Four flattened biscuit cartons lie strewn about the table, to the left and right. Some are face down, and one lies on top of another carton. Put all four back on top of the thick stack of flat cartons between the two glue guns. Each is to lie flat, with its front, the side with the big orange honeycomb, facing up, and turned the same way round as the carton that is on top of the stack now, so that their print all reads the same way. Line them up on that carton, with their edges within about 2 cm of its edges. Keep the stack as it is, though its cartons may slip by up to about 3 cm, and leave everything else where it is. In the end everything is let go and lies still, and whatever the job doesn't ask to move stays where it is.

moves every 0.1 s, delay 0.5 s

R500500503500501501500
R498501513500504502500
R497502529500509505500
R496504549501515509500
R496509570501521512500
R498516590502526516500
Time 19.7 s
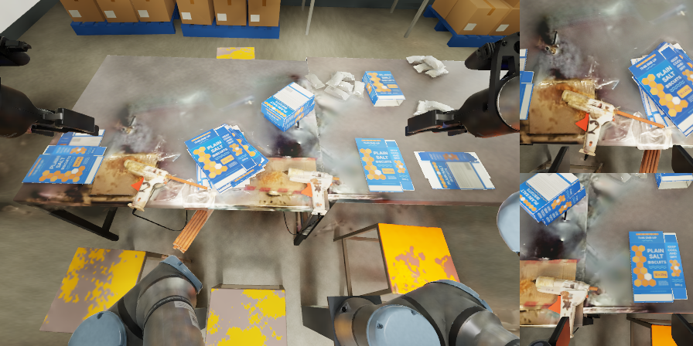C559 R589590331502588548600498500087 L405589328500588548600499501087

R503527608502532519500
R510539623503536521500
R511534598502529517500
R519547605502531519500
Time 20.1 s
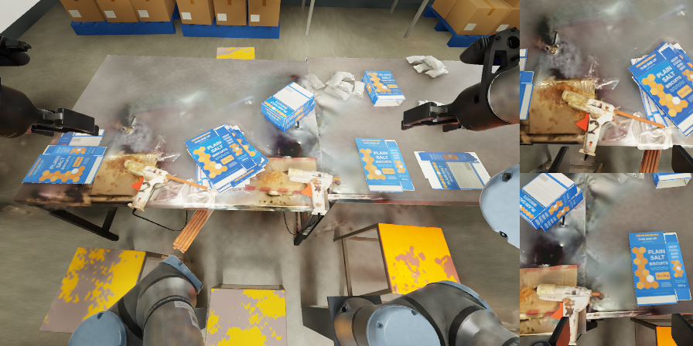C559 R588591337502588548600502493087 L405589328500588548600499501087

R528561610503533520500
R525552588502527517500
R535568596503531519500
R545584599503534521500
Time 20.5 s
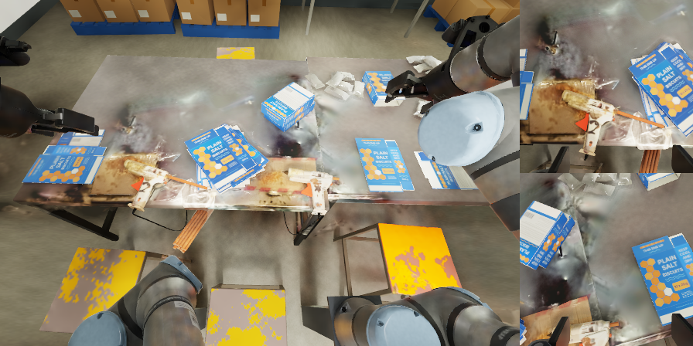C559 R588596361501587549594516469087 L405589328500588548600499501087

R538570579502527517500
R548587582503530519500
R557600579503532520500
R547582561503526516500
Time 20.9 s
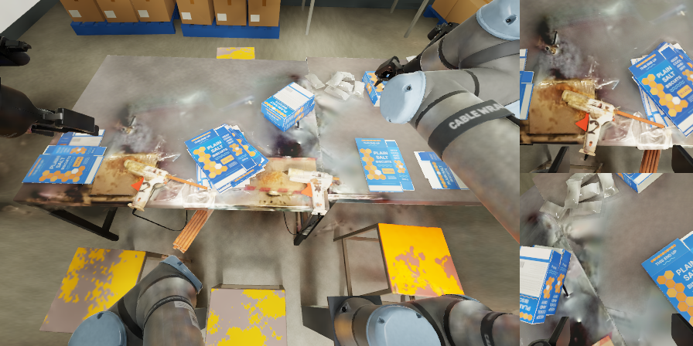C559 R594609386500586550580530448087 L405589328500588548600499501087

R555596559503528517500
R560604553503529518500
R548583540502523514500
R552590535503523515500
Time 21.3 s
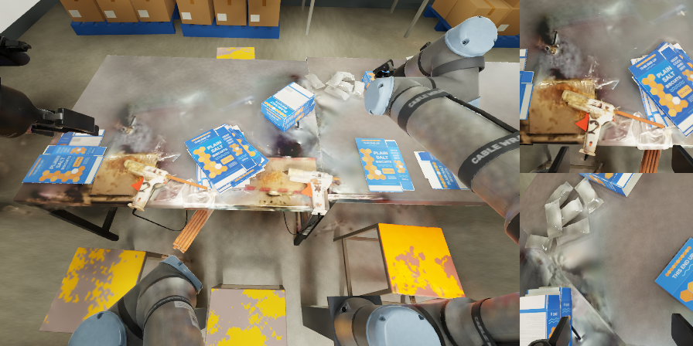C559 R603627407500585552558542431087 L405589328500588548600499501087

R551590528503522515500
R550590523503522514500
R545582517503519513500
R535564511502515510500
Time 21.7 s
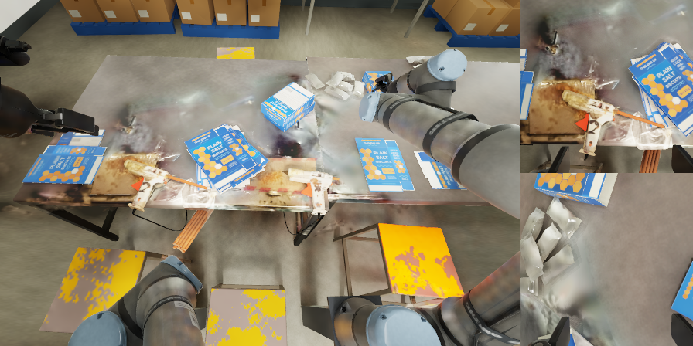C559 R616650421500584554534551421087 L405589328500588548600499501087

R523543507501510507500
R514525504501506504500
R507513502500503502500
R504506501
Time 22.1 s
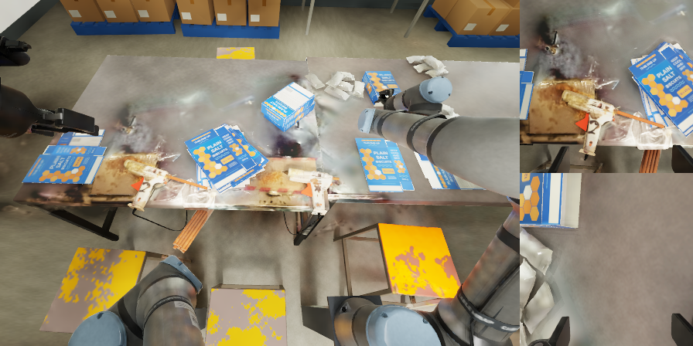C559 R628671429500583556512556418087 L405589328500588548600499501087

R502503501
hold
hold
hold
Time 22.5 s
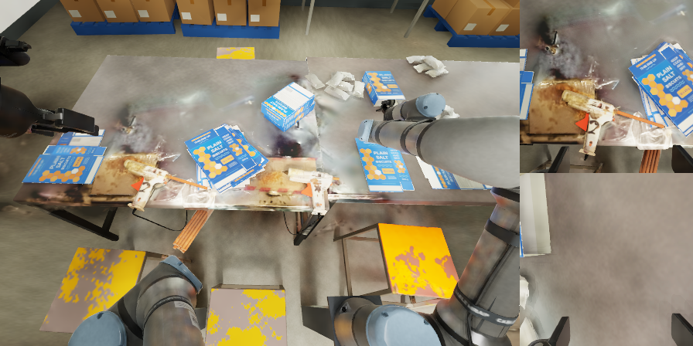C559 R635683431501582557500557418087 L405589328500588548600499501087

hold
hold
hold
R499501500
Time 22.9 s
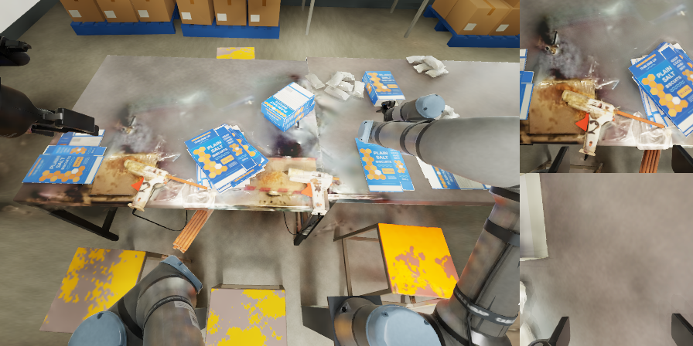C559 R636685431501582557499557418087 L405589328500588548600499501087

R499502500
R499503500
R499504500
R499504500
R499504500
R499504500
R499504500
R499504499
R499505499
R499505499
R500505499
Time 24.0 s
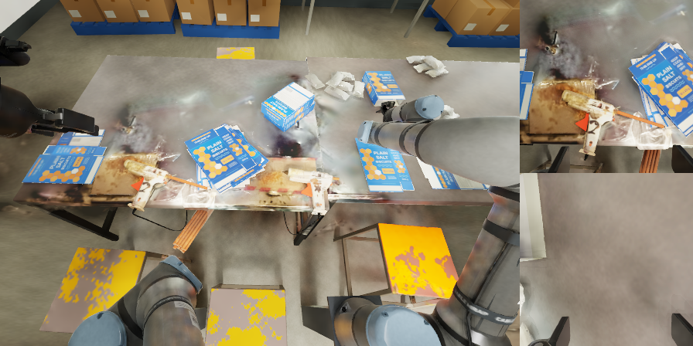C559 R636685431501582557499557418087 L405589328500588548600499501087

R500505500
R500505500
R500505500
R500504500
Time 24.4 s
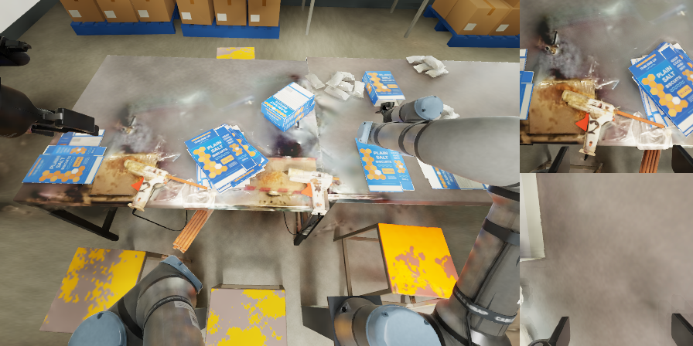C559 R636686431501582557499557418087 L405589328500588548600499501087

R499504500
R499503500
R500504500
R500504500
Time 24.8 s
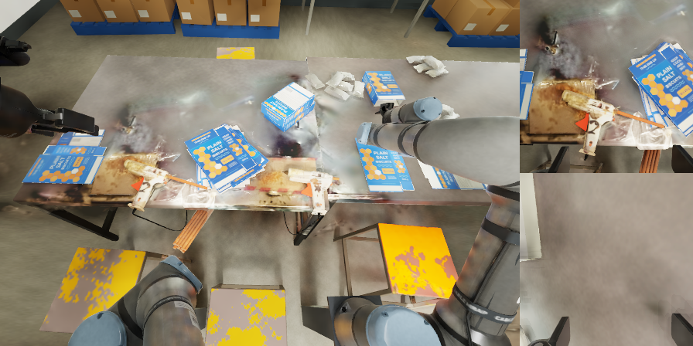C559 R636687431501582557499557418087 L405589328500588548600499501087

R500504500
R500504500
R500504500
R499504500
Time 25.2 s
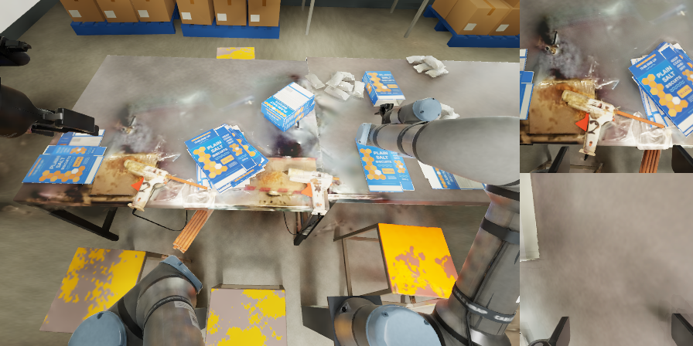C559 R636688431501582557499557418087 L405589328500588548600499501087

R499504499
R500500500
hold
R500499499
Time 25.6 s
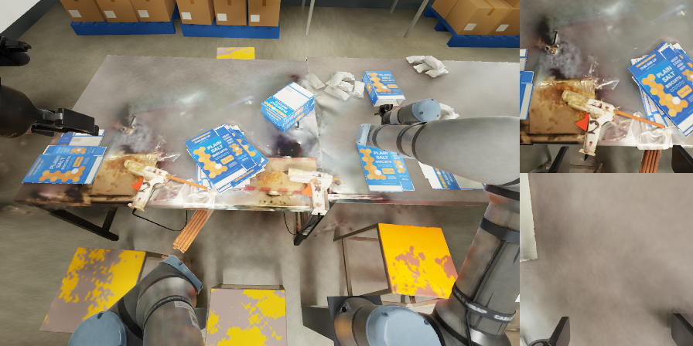C559 R636689431501582557499557418087 L405589328500588548600499501087

R500498499
R500497499
R500496499
R500495499
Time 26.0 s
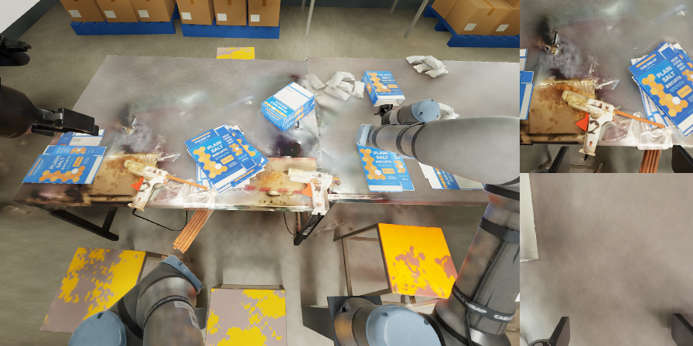C559 R636689431501582557499557418088 L405589328500588548600499501087

R500495500
R500495500
R500496500
R500497500
R500497500
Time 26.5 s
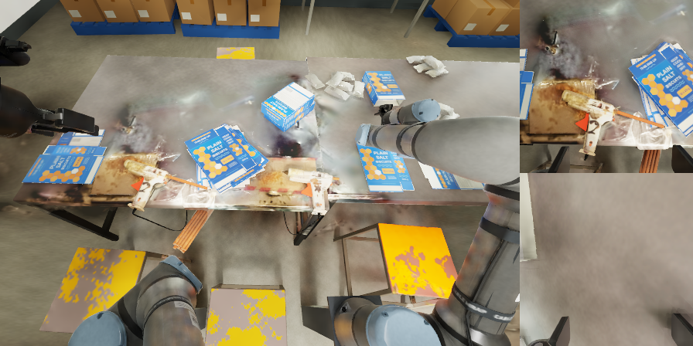C559 R636689431501582557499557418088 L405589328500588548600499501087

R500497500
R500498500
hold
hold
hold
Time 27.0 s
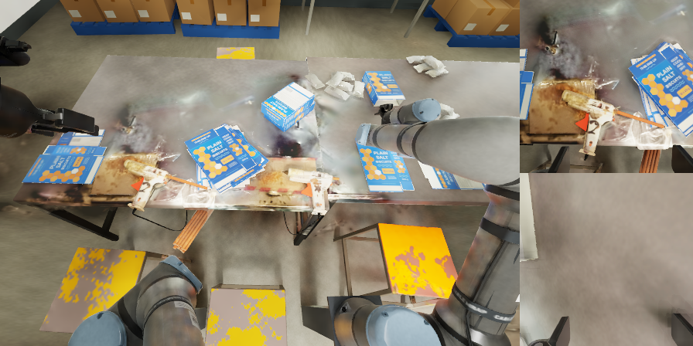C559 R636689431501582557499557418088 L405589328500588548600499501087

hold
hold
hold
hold
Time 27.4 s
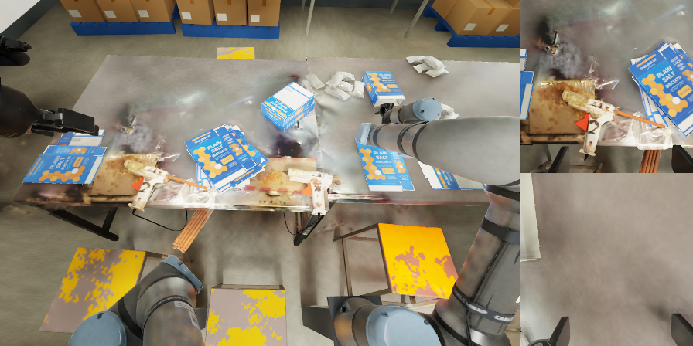C559 R636688431501582557499557418088 L405589328500588548600499501087

hold
R500504500
R500507500
R500506499
R500506497
R500504492
R500503487
R500502483
R500501479
R500501477
R500501477
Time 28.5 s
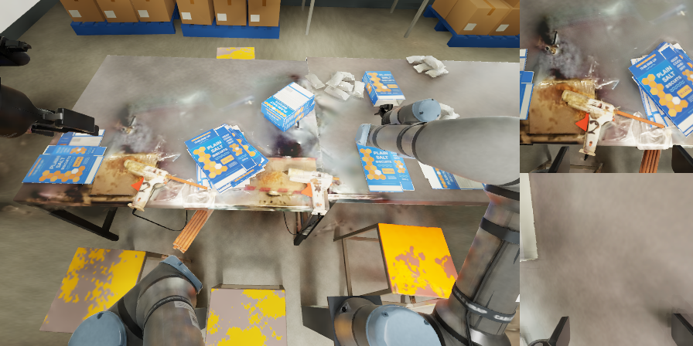C559 R636689431501582557499557418088 L405589328500588548600499501087

R500501476
R500501477
R500501477
R500501477
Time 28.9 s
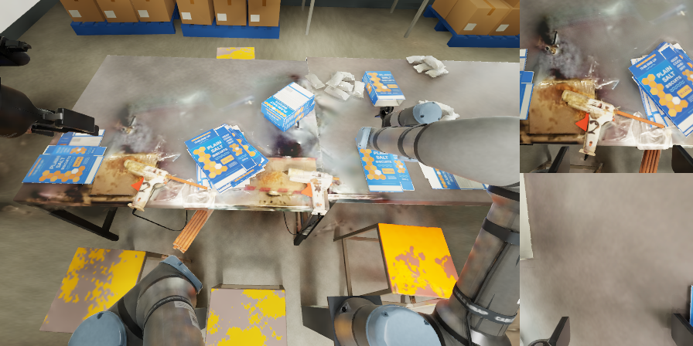C559 R636689428501582557499557418087 L405589328500588548600499501087

R500501476
R500501476
R500501476
R500501476
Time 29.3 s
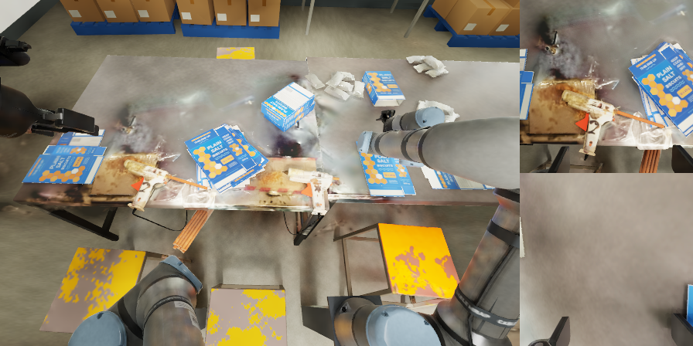C559 R636689422501582557499557418087 L405589328500588548600499501087

R500501477
R500501477
R500501477
R500501476
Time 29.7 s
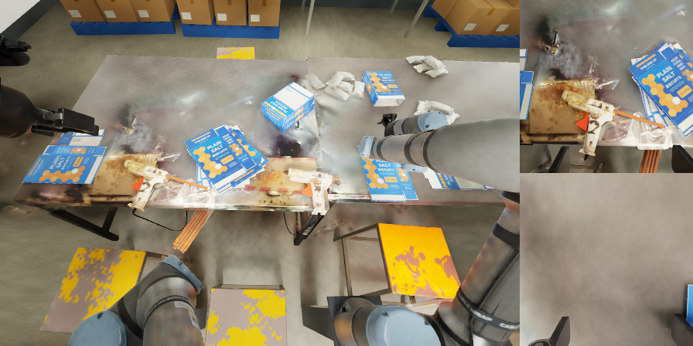C559 R635689417501582557499557418087 L405589328500588548600499501087

R500501480
R500501483
R500488487501500500500
R500475489503500500500
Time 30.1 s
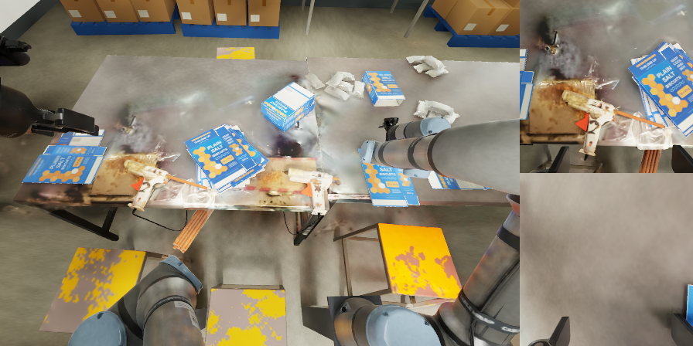C559 R635689411501582557499557418087 L405589328500588548600499501087

R501455483510500500484
R501439476517500500484
R502429469522500500471
R502423464526500500471
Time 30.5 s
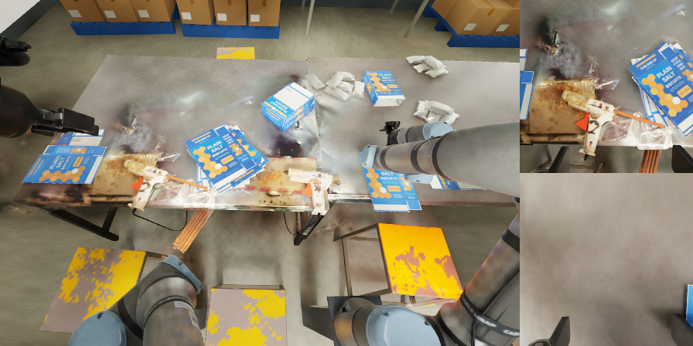C559 R635689406501582557499557418087 L405589328500588548600499501087

R502420461528500500465
R502419459529500500473
R502438468522500500480
R501457477515500500486
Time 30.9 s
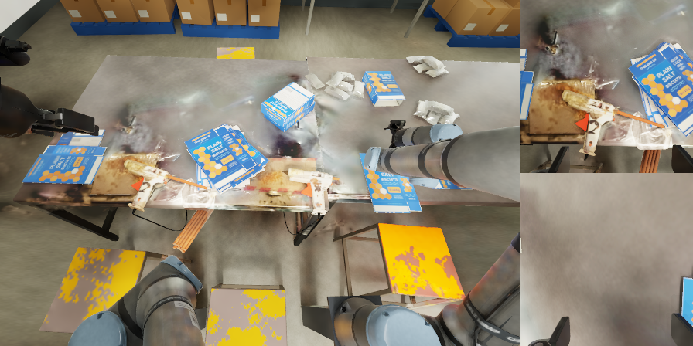C559 R635681403501578562499562422083 L405589328500588548600499501087

R500475487508500500494
R500487493504500500500
R500493497
R500496499
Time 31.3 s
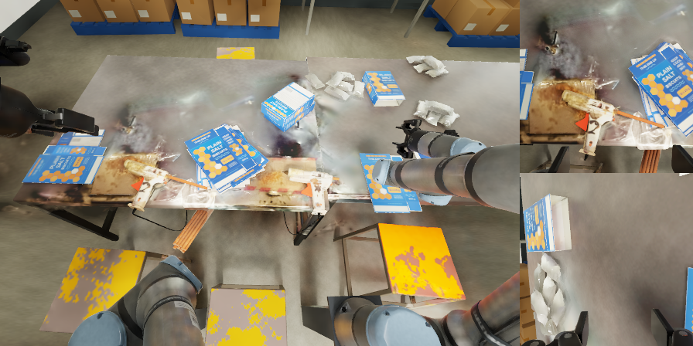C559 R636662394501563578499578437054 L405589328500588548600499501087

R500498499
hold
hold
hold
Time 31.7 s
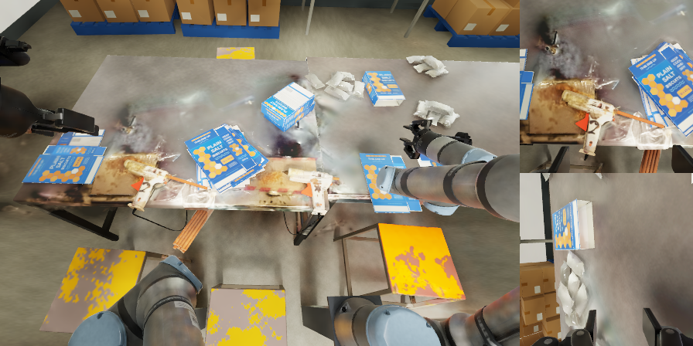C559 R636655390501555583499583445044 L405589328500588548600499501087

hold
R502504498
R506511491501500500500
R512523480
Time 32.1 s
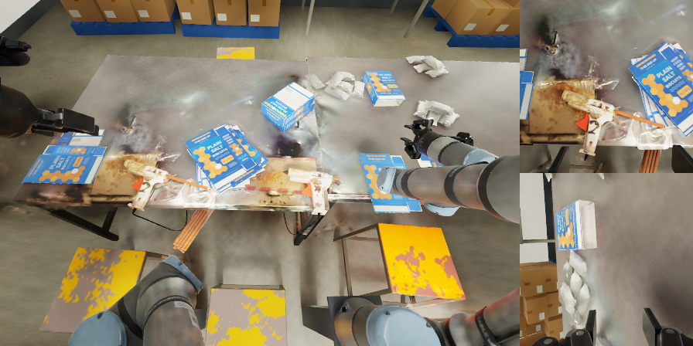C559 R636654389501554584499584446044 L405589328500588548600499501087

R518536465503500501500
R522547448504500501500
R524555432505500501500
R522558416506500501500
R518557404507500501500
R511552395508500501500
R503544390508500500500
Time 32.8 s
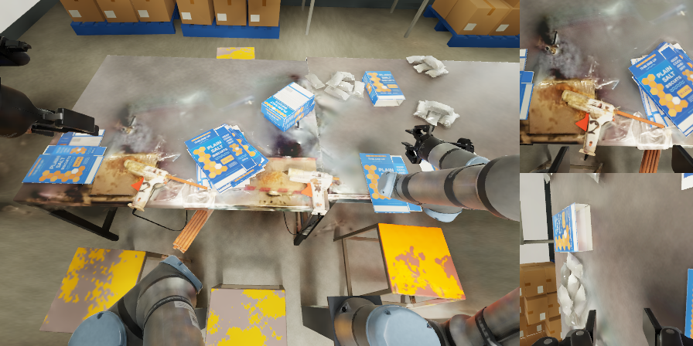C559 R639658385501553585499585447044 L405589328500588548600499501087

R495534390508500499500
R488524394508501499500
R482514403507501499500
R480507416507501499500
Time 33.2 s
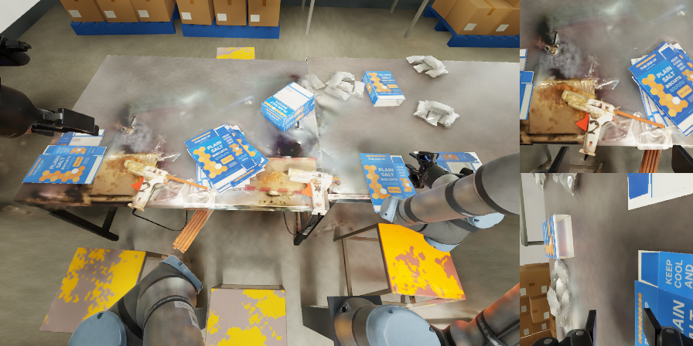C559 R644671367500549587498587451044 L405589328500588548600499501087

R480502432505500499500
R484499451504500499500
R489499468
R493499482
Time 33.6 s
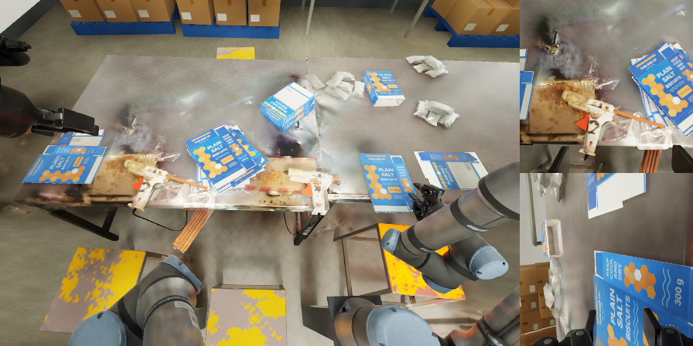C559 R644681341501543590498590457044 L405589328500588548600499501087

R496500491
R498500495
R499501498
hold
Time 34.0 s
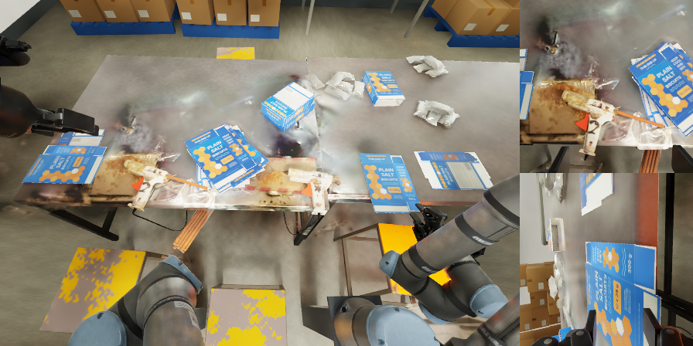C559 R640682323501538592499592462044 L405589328500588548600499501087

hold
hold
hold
hold
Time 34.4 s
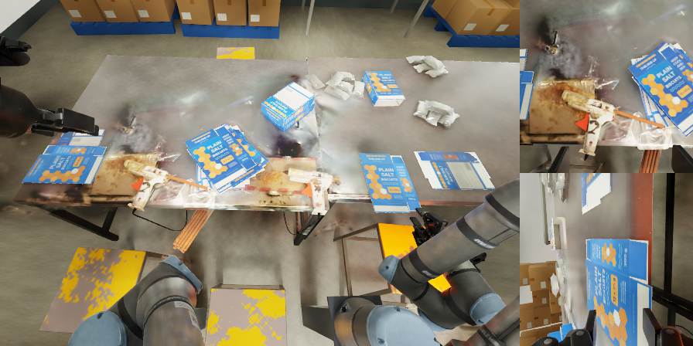C559 R638681320502537593499593463044 L405589328500588548600499501087

hold
R500502501
R500504502
R500509504
R501513506
R501517508
R501519509
R501520510
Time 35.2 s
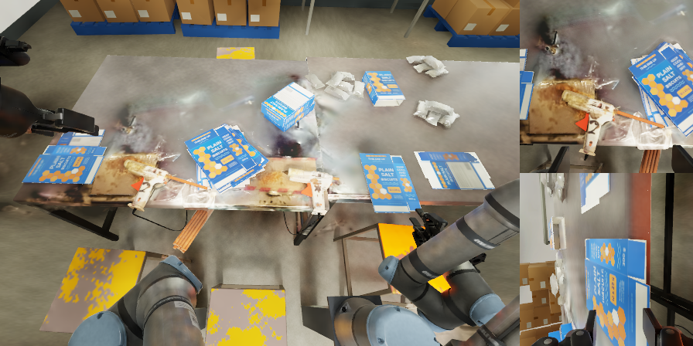C559 R638682320501538593499593462044 L405589328500588548600499501087

R501521511
R501519513
R500517515
R500514518
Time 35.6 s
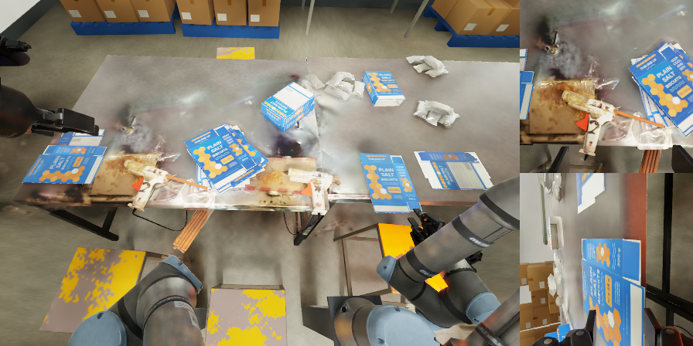C559 R638684321501538593499593462044 L405589328500588548600499501087

R500512520
R501510521
R501509521
R501508519
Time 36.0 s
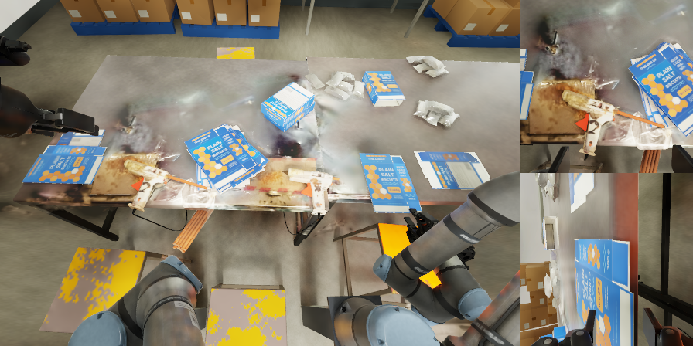C559 R638689323501538593499593462044 L405589328500588548600499501087

R501507516
R500505512500500500481
R500504508500500500481
R500495504503500500472
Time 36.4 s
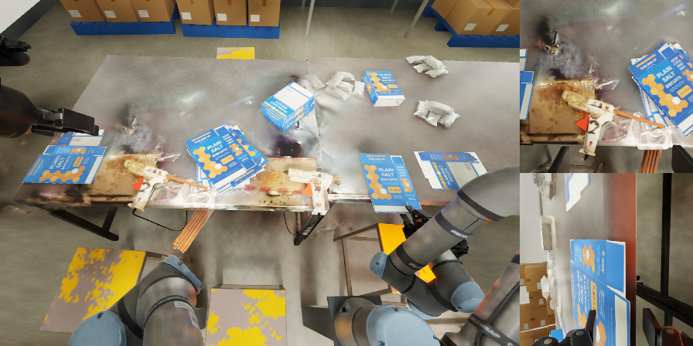C559 R638692328501538593499593462044 L405589328500588548600499501087

R500487502505500500472
R500476502509500500474
R501469502512500500485
R501463504514500499480
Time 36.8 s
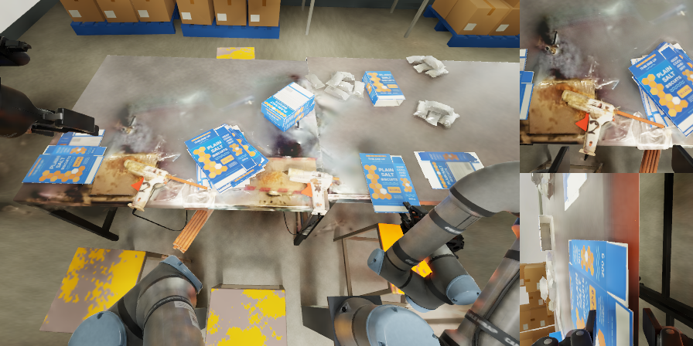C559 R639694331502538593499593462044 L405589328500588548600499501087

R501460505515500499484
R501468504511500499488
R501477503508500500491
R501486502505500500495
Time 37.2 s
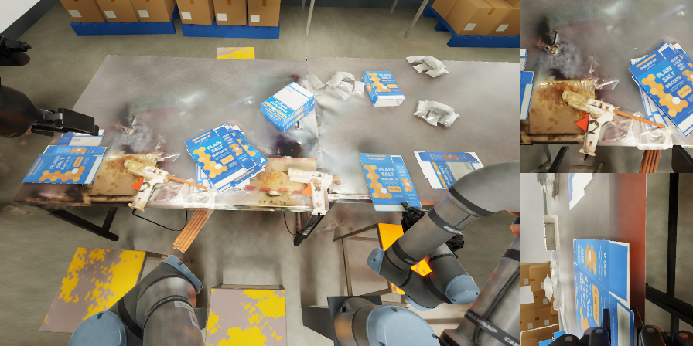C559 R638692332501534594499594466018 L405589328500588548600499501087

R501493501
R500496501
R500497501
hold
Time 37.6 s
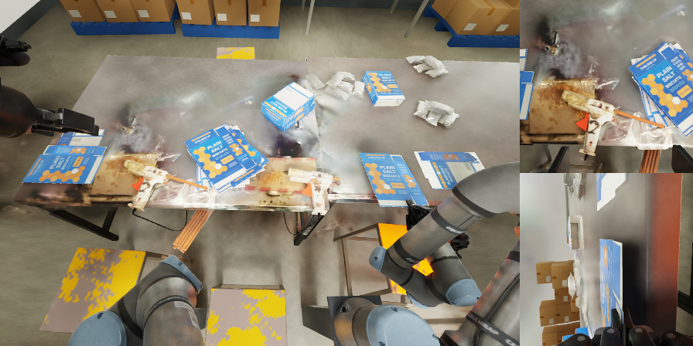C559 R639684333502524597500597476005 L405589328500588548600499501087

hold
hold
hold
hold
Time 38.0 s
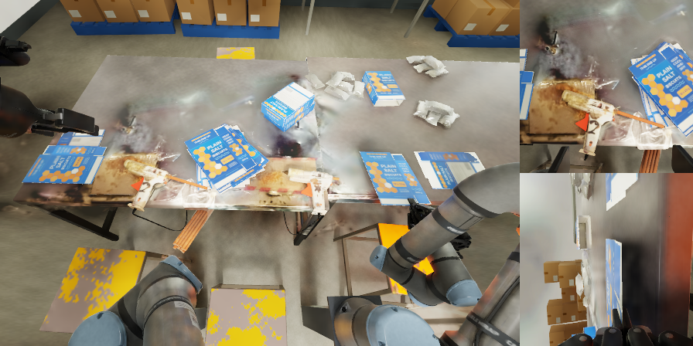C559 R639681333502521598499598479003 L405589328500588548600499501087

R500492501
R500484502
R500465504
R500448506
R500434507
R500425508
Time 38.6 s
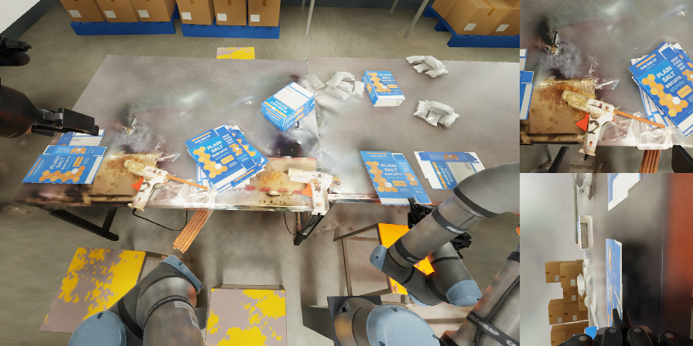C559 R639681333502520598500598480003 L405589328500588548600499501087

R500420508
R500418508
R499417508
R499417509
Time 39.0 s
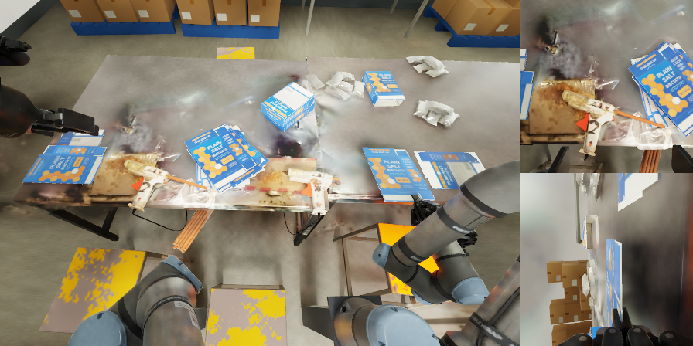C559 R639673335502520598500598480003 L405589328500588548600499501087

R499417509
R499416509
R499437506
R499456504
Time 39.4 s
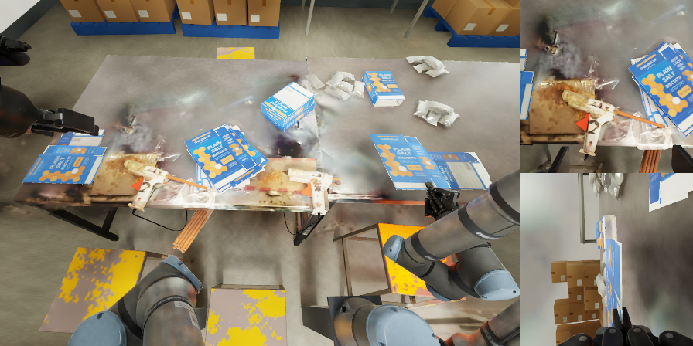C559 R639655337502520598500598480003 L405589328500588548600499501087

R499475501
R500488500
R500495500
hold
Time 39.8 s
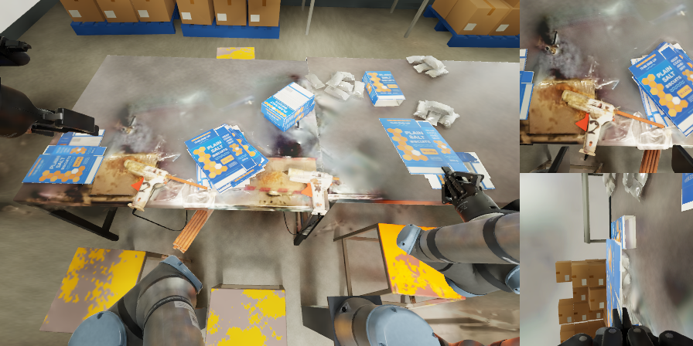C559 R639635339502521598500598479003 L405589328500588548600499501087

hold
hold
hold
R499502502
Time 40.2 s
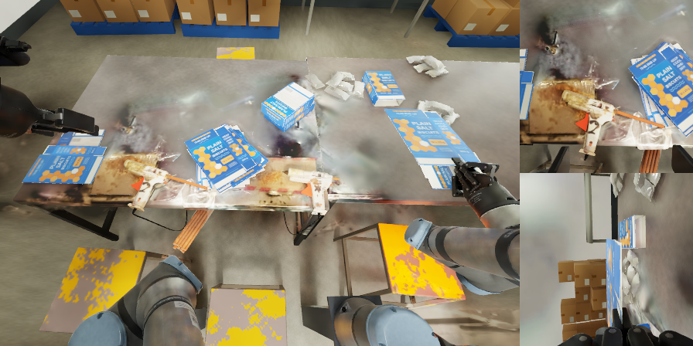C559 R639626340502521598500598479003 L405589328500588548600499501087

R493502509499499500497
R485504518499497500497
R474506531498495501497
R461508543498493501497
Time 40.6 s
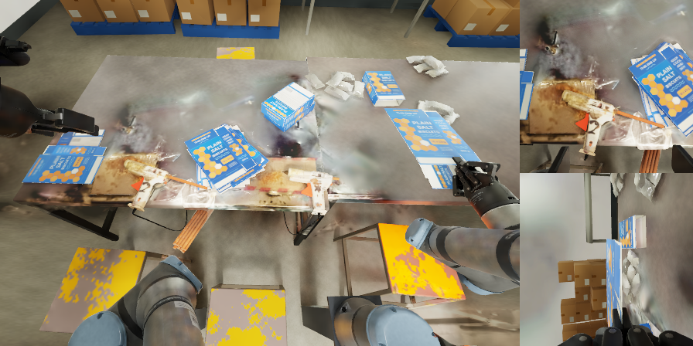C559 R639626340502521598500598479003 L405589328500588548600499501087

R446510554497491501497
R431512562497489501497
R415513568496488501497
R399514570496486501497
R383515570496485501497
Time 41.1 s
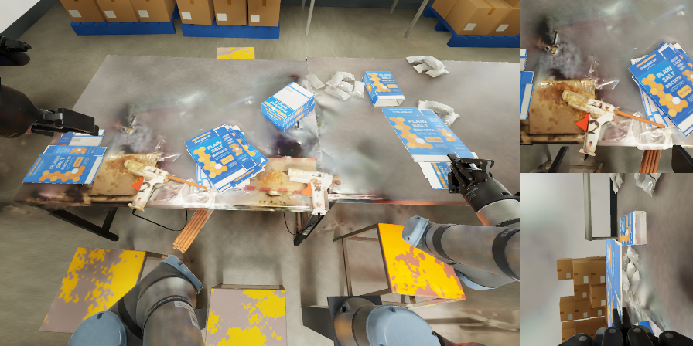C559 R636626344500521598500598479003 L405589328500588548600499501087

R406512553497488500497
R395513549497487500497
R382513543497487500497
R404510532497489500497
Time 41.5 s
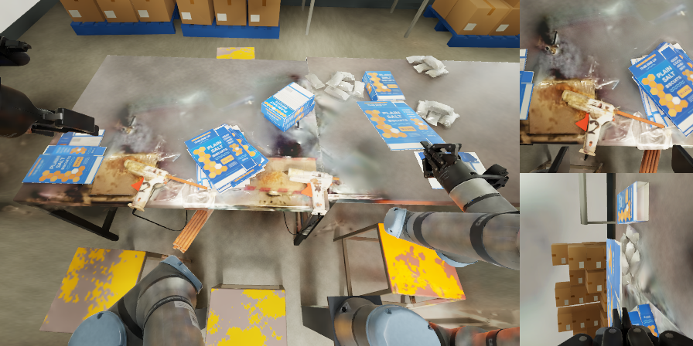C559 R621629358491524597501597476003 L405589328500588548600499501087

R387511529497488499497
R373512523497487499497
R397510516498489499497
R381510510498488499497
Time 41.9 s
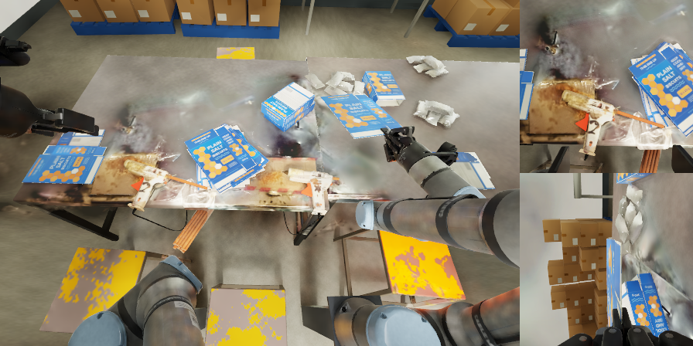C559 R596632373480526594503596474003 L405589328500588548600499501087

R371510501499487499497
R395508499499490499497
R384509491499489499497
R378509482499488498497
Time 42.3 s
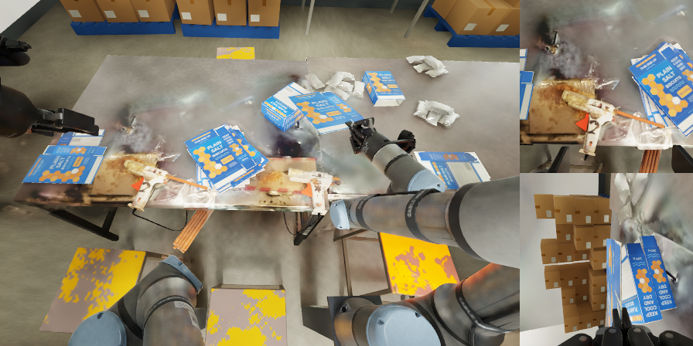C559 R569634381471529591506596472003 L405589328500588548600499501087

R369509473500487498497
R396507475500489499497
R398506469500490499497
R404506465500490499497
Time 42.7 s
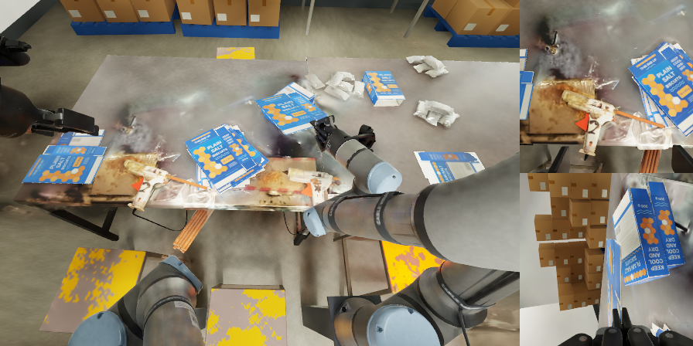C559 R541636383462530588510595472003 L405589328500588548600499501087

R406505461500490499497
R414505461500491499497
R428504464501492499497
R447504472501495499497
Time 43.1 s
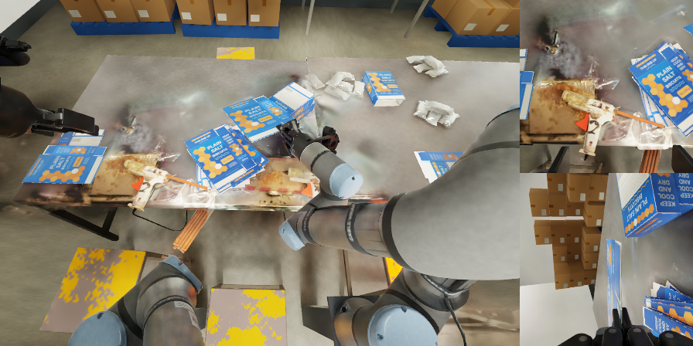C559 R513638378454531583514595472003 L405589328500588548600499501087

R466503481500497500497
R480502489
R490501494
R495501497
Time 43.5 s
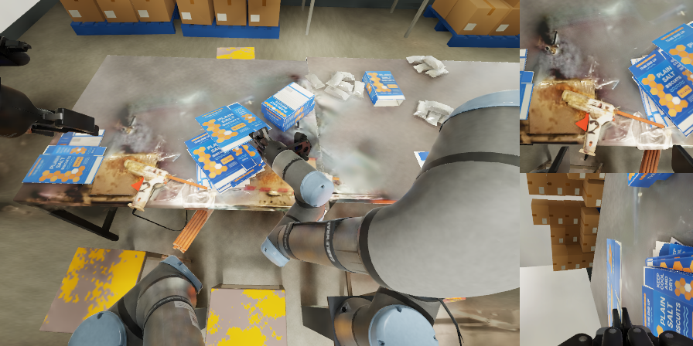C559 R491639370448531580517595474003 L405589328500588548600499501087

R498501499
hold
hold
hold
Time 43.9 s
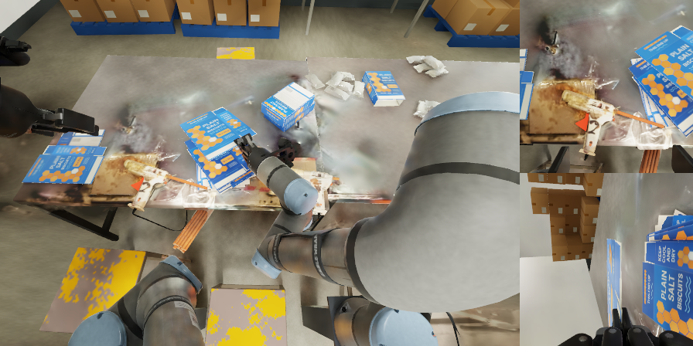C559 R481639365445531578518595475003 L405589328500588548600499501087

hold
R500503500
R500505500
R500511499
R500515499
R500520498
R501522498
R501518498
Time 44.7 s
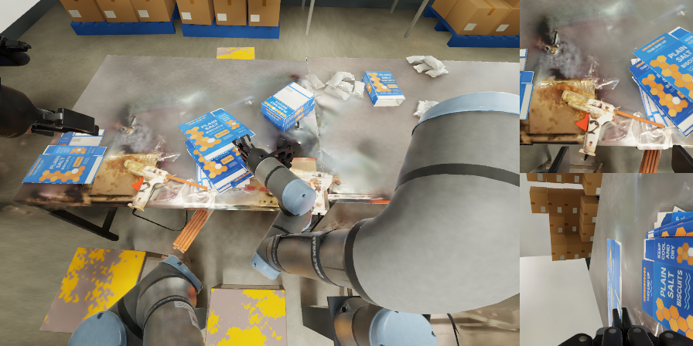C559 R480640364445531578518595474003 L405589328500588548600499501087

R501519498
R501519498
R501516499
R501517499
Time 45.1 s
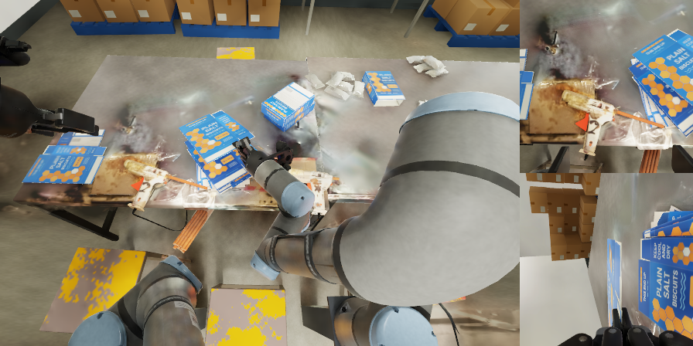C559 R480643364445531578518595474003 L405589328500588548600499501087

R501519499
R501515499
R500517499
R500518498
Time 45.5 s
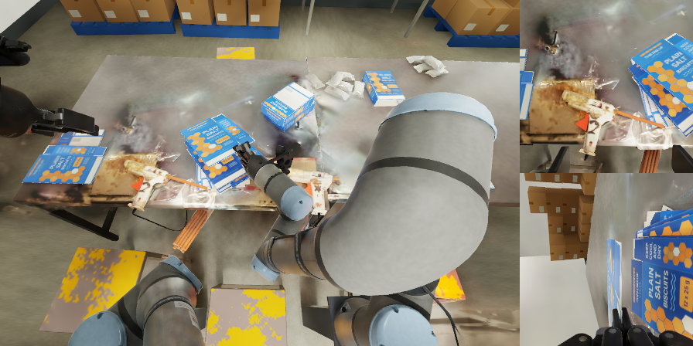C559 R480648364445531578518595474003 L405589328500588548600499501087

R500515499
R500517498
R500518499
R500514499
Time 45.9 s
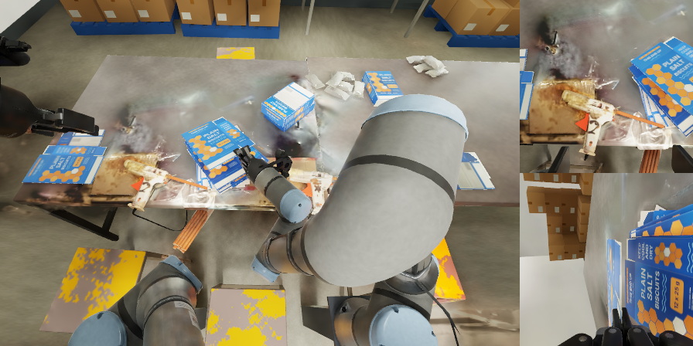C559 R480652364445531578518595474003 L405589328500588548600499501087

R501515498500499499514
R502515497499499499513
R503518496495499496517
R504521496492500494517
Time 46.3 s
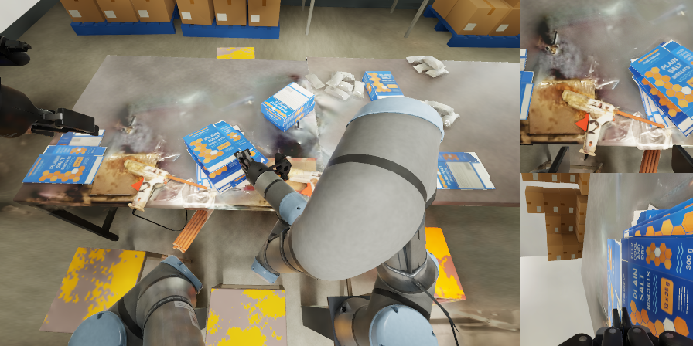C559 R480656363445531578518595474003 L405589328500588548600499501087

R504517497492500494511
R503518497492500494506
R503518497491500494500
R503515498493500495500
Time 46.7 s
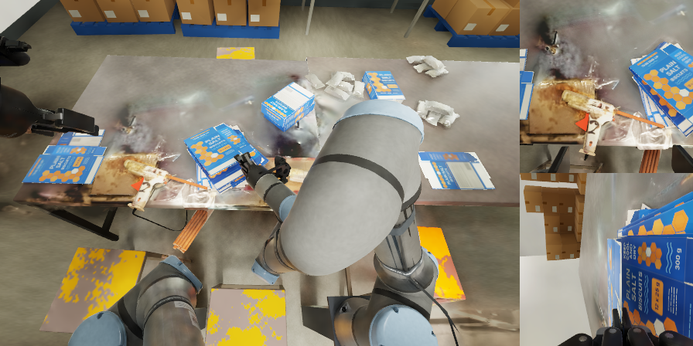C559 R480660363445532577518595474006 L405589328500588548600499501087

R502517498493500495505
R502518499493500495500
R502515499494500496500
R501516500494500496505
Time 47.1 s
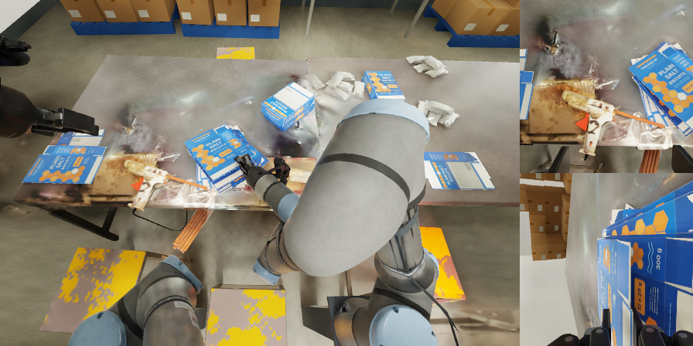C559 R480664362447539575523592468020 L405589328500588548600499501087

R500517501494500496500
R500514501495500497500
R503511497496500497500
R506508493497500498500
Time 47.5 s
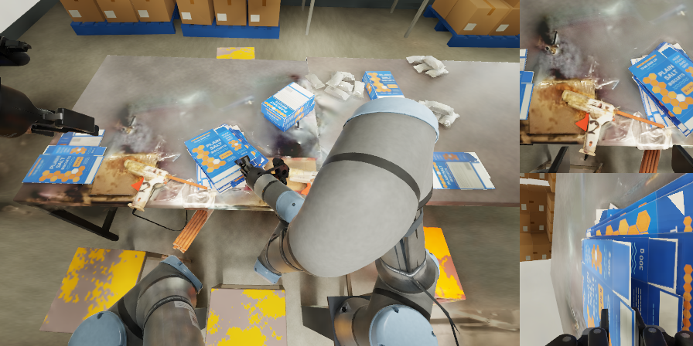C559 R481669362448546572527589463023 L405589328500588548600499501087

R509505489
R512502485
R513499483
R514496482
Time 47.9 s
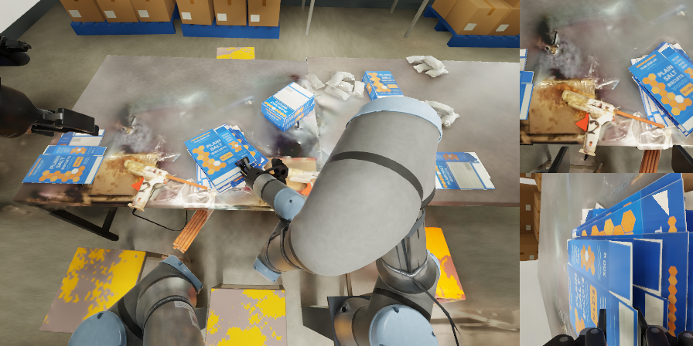C559 R481673362450551570530586458027 L405589328500588548600499501087

R512495484
R511475484
R511456485
R508435489501500500509
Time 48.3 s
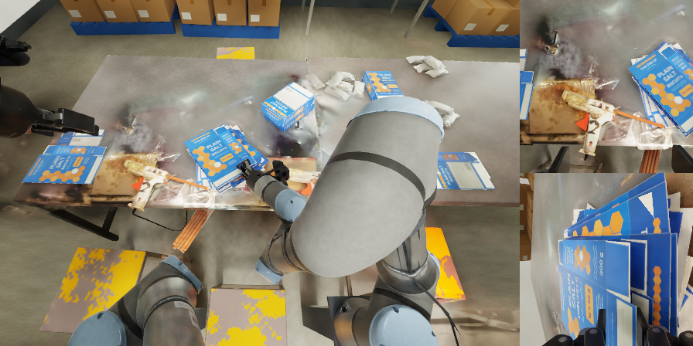C559 R482675359451553569531585457028 L405589328500588548600499501087

R506420492500500500509
R505410495500500500517
R504429497500500500517
R503425498500500500512
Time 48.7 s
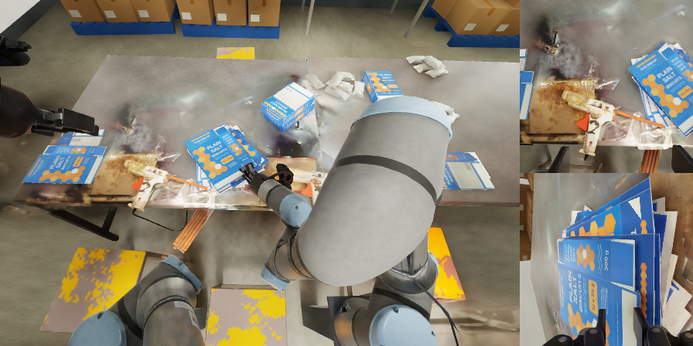C559 R485673355451553569531585456028 L405589328500588548600499501087

R502446499500500500508
R501462499
R501477499
R501488499
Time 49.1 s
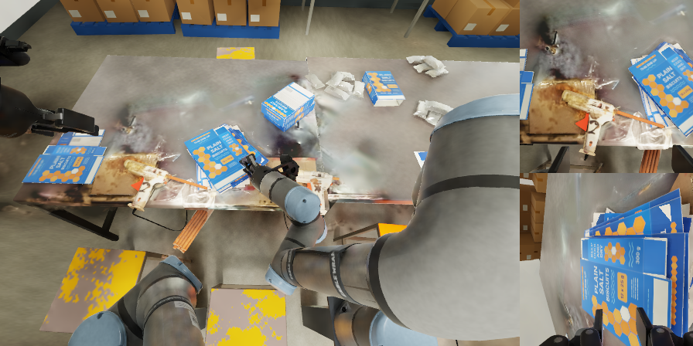C559 R486655353451553569531585457035 L405589328500588548600499501087

R500494500
R500496500
R500498500
hold
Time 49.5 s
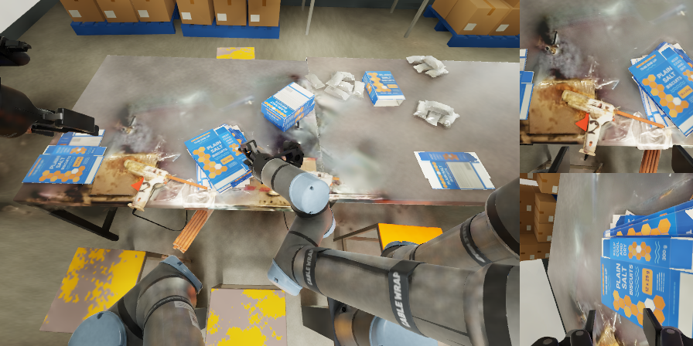C559 R487642353451554569531584456045 L405589328500588548600499501087

hold
hold
hold
R501501503
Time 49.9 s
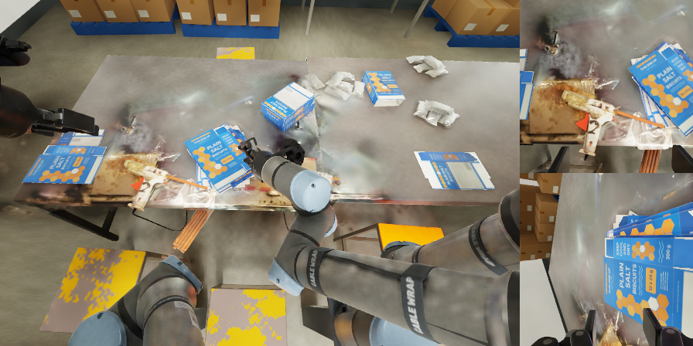C559 R487640353451554569531584456045 L405589328500588548600499501087

R505503512500502499500
R512506526499503497500
R521509545499505495500
R534513564497507493500
R548517582496510491500
R566522598495511489500
R587526612493513489500
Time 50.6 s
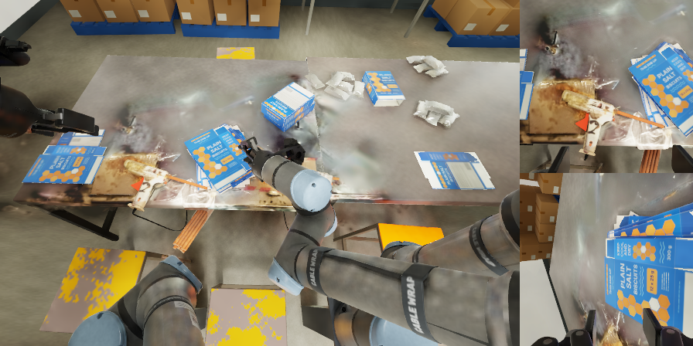C559 R487639354451553569531585456045 L405589328500588548600499501087

R573522589494510491500
R592525595493511491500
R613529599492512492500
R595524579493510494500
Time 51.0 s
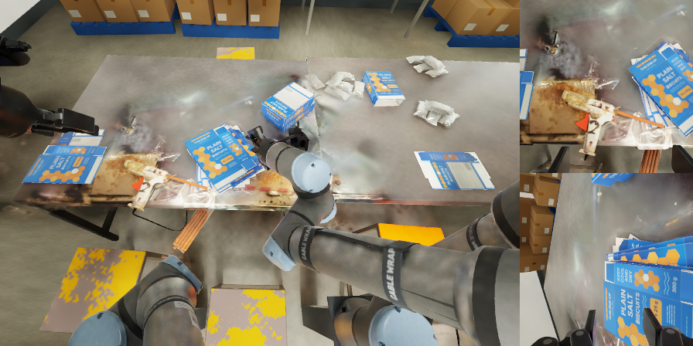C559 R494642368458557571533582453045 L405589328500588548600499501087

R622529586492512494500
R594522561494509496500
R625528568492511496500
R598522549494508497500
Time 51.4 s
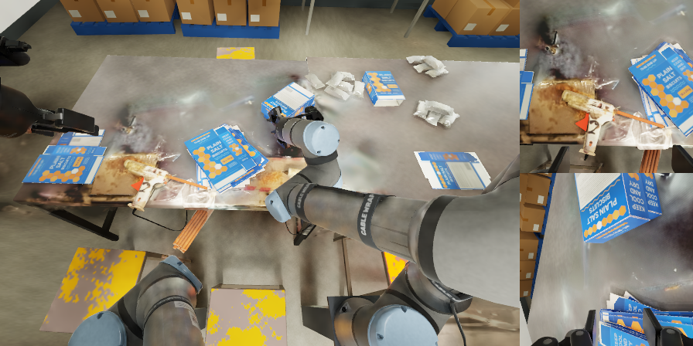C559 R513647391470564571534577446045 L405589328500588548600499501087

R633529555492510497500
R605523540494508498500
R642529542492510499500
R612523530494508499500
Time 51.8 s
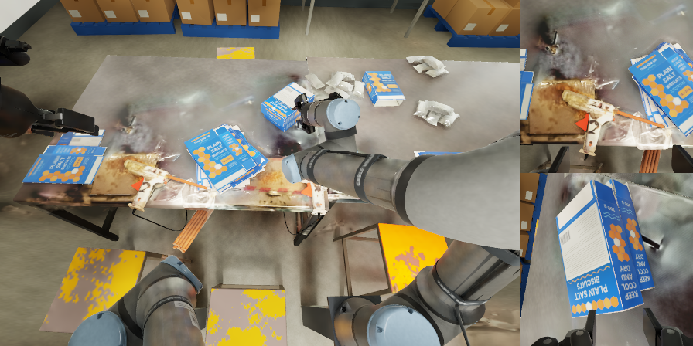C559 R539653411480569569533572438045 L405589328500588548600499501087

R649530528493510500500
R616523519495508500500
R652530514494510501500
R618523507495507501500
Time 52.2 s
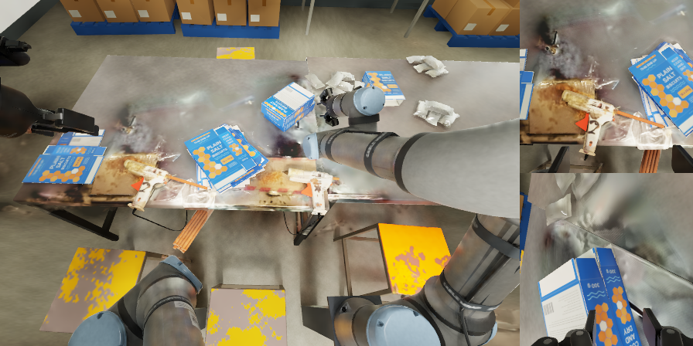C559 R566659424487573567529567432045 L405589328500588548600499501087

R651529499494509502500
R616523496496507502500
R645528485495509503500
R611522486497507502500
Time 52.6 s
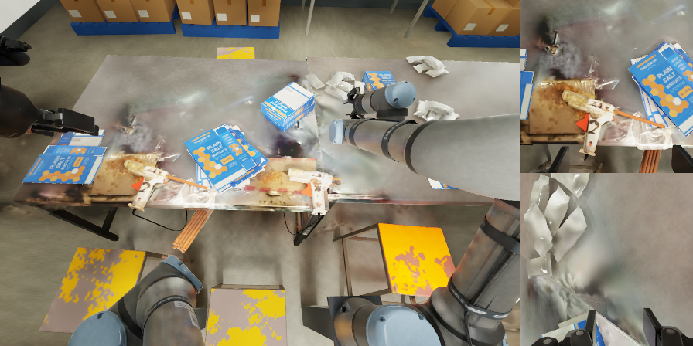C559 R597665431492577564524564427045 L405589328500588548600499501087

R636527474496509503500
R604521478497507502500
R624525466497508503500
R635527456498509504500
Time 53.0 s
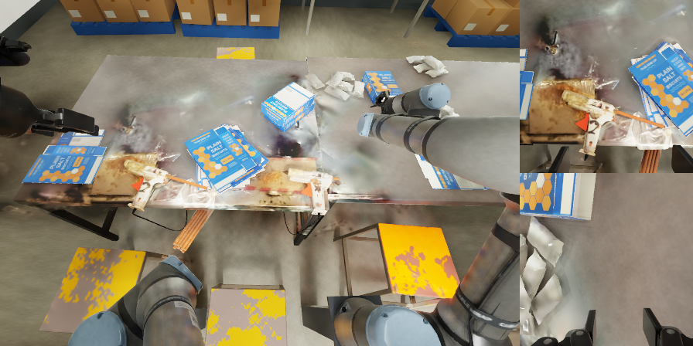C559 R629671432495579561518561423045 L405589328500588548600499501087

R609522462498507503500
R612523455499507503500
R603521453499507503500
R593519455499506503500
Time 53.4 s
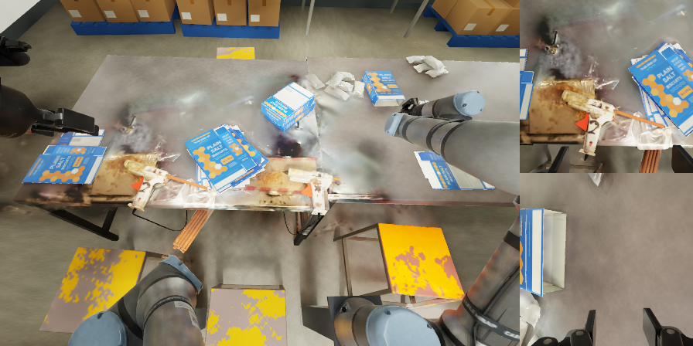C559 R659676427498581559512559420045 L405589328500588548600499501087

R574516462499505503500
R549511473499503502500
R529507483
R515505491
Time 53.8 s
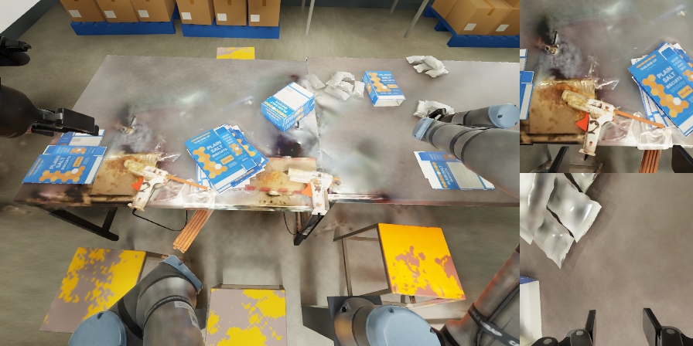C559 R687682418499582558505558419045 L405589328500588548600499501087

R507503495
R504503497
R502502498
hold
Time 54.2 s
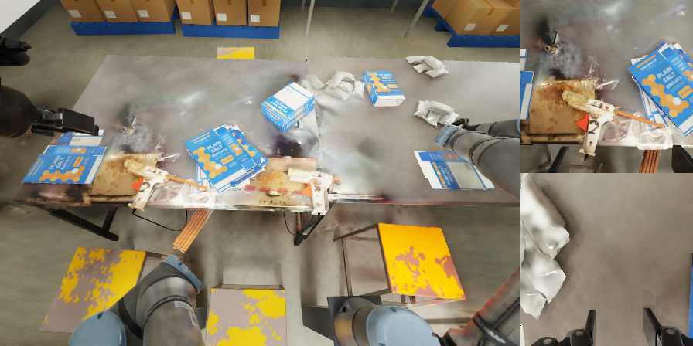C559 R705685409500582557500557418045 L405589328500588548600499501087

hold
hold
R498500501
R498499501
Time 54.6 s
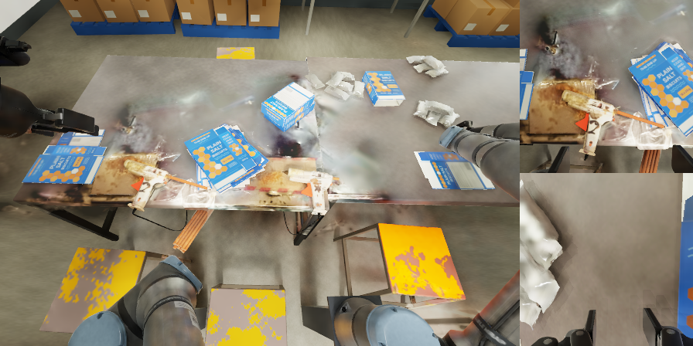C559 R708686407500582557500557418045 L405589328500588548600499501087

hold
hold
hold
hold
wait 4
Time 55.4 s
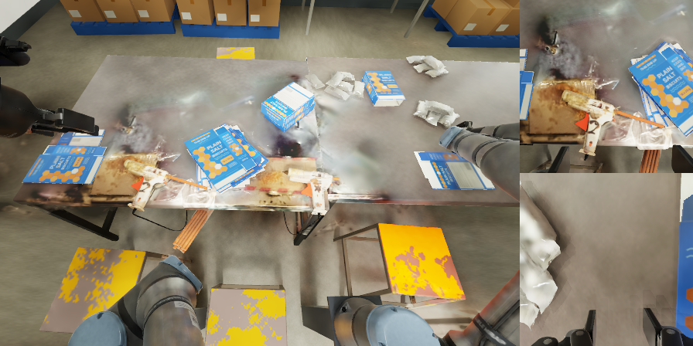C559 R708687407500582557500557418045 L405589328500588548600499501087

hold
hold
hold
R501502500
R501503500
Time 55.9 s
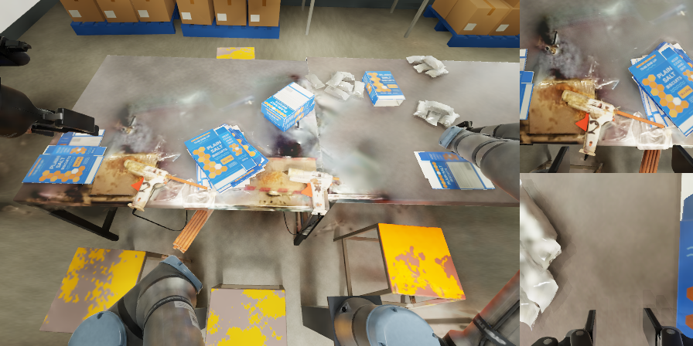C559 R708686407500582557500557418045 L405589328500588548600499501087

R501503500
R500504500
R500505500
R500506500
R500506500
R500507499
R500506499
R499506499
R499507499
R499507499
R500507499
R500508499
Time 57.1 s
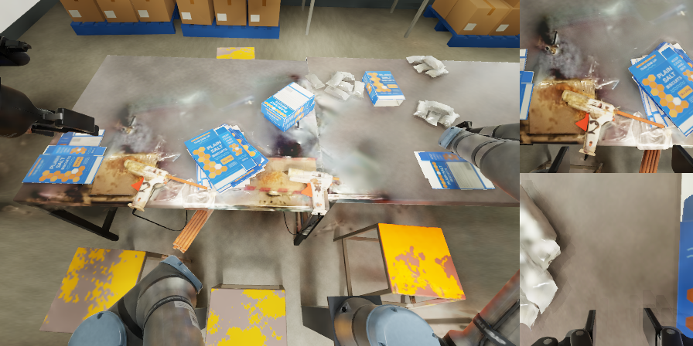C559 R708687407500582557500557418045 L405589328500588548600499501087

R500508500
R500508500
R500507500
R500507500
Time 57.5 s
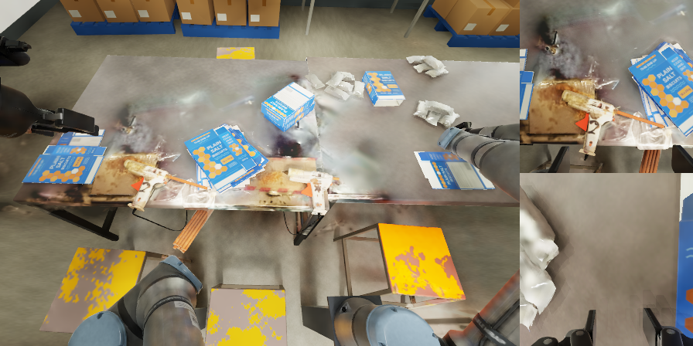C559 R708687407500582557500557418045 L405589328500588548600499501087

R500506500
R500506500
R500506500
R500506500
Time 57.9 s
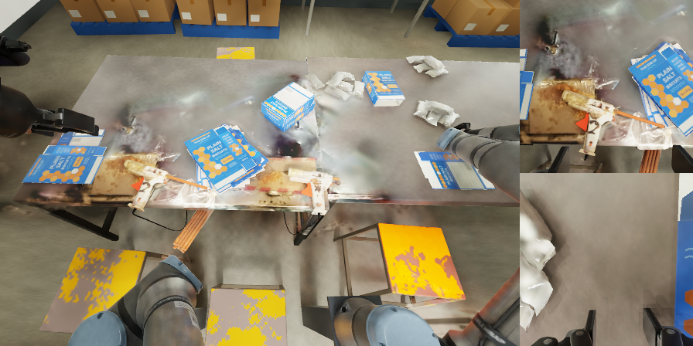C559 R708689407500582557500557418045 L405589328500588548600499501087

R500507500
R500507500
R500507499
R500500500
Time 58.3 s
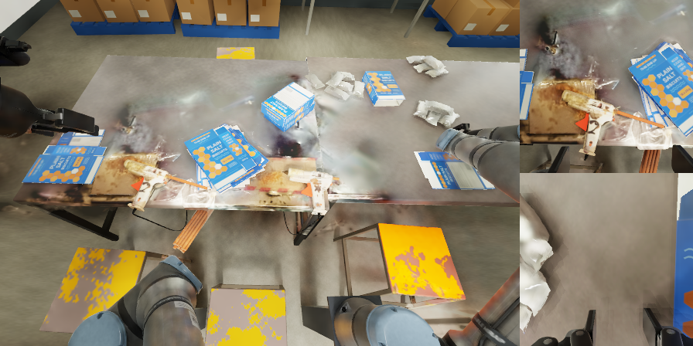C559 R708689407500582557500557418045 L405589328500588548600499501087

hold
R500499500
R500498500
R500497500
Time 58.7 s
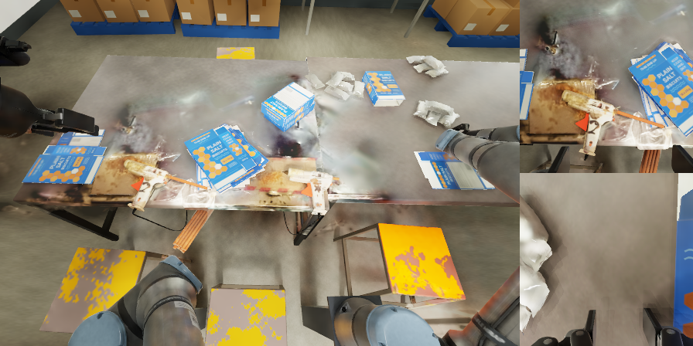C559 R708690407500582557500557418045 L405589328500588548600499501087

R501497500
R501497501
R501498501
hold
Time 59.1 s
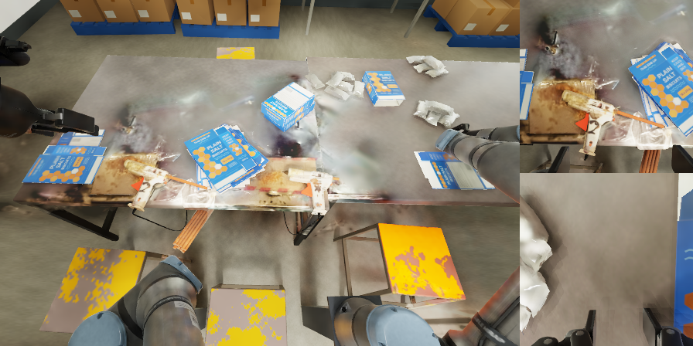C559 R708690407500582557500557418044 L405589328500588548600499501087

hold
hold
hold
hold
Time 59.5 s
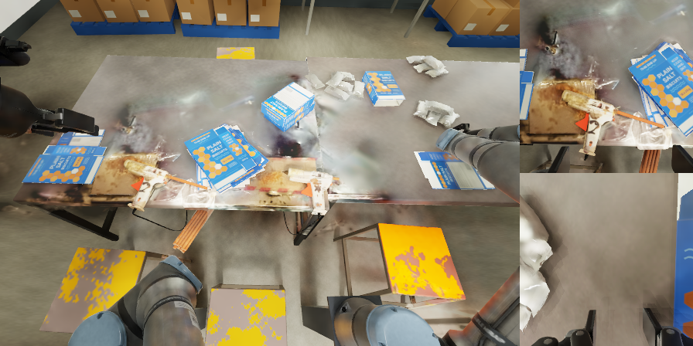C559 R708690407500582557500557418044 L405589328500588548600499501087

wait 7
R500503500
R500504500
R500504498
R500504497
R499503491
R499503485
R499502481
R499501477
R499501476
R499501475
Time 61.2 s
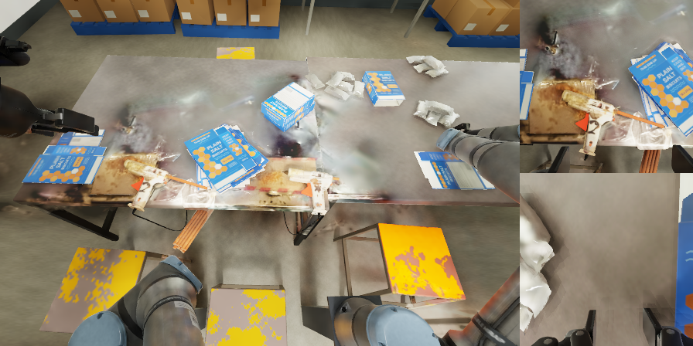C559 R709690407500582557500557418044 L405589328500588548600499501087

R499501475
R499501474
R499501474
R499501474
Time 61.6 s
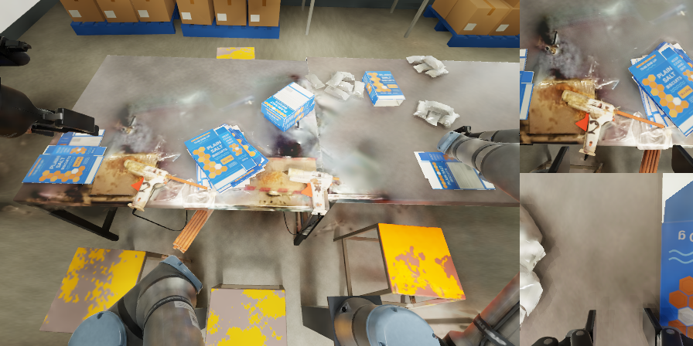C559 R708690403500582557500557418044 L405589328500588548600499501087

R499501474
R499501474
R499501475
R499501475
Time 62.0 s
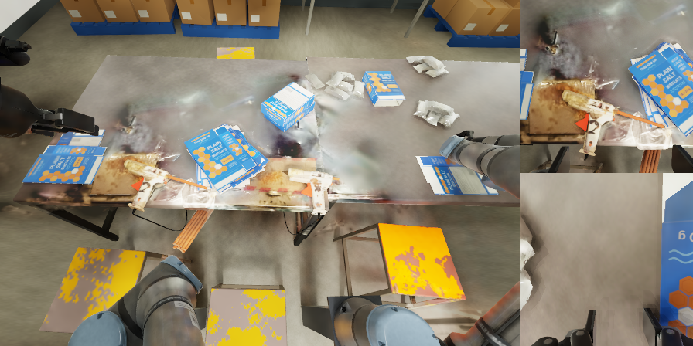C559 R708690397500582557500557418044 L405589328500588548600499501087

R499501475
R499501474
R499501474
R499501474
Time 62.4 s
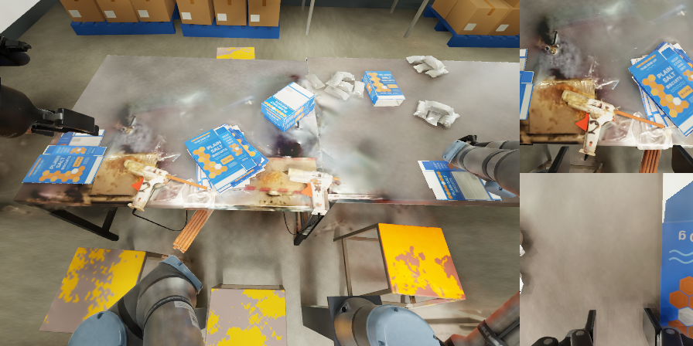C559 R708690391500582557500557418044 L405589328500588548600499501087

R499501474
R499501474
R499501478
R499501482
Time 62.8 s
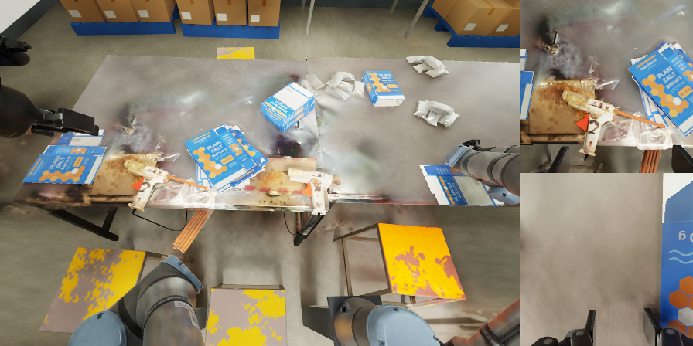C559 R708690386500582557500557418044 L405589328500588548600499501087

R499488487501501499500
R500475490502501499500
R502459485508505496500
R506447480514508493500
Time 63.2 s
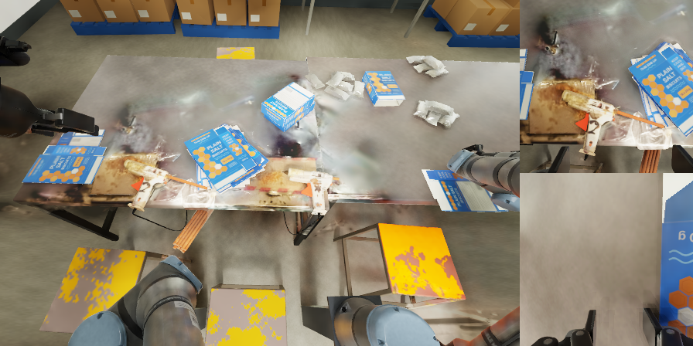C559 R708690380500582557500557418044 L405589328500588548600499501087

R507440474518511491500
R509435470521513490500
R509433468523513489500
R509432466524514489500
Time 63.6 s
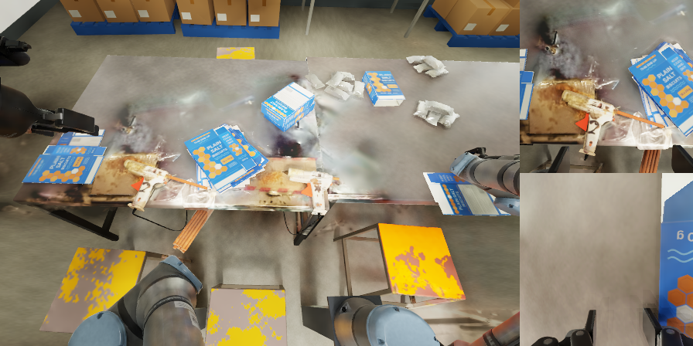C559 R708688376501582558500558418044 L405589328500588548600499501087

R507448474518511492500
R504464481513507494500
R502479489507504497500
R501489494504502498500
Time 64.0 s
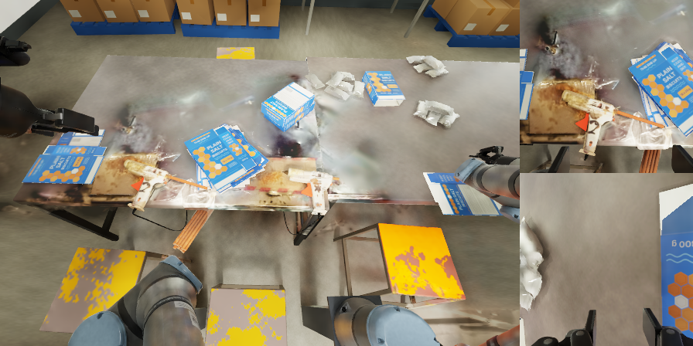C559 R710675371511573567498568427044 L405589328500588548600499501087

R500495497
R500497499
hold
hold
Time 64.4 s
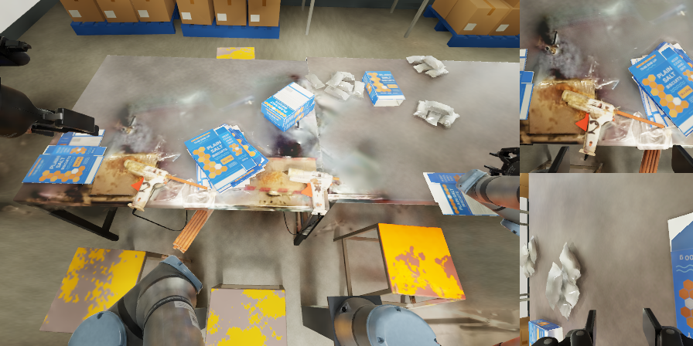C559 R712662364523560576497579439044 L405589328500588548600499501087

hold
hold
hold
R502503497
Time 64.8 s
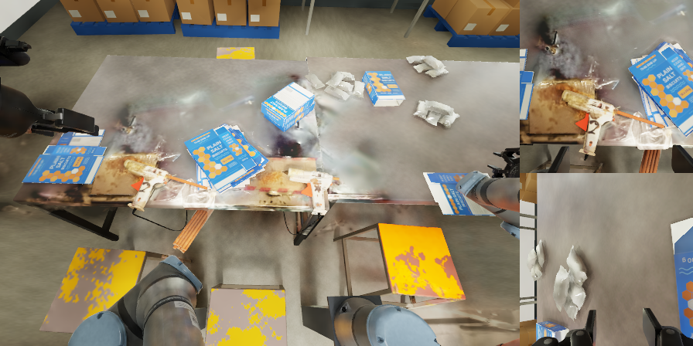C559 R712660363525558578497581441044 L405589328500588548600499501087

R507509489502501500500
R516517476504503499500
R524527459508505498500
R529535443510507497500
R531541428512508496500
R528544416513509495500
R523544410514509494500
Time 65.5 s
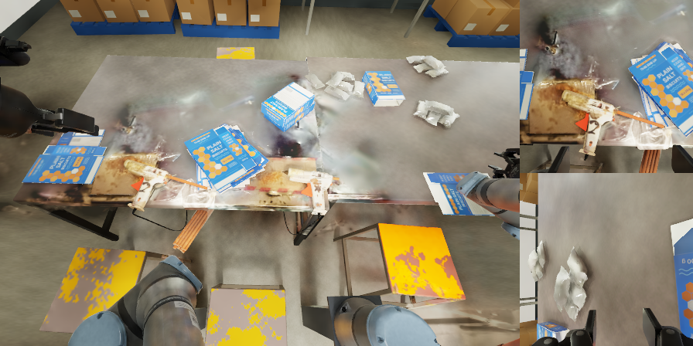C559 R713660362525557578497581441044 L405589328500588548600499501087

R516542408513509493500
R508538413512508493500
R503531425510506494500
R499524443507505495500
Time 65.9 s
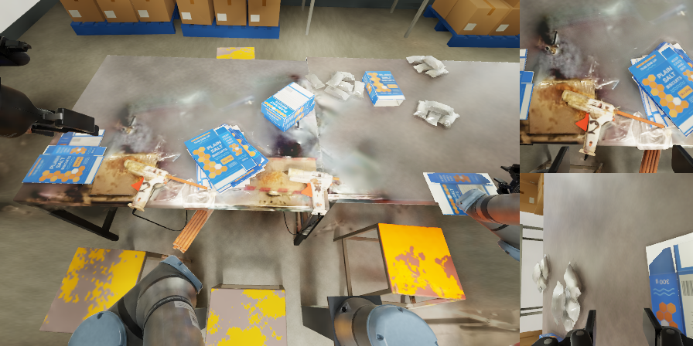C559 R719667350531551581496585448044 L405589328500588548600499501087

R498516462504503497500
R498510478502502498500
R498506488
R499504494
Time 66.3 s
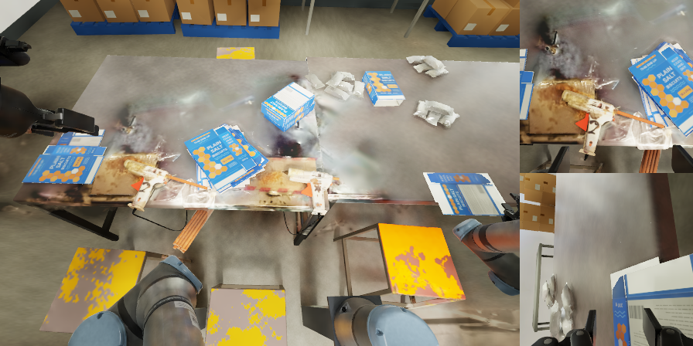C559 R724676329539540583498591458044 L405589328500588548600499501087

R499503497
R499502499
hold
hold
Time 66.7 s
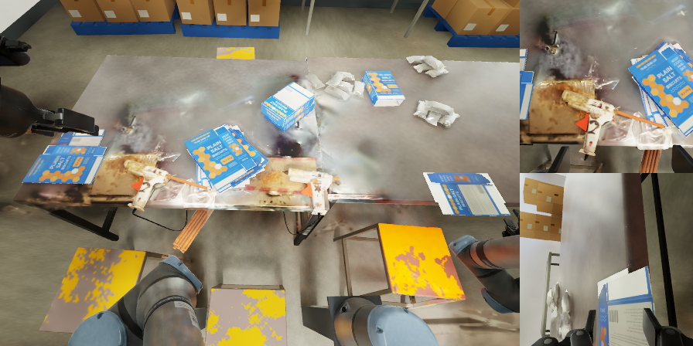C559 R724681318543534583499593462044 L405589328500588548600499501087

hold
hold
hold
hold
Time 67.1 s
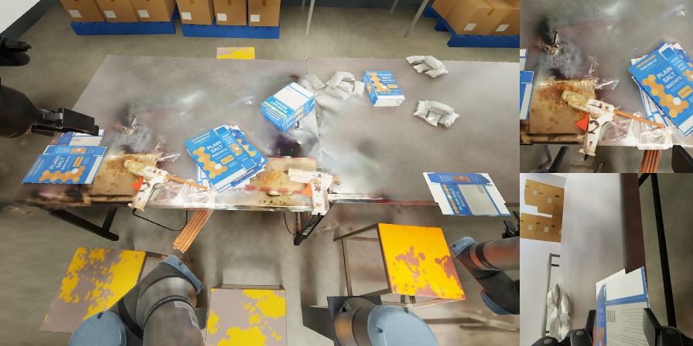C559 R724681317544534583500593462044 L405589328500588548600499501087

R501502501
R501504502
R502510504
R504514506
R505517507
R505520508
R506520509
R506520510
R507518513
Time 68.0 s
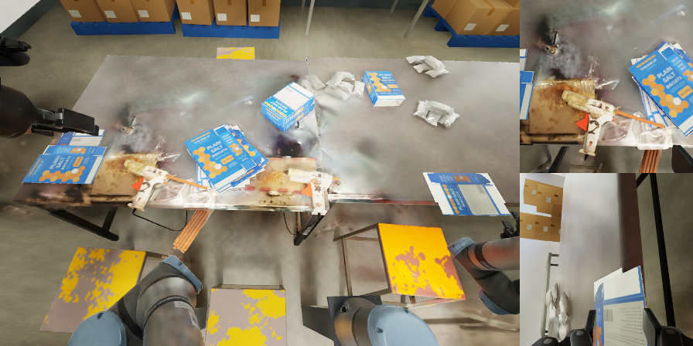C559 R723683317543534583499593462044 L405589328500588548600499501087

R508515515
R510513518
R510510519
R508507515
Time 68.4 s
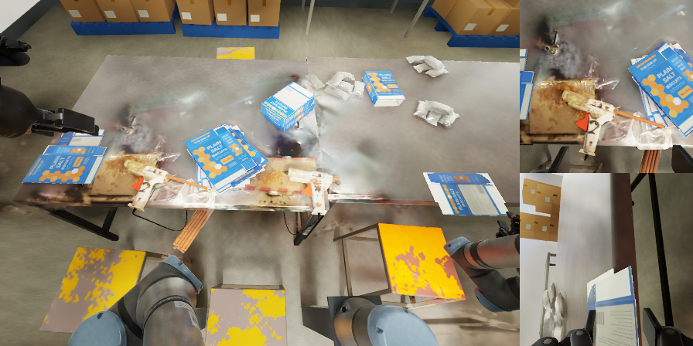C559 R724687319543534583500593462044 L405589328500588548600499501087

R508507515
R508506514
R507505513
R507505512
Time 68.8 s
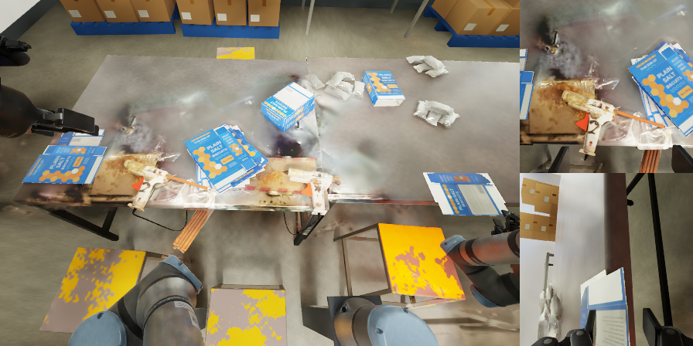C559 R726691323543534583500593462044 L405589328500588548600499501087

R506504511
R505503508500500500481
R504502505500500500481
R503494503505500500469
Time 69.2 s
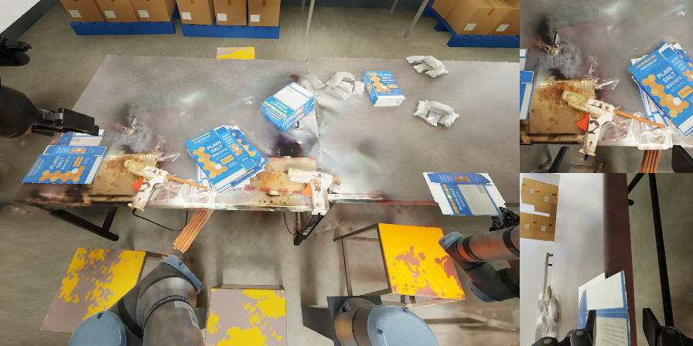C559 R728693326543534583500593462044 L405589328500588548600499501087

R502485502509500500469
R501475502514500500465
R501468502518500500475
R501473502515500500481
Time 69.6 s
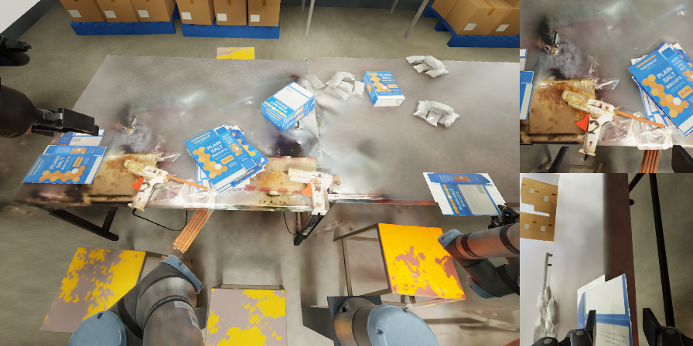C559 R729694329543534583500593462044 L405589328500588548600499501087

R501480501511500500486
R501488501507500500494
R501495500503500500500
R501498500
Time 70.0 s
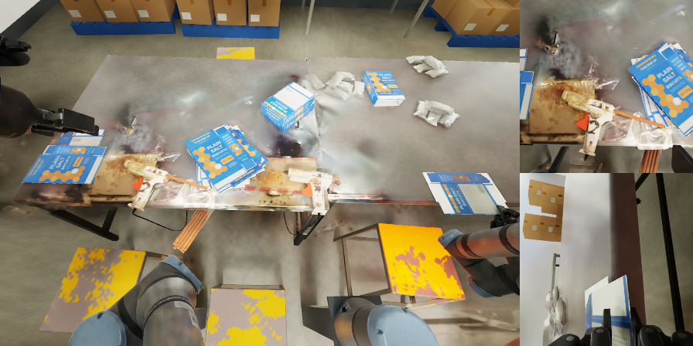C559 R730691329543529585500595468016 L405589328500588548600499501087

hold
hold
hold
hold
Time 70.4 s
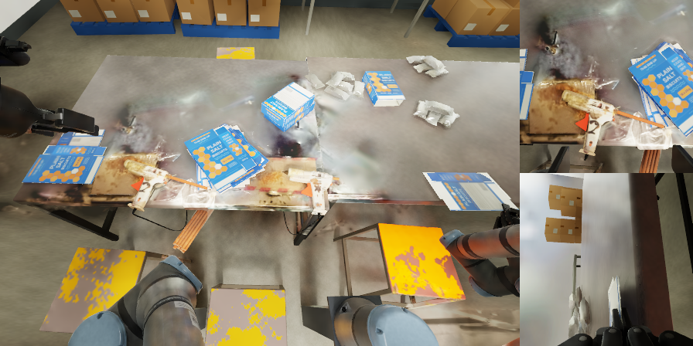C559 R730686330543520588500598478003 L405589328500588548600499501087

hold
hold
hold
hold
hold
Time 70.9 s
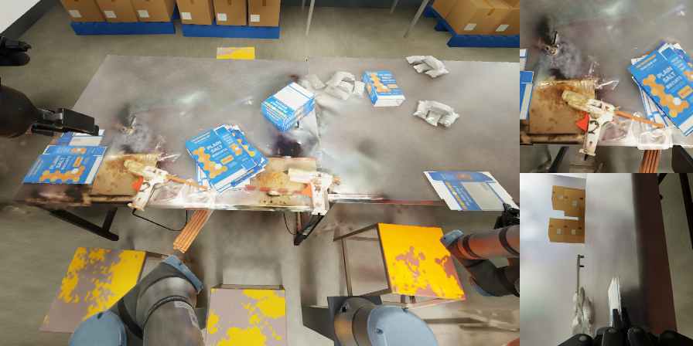C559 R730685330543519588500598479003 L405589328500588548600499501087

hold
hold
hold
R500490501
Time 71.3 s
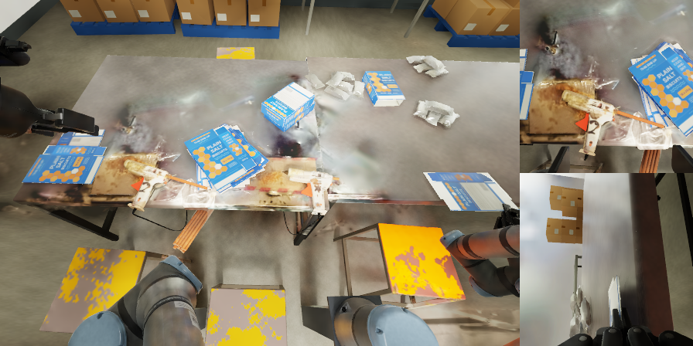C559 R730686330543520588500598478003 L405589328500588548600499501087

R500480502
R500457505
R499438508
R494423514499499502497
R489415520498498504497
R489433517498499504497
R479437524495497507497
R470440531493496510497
R458443541490494514497
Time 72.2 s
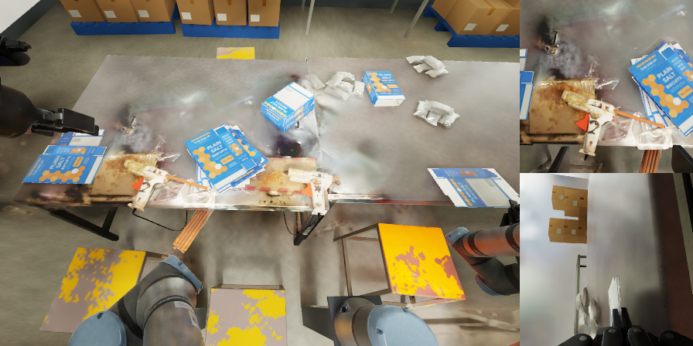C559 R730677331543519588500598479003 L405589328500588548600499501087

R448445548488493517497
R456460539490494514497
R464471530492496511497
R473481522494497508497
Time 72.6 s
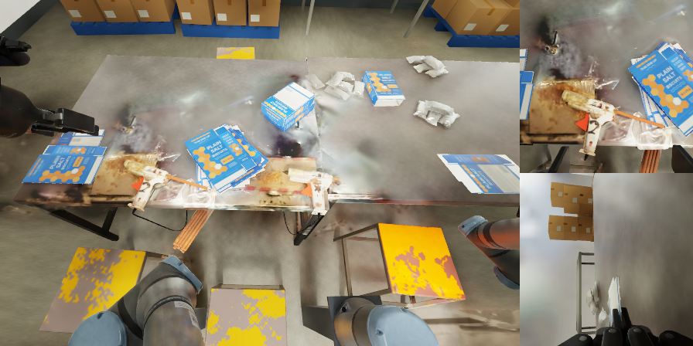C559 R727659336541522588497597477003 L405589328500588548600499501087

R479486517495498507497
R482488515495498506497
R483489515496498506497
R483489514496498505497
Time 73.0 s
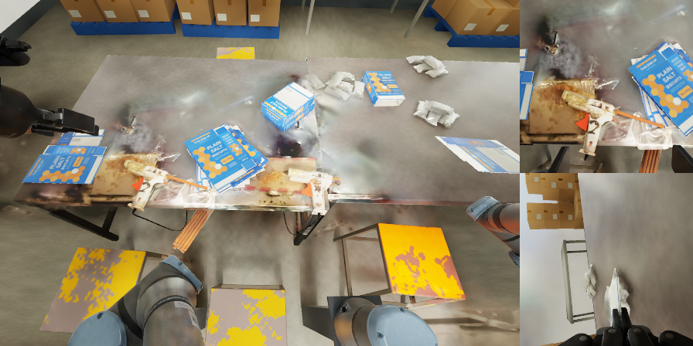C559 R717646346533534588487594469003 L405589328500588548600499501087

R483489514496498505497
R483489514496498505497
R487491511497498504497
R487491511497498505497
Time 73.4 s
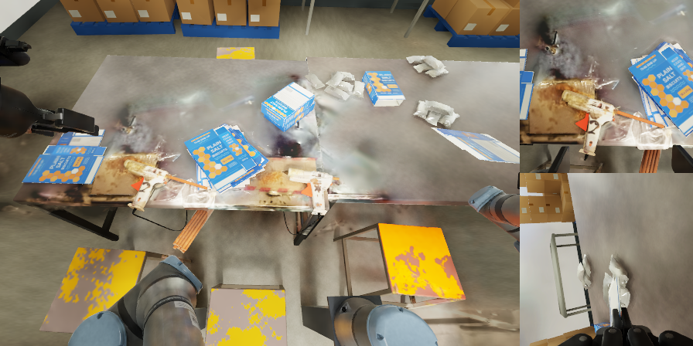C559 R711641351529540587482592464003 L405589328500588548600499501087

R487491512497498505497
R487489513496498505497
R485489514496498505497
R485488515496498505497
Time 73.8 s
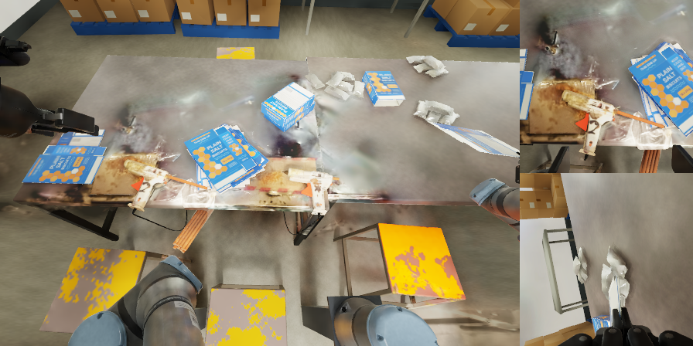C559 R707639355526544586478590461003 L405589328500588548600499501087

R485488515496498505497
R485488515496498505497
R484488515496498505497
R488490512497498504497
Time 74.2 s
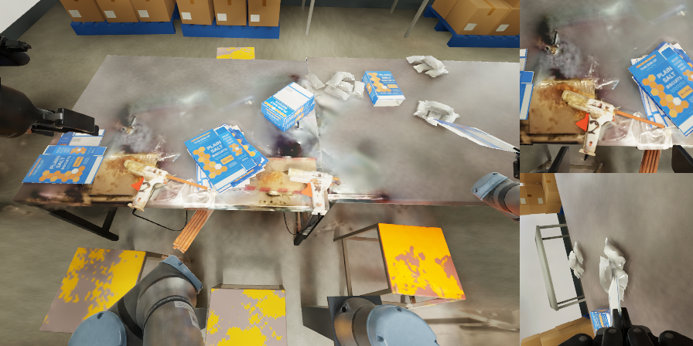C559 R704636357522547585475588458003 L405589328500588548600499501087

R487490512497498504497
R487490512497498504497
R486490513497498505497
R485489514497498505497
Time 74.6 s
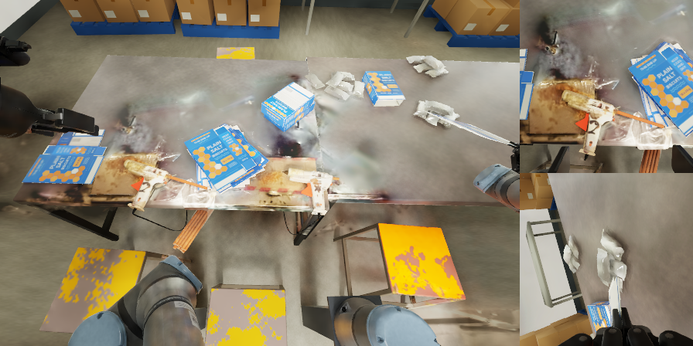C559 R700634361519551584473585455003 L405589328500588548600499501087

R485488514496498505497
R485488515496498505497
R485488515496498505497
R484488515496498505497
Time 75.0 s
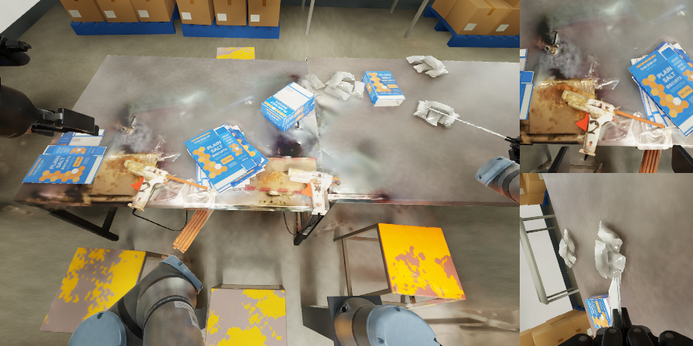C559 R697631364516553583470583452003 L405589328500588548600499501087

R488490512497498504497
R487490511497498504497
R487490512497498504497
R486489513497498505497
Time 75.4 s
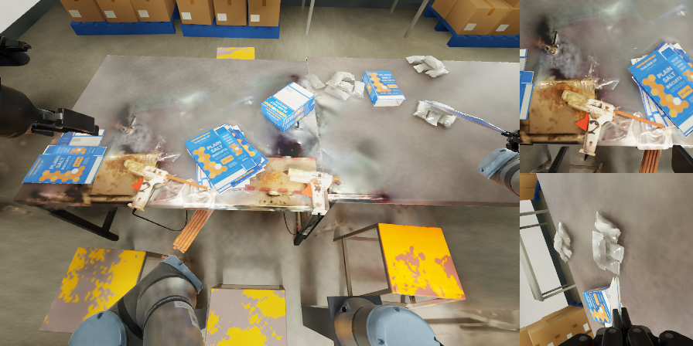C559 R693629367512556582468580450003 L405589328500588548600499501087

R485488514497498505497
R485488514497498505497
R484488515496498505497
R484488515496498505497
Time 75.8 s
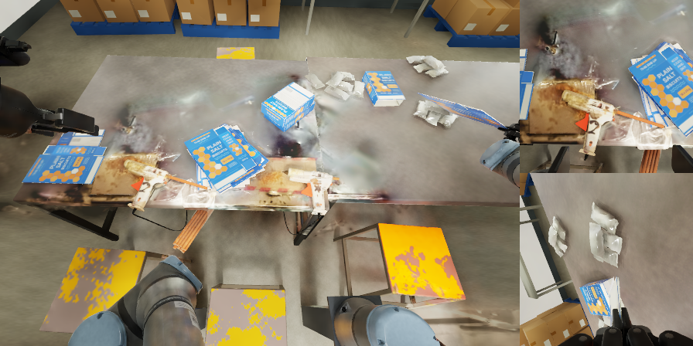C559 R690626370508559580466577447003 L405589328500588548600499501087

R484487515496498505497
R487490512497498504497
R488490512497498504497
R487490512497498504497
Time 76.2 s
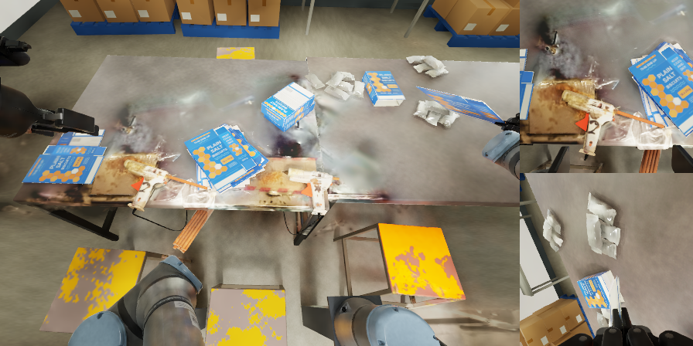C559 R686623373505561579463574444003 L405589328500588548600499501087

R486489513497498505497
R485488514497498505497
R484488514496498505497
R484487514496498505497
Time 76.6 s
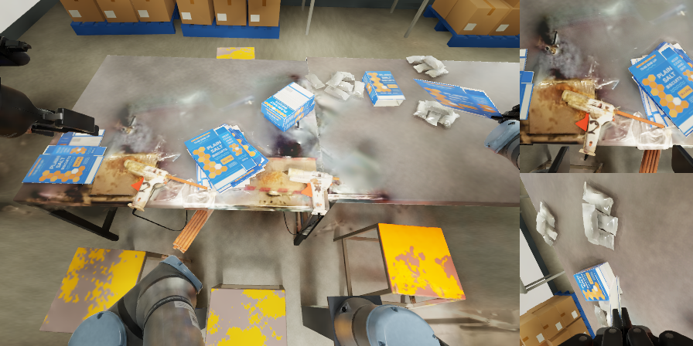C559 R683621377501564577461571441003 L405589328500588548600499501087

R484487514496498505497
R484487515496497505497
R487490512497498504497
R487490512497498504497
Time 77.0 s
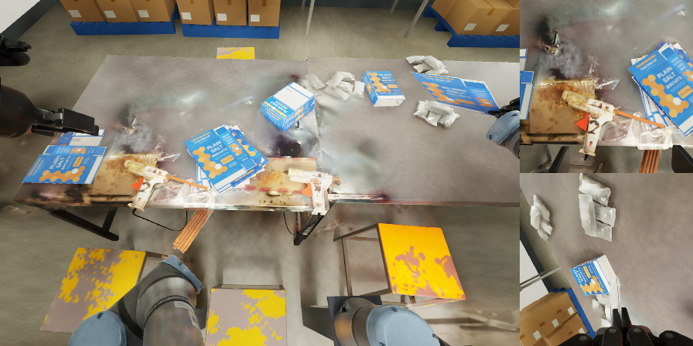C559 R679618380497566575460568439003 L405589328500588548600499501087

R487490512497498505497
R486490513497498505497
R485489514497498505497
R484490515496498505497
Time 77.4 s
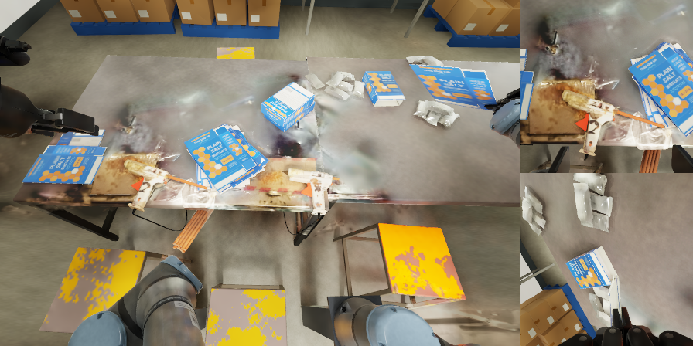C559 R676615383493568573458564436003 L405589328500588548600499501087

R484490515496498505497
R484490515496498506497
R484489515496498506497
R487492512497498505497
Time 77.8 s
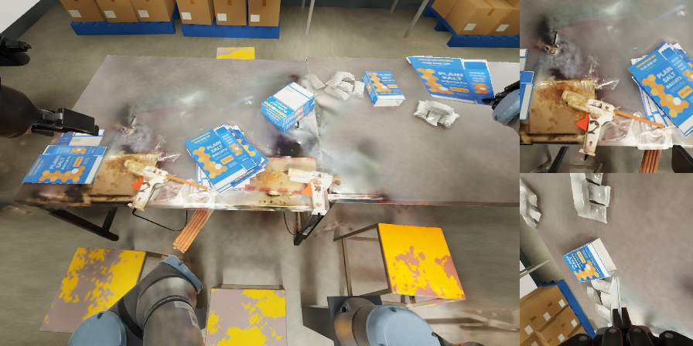C559 R672613386489569571457562434003 L405589328500588548600499501087

R487492512497498504497
R487492512497498504497
R486491513496498505497
R485490514496498505497
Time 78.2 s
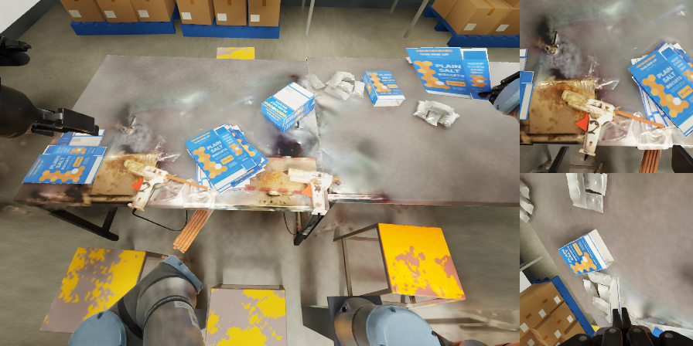C559 R668610390485571569455558432003 L405589328500588548600499501087

R485490515496498505497
R484489515496497505497
R484489515496497505497
R484489515496497506497
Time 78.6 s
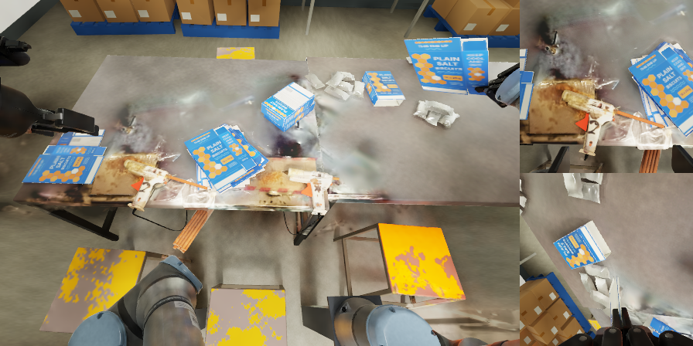C559 R665607392482572567454554430003 L405589328500588548600499501087

R487492512497498505497
R487492512497498505497
R487492512497498505497
R486491513496498505497
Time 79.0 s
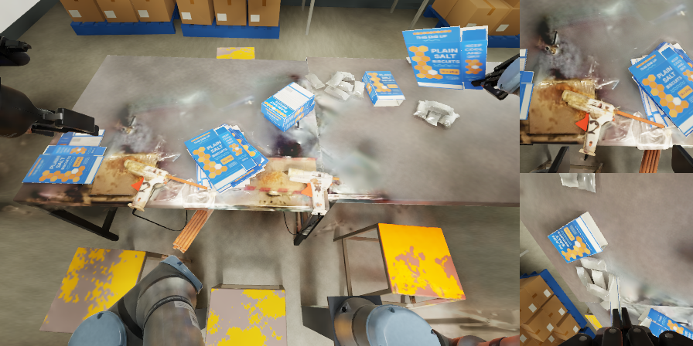C559 R661605396477573565453550427003 L405589328500588548600499501087

R485490514496498505497
R485490515496498505497
R484489515496498505497
R484489515496498505497
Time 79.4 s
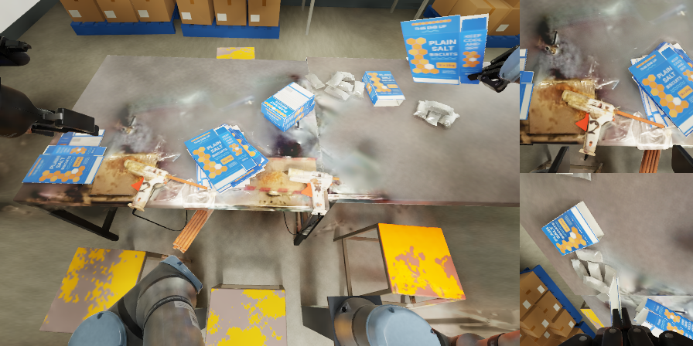C559 R658602399473574562453546425003 L405589328500588548600499501087

R484489515496498505497
R487492512497498504497
R487492512497498504497
R487492512497498505497
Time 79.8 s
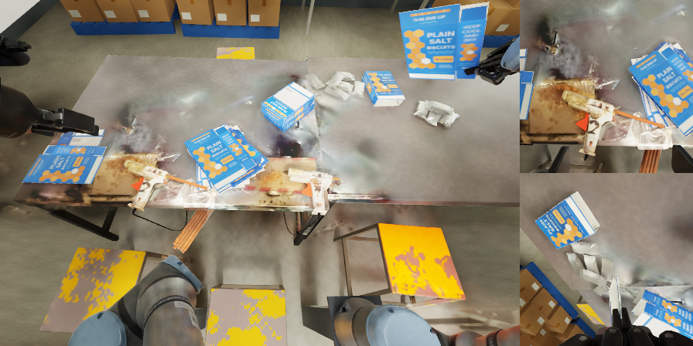C559 R654599402469574560452542423003 L405589328500588548600499501087

R486491513496498505497
R485490514496498505497
R485490515496498505497
R484490515496498505497
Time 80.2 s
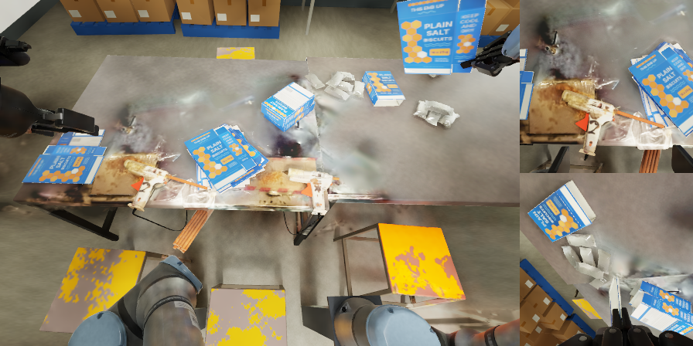C559 R651596405465575557452538421003 L405589328500588548600499501087

R484490515496498506497
R484490515496498506497
R487492512497498505497
R488492511497498504497
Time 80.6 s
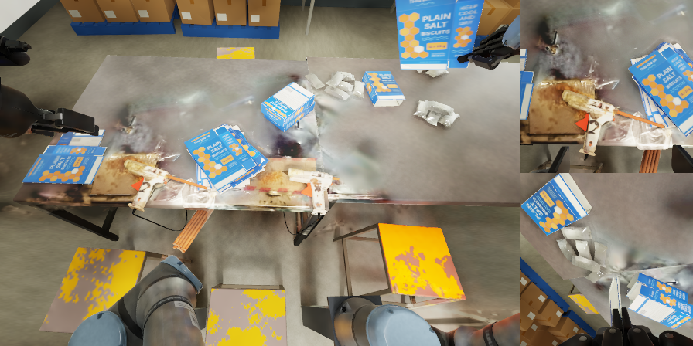C559 R647594408462575554452534419003 L405589328500588548600499501087

R489493511497498504497
R489493511497498504497
R490493510497499503497
R490494510497499503497
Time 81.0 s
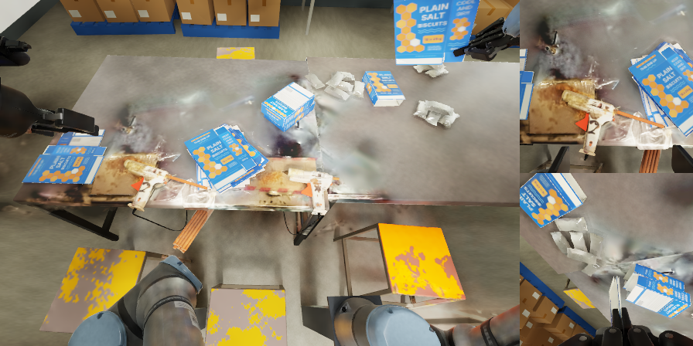C559 R644591412457574551452529417003 L405589328500588548600499501087

R491495509498499503497
R492495508498499503497
R492496507498499503497
R493496507498499503497
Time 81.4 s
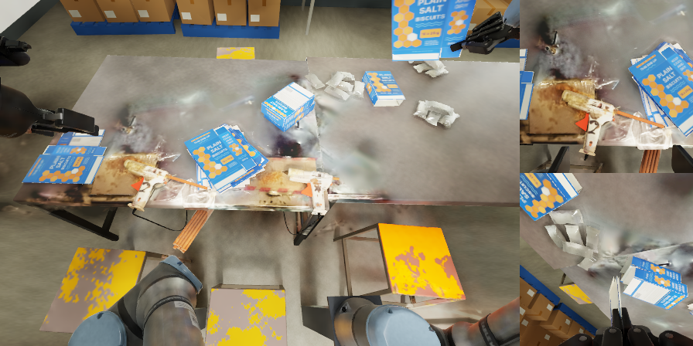C559 R641589414454574549452526416003 L405589328500588548600499501087

R494497506498499502497
R495498506
R495498505499499502497
R496498505
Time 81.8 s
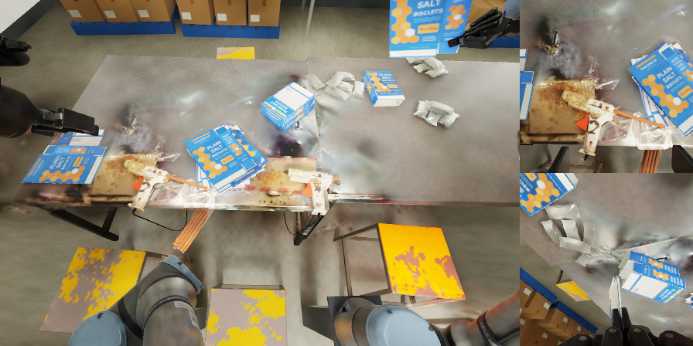C559 R639587416452574547452523415003 L405589328500588548600499501087

R496499504
R496499504499499501497
R497499504
R497500503499499501497
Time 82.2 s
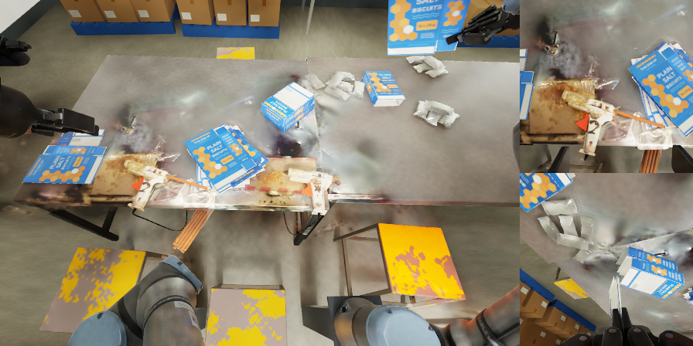C559 R637586418450574546452521415003 L405589328500588548600499501087

R497500503
R497500503499500501497
R498500503
R498500503499500501497
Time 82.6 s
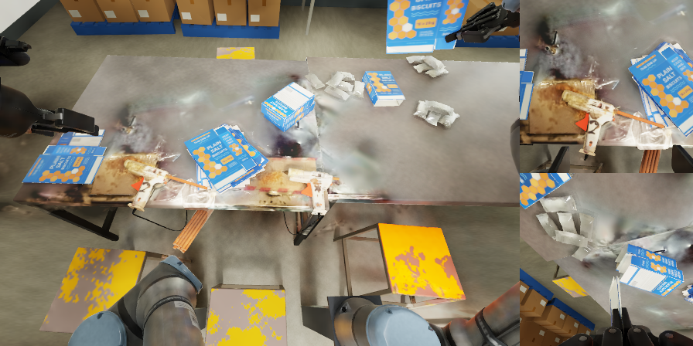C559 R636585419449573546453521414003 L405589328500588548600499501087

R498500503
R498499503499499502497
R497499503
R497499503
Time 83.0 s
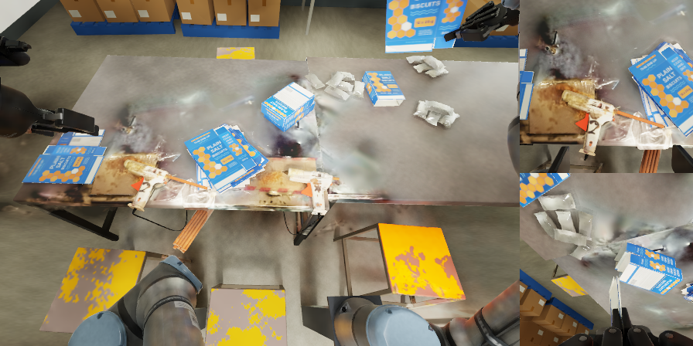C559 R635585419449573545453520414003 L405589328500588548600499501087

R498500503
R499501502
R500502502
R500502501
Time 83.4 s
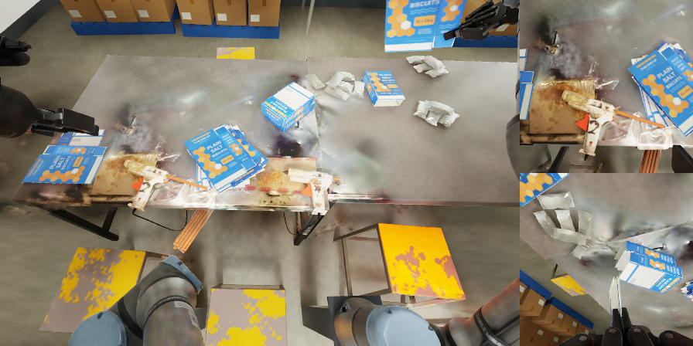C559 R635584420448573545453519414003 L405589328500588548600499501087

R500502501
hold
hold
R489508503497499502497
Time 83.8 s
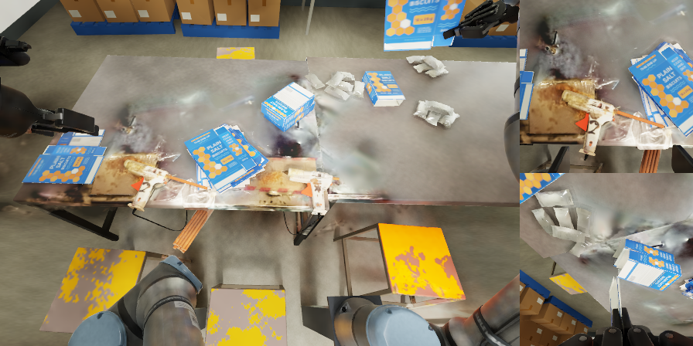C559 R634584420447573544453518414003 L405589328500588548600499501087

R457528508489496505497
R409556513477492511497
R353588511462488515497
R370577508467489513497
R400558503474492509497
R371572491466489509497
R400556490473492507497
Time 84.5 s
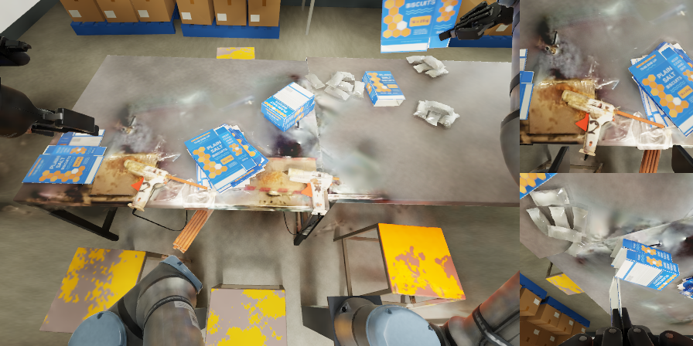C559 R631587421445573541454514412003 L405589328500588548600499501087

R348581472457488507497
R378564475465490505497
R406548478473492503497
R372563457462489501497
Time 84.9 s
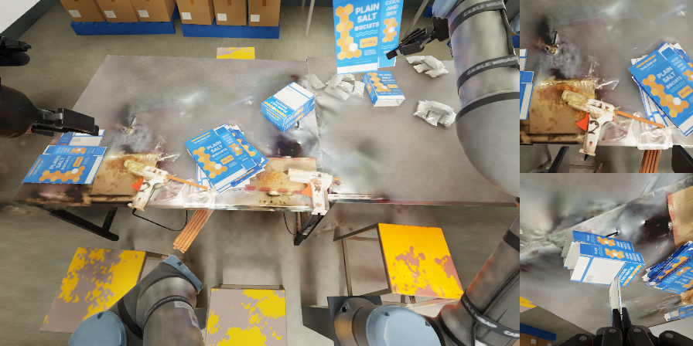C559 R601604424435574516462486409003 L405589328500588548600499501087

R400548464470491500497
R356567436455487496497
R387553446464490496497
R415540457473492496497
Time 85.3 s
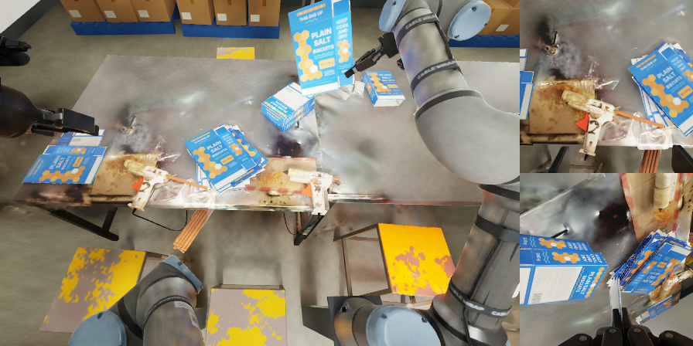C559 R571620420430570490471459414003 L405589328500588548600499501087

R394548435465490492497
R420536448473492493497
R393547422462488488497
R418536437470491490497
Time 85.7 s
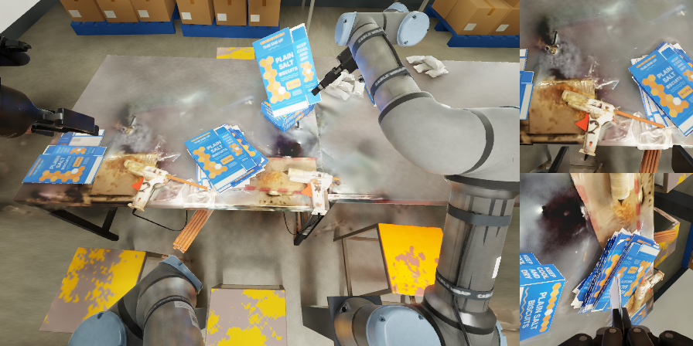C559 R543634411431563464479436427003 L405589328500588548600499501087

R408539422466489486497
R413536420467489484497
R426531429472490485497
R447522447479492489497
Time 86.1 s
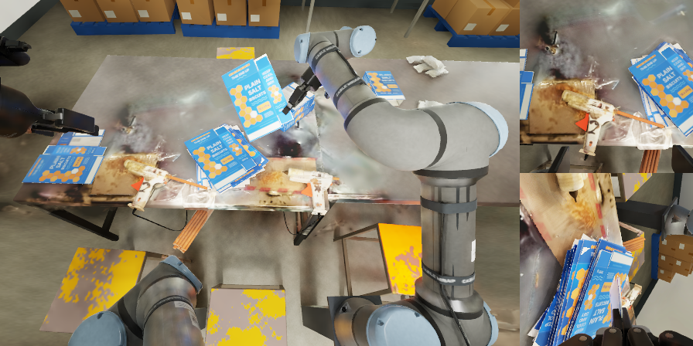C559 R519644398438554443480419444003 L405589328500588548600499501087

R468513467487495492497
R484507482493497496497
R493503492497499498497
R497501496
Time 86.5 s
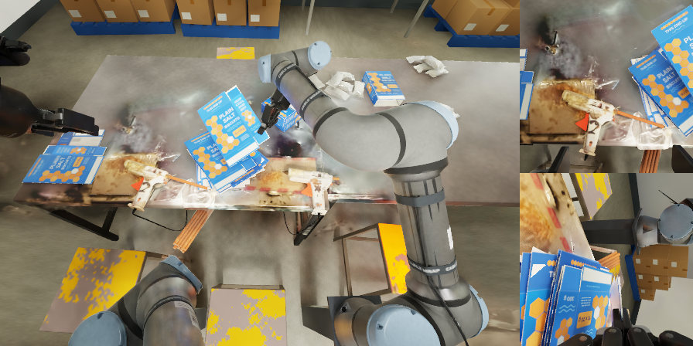C559 R497654381449542425475409466003 L405589328500588548600499501087

R499500498
hold
hold
hold
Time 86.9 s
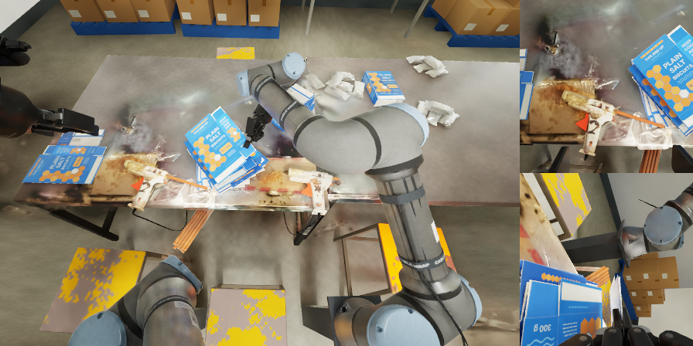C559 R487658371456534417470407478003 L405589328500588548600499501087

hold
hold
hold
hold
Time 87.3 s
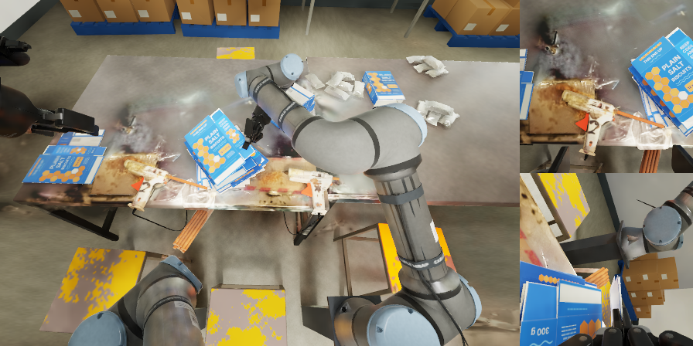C559 R487658370456534417469407479003 L405589328500588548600499501087

hold
hold
hold
hold
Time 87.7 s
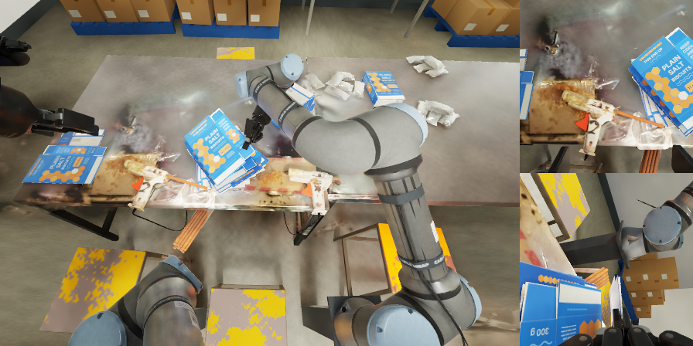C559 R487658370456534417469407478003 L405589328500588548600499501087

hold
R500503500
R500505500
R500511501500499500497
R500516501
R501519501499499499514
R501519501500499499511
R502521502502499495517
R503523503505499492517
R503525502506499490515
R503526501507500489509
R501524500507500490511
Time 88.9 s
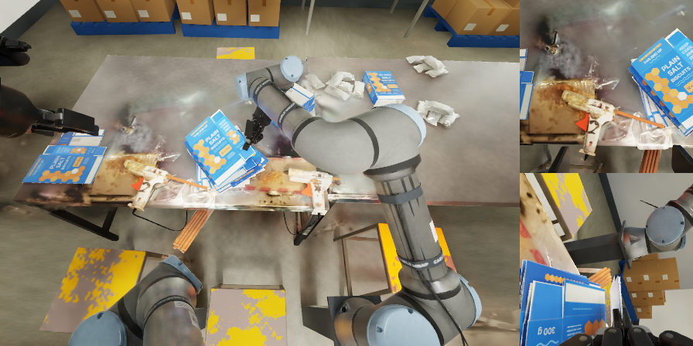C559 R487661370456534417470407478003 L405589328500588548600499501087

R500524499506500491508
R503519502505500493506
R507514505503500495500
R511509508502500497500
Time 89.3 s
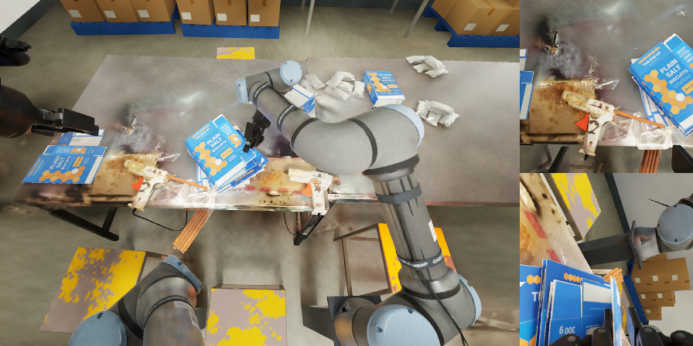C559 R488666371459539417465410475019 L405589328500588548600499501087

R514505509
R516504511
R517503512
R518492513
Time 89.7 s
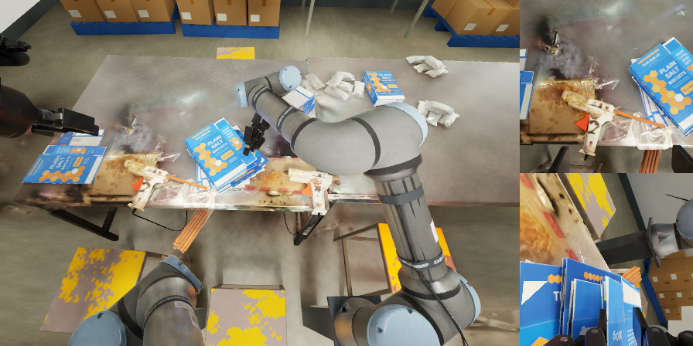C559 R488671372462546420458414471027 L405589328500588548600499501087

R520480514
R517467512500500500516
R514457510500500500516
R510464506500500500516
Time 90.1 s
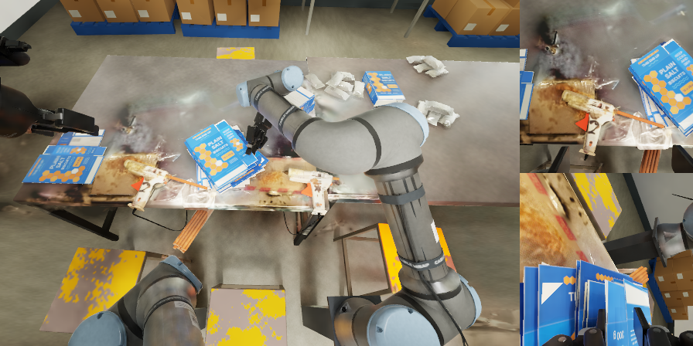C559 R491672374463548420457415469028 L405589328500588548600499501087

R506473504500500500516
R503483502500500500507
R502491501
R501496500
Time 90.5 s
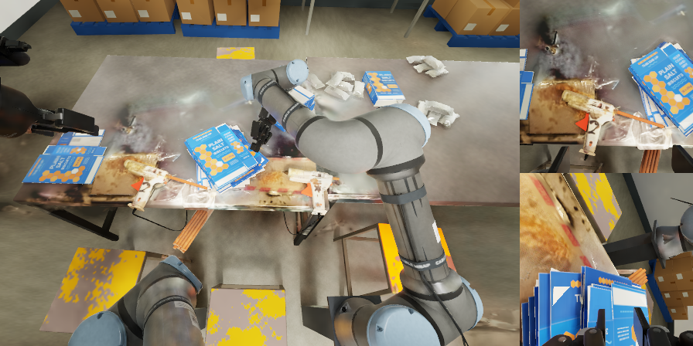C559 R495668377463548420457415469028 L405589328500588548600499501087

R500498500
hold
hold
hold
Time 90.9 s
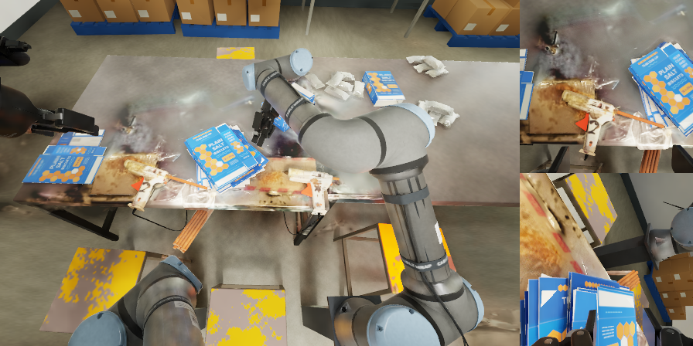C559 R497661378463548420457415470044 L405589328500588548600499501087

R503493501500500500508
R507485502500500500508
R516467505500500500526
R524451507500500500526
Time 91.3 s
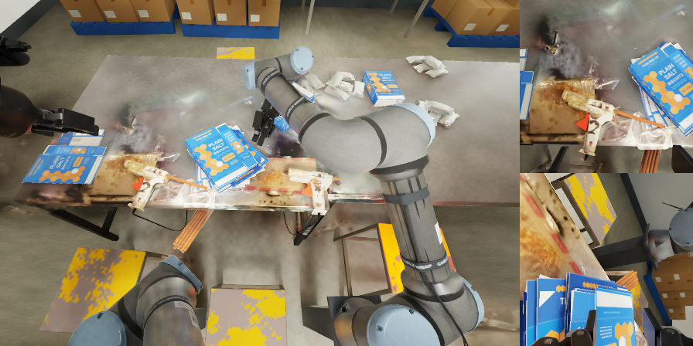C559 R497661378463548420457415470044 L405589328500588548600499501087

R530438509500500500539
R534430510500500500536
R527444507500500500527
R519462505500500500518
R511480502500500500509
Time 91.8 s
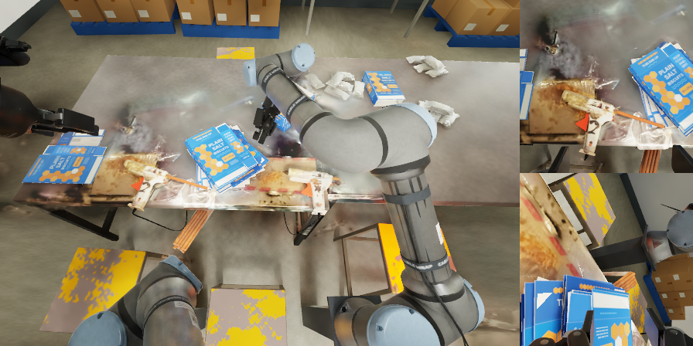C559 R499657379463548420457415470050 L405589328500588548600499501087

R506492501
R503498501
hold
hold
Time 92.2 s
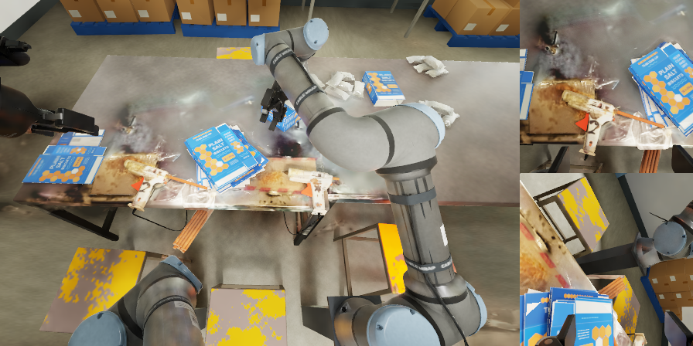C559 R506642381463548421457415469083 L405589328500588548600499501087

R500502500
R500502500
hold
hold
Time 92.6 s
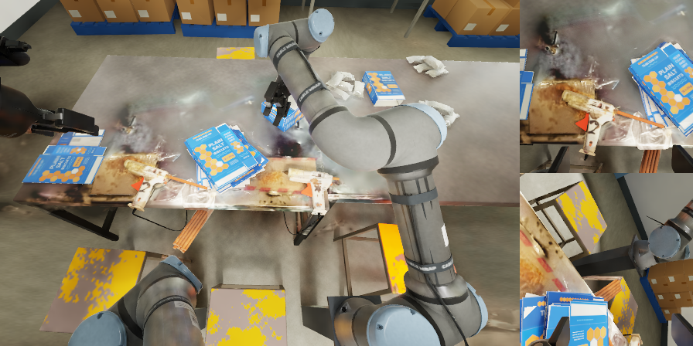C559 R508638381463548421457415469088 L405589328500588548600499501087

hold
L498500502
L491499509500497498500
L480498519501493496500
L467497532501489494500
L452499545501484491500
L438502559502480489500
L424508571502476486500
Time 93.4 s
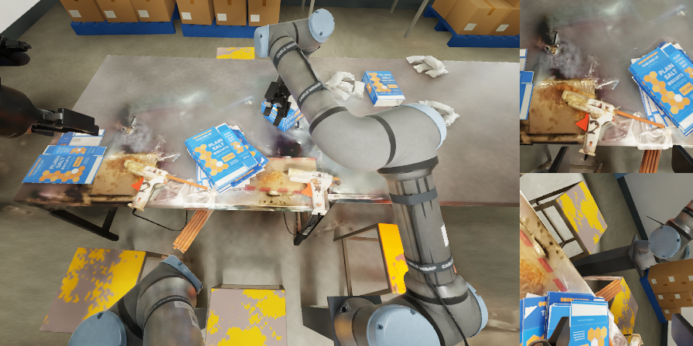C559 R508638381463548421457415469088 L405590328500588548600499501087

L411516581502472484500
L401526590503469482500
L421524571502475486500
L415534575502473484500
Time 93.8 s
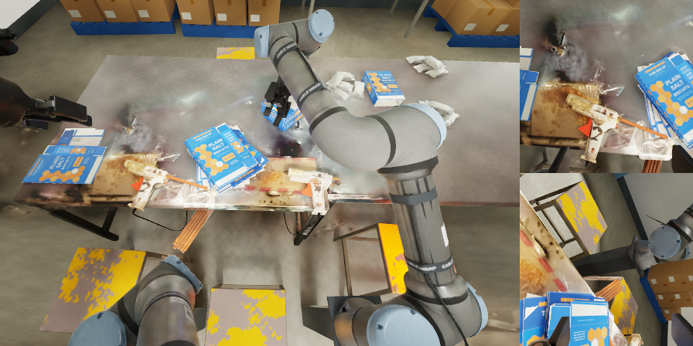C559 R508638381463548420457415469088 L398589335501587549599494509087

L409546579502471483500
L427539563502477486500
L418554570502474484500
L412568574502472482500
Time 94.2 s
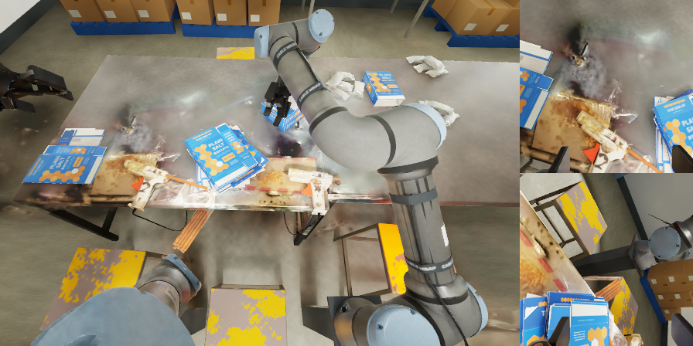C559 R508638381463548420457415469088 L379592353501587550593482530087

L429558559502477486500
L422573564502474484500
L420588565502472482500
L436573551502478486500
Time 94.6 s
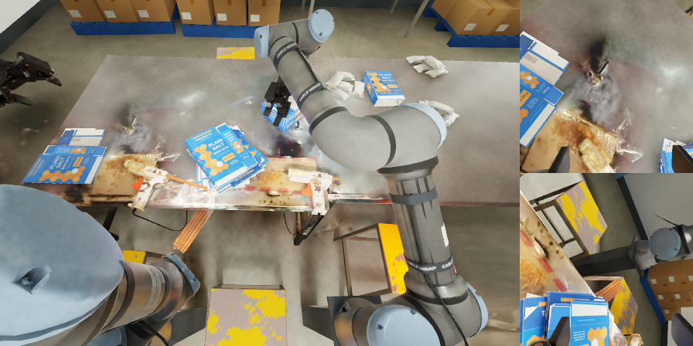C559 R508638381463548420457415469088 L359601371501586552581469550087

L433587553502475484500
L433599552502474483500
L448580540502479487500
L447591540502478486500
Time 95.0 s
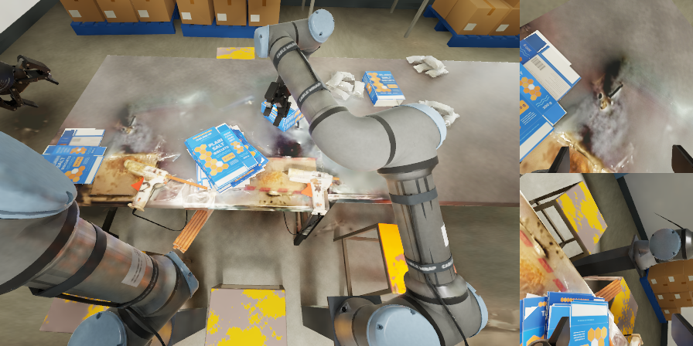C559 R508638381463548420457415469088 L340616386501585553564459565087

L450597536502478485500
L451604534502477484500
L455605531502478484500
L463598525502480486500
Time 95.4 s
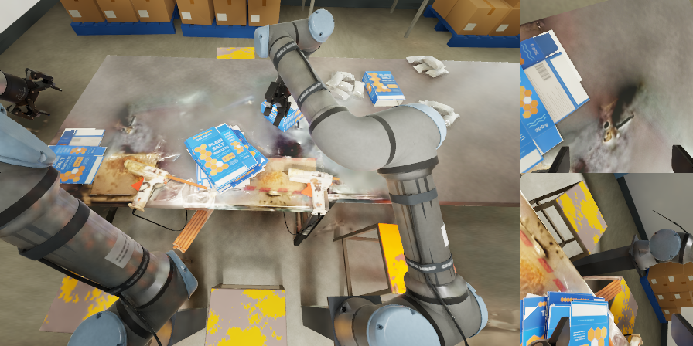C559 R508638381463548420457415469088 L324636400501584554544451575087

L471582519501483489500
L480562513501488492500
L487540508501492495500
L493523504501495497500
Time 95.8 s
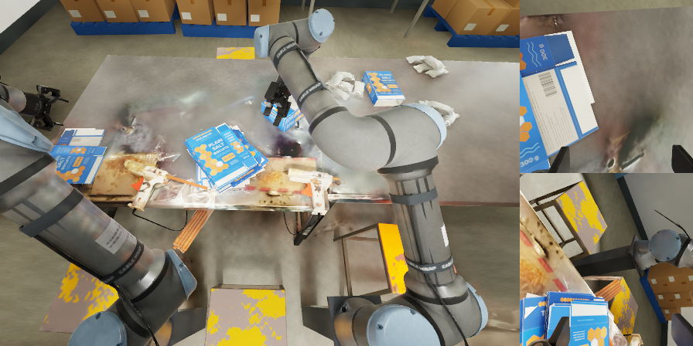C559 R508638381463548421457415469088 L312659409501583556523445581087

L496512502500497498500
L498506501
L499503501
L499502500
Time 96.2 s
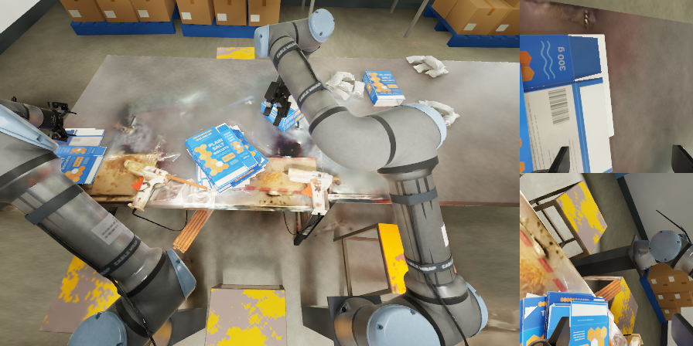C559 R508638381463548421457415469088 L304679414501582557505443582087

hold
hold
hold
hold
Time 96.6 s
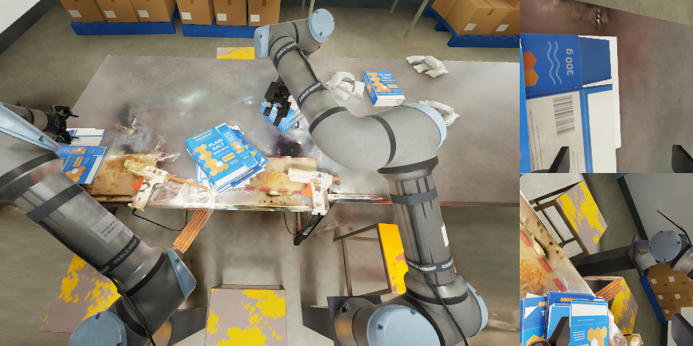C559 R508638381463548421457415469088 L303683415501582557501443582087

hold
L500500500
L500501500
L500502500
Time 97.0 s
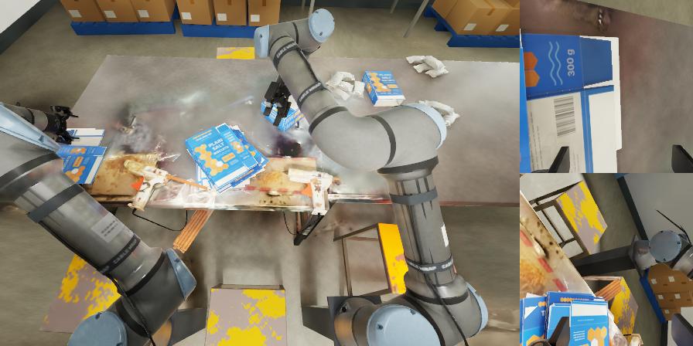C559 R508638381463548421457415469088 L303684415501582557501443582087

L500503500
L500503499
L501504499
L501504499
L501505499
L501505499
L501505499
L500505499
L500505499
L500505500
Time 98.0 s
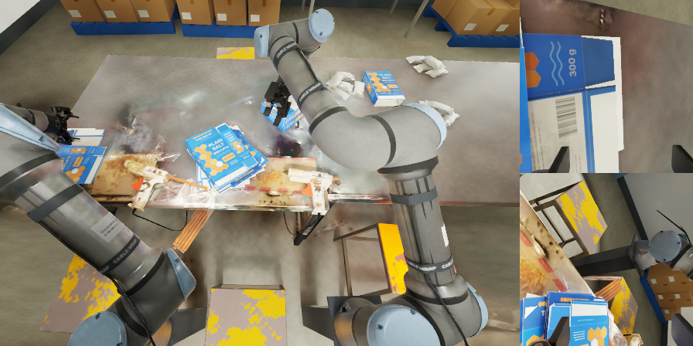C559 R508638381463548421457415469088 L303685415501582557501443582087

L500505500
L501505500
L501504500
L501504500
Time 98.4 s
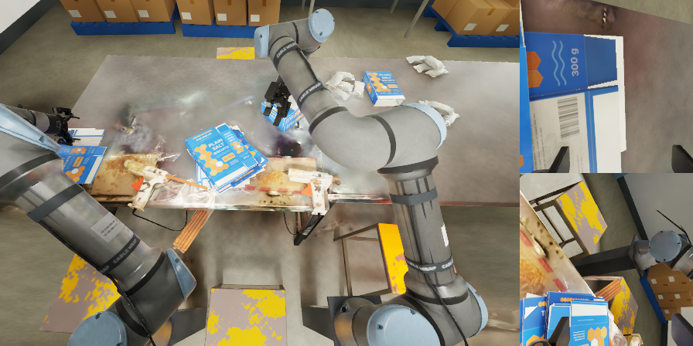C559 R508638381463548421457415469088 L303686415501582557501443582087

L501504500
L501505500
L501505500
L501505500
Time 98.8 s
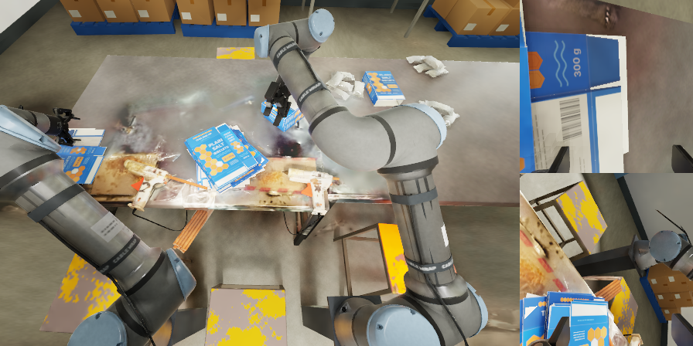C559 R508638381463548421457415469088 L303687415501582557501443582087

L501504500
L501504500
L501505500
L501505500
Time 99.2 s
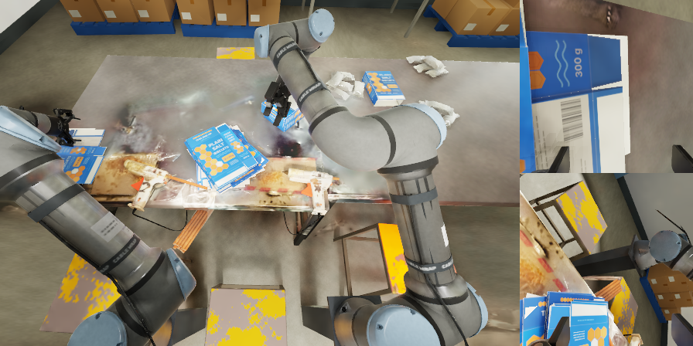C559 R508638381463548421457415469088 L303688415501582557501443582087

L501505500
L501505500
L501505500
L501504500
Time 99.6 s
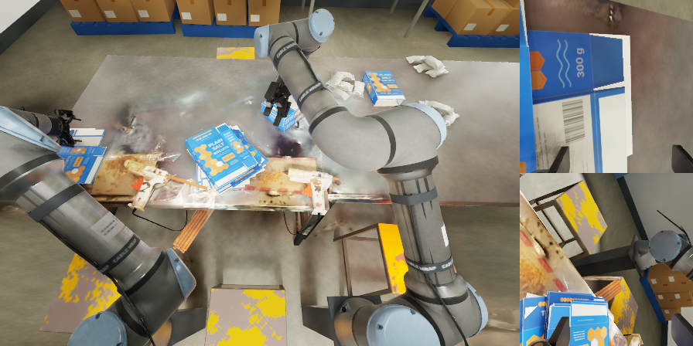C559 R508638381463548421457415469088 L303688415501582557501443582087

L500500500
hold
L500499500
L500498500
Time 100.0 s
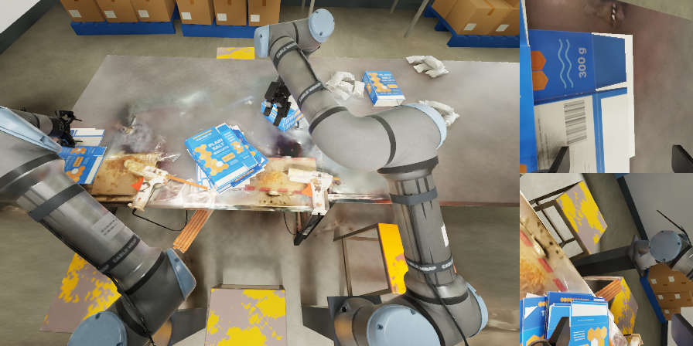C559 R508638381463548421457415469088 L303689415501582557501443582087

L500497500
L500497500
L500497500
L500497500
L500497500
L500498501
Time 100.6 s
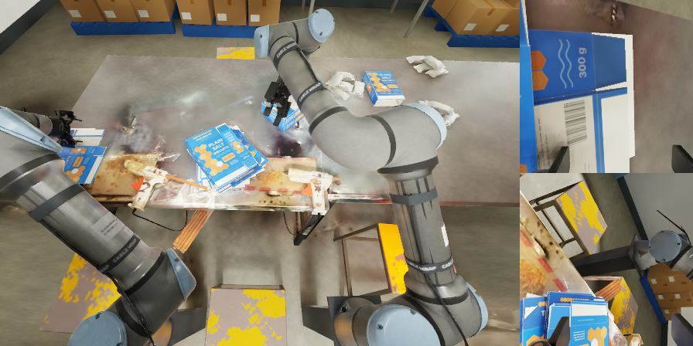C559 R508638381463548421457415469088 L302689415501582557501443582087

L500498501
hold
hold
hold
hold
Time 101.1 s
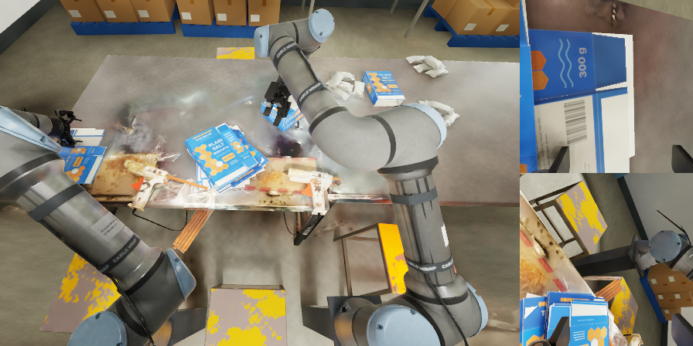C559 R508638381463548421457415469088 L303689414501582557501443582087

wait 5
L500503499
L500505499
L500505498
L500505496
L500505490
L500504485
L499502480
L499502476
L499502474
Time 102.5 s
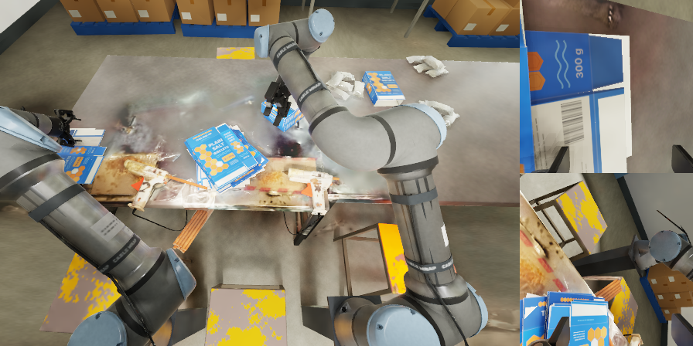C559 R508638381463548421457415469088 L302689415501582557501443582087

L499502474
L500502473
L500502473
L500502473
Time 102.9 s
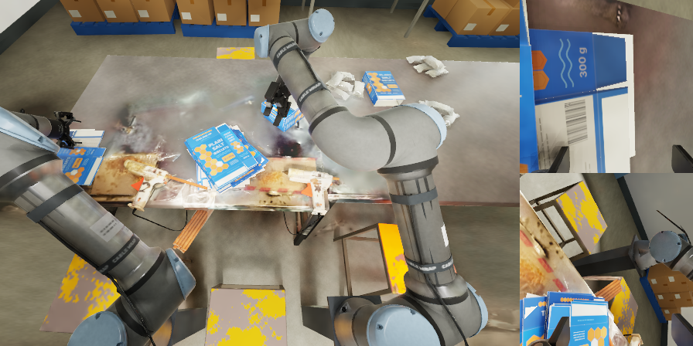C559 R508638381463548421457415469088 L303689412501582557501443582087

L500502473
L500502473
L500502473
L500502473
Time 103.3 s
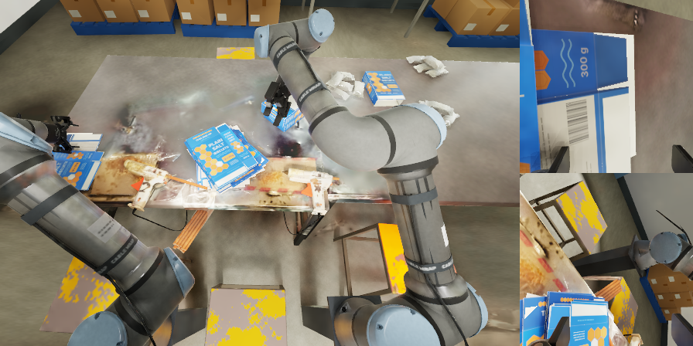C559 R508638381463548421457415469088 L302689406501582557501443582087

L499502473
L499502473
L499502473
L500502473
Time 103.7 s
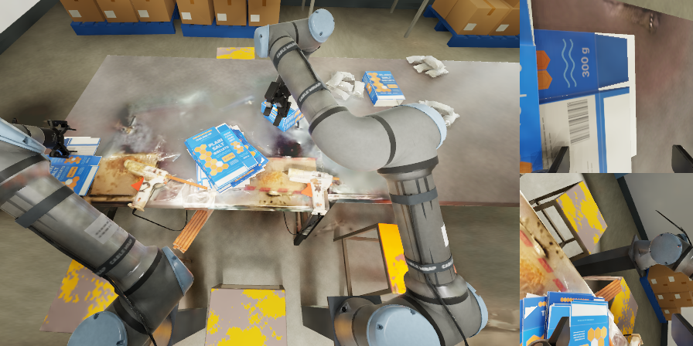C559 R508638381463548421457415469088 L302689400501582557501443582087

L500502473
L500501473
L500501473
L500501473
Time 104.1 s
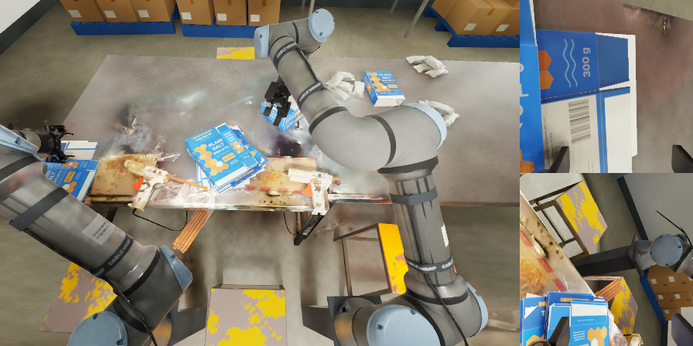C559 R508638381463548421457415469088 L302689394501582557501443582087

L500502474
L500502478
L500502482
L500489486501501500500
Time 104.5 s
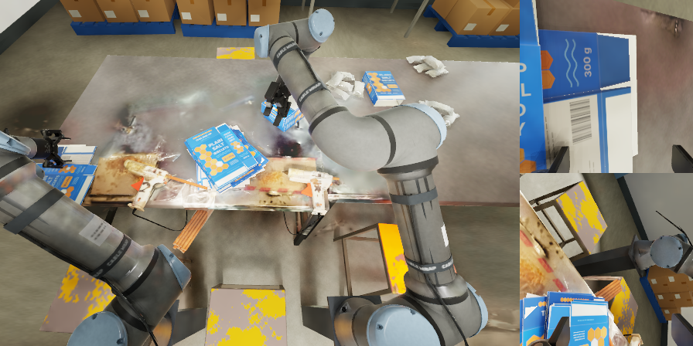C559 R508638381463548421457415469088 L302689388501582557501443582087

L499476488502501499500
L498460484508505496484
L496448478513508494484
L495440473518511491470
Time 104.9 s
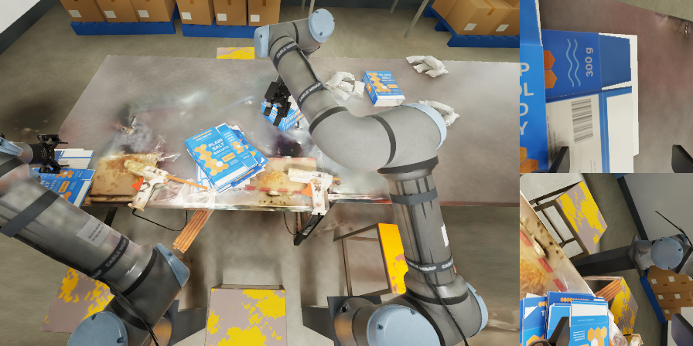C559 R508638381463548421457415469088 L302689383501582557501443582087

L495436469521512490470
L494434467522513489464
L494433466523513489473
L495448473518510491480
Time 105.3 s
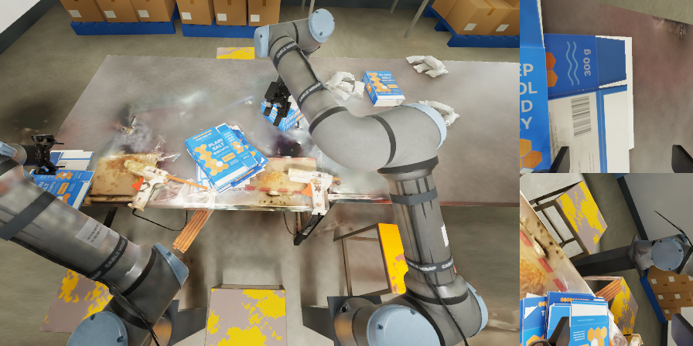C559 R508638381463548421457415469088 L302685380503581559502441581087

L495463482513507494487
L497478489507504497493
L498489494504502499500
L498495497
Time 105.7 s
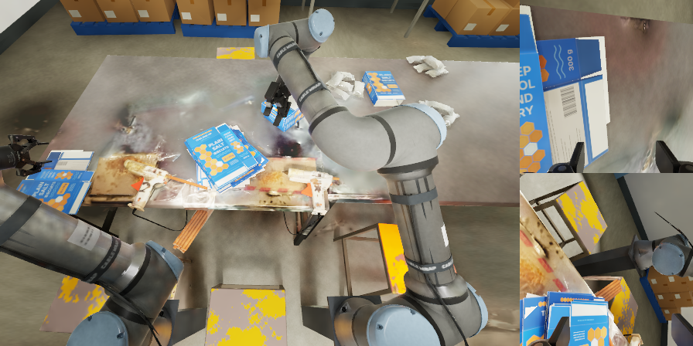C559 R508638381463548421457415469088 L301670373516570570504429570061

L499497498
hold
hold
hold
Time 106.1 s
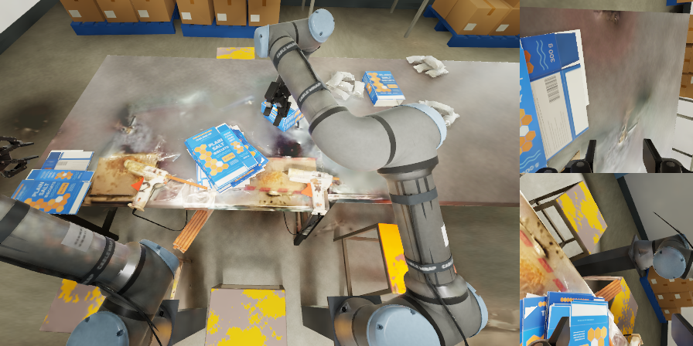C559 R508638381463548421457415469088 L300660368525560576504421561044

hold
hold
hold
hold
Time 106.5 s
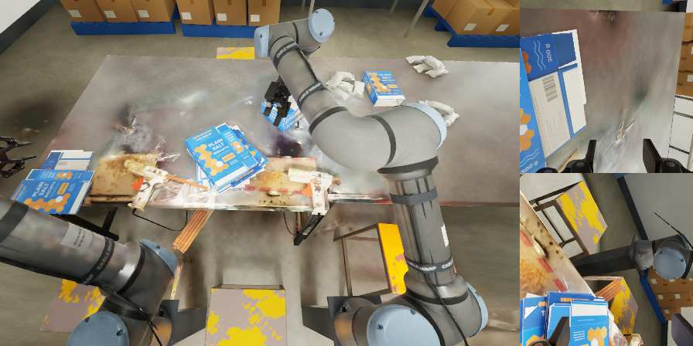C559 R508638381463548421457415469088 L299659367525558577504420559044

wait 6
L498502498
L491507493500501499500
L482514484500502498500
L470521473500504497500
L461528461501505497500
L454533450502507496500
L450536440504508495500
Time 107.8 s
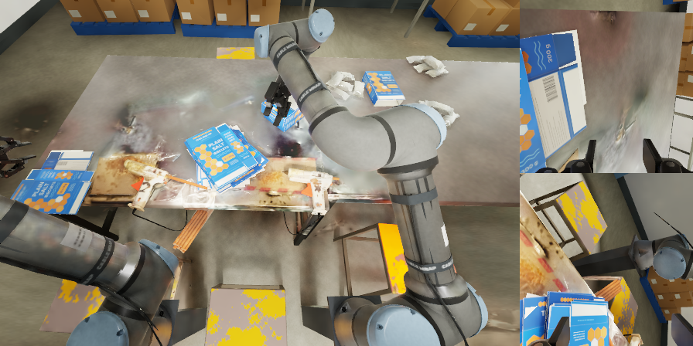C559 R508638381463548421457415469088 L299659367525559577505420560044

L449537432506508494500
L450536426508508493500
L453533422511507493500
L457528421513506494500
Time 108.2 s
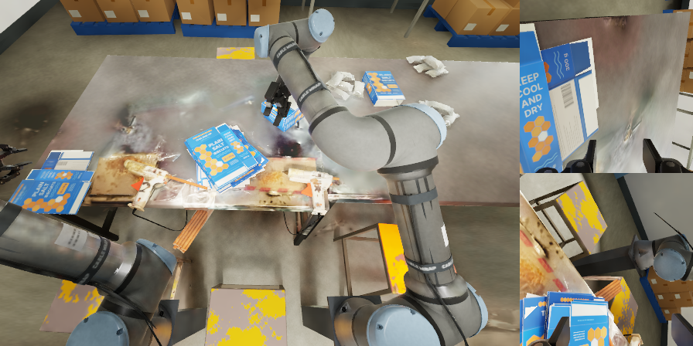C559 R508638381463548421457415469088 L294664361528558576505420559044

L462523423514505494500
L468518428515504495500
L473513437514503496500
L479510447512501497500
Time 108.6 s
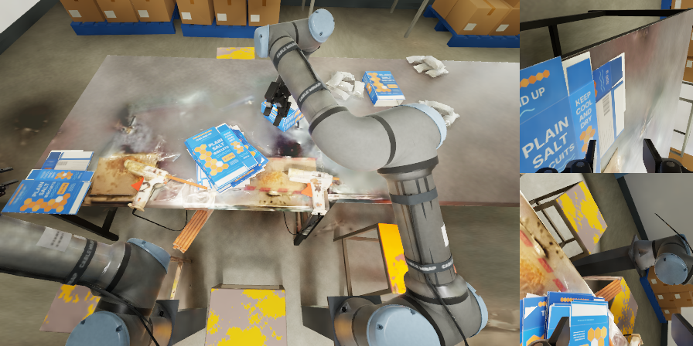C559 R508638381463548421457415469088 L282672346536553576505417556044

L485506461509501498500
L491504474506500499500
L494502485504500499500
L497501492
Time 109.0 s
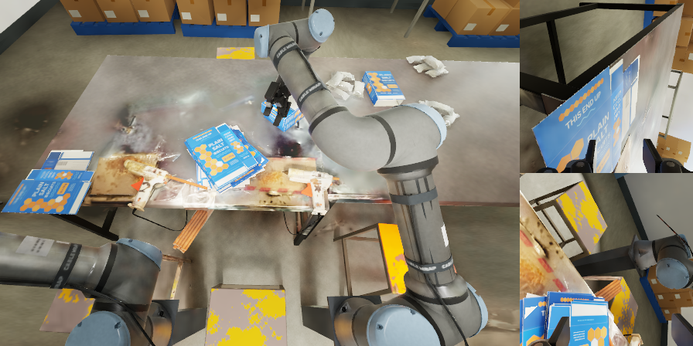C559 R508638381463548421457415469088 L272679328543543580503411546044

L498501496
L498501498
L499501499
L499500499
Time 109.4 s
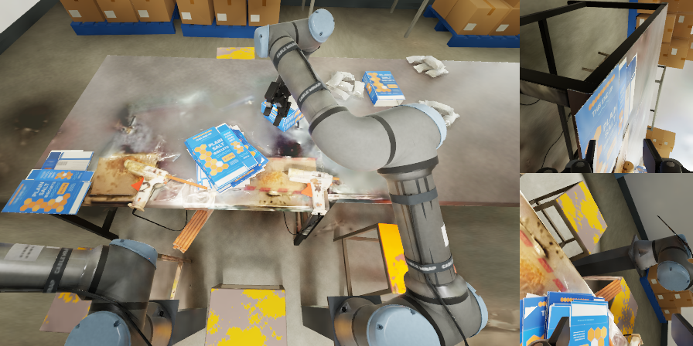C559 R508638381463548421457415469088 L268680318544535582501408539044

hold
hold
hold
hold
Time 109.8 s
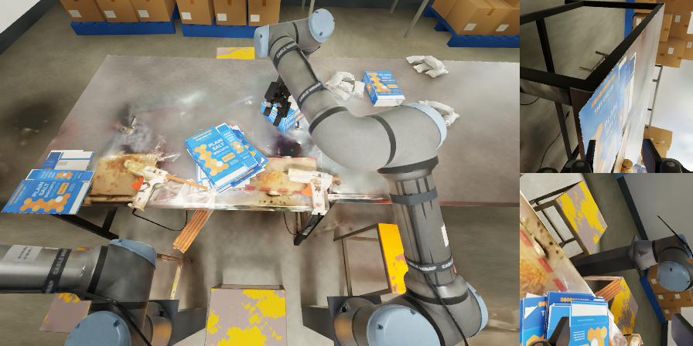C559 R508638381463548421457415469088 L268681317545534583501407537044

L500502501
L501504502
L502510504
L503515506
L505519508
L506521509
L507521511
L507521512
L508519514
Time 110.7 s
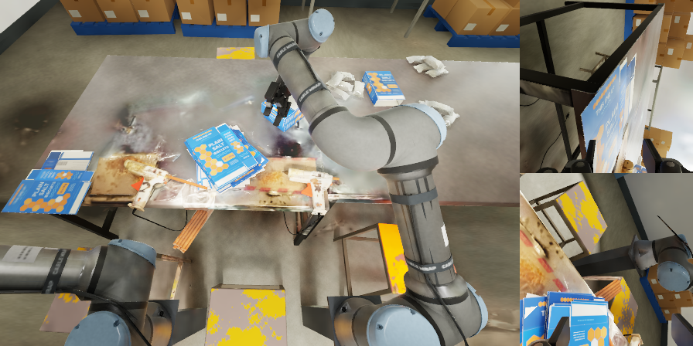C559 R508638381463548421457415469088 L267681317544534583501407537044

L509516516
L510514518
L511511519
L509508515
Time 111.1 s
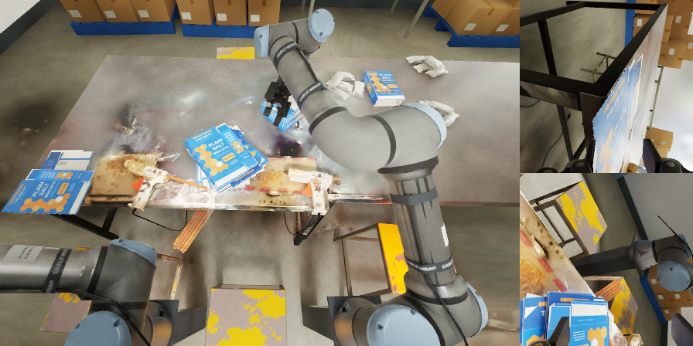C559 R508638381463548421457415469088 L269686318544534583501407537044

L509507515
L509507515
L508505513
L507505512
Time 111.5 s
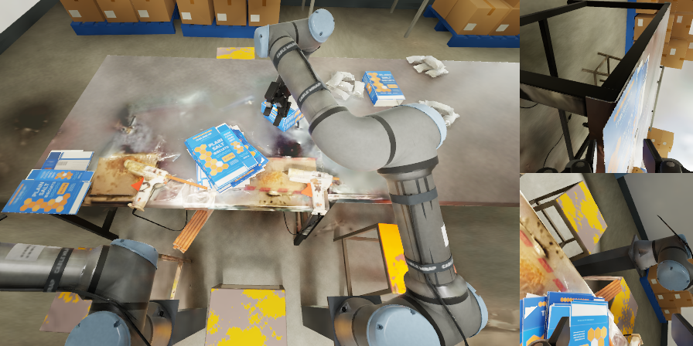C559 R508638381463548421457415469088 L270690322544534583501407537044

L507504511
L505503508500500500482
L504502506500500500482
L502493504504500500470
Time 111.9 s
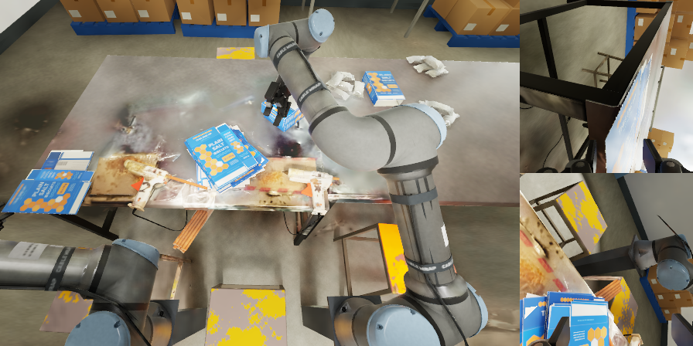C559 R508638381463548421457415469088 L272692325544534583501407537044

L502485502508500500470
L501475503514500500464
L500468503518500500475
L500474502515500500480
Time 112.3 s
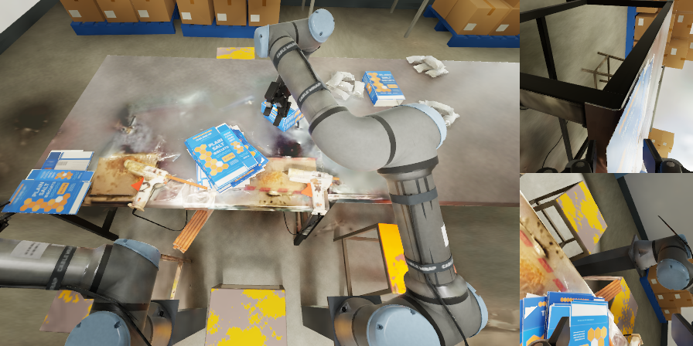C559 R508638381463548421457415469088 L274693328544534583501407537044

L500481502511500500486
L500489501506500500493
L500495500
L500497500
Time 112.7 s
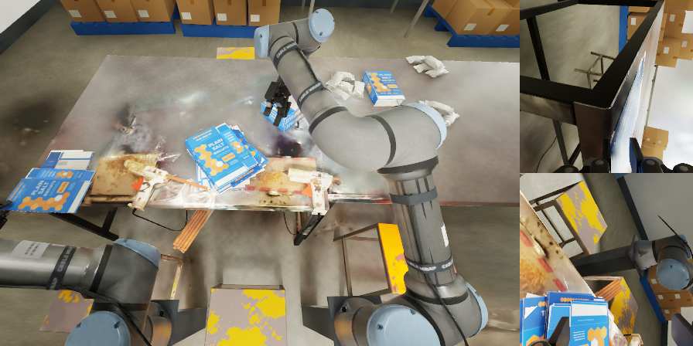C559 R508638381463548421457415469088 L274690329544529585501405532017

hold
hold
hold
hold
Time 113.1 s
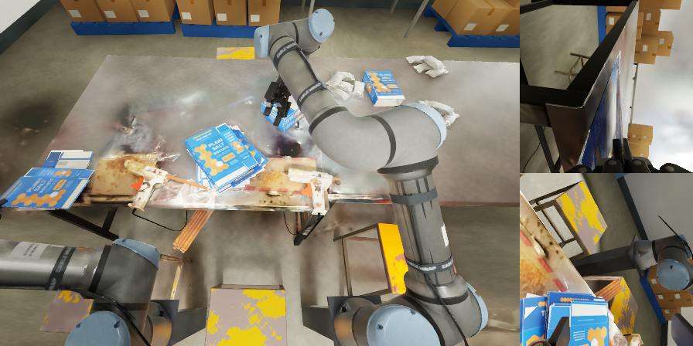C559 R508638381463548421457415469088 L274685329544520587501402522003

hold
L500492501
L500484502
L500463505
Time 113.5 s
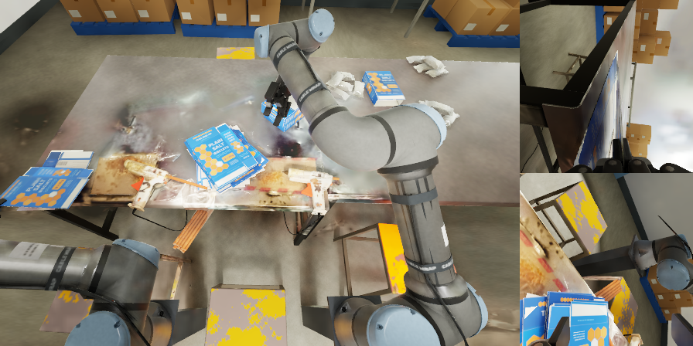C559 R508638381463548421457415469088 L274684329545519588501402521003

L500444507
L500429510
L501420511
L501436509
L501454506
L501473504
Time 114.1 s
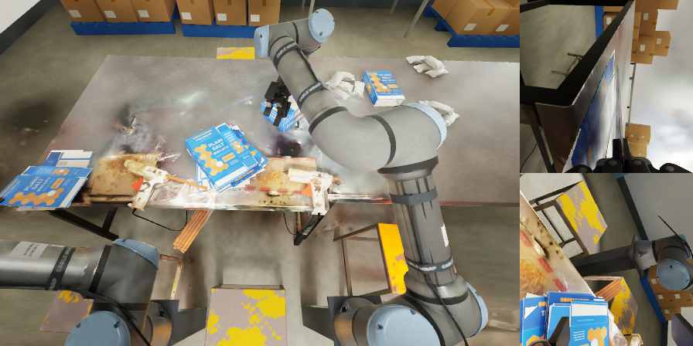C559 R508638381463548421457415469088 L274681329545519588500402521003

L501485502
L500492501
L500495501
L500497501
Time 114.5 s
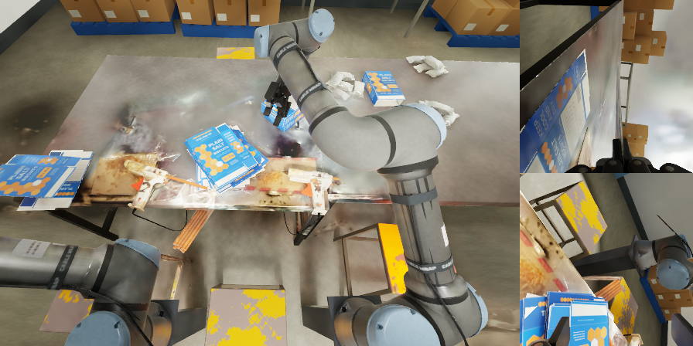C559 R508638381463548421457415469088 L274665332545519588500402521003

hold
hold
hold
hold
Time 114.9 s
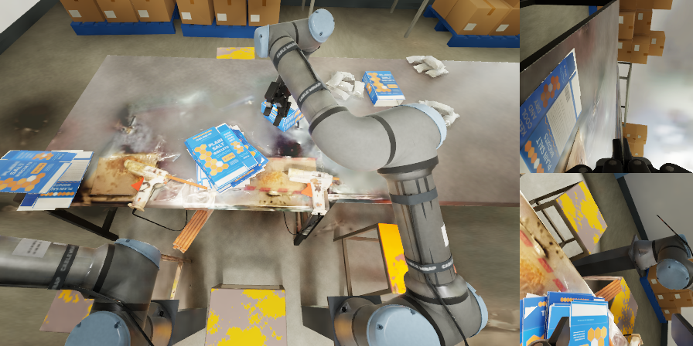C559 R508638381463548421457415469088 L274660332545519588500402521003

L506501507500501500497
L523501527499505500497
L551501556499511500497
L586501588498518500497
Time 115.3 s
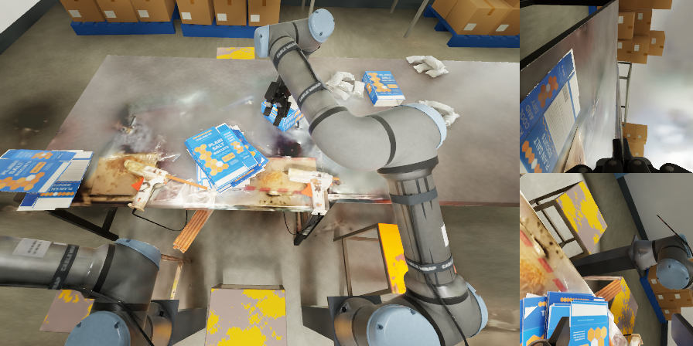C559 R508638381463548421457415469088 L274659332545519587501402521003

L578501578498516500497
L609501596497521500497
L585501572498516500497
L621501588497522500497
L596501567498517500497
L637501580498524501497
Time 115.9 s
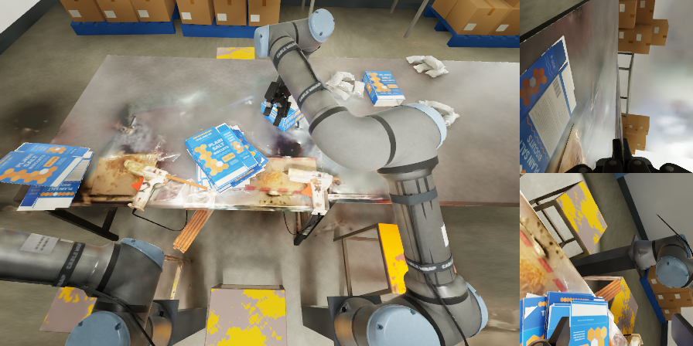C559 R508638381463548421457415469088 L284659344551520584502402522003

L608500560498519501497
L650501568498525501497
L618501550498519501497
L657501552497525501497
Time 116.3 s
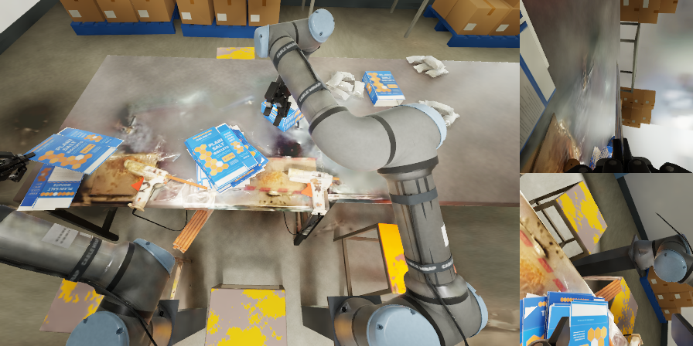C559 R508638381463548421457415469088 L308659364563522574506403523003

L622501537498519501497
L656501535497524501497
L620501523498518501497
L648501518498522501497
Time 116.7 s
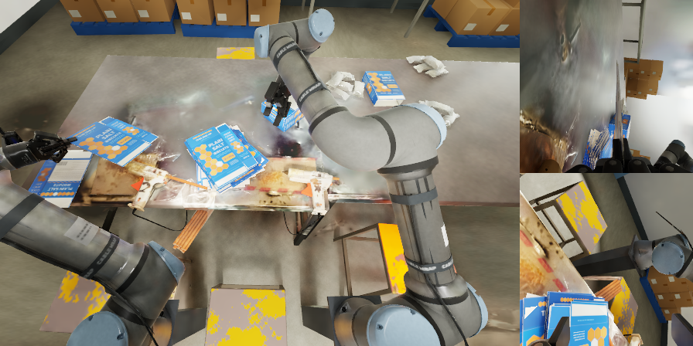C559 R508638381463548421457415469088 L337659381575523561511403523003

L612501510499517501497
L632502504498520501497
L637502497498521502497
L610502495499517501497
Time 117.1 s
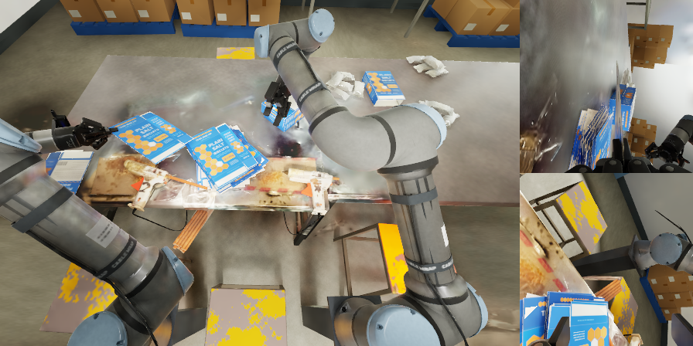C559 R508638381463548421457415469088 L370659392585525546516404522003

L603501490499516501497
L579501489499512501497
L555501491499508501497
L534501494499505501497
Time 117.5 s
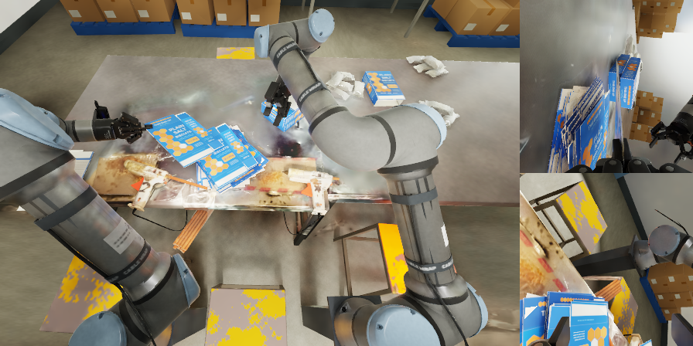C559 R508638381463548421457415469088 L401659396591526532520404521003

L518501496
L509501498
L504501498
L502501499
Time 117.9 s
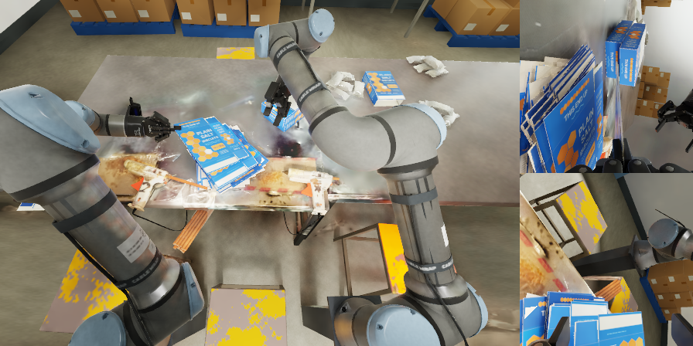C559 R508638381463548421457415469088 L427659394594528519524405518003

hold
hold
hold
hold
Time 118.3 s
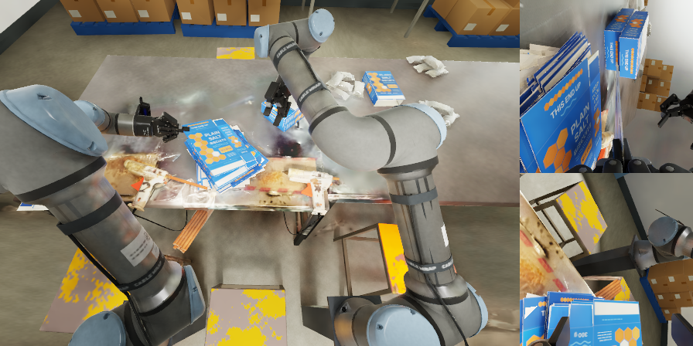C559 R508638381463548421457415469088 L433659393595528516525405518003

L499503500
L499505499
L499511499
L499516499501499500497
L498518498500499500514
L498518498500498501512
L497519498496499506519
L497520499491499512519
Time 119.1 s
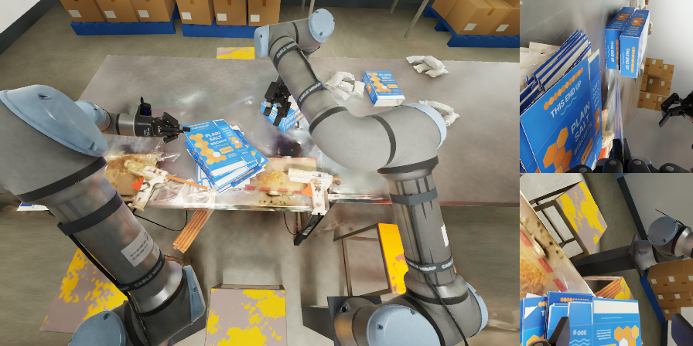C559 R508638381463548421457415469088 L433660393595529515526405518003

L498522499489499515519
L500523500488500518511
L497519499490499515510
L494516497492500512506
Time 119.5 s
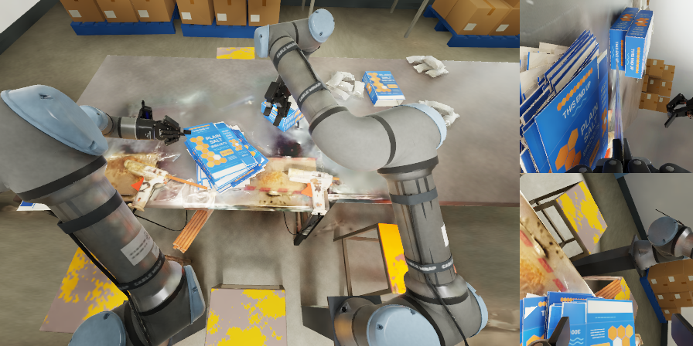C559 R508638381463548421457415469088 L433664392594529516526405518005

L489510494495500507500
L486506491497500504500
L484503489
L482501488
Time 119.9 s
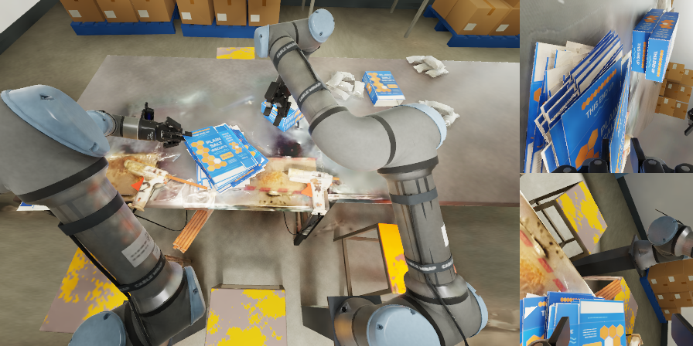C559 R508638381463548421457415469088 L433669392591540514536410526023

L481489486
L479478485
L482464487500500500516
L485454490500500500516
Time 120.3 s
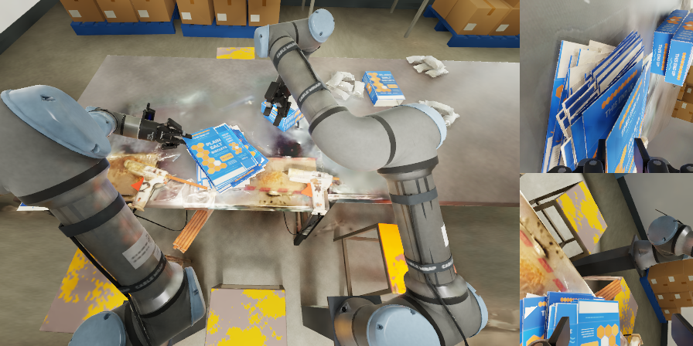C559 R508638381463548421457415469088 L431672391587548511543415530028

L489461494500500500516
L493472497500500500516
L496483498500500500509
L498491499
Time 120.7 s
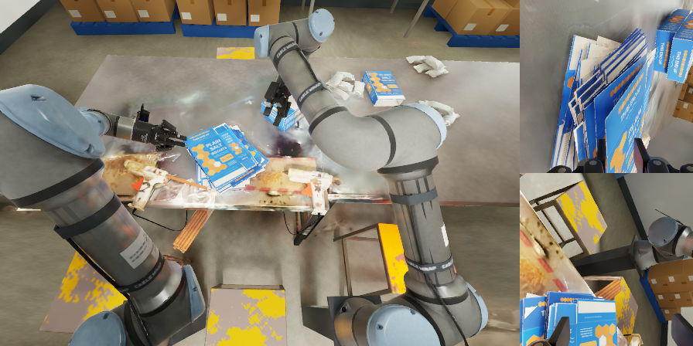C559 R508638381463548421457415469088 L427670387587548511543415531028

L499495500
L499497500
L499498501
hold
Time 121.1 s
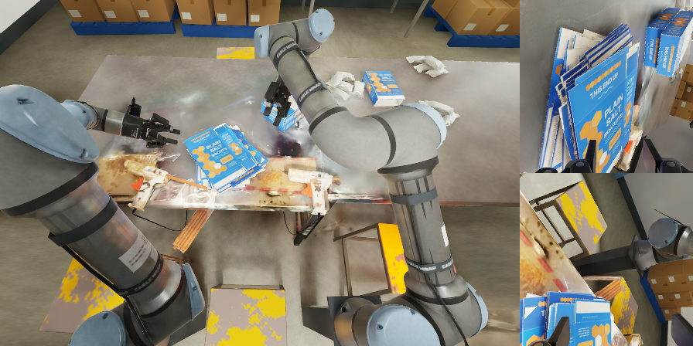C559 R508638381463548421457415469088 L424661385587548511543415531044

hold
hold
hold
hold
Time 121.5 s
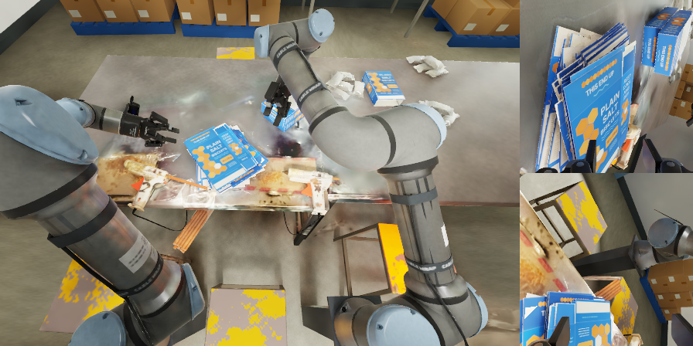C559 R508638381463548421457415469088 L424660385587548511543415531044

L493502500500498500500
L474505501501495499500
L443510500501490499500
L408515496502483497500
L371521489502477497500
L390518489502480497500
L367521478503476497500
L401516481502482497500
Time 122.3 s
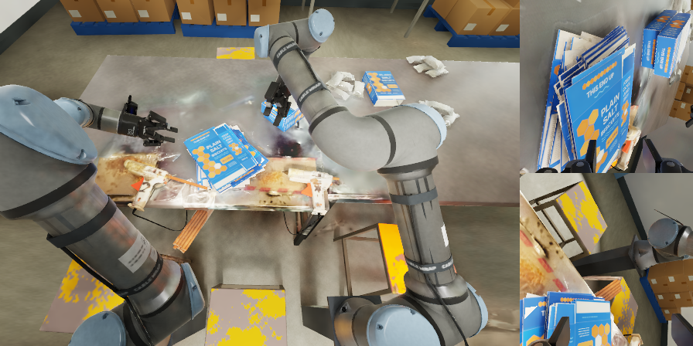C559 R508638381463548421457415469088 L421659386587548513543415531044

L374520466503477497500
L404516472503483498500
L375521454504477497500
L404517462503482498500
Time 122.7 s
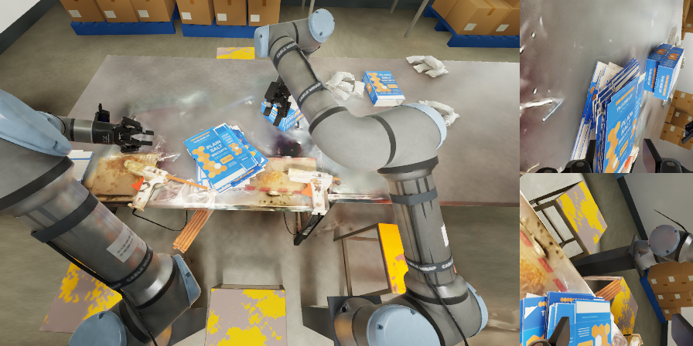C559 R508638381463548421457415469088 L396663384585546527536414536044

L378522441504476497500
L407517452503481498500
L385521430504476498500
L413516444503481498500
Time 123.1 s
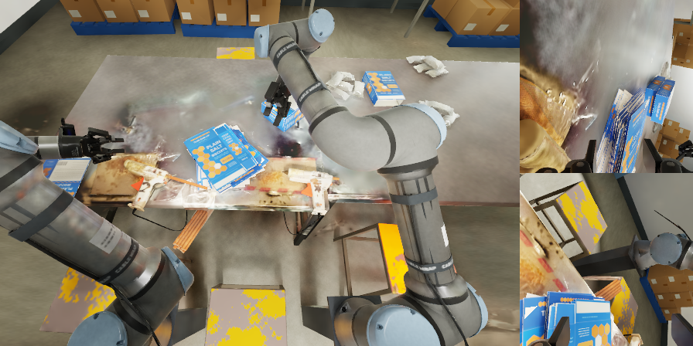C559 R508638381463548421457415469088 L369668378580543542527412539044

L396521423504477498500
L422516439503482499500
L410520420503478499500
L407521408504476499500
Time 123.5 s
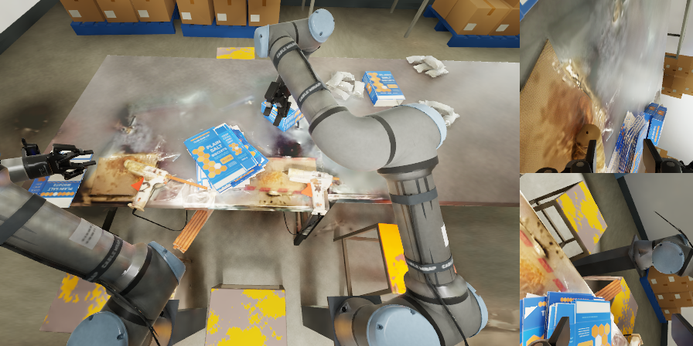C559 R508638381463548421457415469088 L342672367572541556519411541044

L425518423503481499500
L428518419503481500500
L440516425503483500500
L453513438503486500500
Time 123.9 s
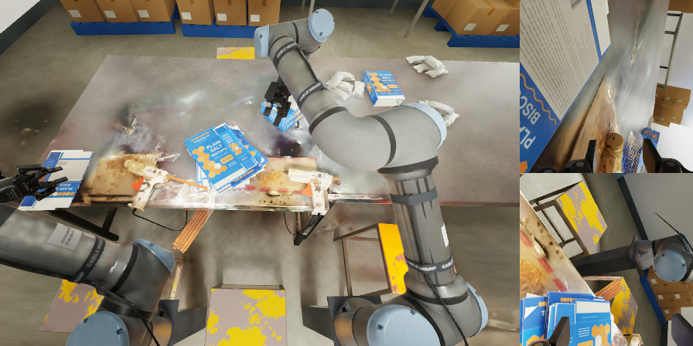C559 R508638381463548421457415469088 L319676351561538569511409540044

L468509455502490500500
L481506473501494499500
L490504486501496499500
L495502493
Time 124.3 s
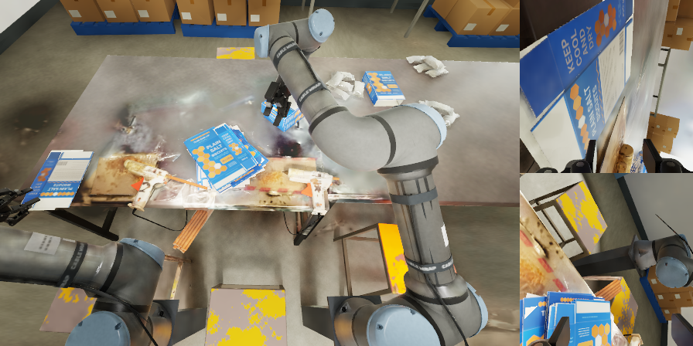C559 R508638381463548421457415469088 L300681332549536580503408539044

L498502497
hold
hold
hold
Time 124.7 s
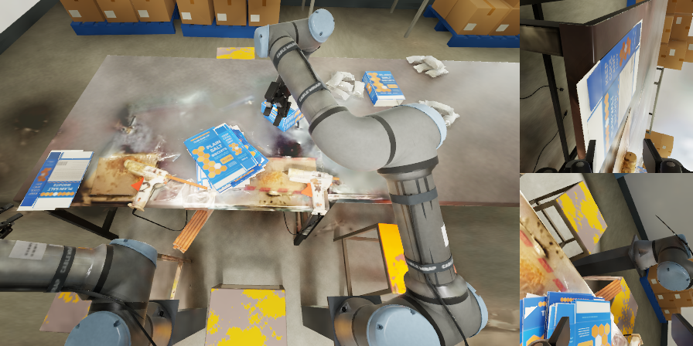C559 R508638381463548421457415469088 L290683320541534585500407538044

hold
hold
hold
hold
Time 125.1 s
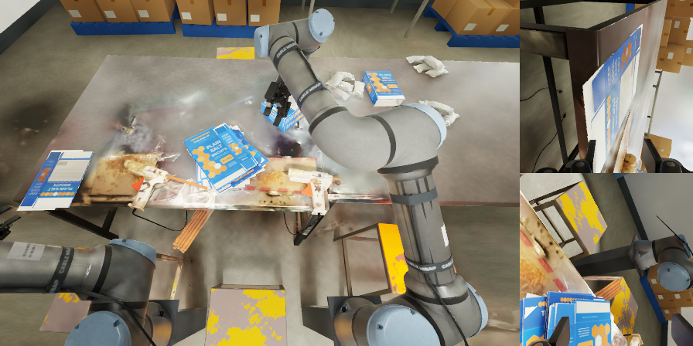C559 R508638381463548421457415469088 L289683319540534585499407537044

hold
L501501501
L501503502
L502508504
L503512506
L504515508
L504517509
L505517511
L506517512
L507514514
L508512516
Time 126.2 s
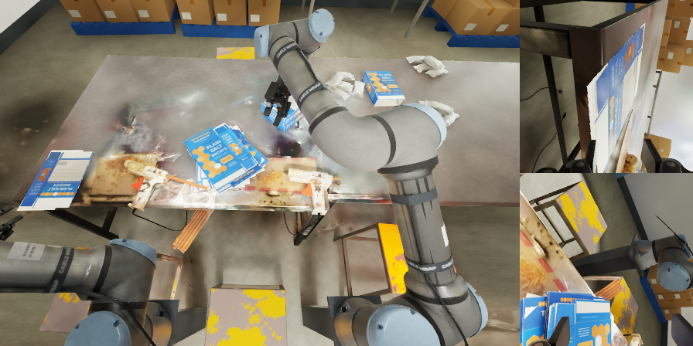C559 R508638381463548421457415469088 L290685319540534585499407537044

L508510517
L508509518
L508508518
L508508518
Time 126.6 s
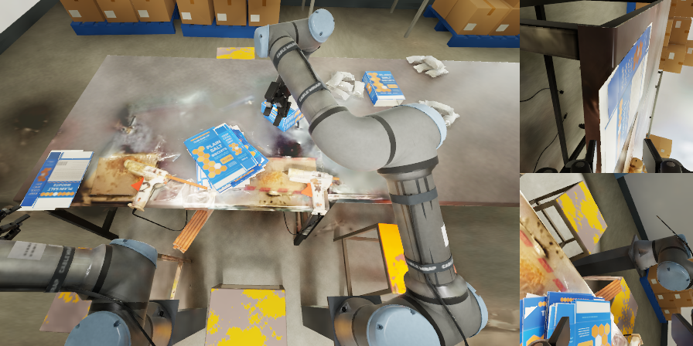C559 R508638381463548421457415469088 L291689322540534585499407537044

L507507516
L506506514
L504504510500501500482
L503503506500501500482
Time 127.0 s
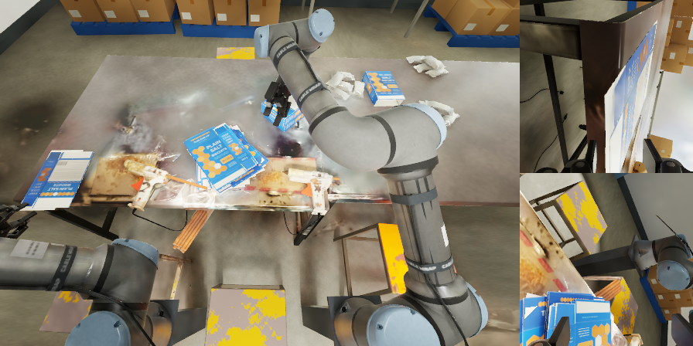C559 R508638381463548421457415469088 L293692326540534585499407537044

L501494503502500500472
L500486501505500501472
L499476501509500501473
L499467501511500501484
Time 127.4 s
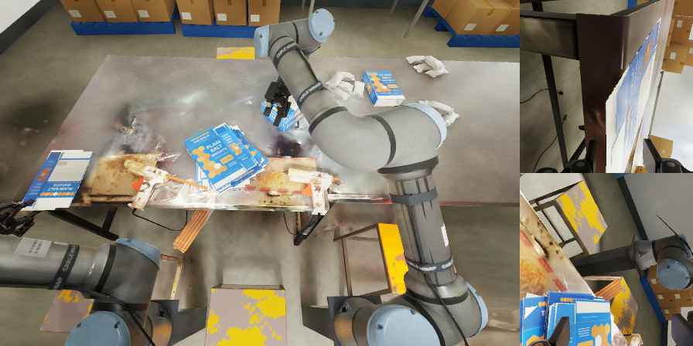C559 R508638381463548421457415469088 L295693330540534585499407537044

L498462502513500501479
L498460503514500501484
L498468503511500501487
L498477502508499501491
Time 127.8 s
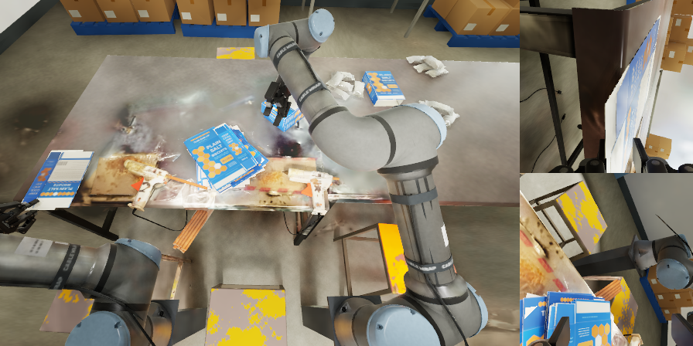C559 R508638381463548421457415469088 L296693331540532586498407536024

L498486501504499501495
L498492500
L498495500
L498497500
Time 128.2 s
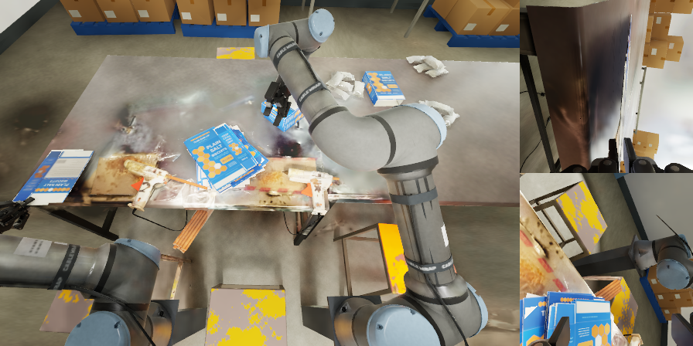C559 R508638381463548421457415469088 L296685331541523588499403526007

L498498500
hold
hold
hold
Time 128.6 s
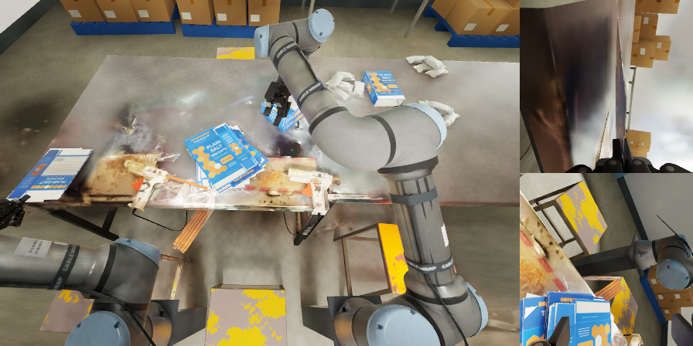C559 R508638381463548421457415469088 L296681332540519590499402521003

hold
hold
hold
hold
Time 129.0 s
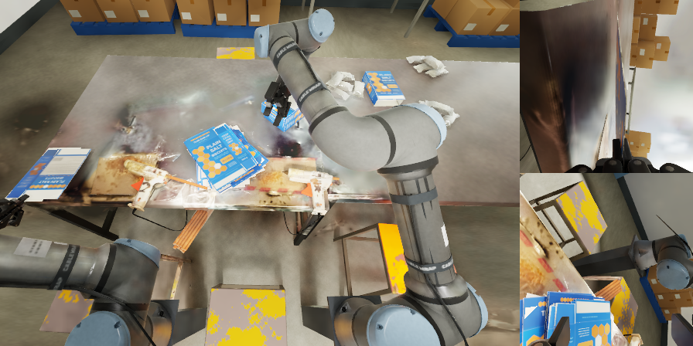C559 R508638381463548421457415469088 L295680332540519590500402521003

L501492501
L501484502
L501463504
L501446507
L501431509
L501421510
L501437508509505520497
L502456506518509540497
L502474504527513559497
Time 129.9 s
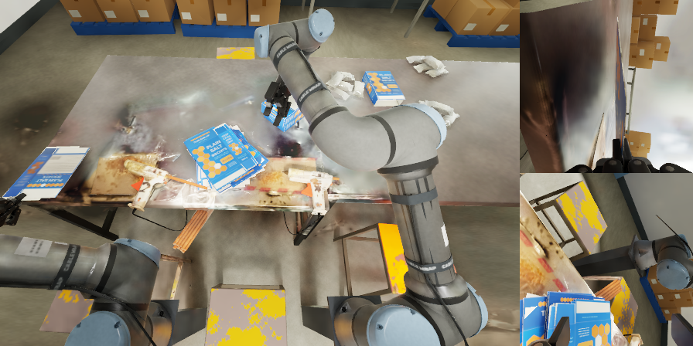C559 R508638381463548421457415469088 L295677332540520590500402521003

L501487502532516572497
L501493501535517578497
L500497501536517582497
L501498501537518584497
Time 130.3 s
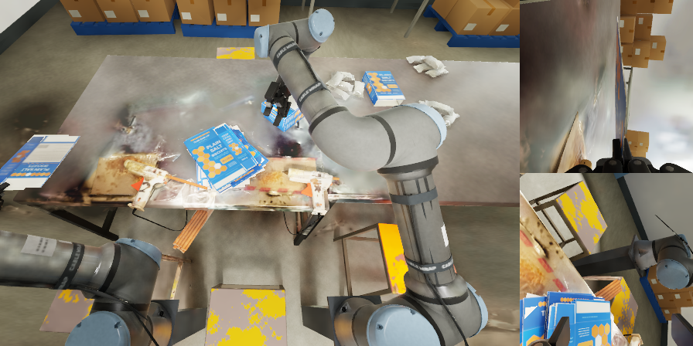C559 R508638381463548421457415469088 L295660334540520590504402519003

L501499501538518586497
L501499501539519588497
L501500501540519590497
L501500501541520592497
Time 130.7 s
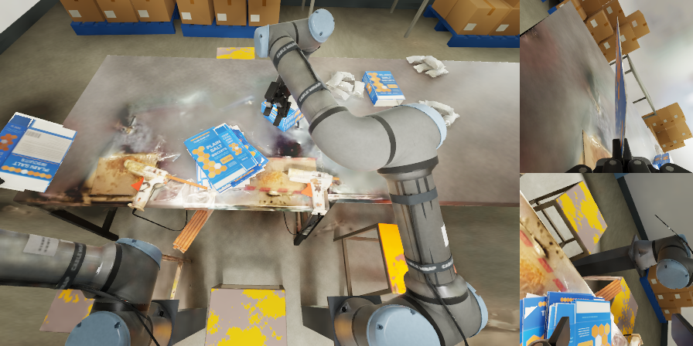C559 R508638381463548421457415469088 L295656335540519590555417493003

L501500500542520594497
L500500500543520596497
L500500500544521599497
L500501500545521601497
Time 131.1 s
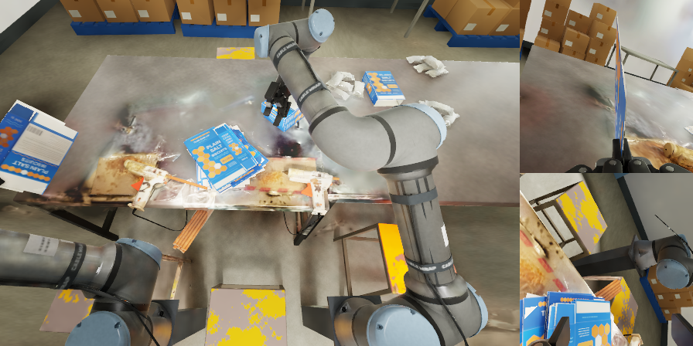C559 R508638381463548421457415469088 L295656335540519590589470466003

L500501500546522603497
L500501501538518585497
L500501501530514567497
L500501501522510549497
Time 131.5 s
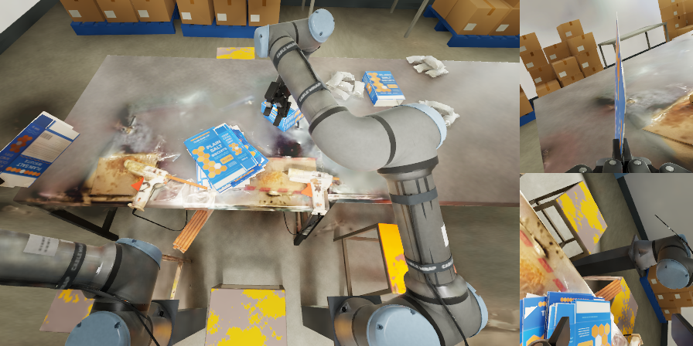C559 R508638381463548421457415469088 L296655335540519590581538456003

L501501501514507532497
L501501501507504517497
L504501505503503508497
L513501519501507505497
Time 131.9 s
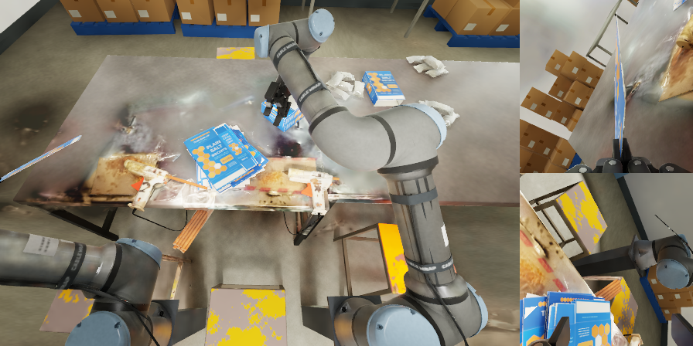C559 R508638381463548421457415469088 L296655335540519590535587466003

L529501539501514504497
L549500563500524505497
L572500586501533505497
L598500604501542506497
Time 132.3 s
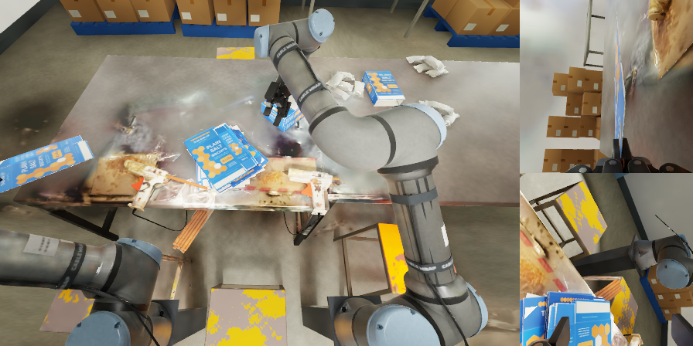C559 R508638381463548421457415469088 L295655335540519590503598478003

L583500585501535505497
L603500591502540506497
L579500565501530504497
L605499574502537505497
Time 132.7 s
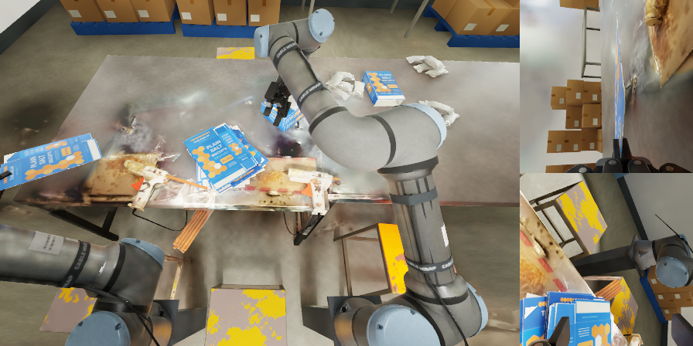C559 R508638381463548421457415469088 L301655343548520585496598479003

L632499580503545505497
L613499565503537504497
L638498567504544504497
L605499546503533503497
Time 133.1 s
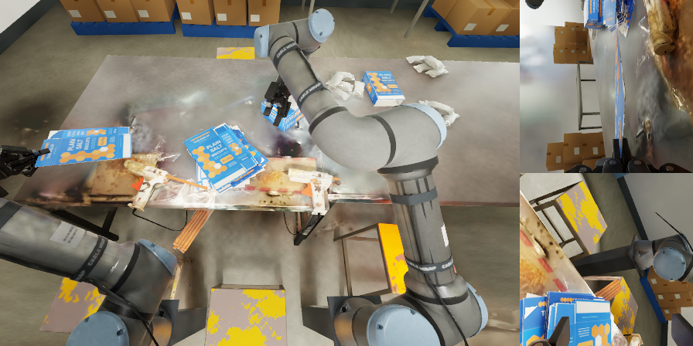C559 R508638381463548421457415469088 L322655365571523566485597483003

L630498546504540503497
L599499532503530502497
L625498531504537501497
L645497525505542501497
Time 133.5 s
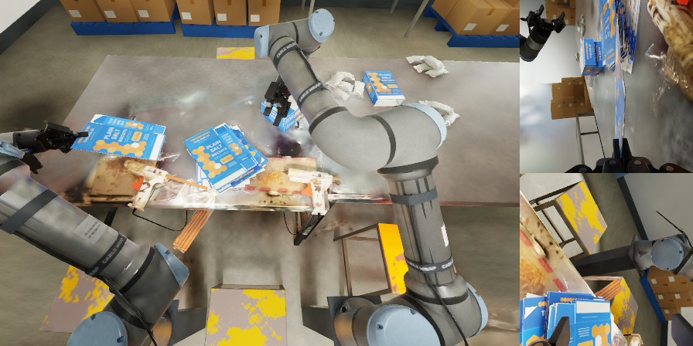C559 R508638381463548421457415469088 L349655383588525541477597491003

L620498518504535501497
L632497512505538500497
L631497504505538500497
L602498500504530499497
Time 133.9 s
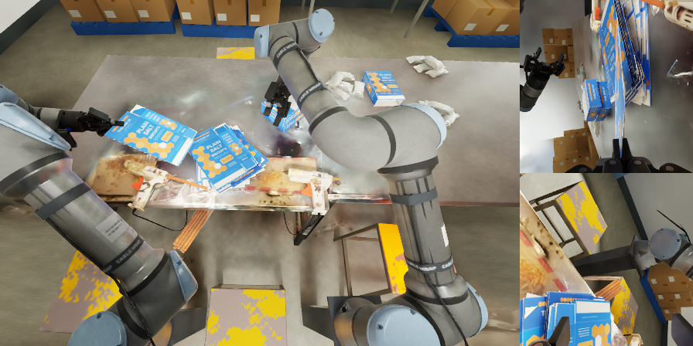C559 R508638381463548421457415469088 L377654394595527514473596501003

L600498495503529499497
L586498492503525499497
L570499492502520499497
L549500493501514499497
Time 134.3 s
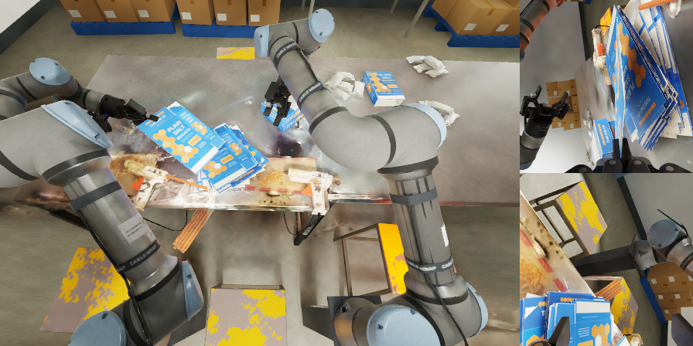C559 R508638381463548421457415469088 L407653399595528485474596513003

L530500495501509500497
L516501497500505500497
L508501499
L504501499
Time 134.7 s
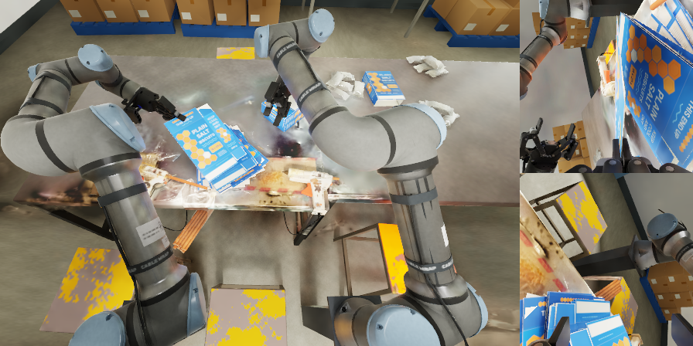C559 R508638381463548421457415469088 L432652399589528463479595522003

L502501499
hold
hold
hold
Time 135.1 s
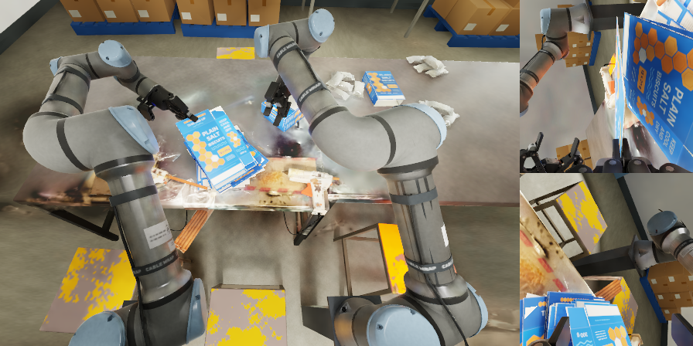C559 R508638381463548421457415469088 L441652398585528455482595525003

hold
hold
L499502501
L498505501
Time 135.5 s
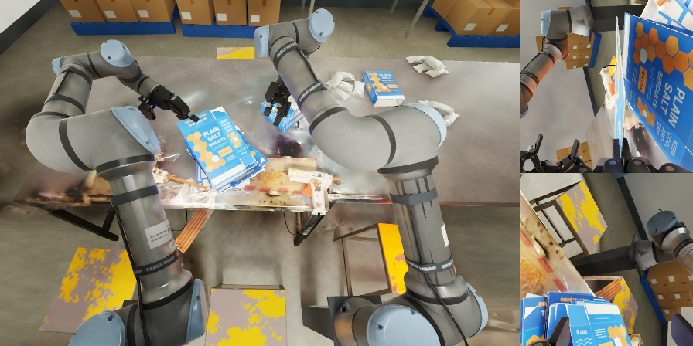C559 R508638381463548421457415469088 L442652397584528454482595525003

L497510502500499500497
L496514503500498499497
L495517504501498500514
L496518504501498500511
L496520505505499503516
L496521505508499505516
L496522505510500507514
L496521504511500508506
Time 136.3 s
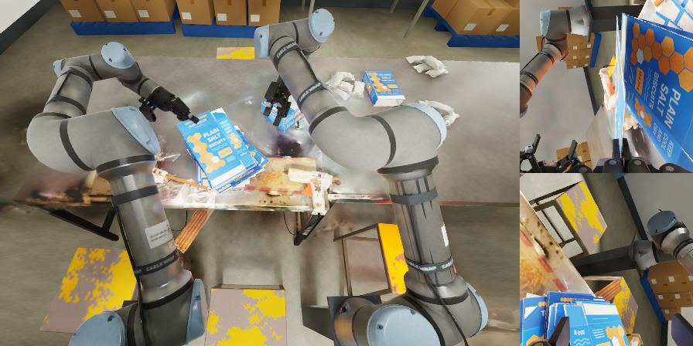C559 R508638381463548421457415469088 L441654398585528454482595525003

L497522503511500508508
L498522503510500507506
L499522502510500507507
L500522501509500506505
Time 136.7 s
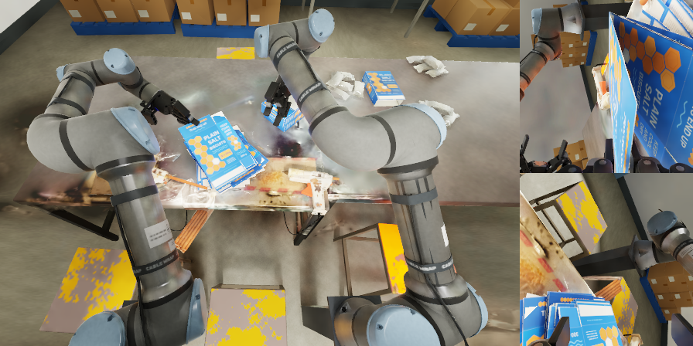C559 R508638381463548421457415469088 L441659399585530456480594527016

L498520503508500506505
L497517504507500505500
L494511508505500503500
L492506512503500502500
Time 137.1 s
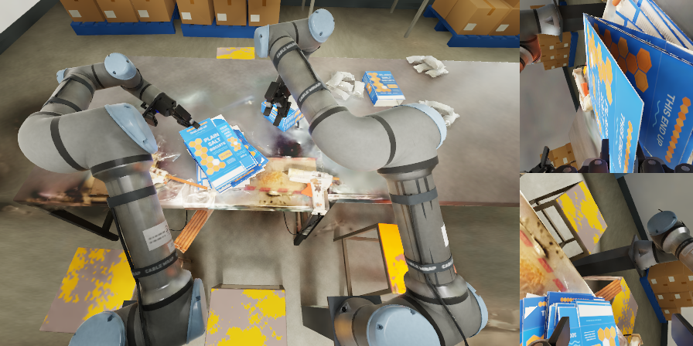C559 R508638381463548421457415469088 L440665399582539459475590536022

L490502515
L488501517
L486489519
L485478520
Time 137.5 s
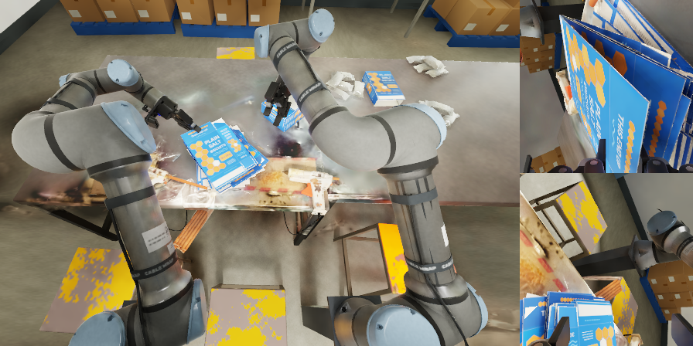C559 R508638381463548421457415469088 L439670400580546462471586541027

L487464518500500500516
L489455514500500500516
L492462510500500500517
L495472506500500500516
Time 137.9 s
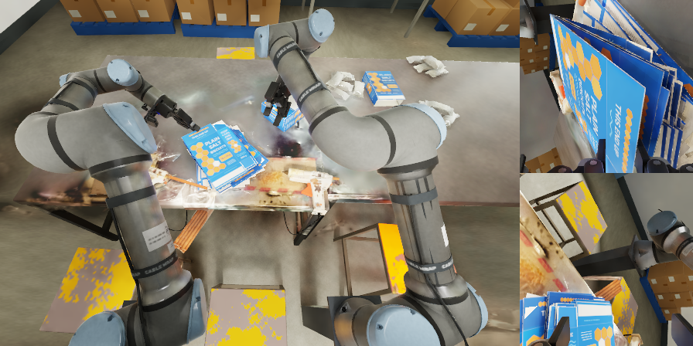C559 R508638381463548421457415469088 L437671403580547463470585543028

L497484503500500500509
L498491502
L499496501
L499498501
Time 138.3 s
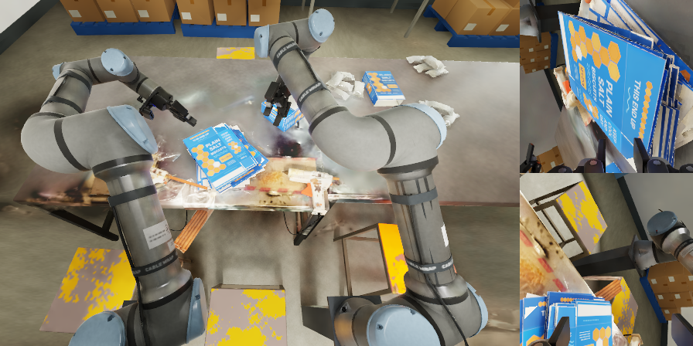C559 R508638381463548421457415469088 L434664407580547463470585543031

hold
hold
hold
L500493496500499500507
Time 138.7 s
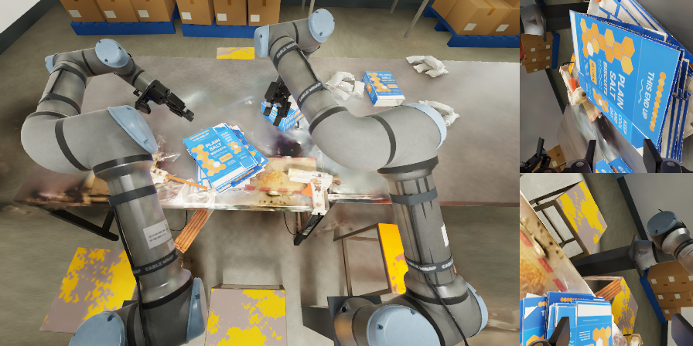C559 R508638381463548421457415469088 L434659408580547463470585543044

L500485492500500500507
L499467483500500500525
L499450475501500500525
L499437468501500500540
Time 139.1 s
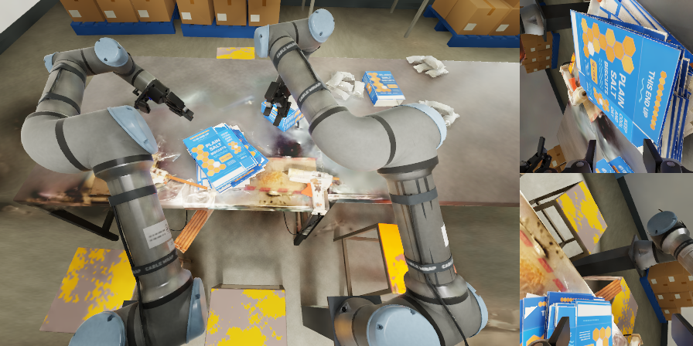C559 R508638381463548421457415469088 L433659408580547463470585543044

L499428464500500500537
L499443471500500500529
L500459479500500500519
L500476488500500500511
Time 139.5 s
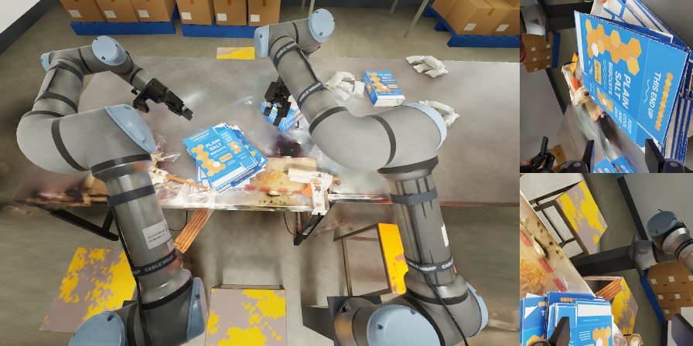C559 R508638381463548421457415469088 L433656407580547463470585543049

L500488494
L500494497
L500497498
L500498499
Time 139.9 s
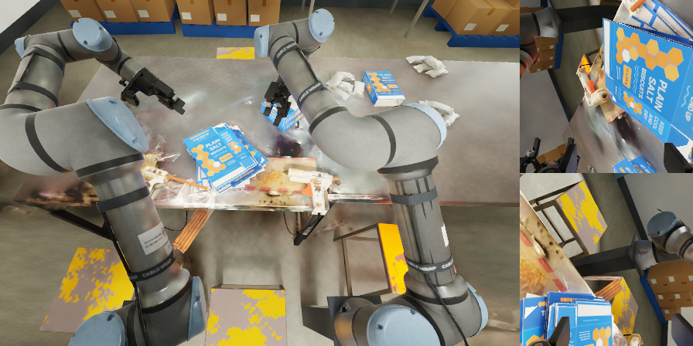C559 R508638381463548421457415469088 L433641399580547463470585543082

hold
hold
hold
hold
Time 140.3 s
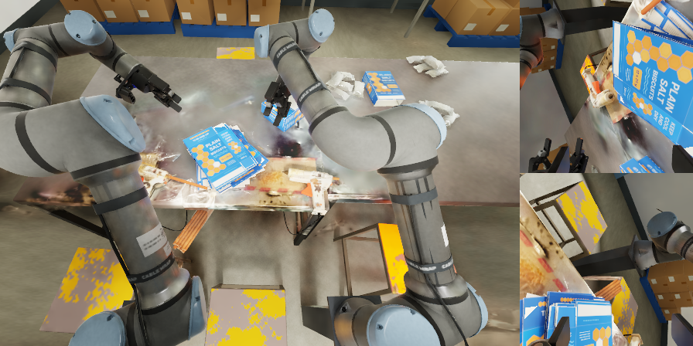C559 R508638381463548421457415469088 L433637397580547463470585543088

hold
hold
hold
hold
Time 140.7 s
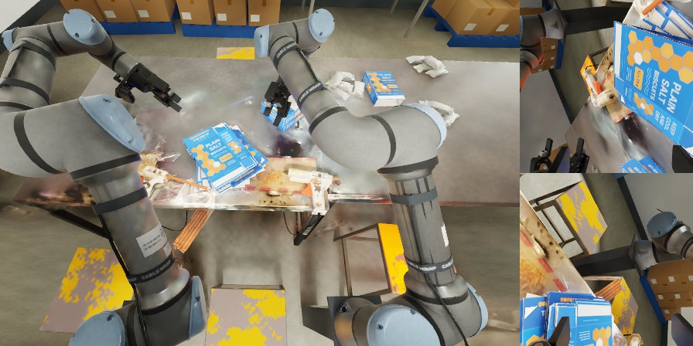C559 R508638381463548421457415469088 L433636397580547463470585543088

hold
hold
hold
hold
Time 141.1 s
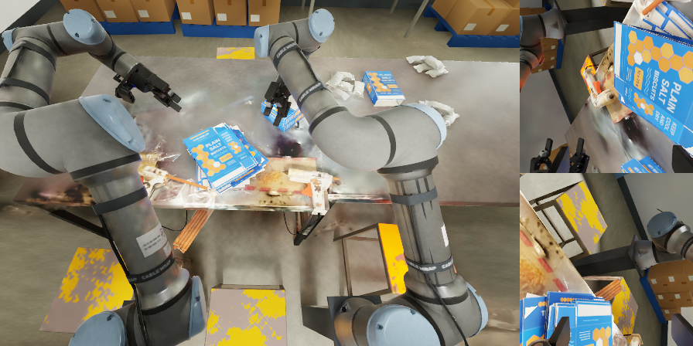C559 R508638381463548421457415469088 L433636397580547463470585543088

hold
hold
hold
hold
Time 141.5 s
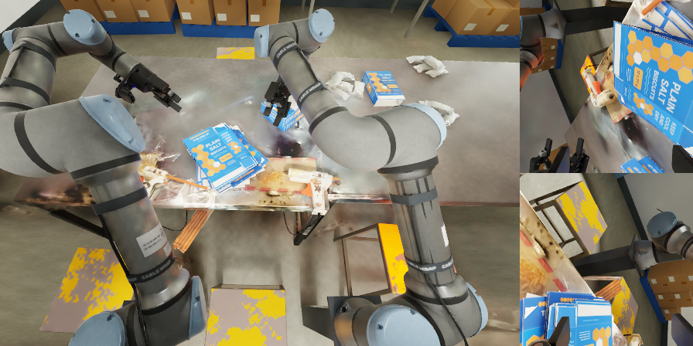C559 R508638381463548421457415469088 L433636397580547463470585543088

done
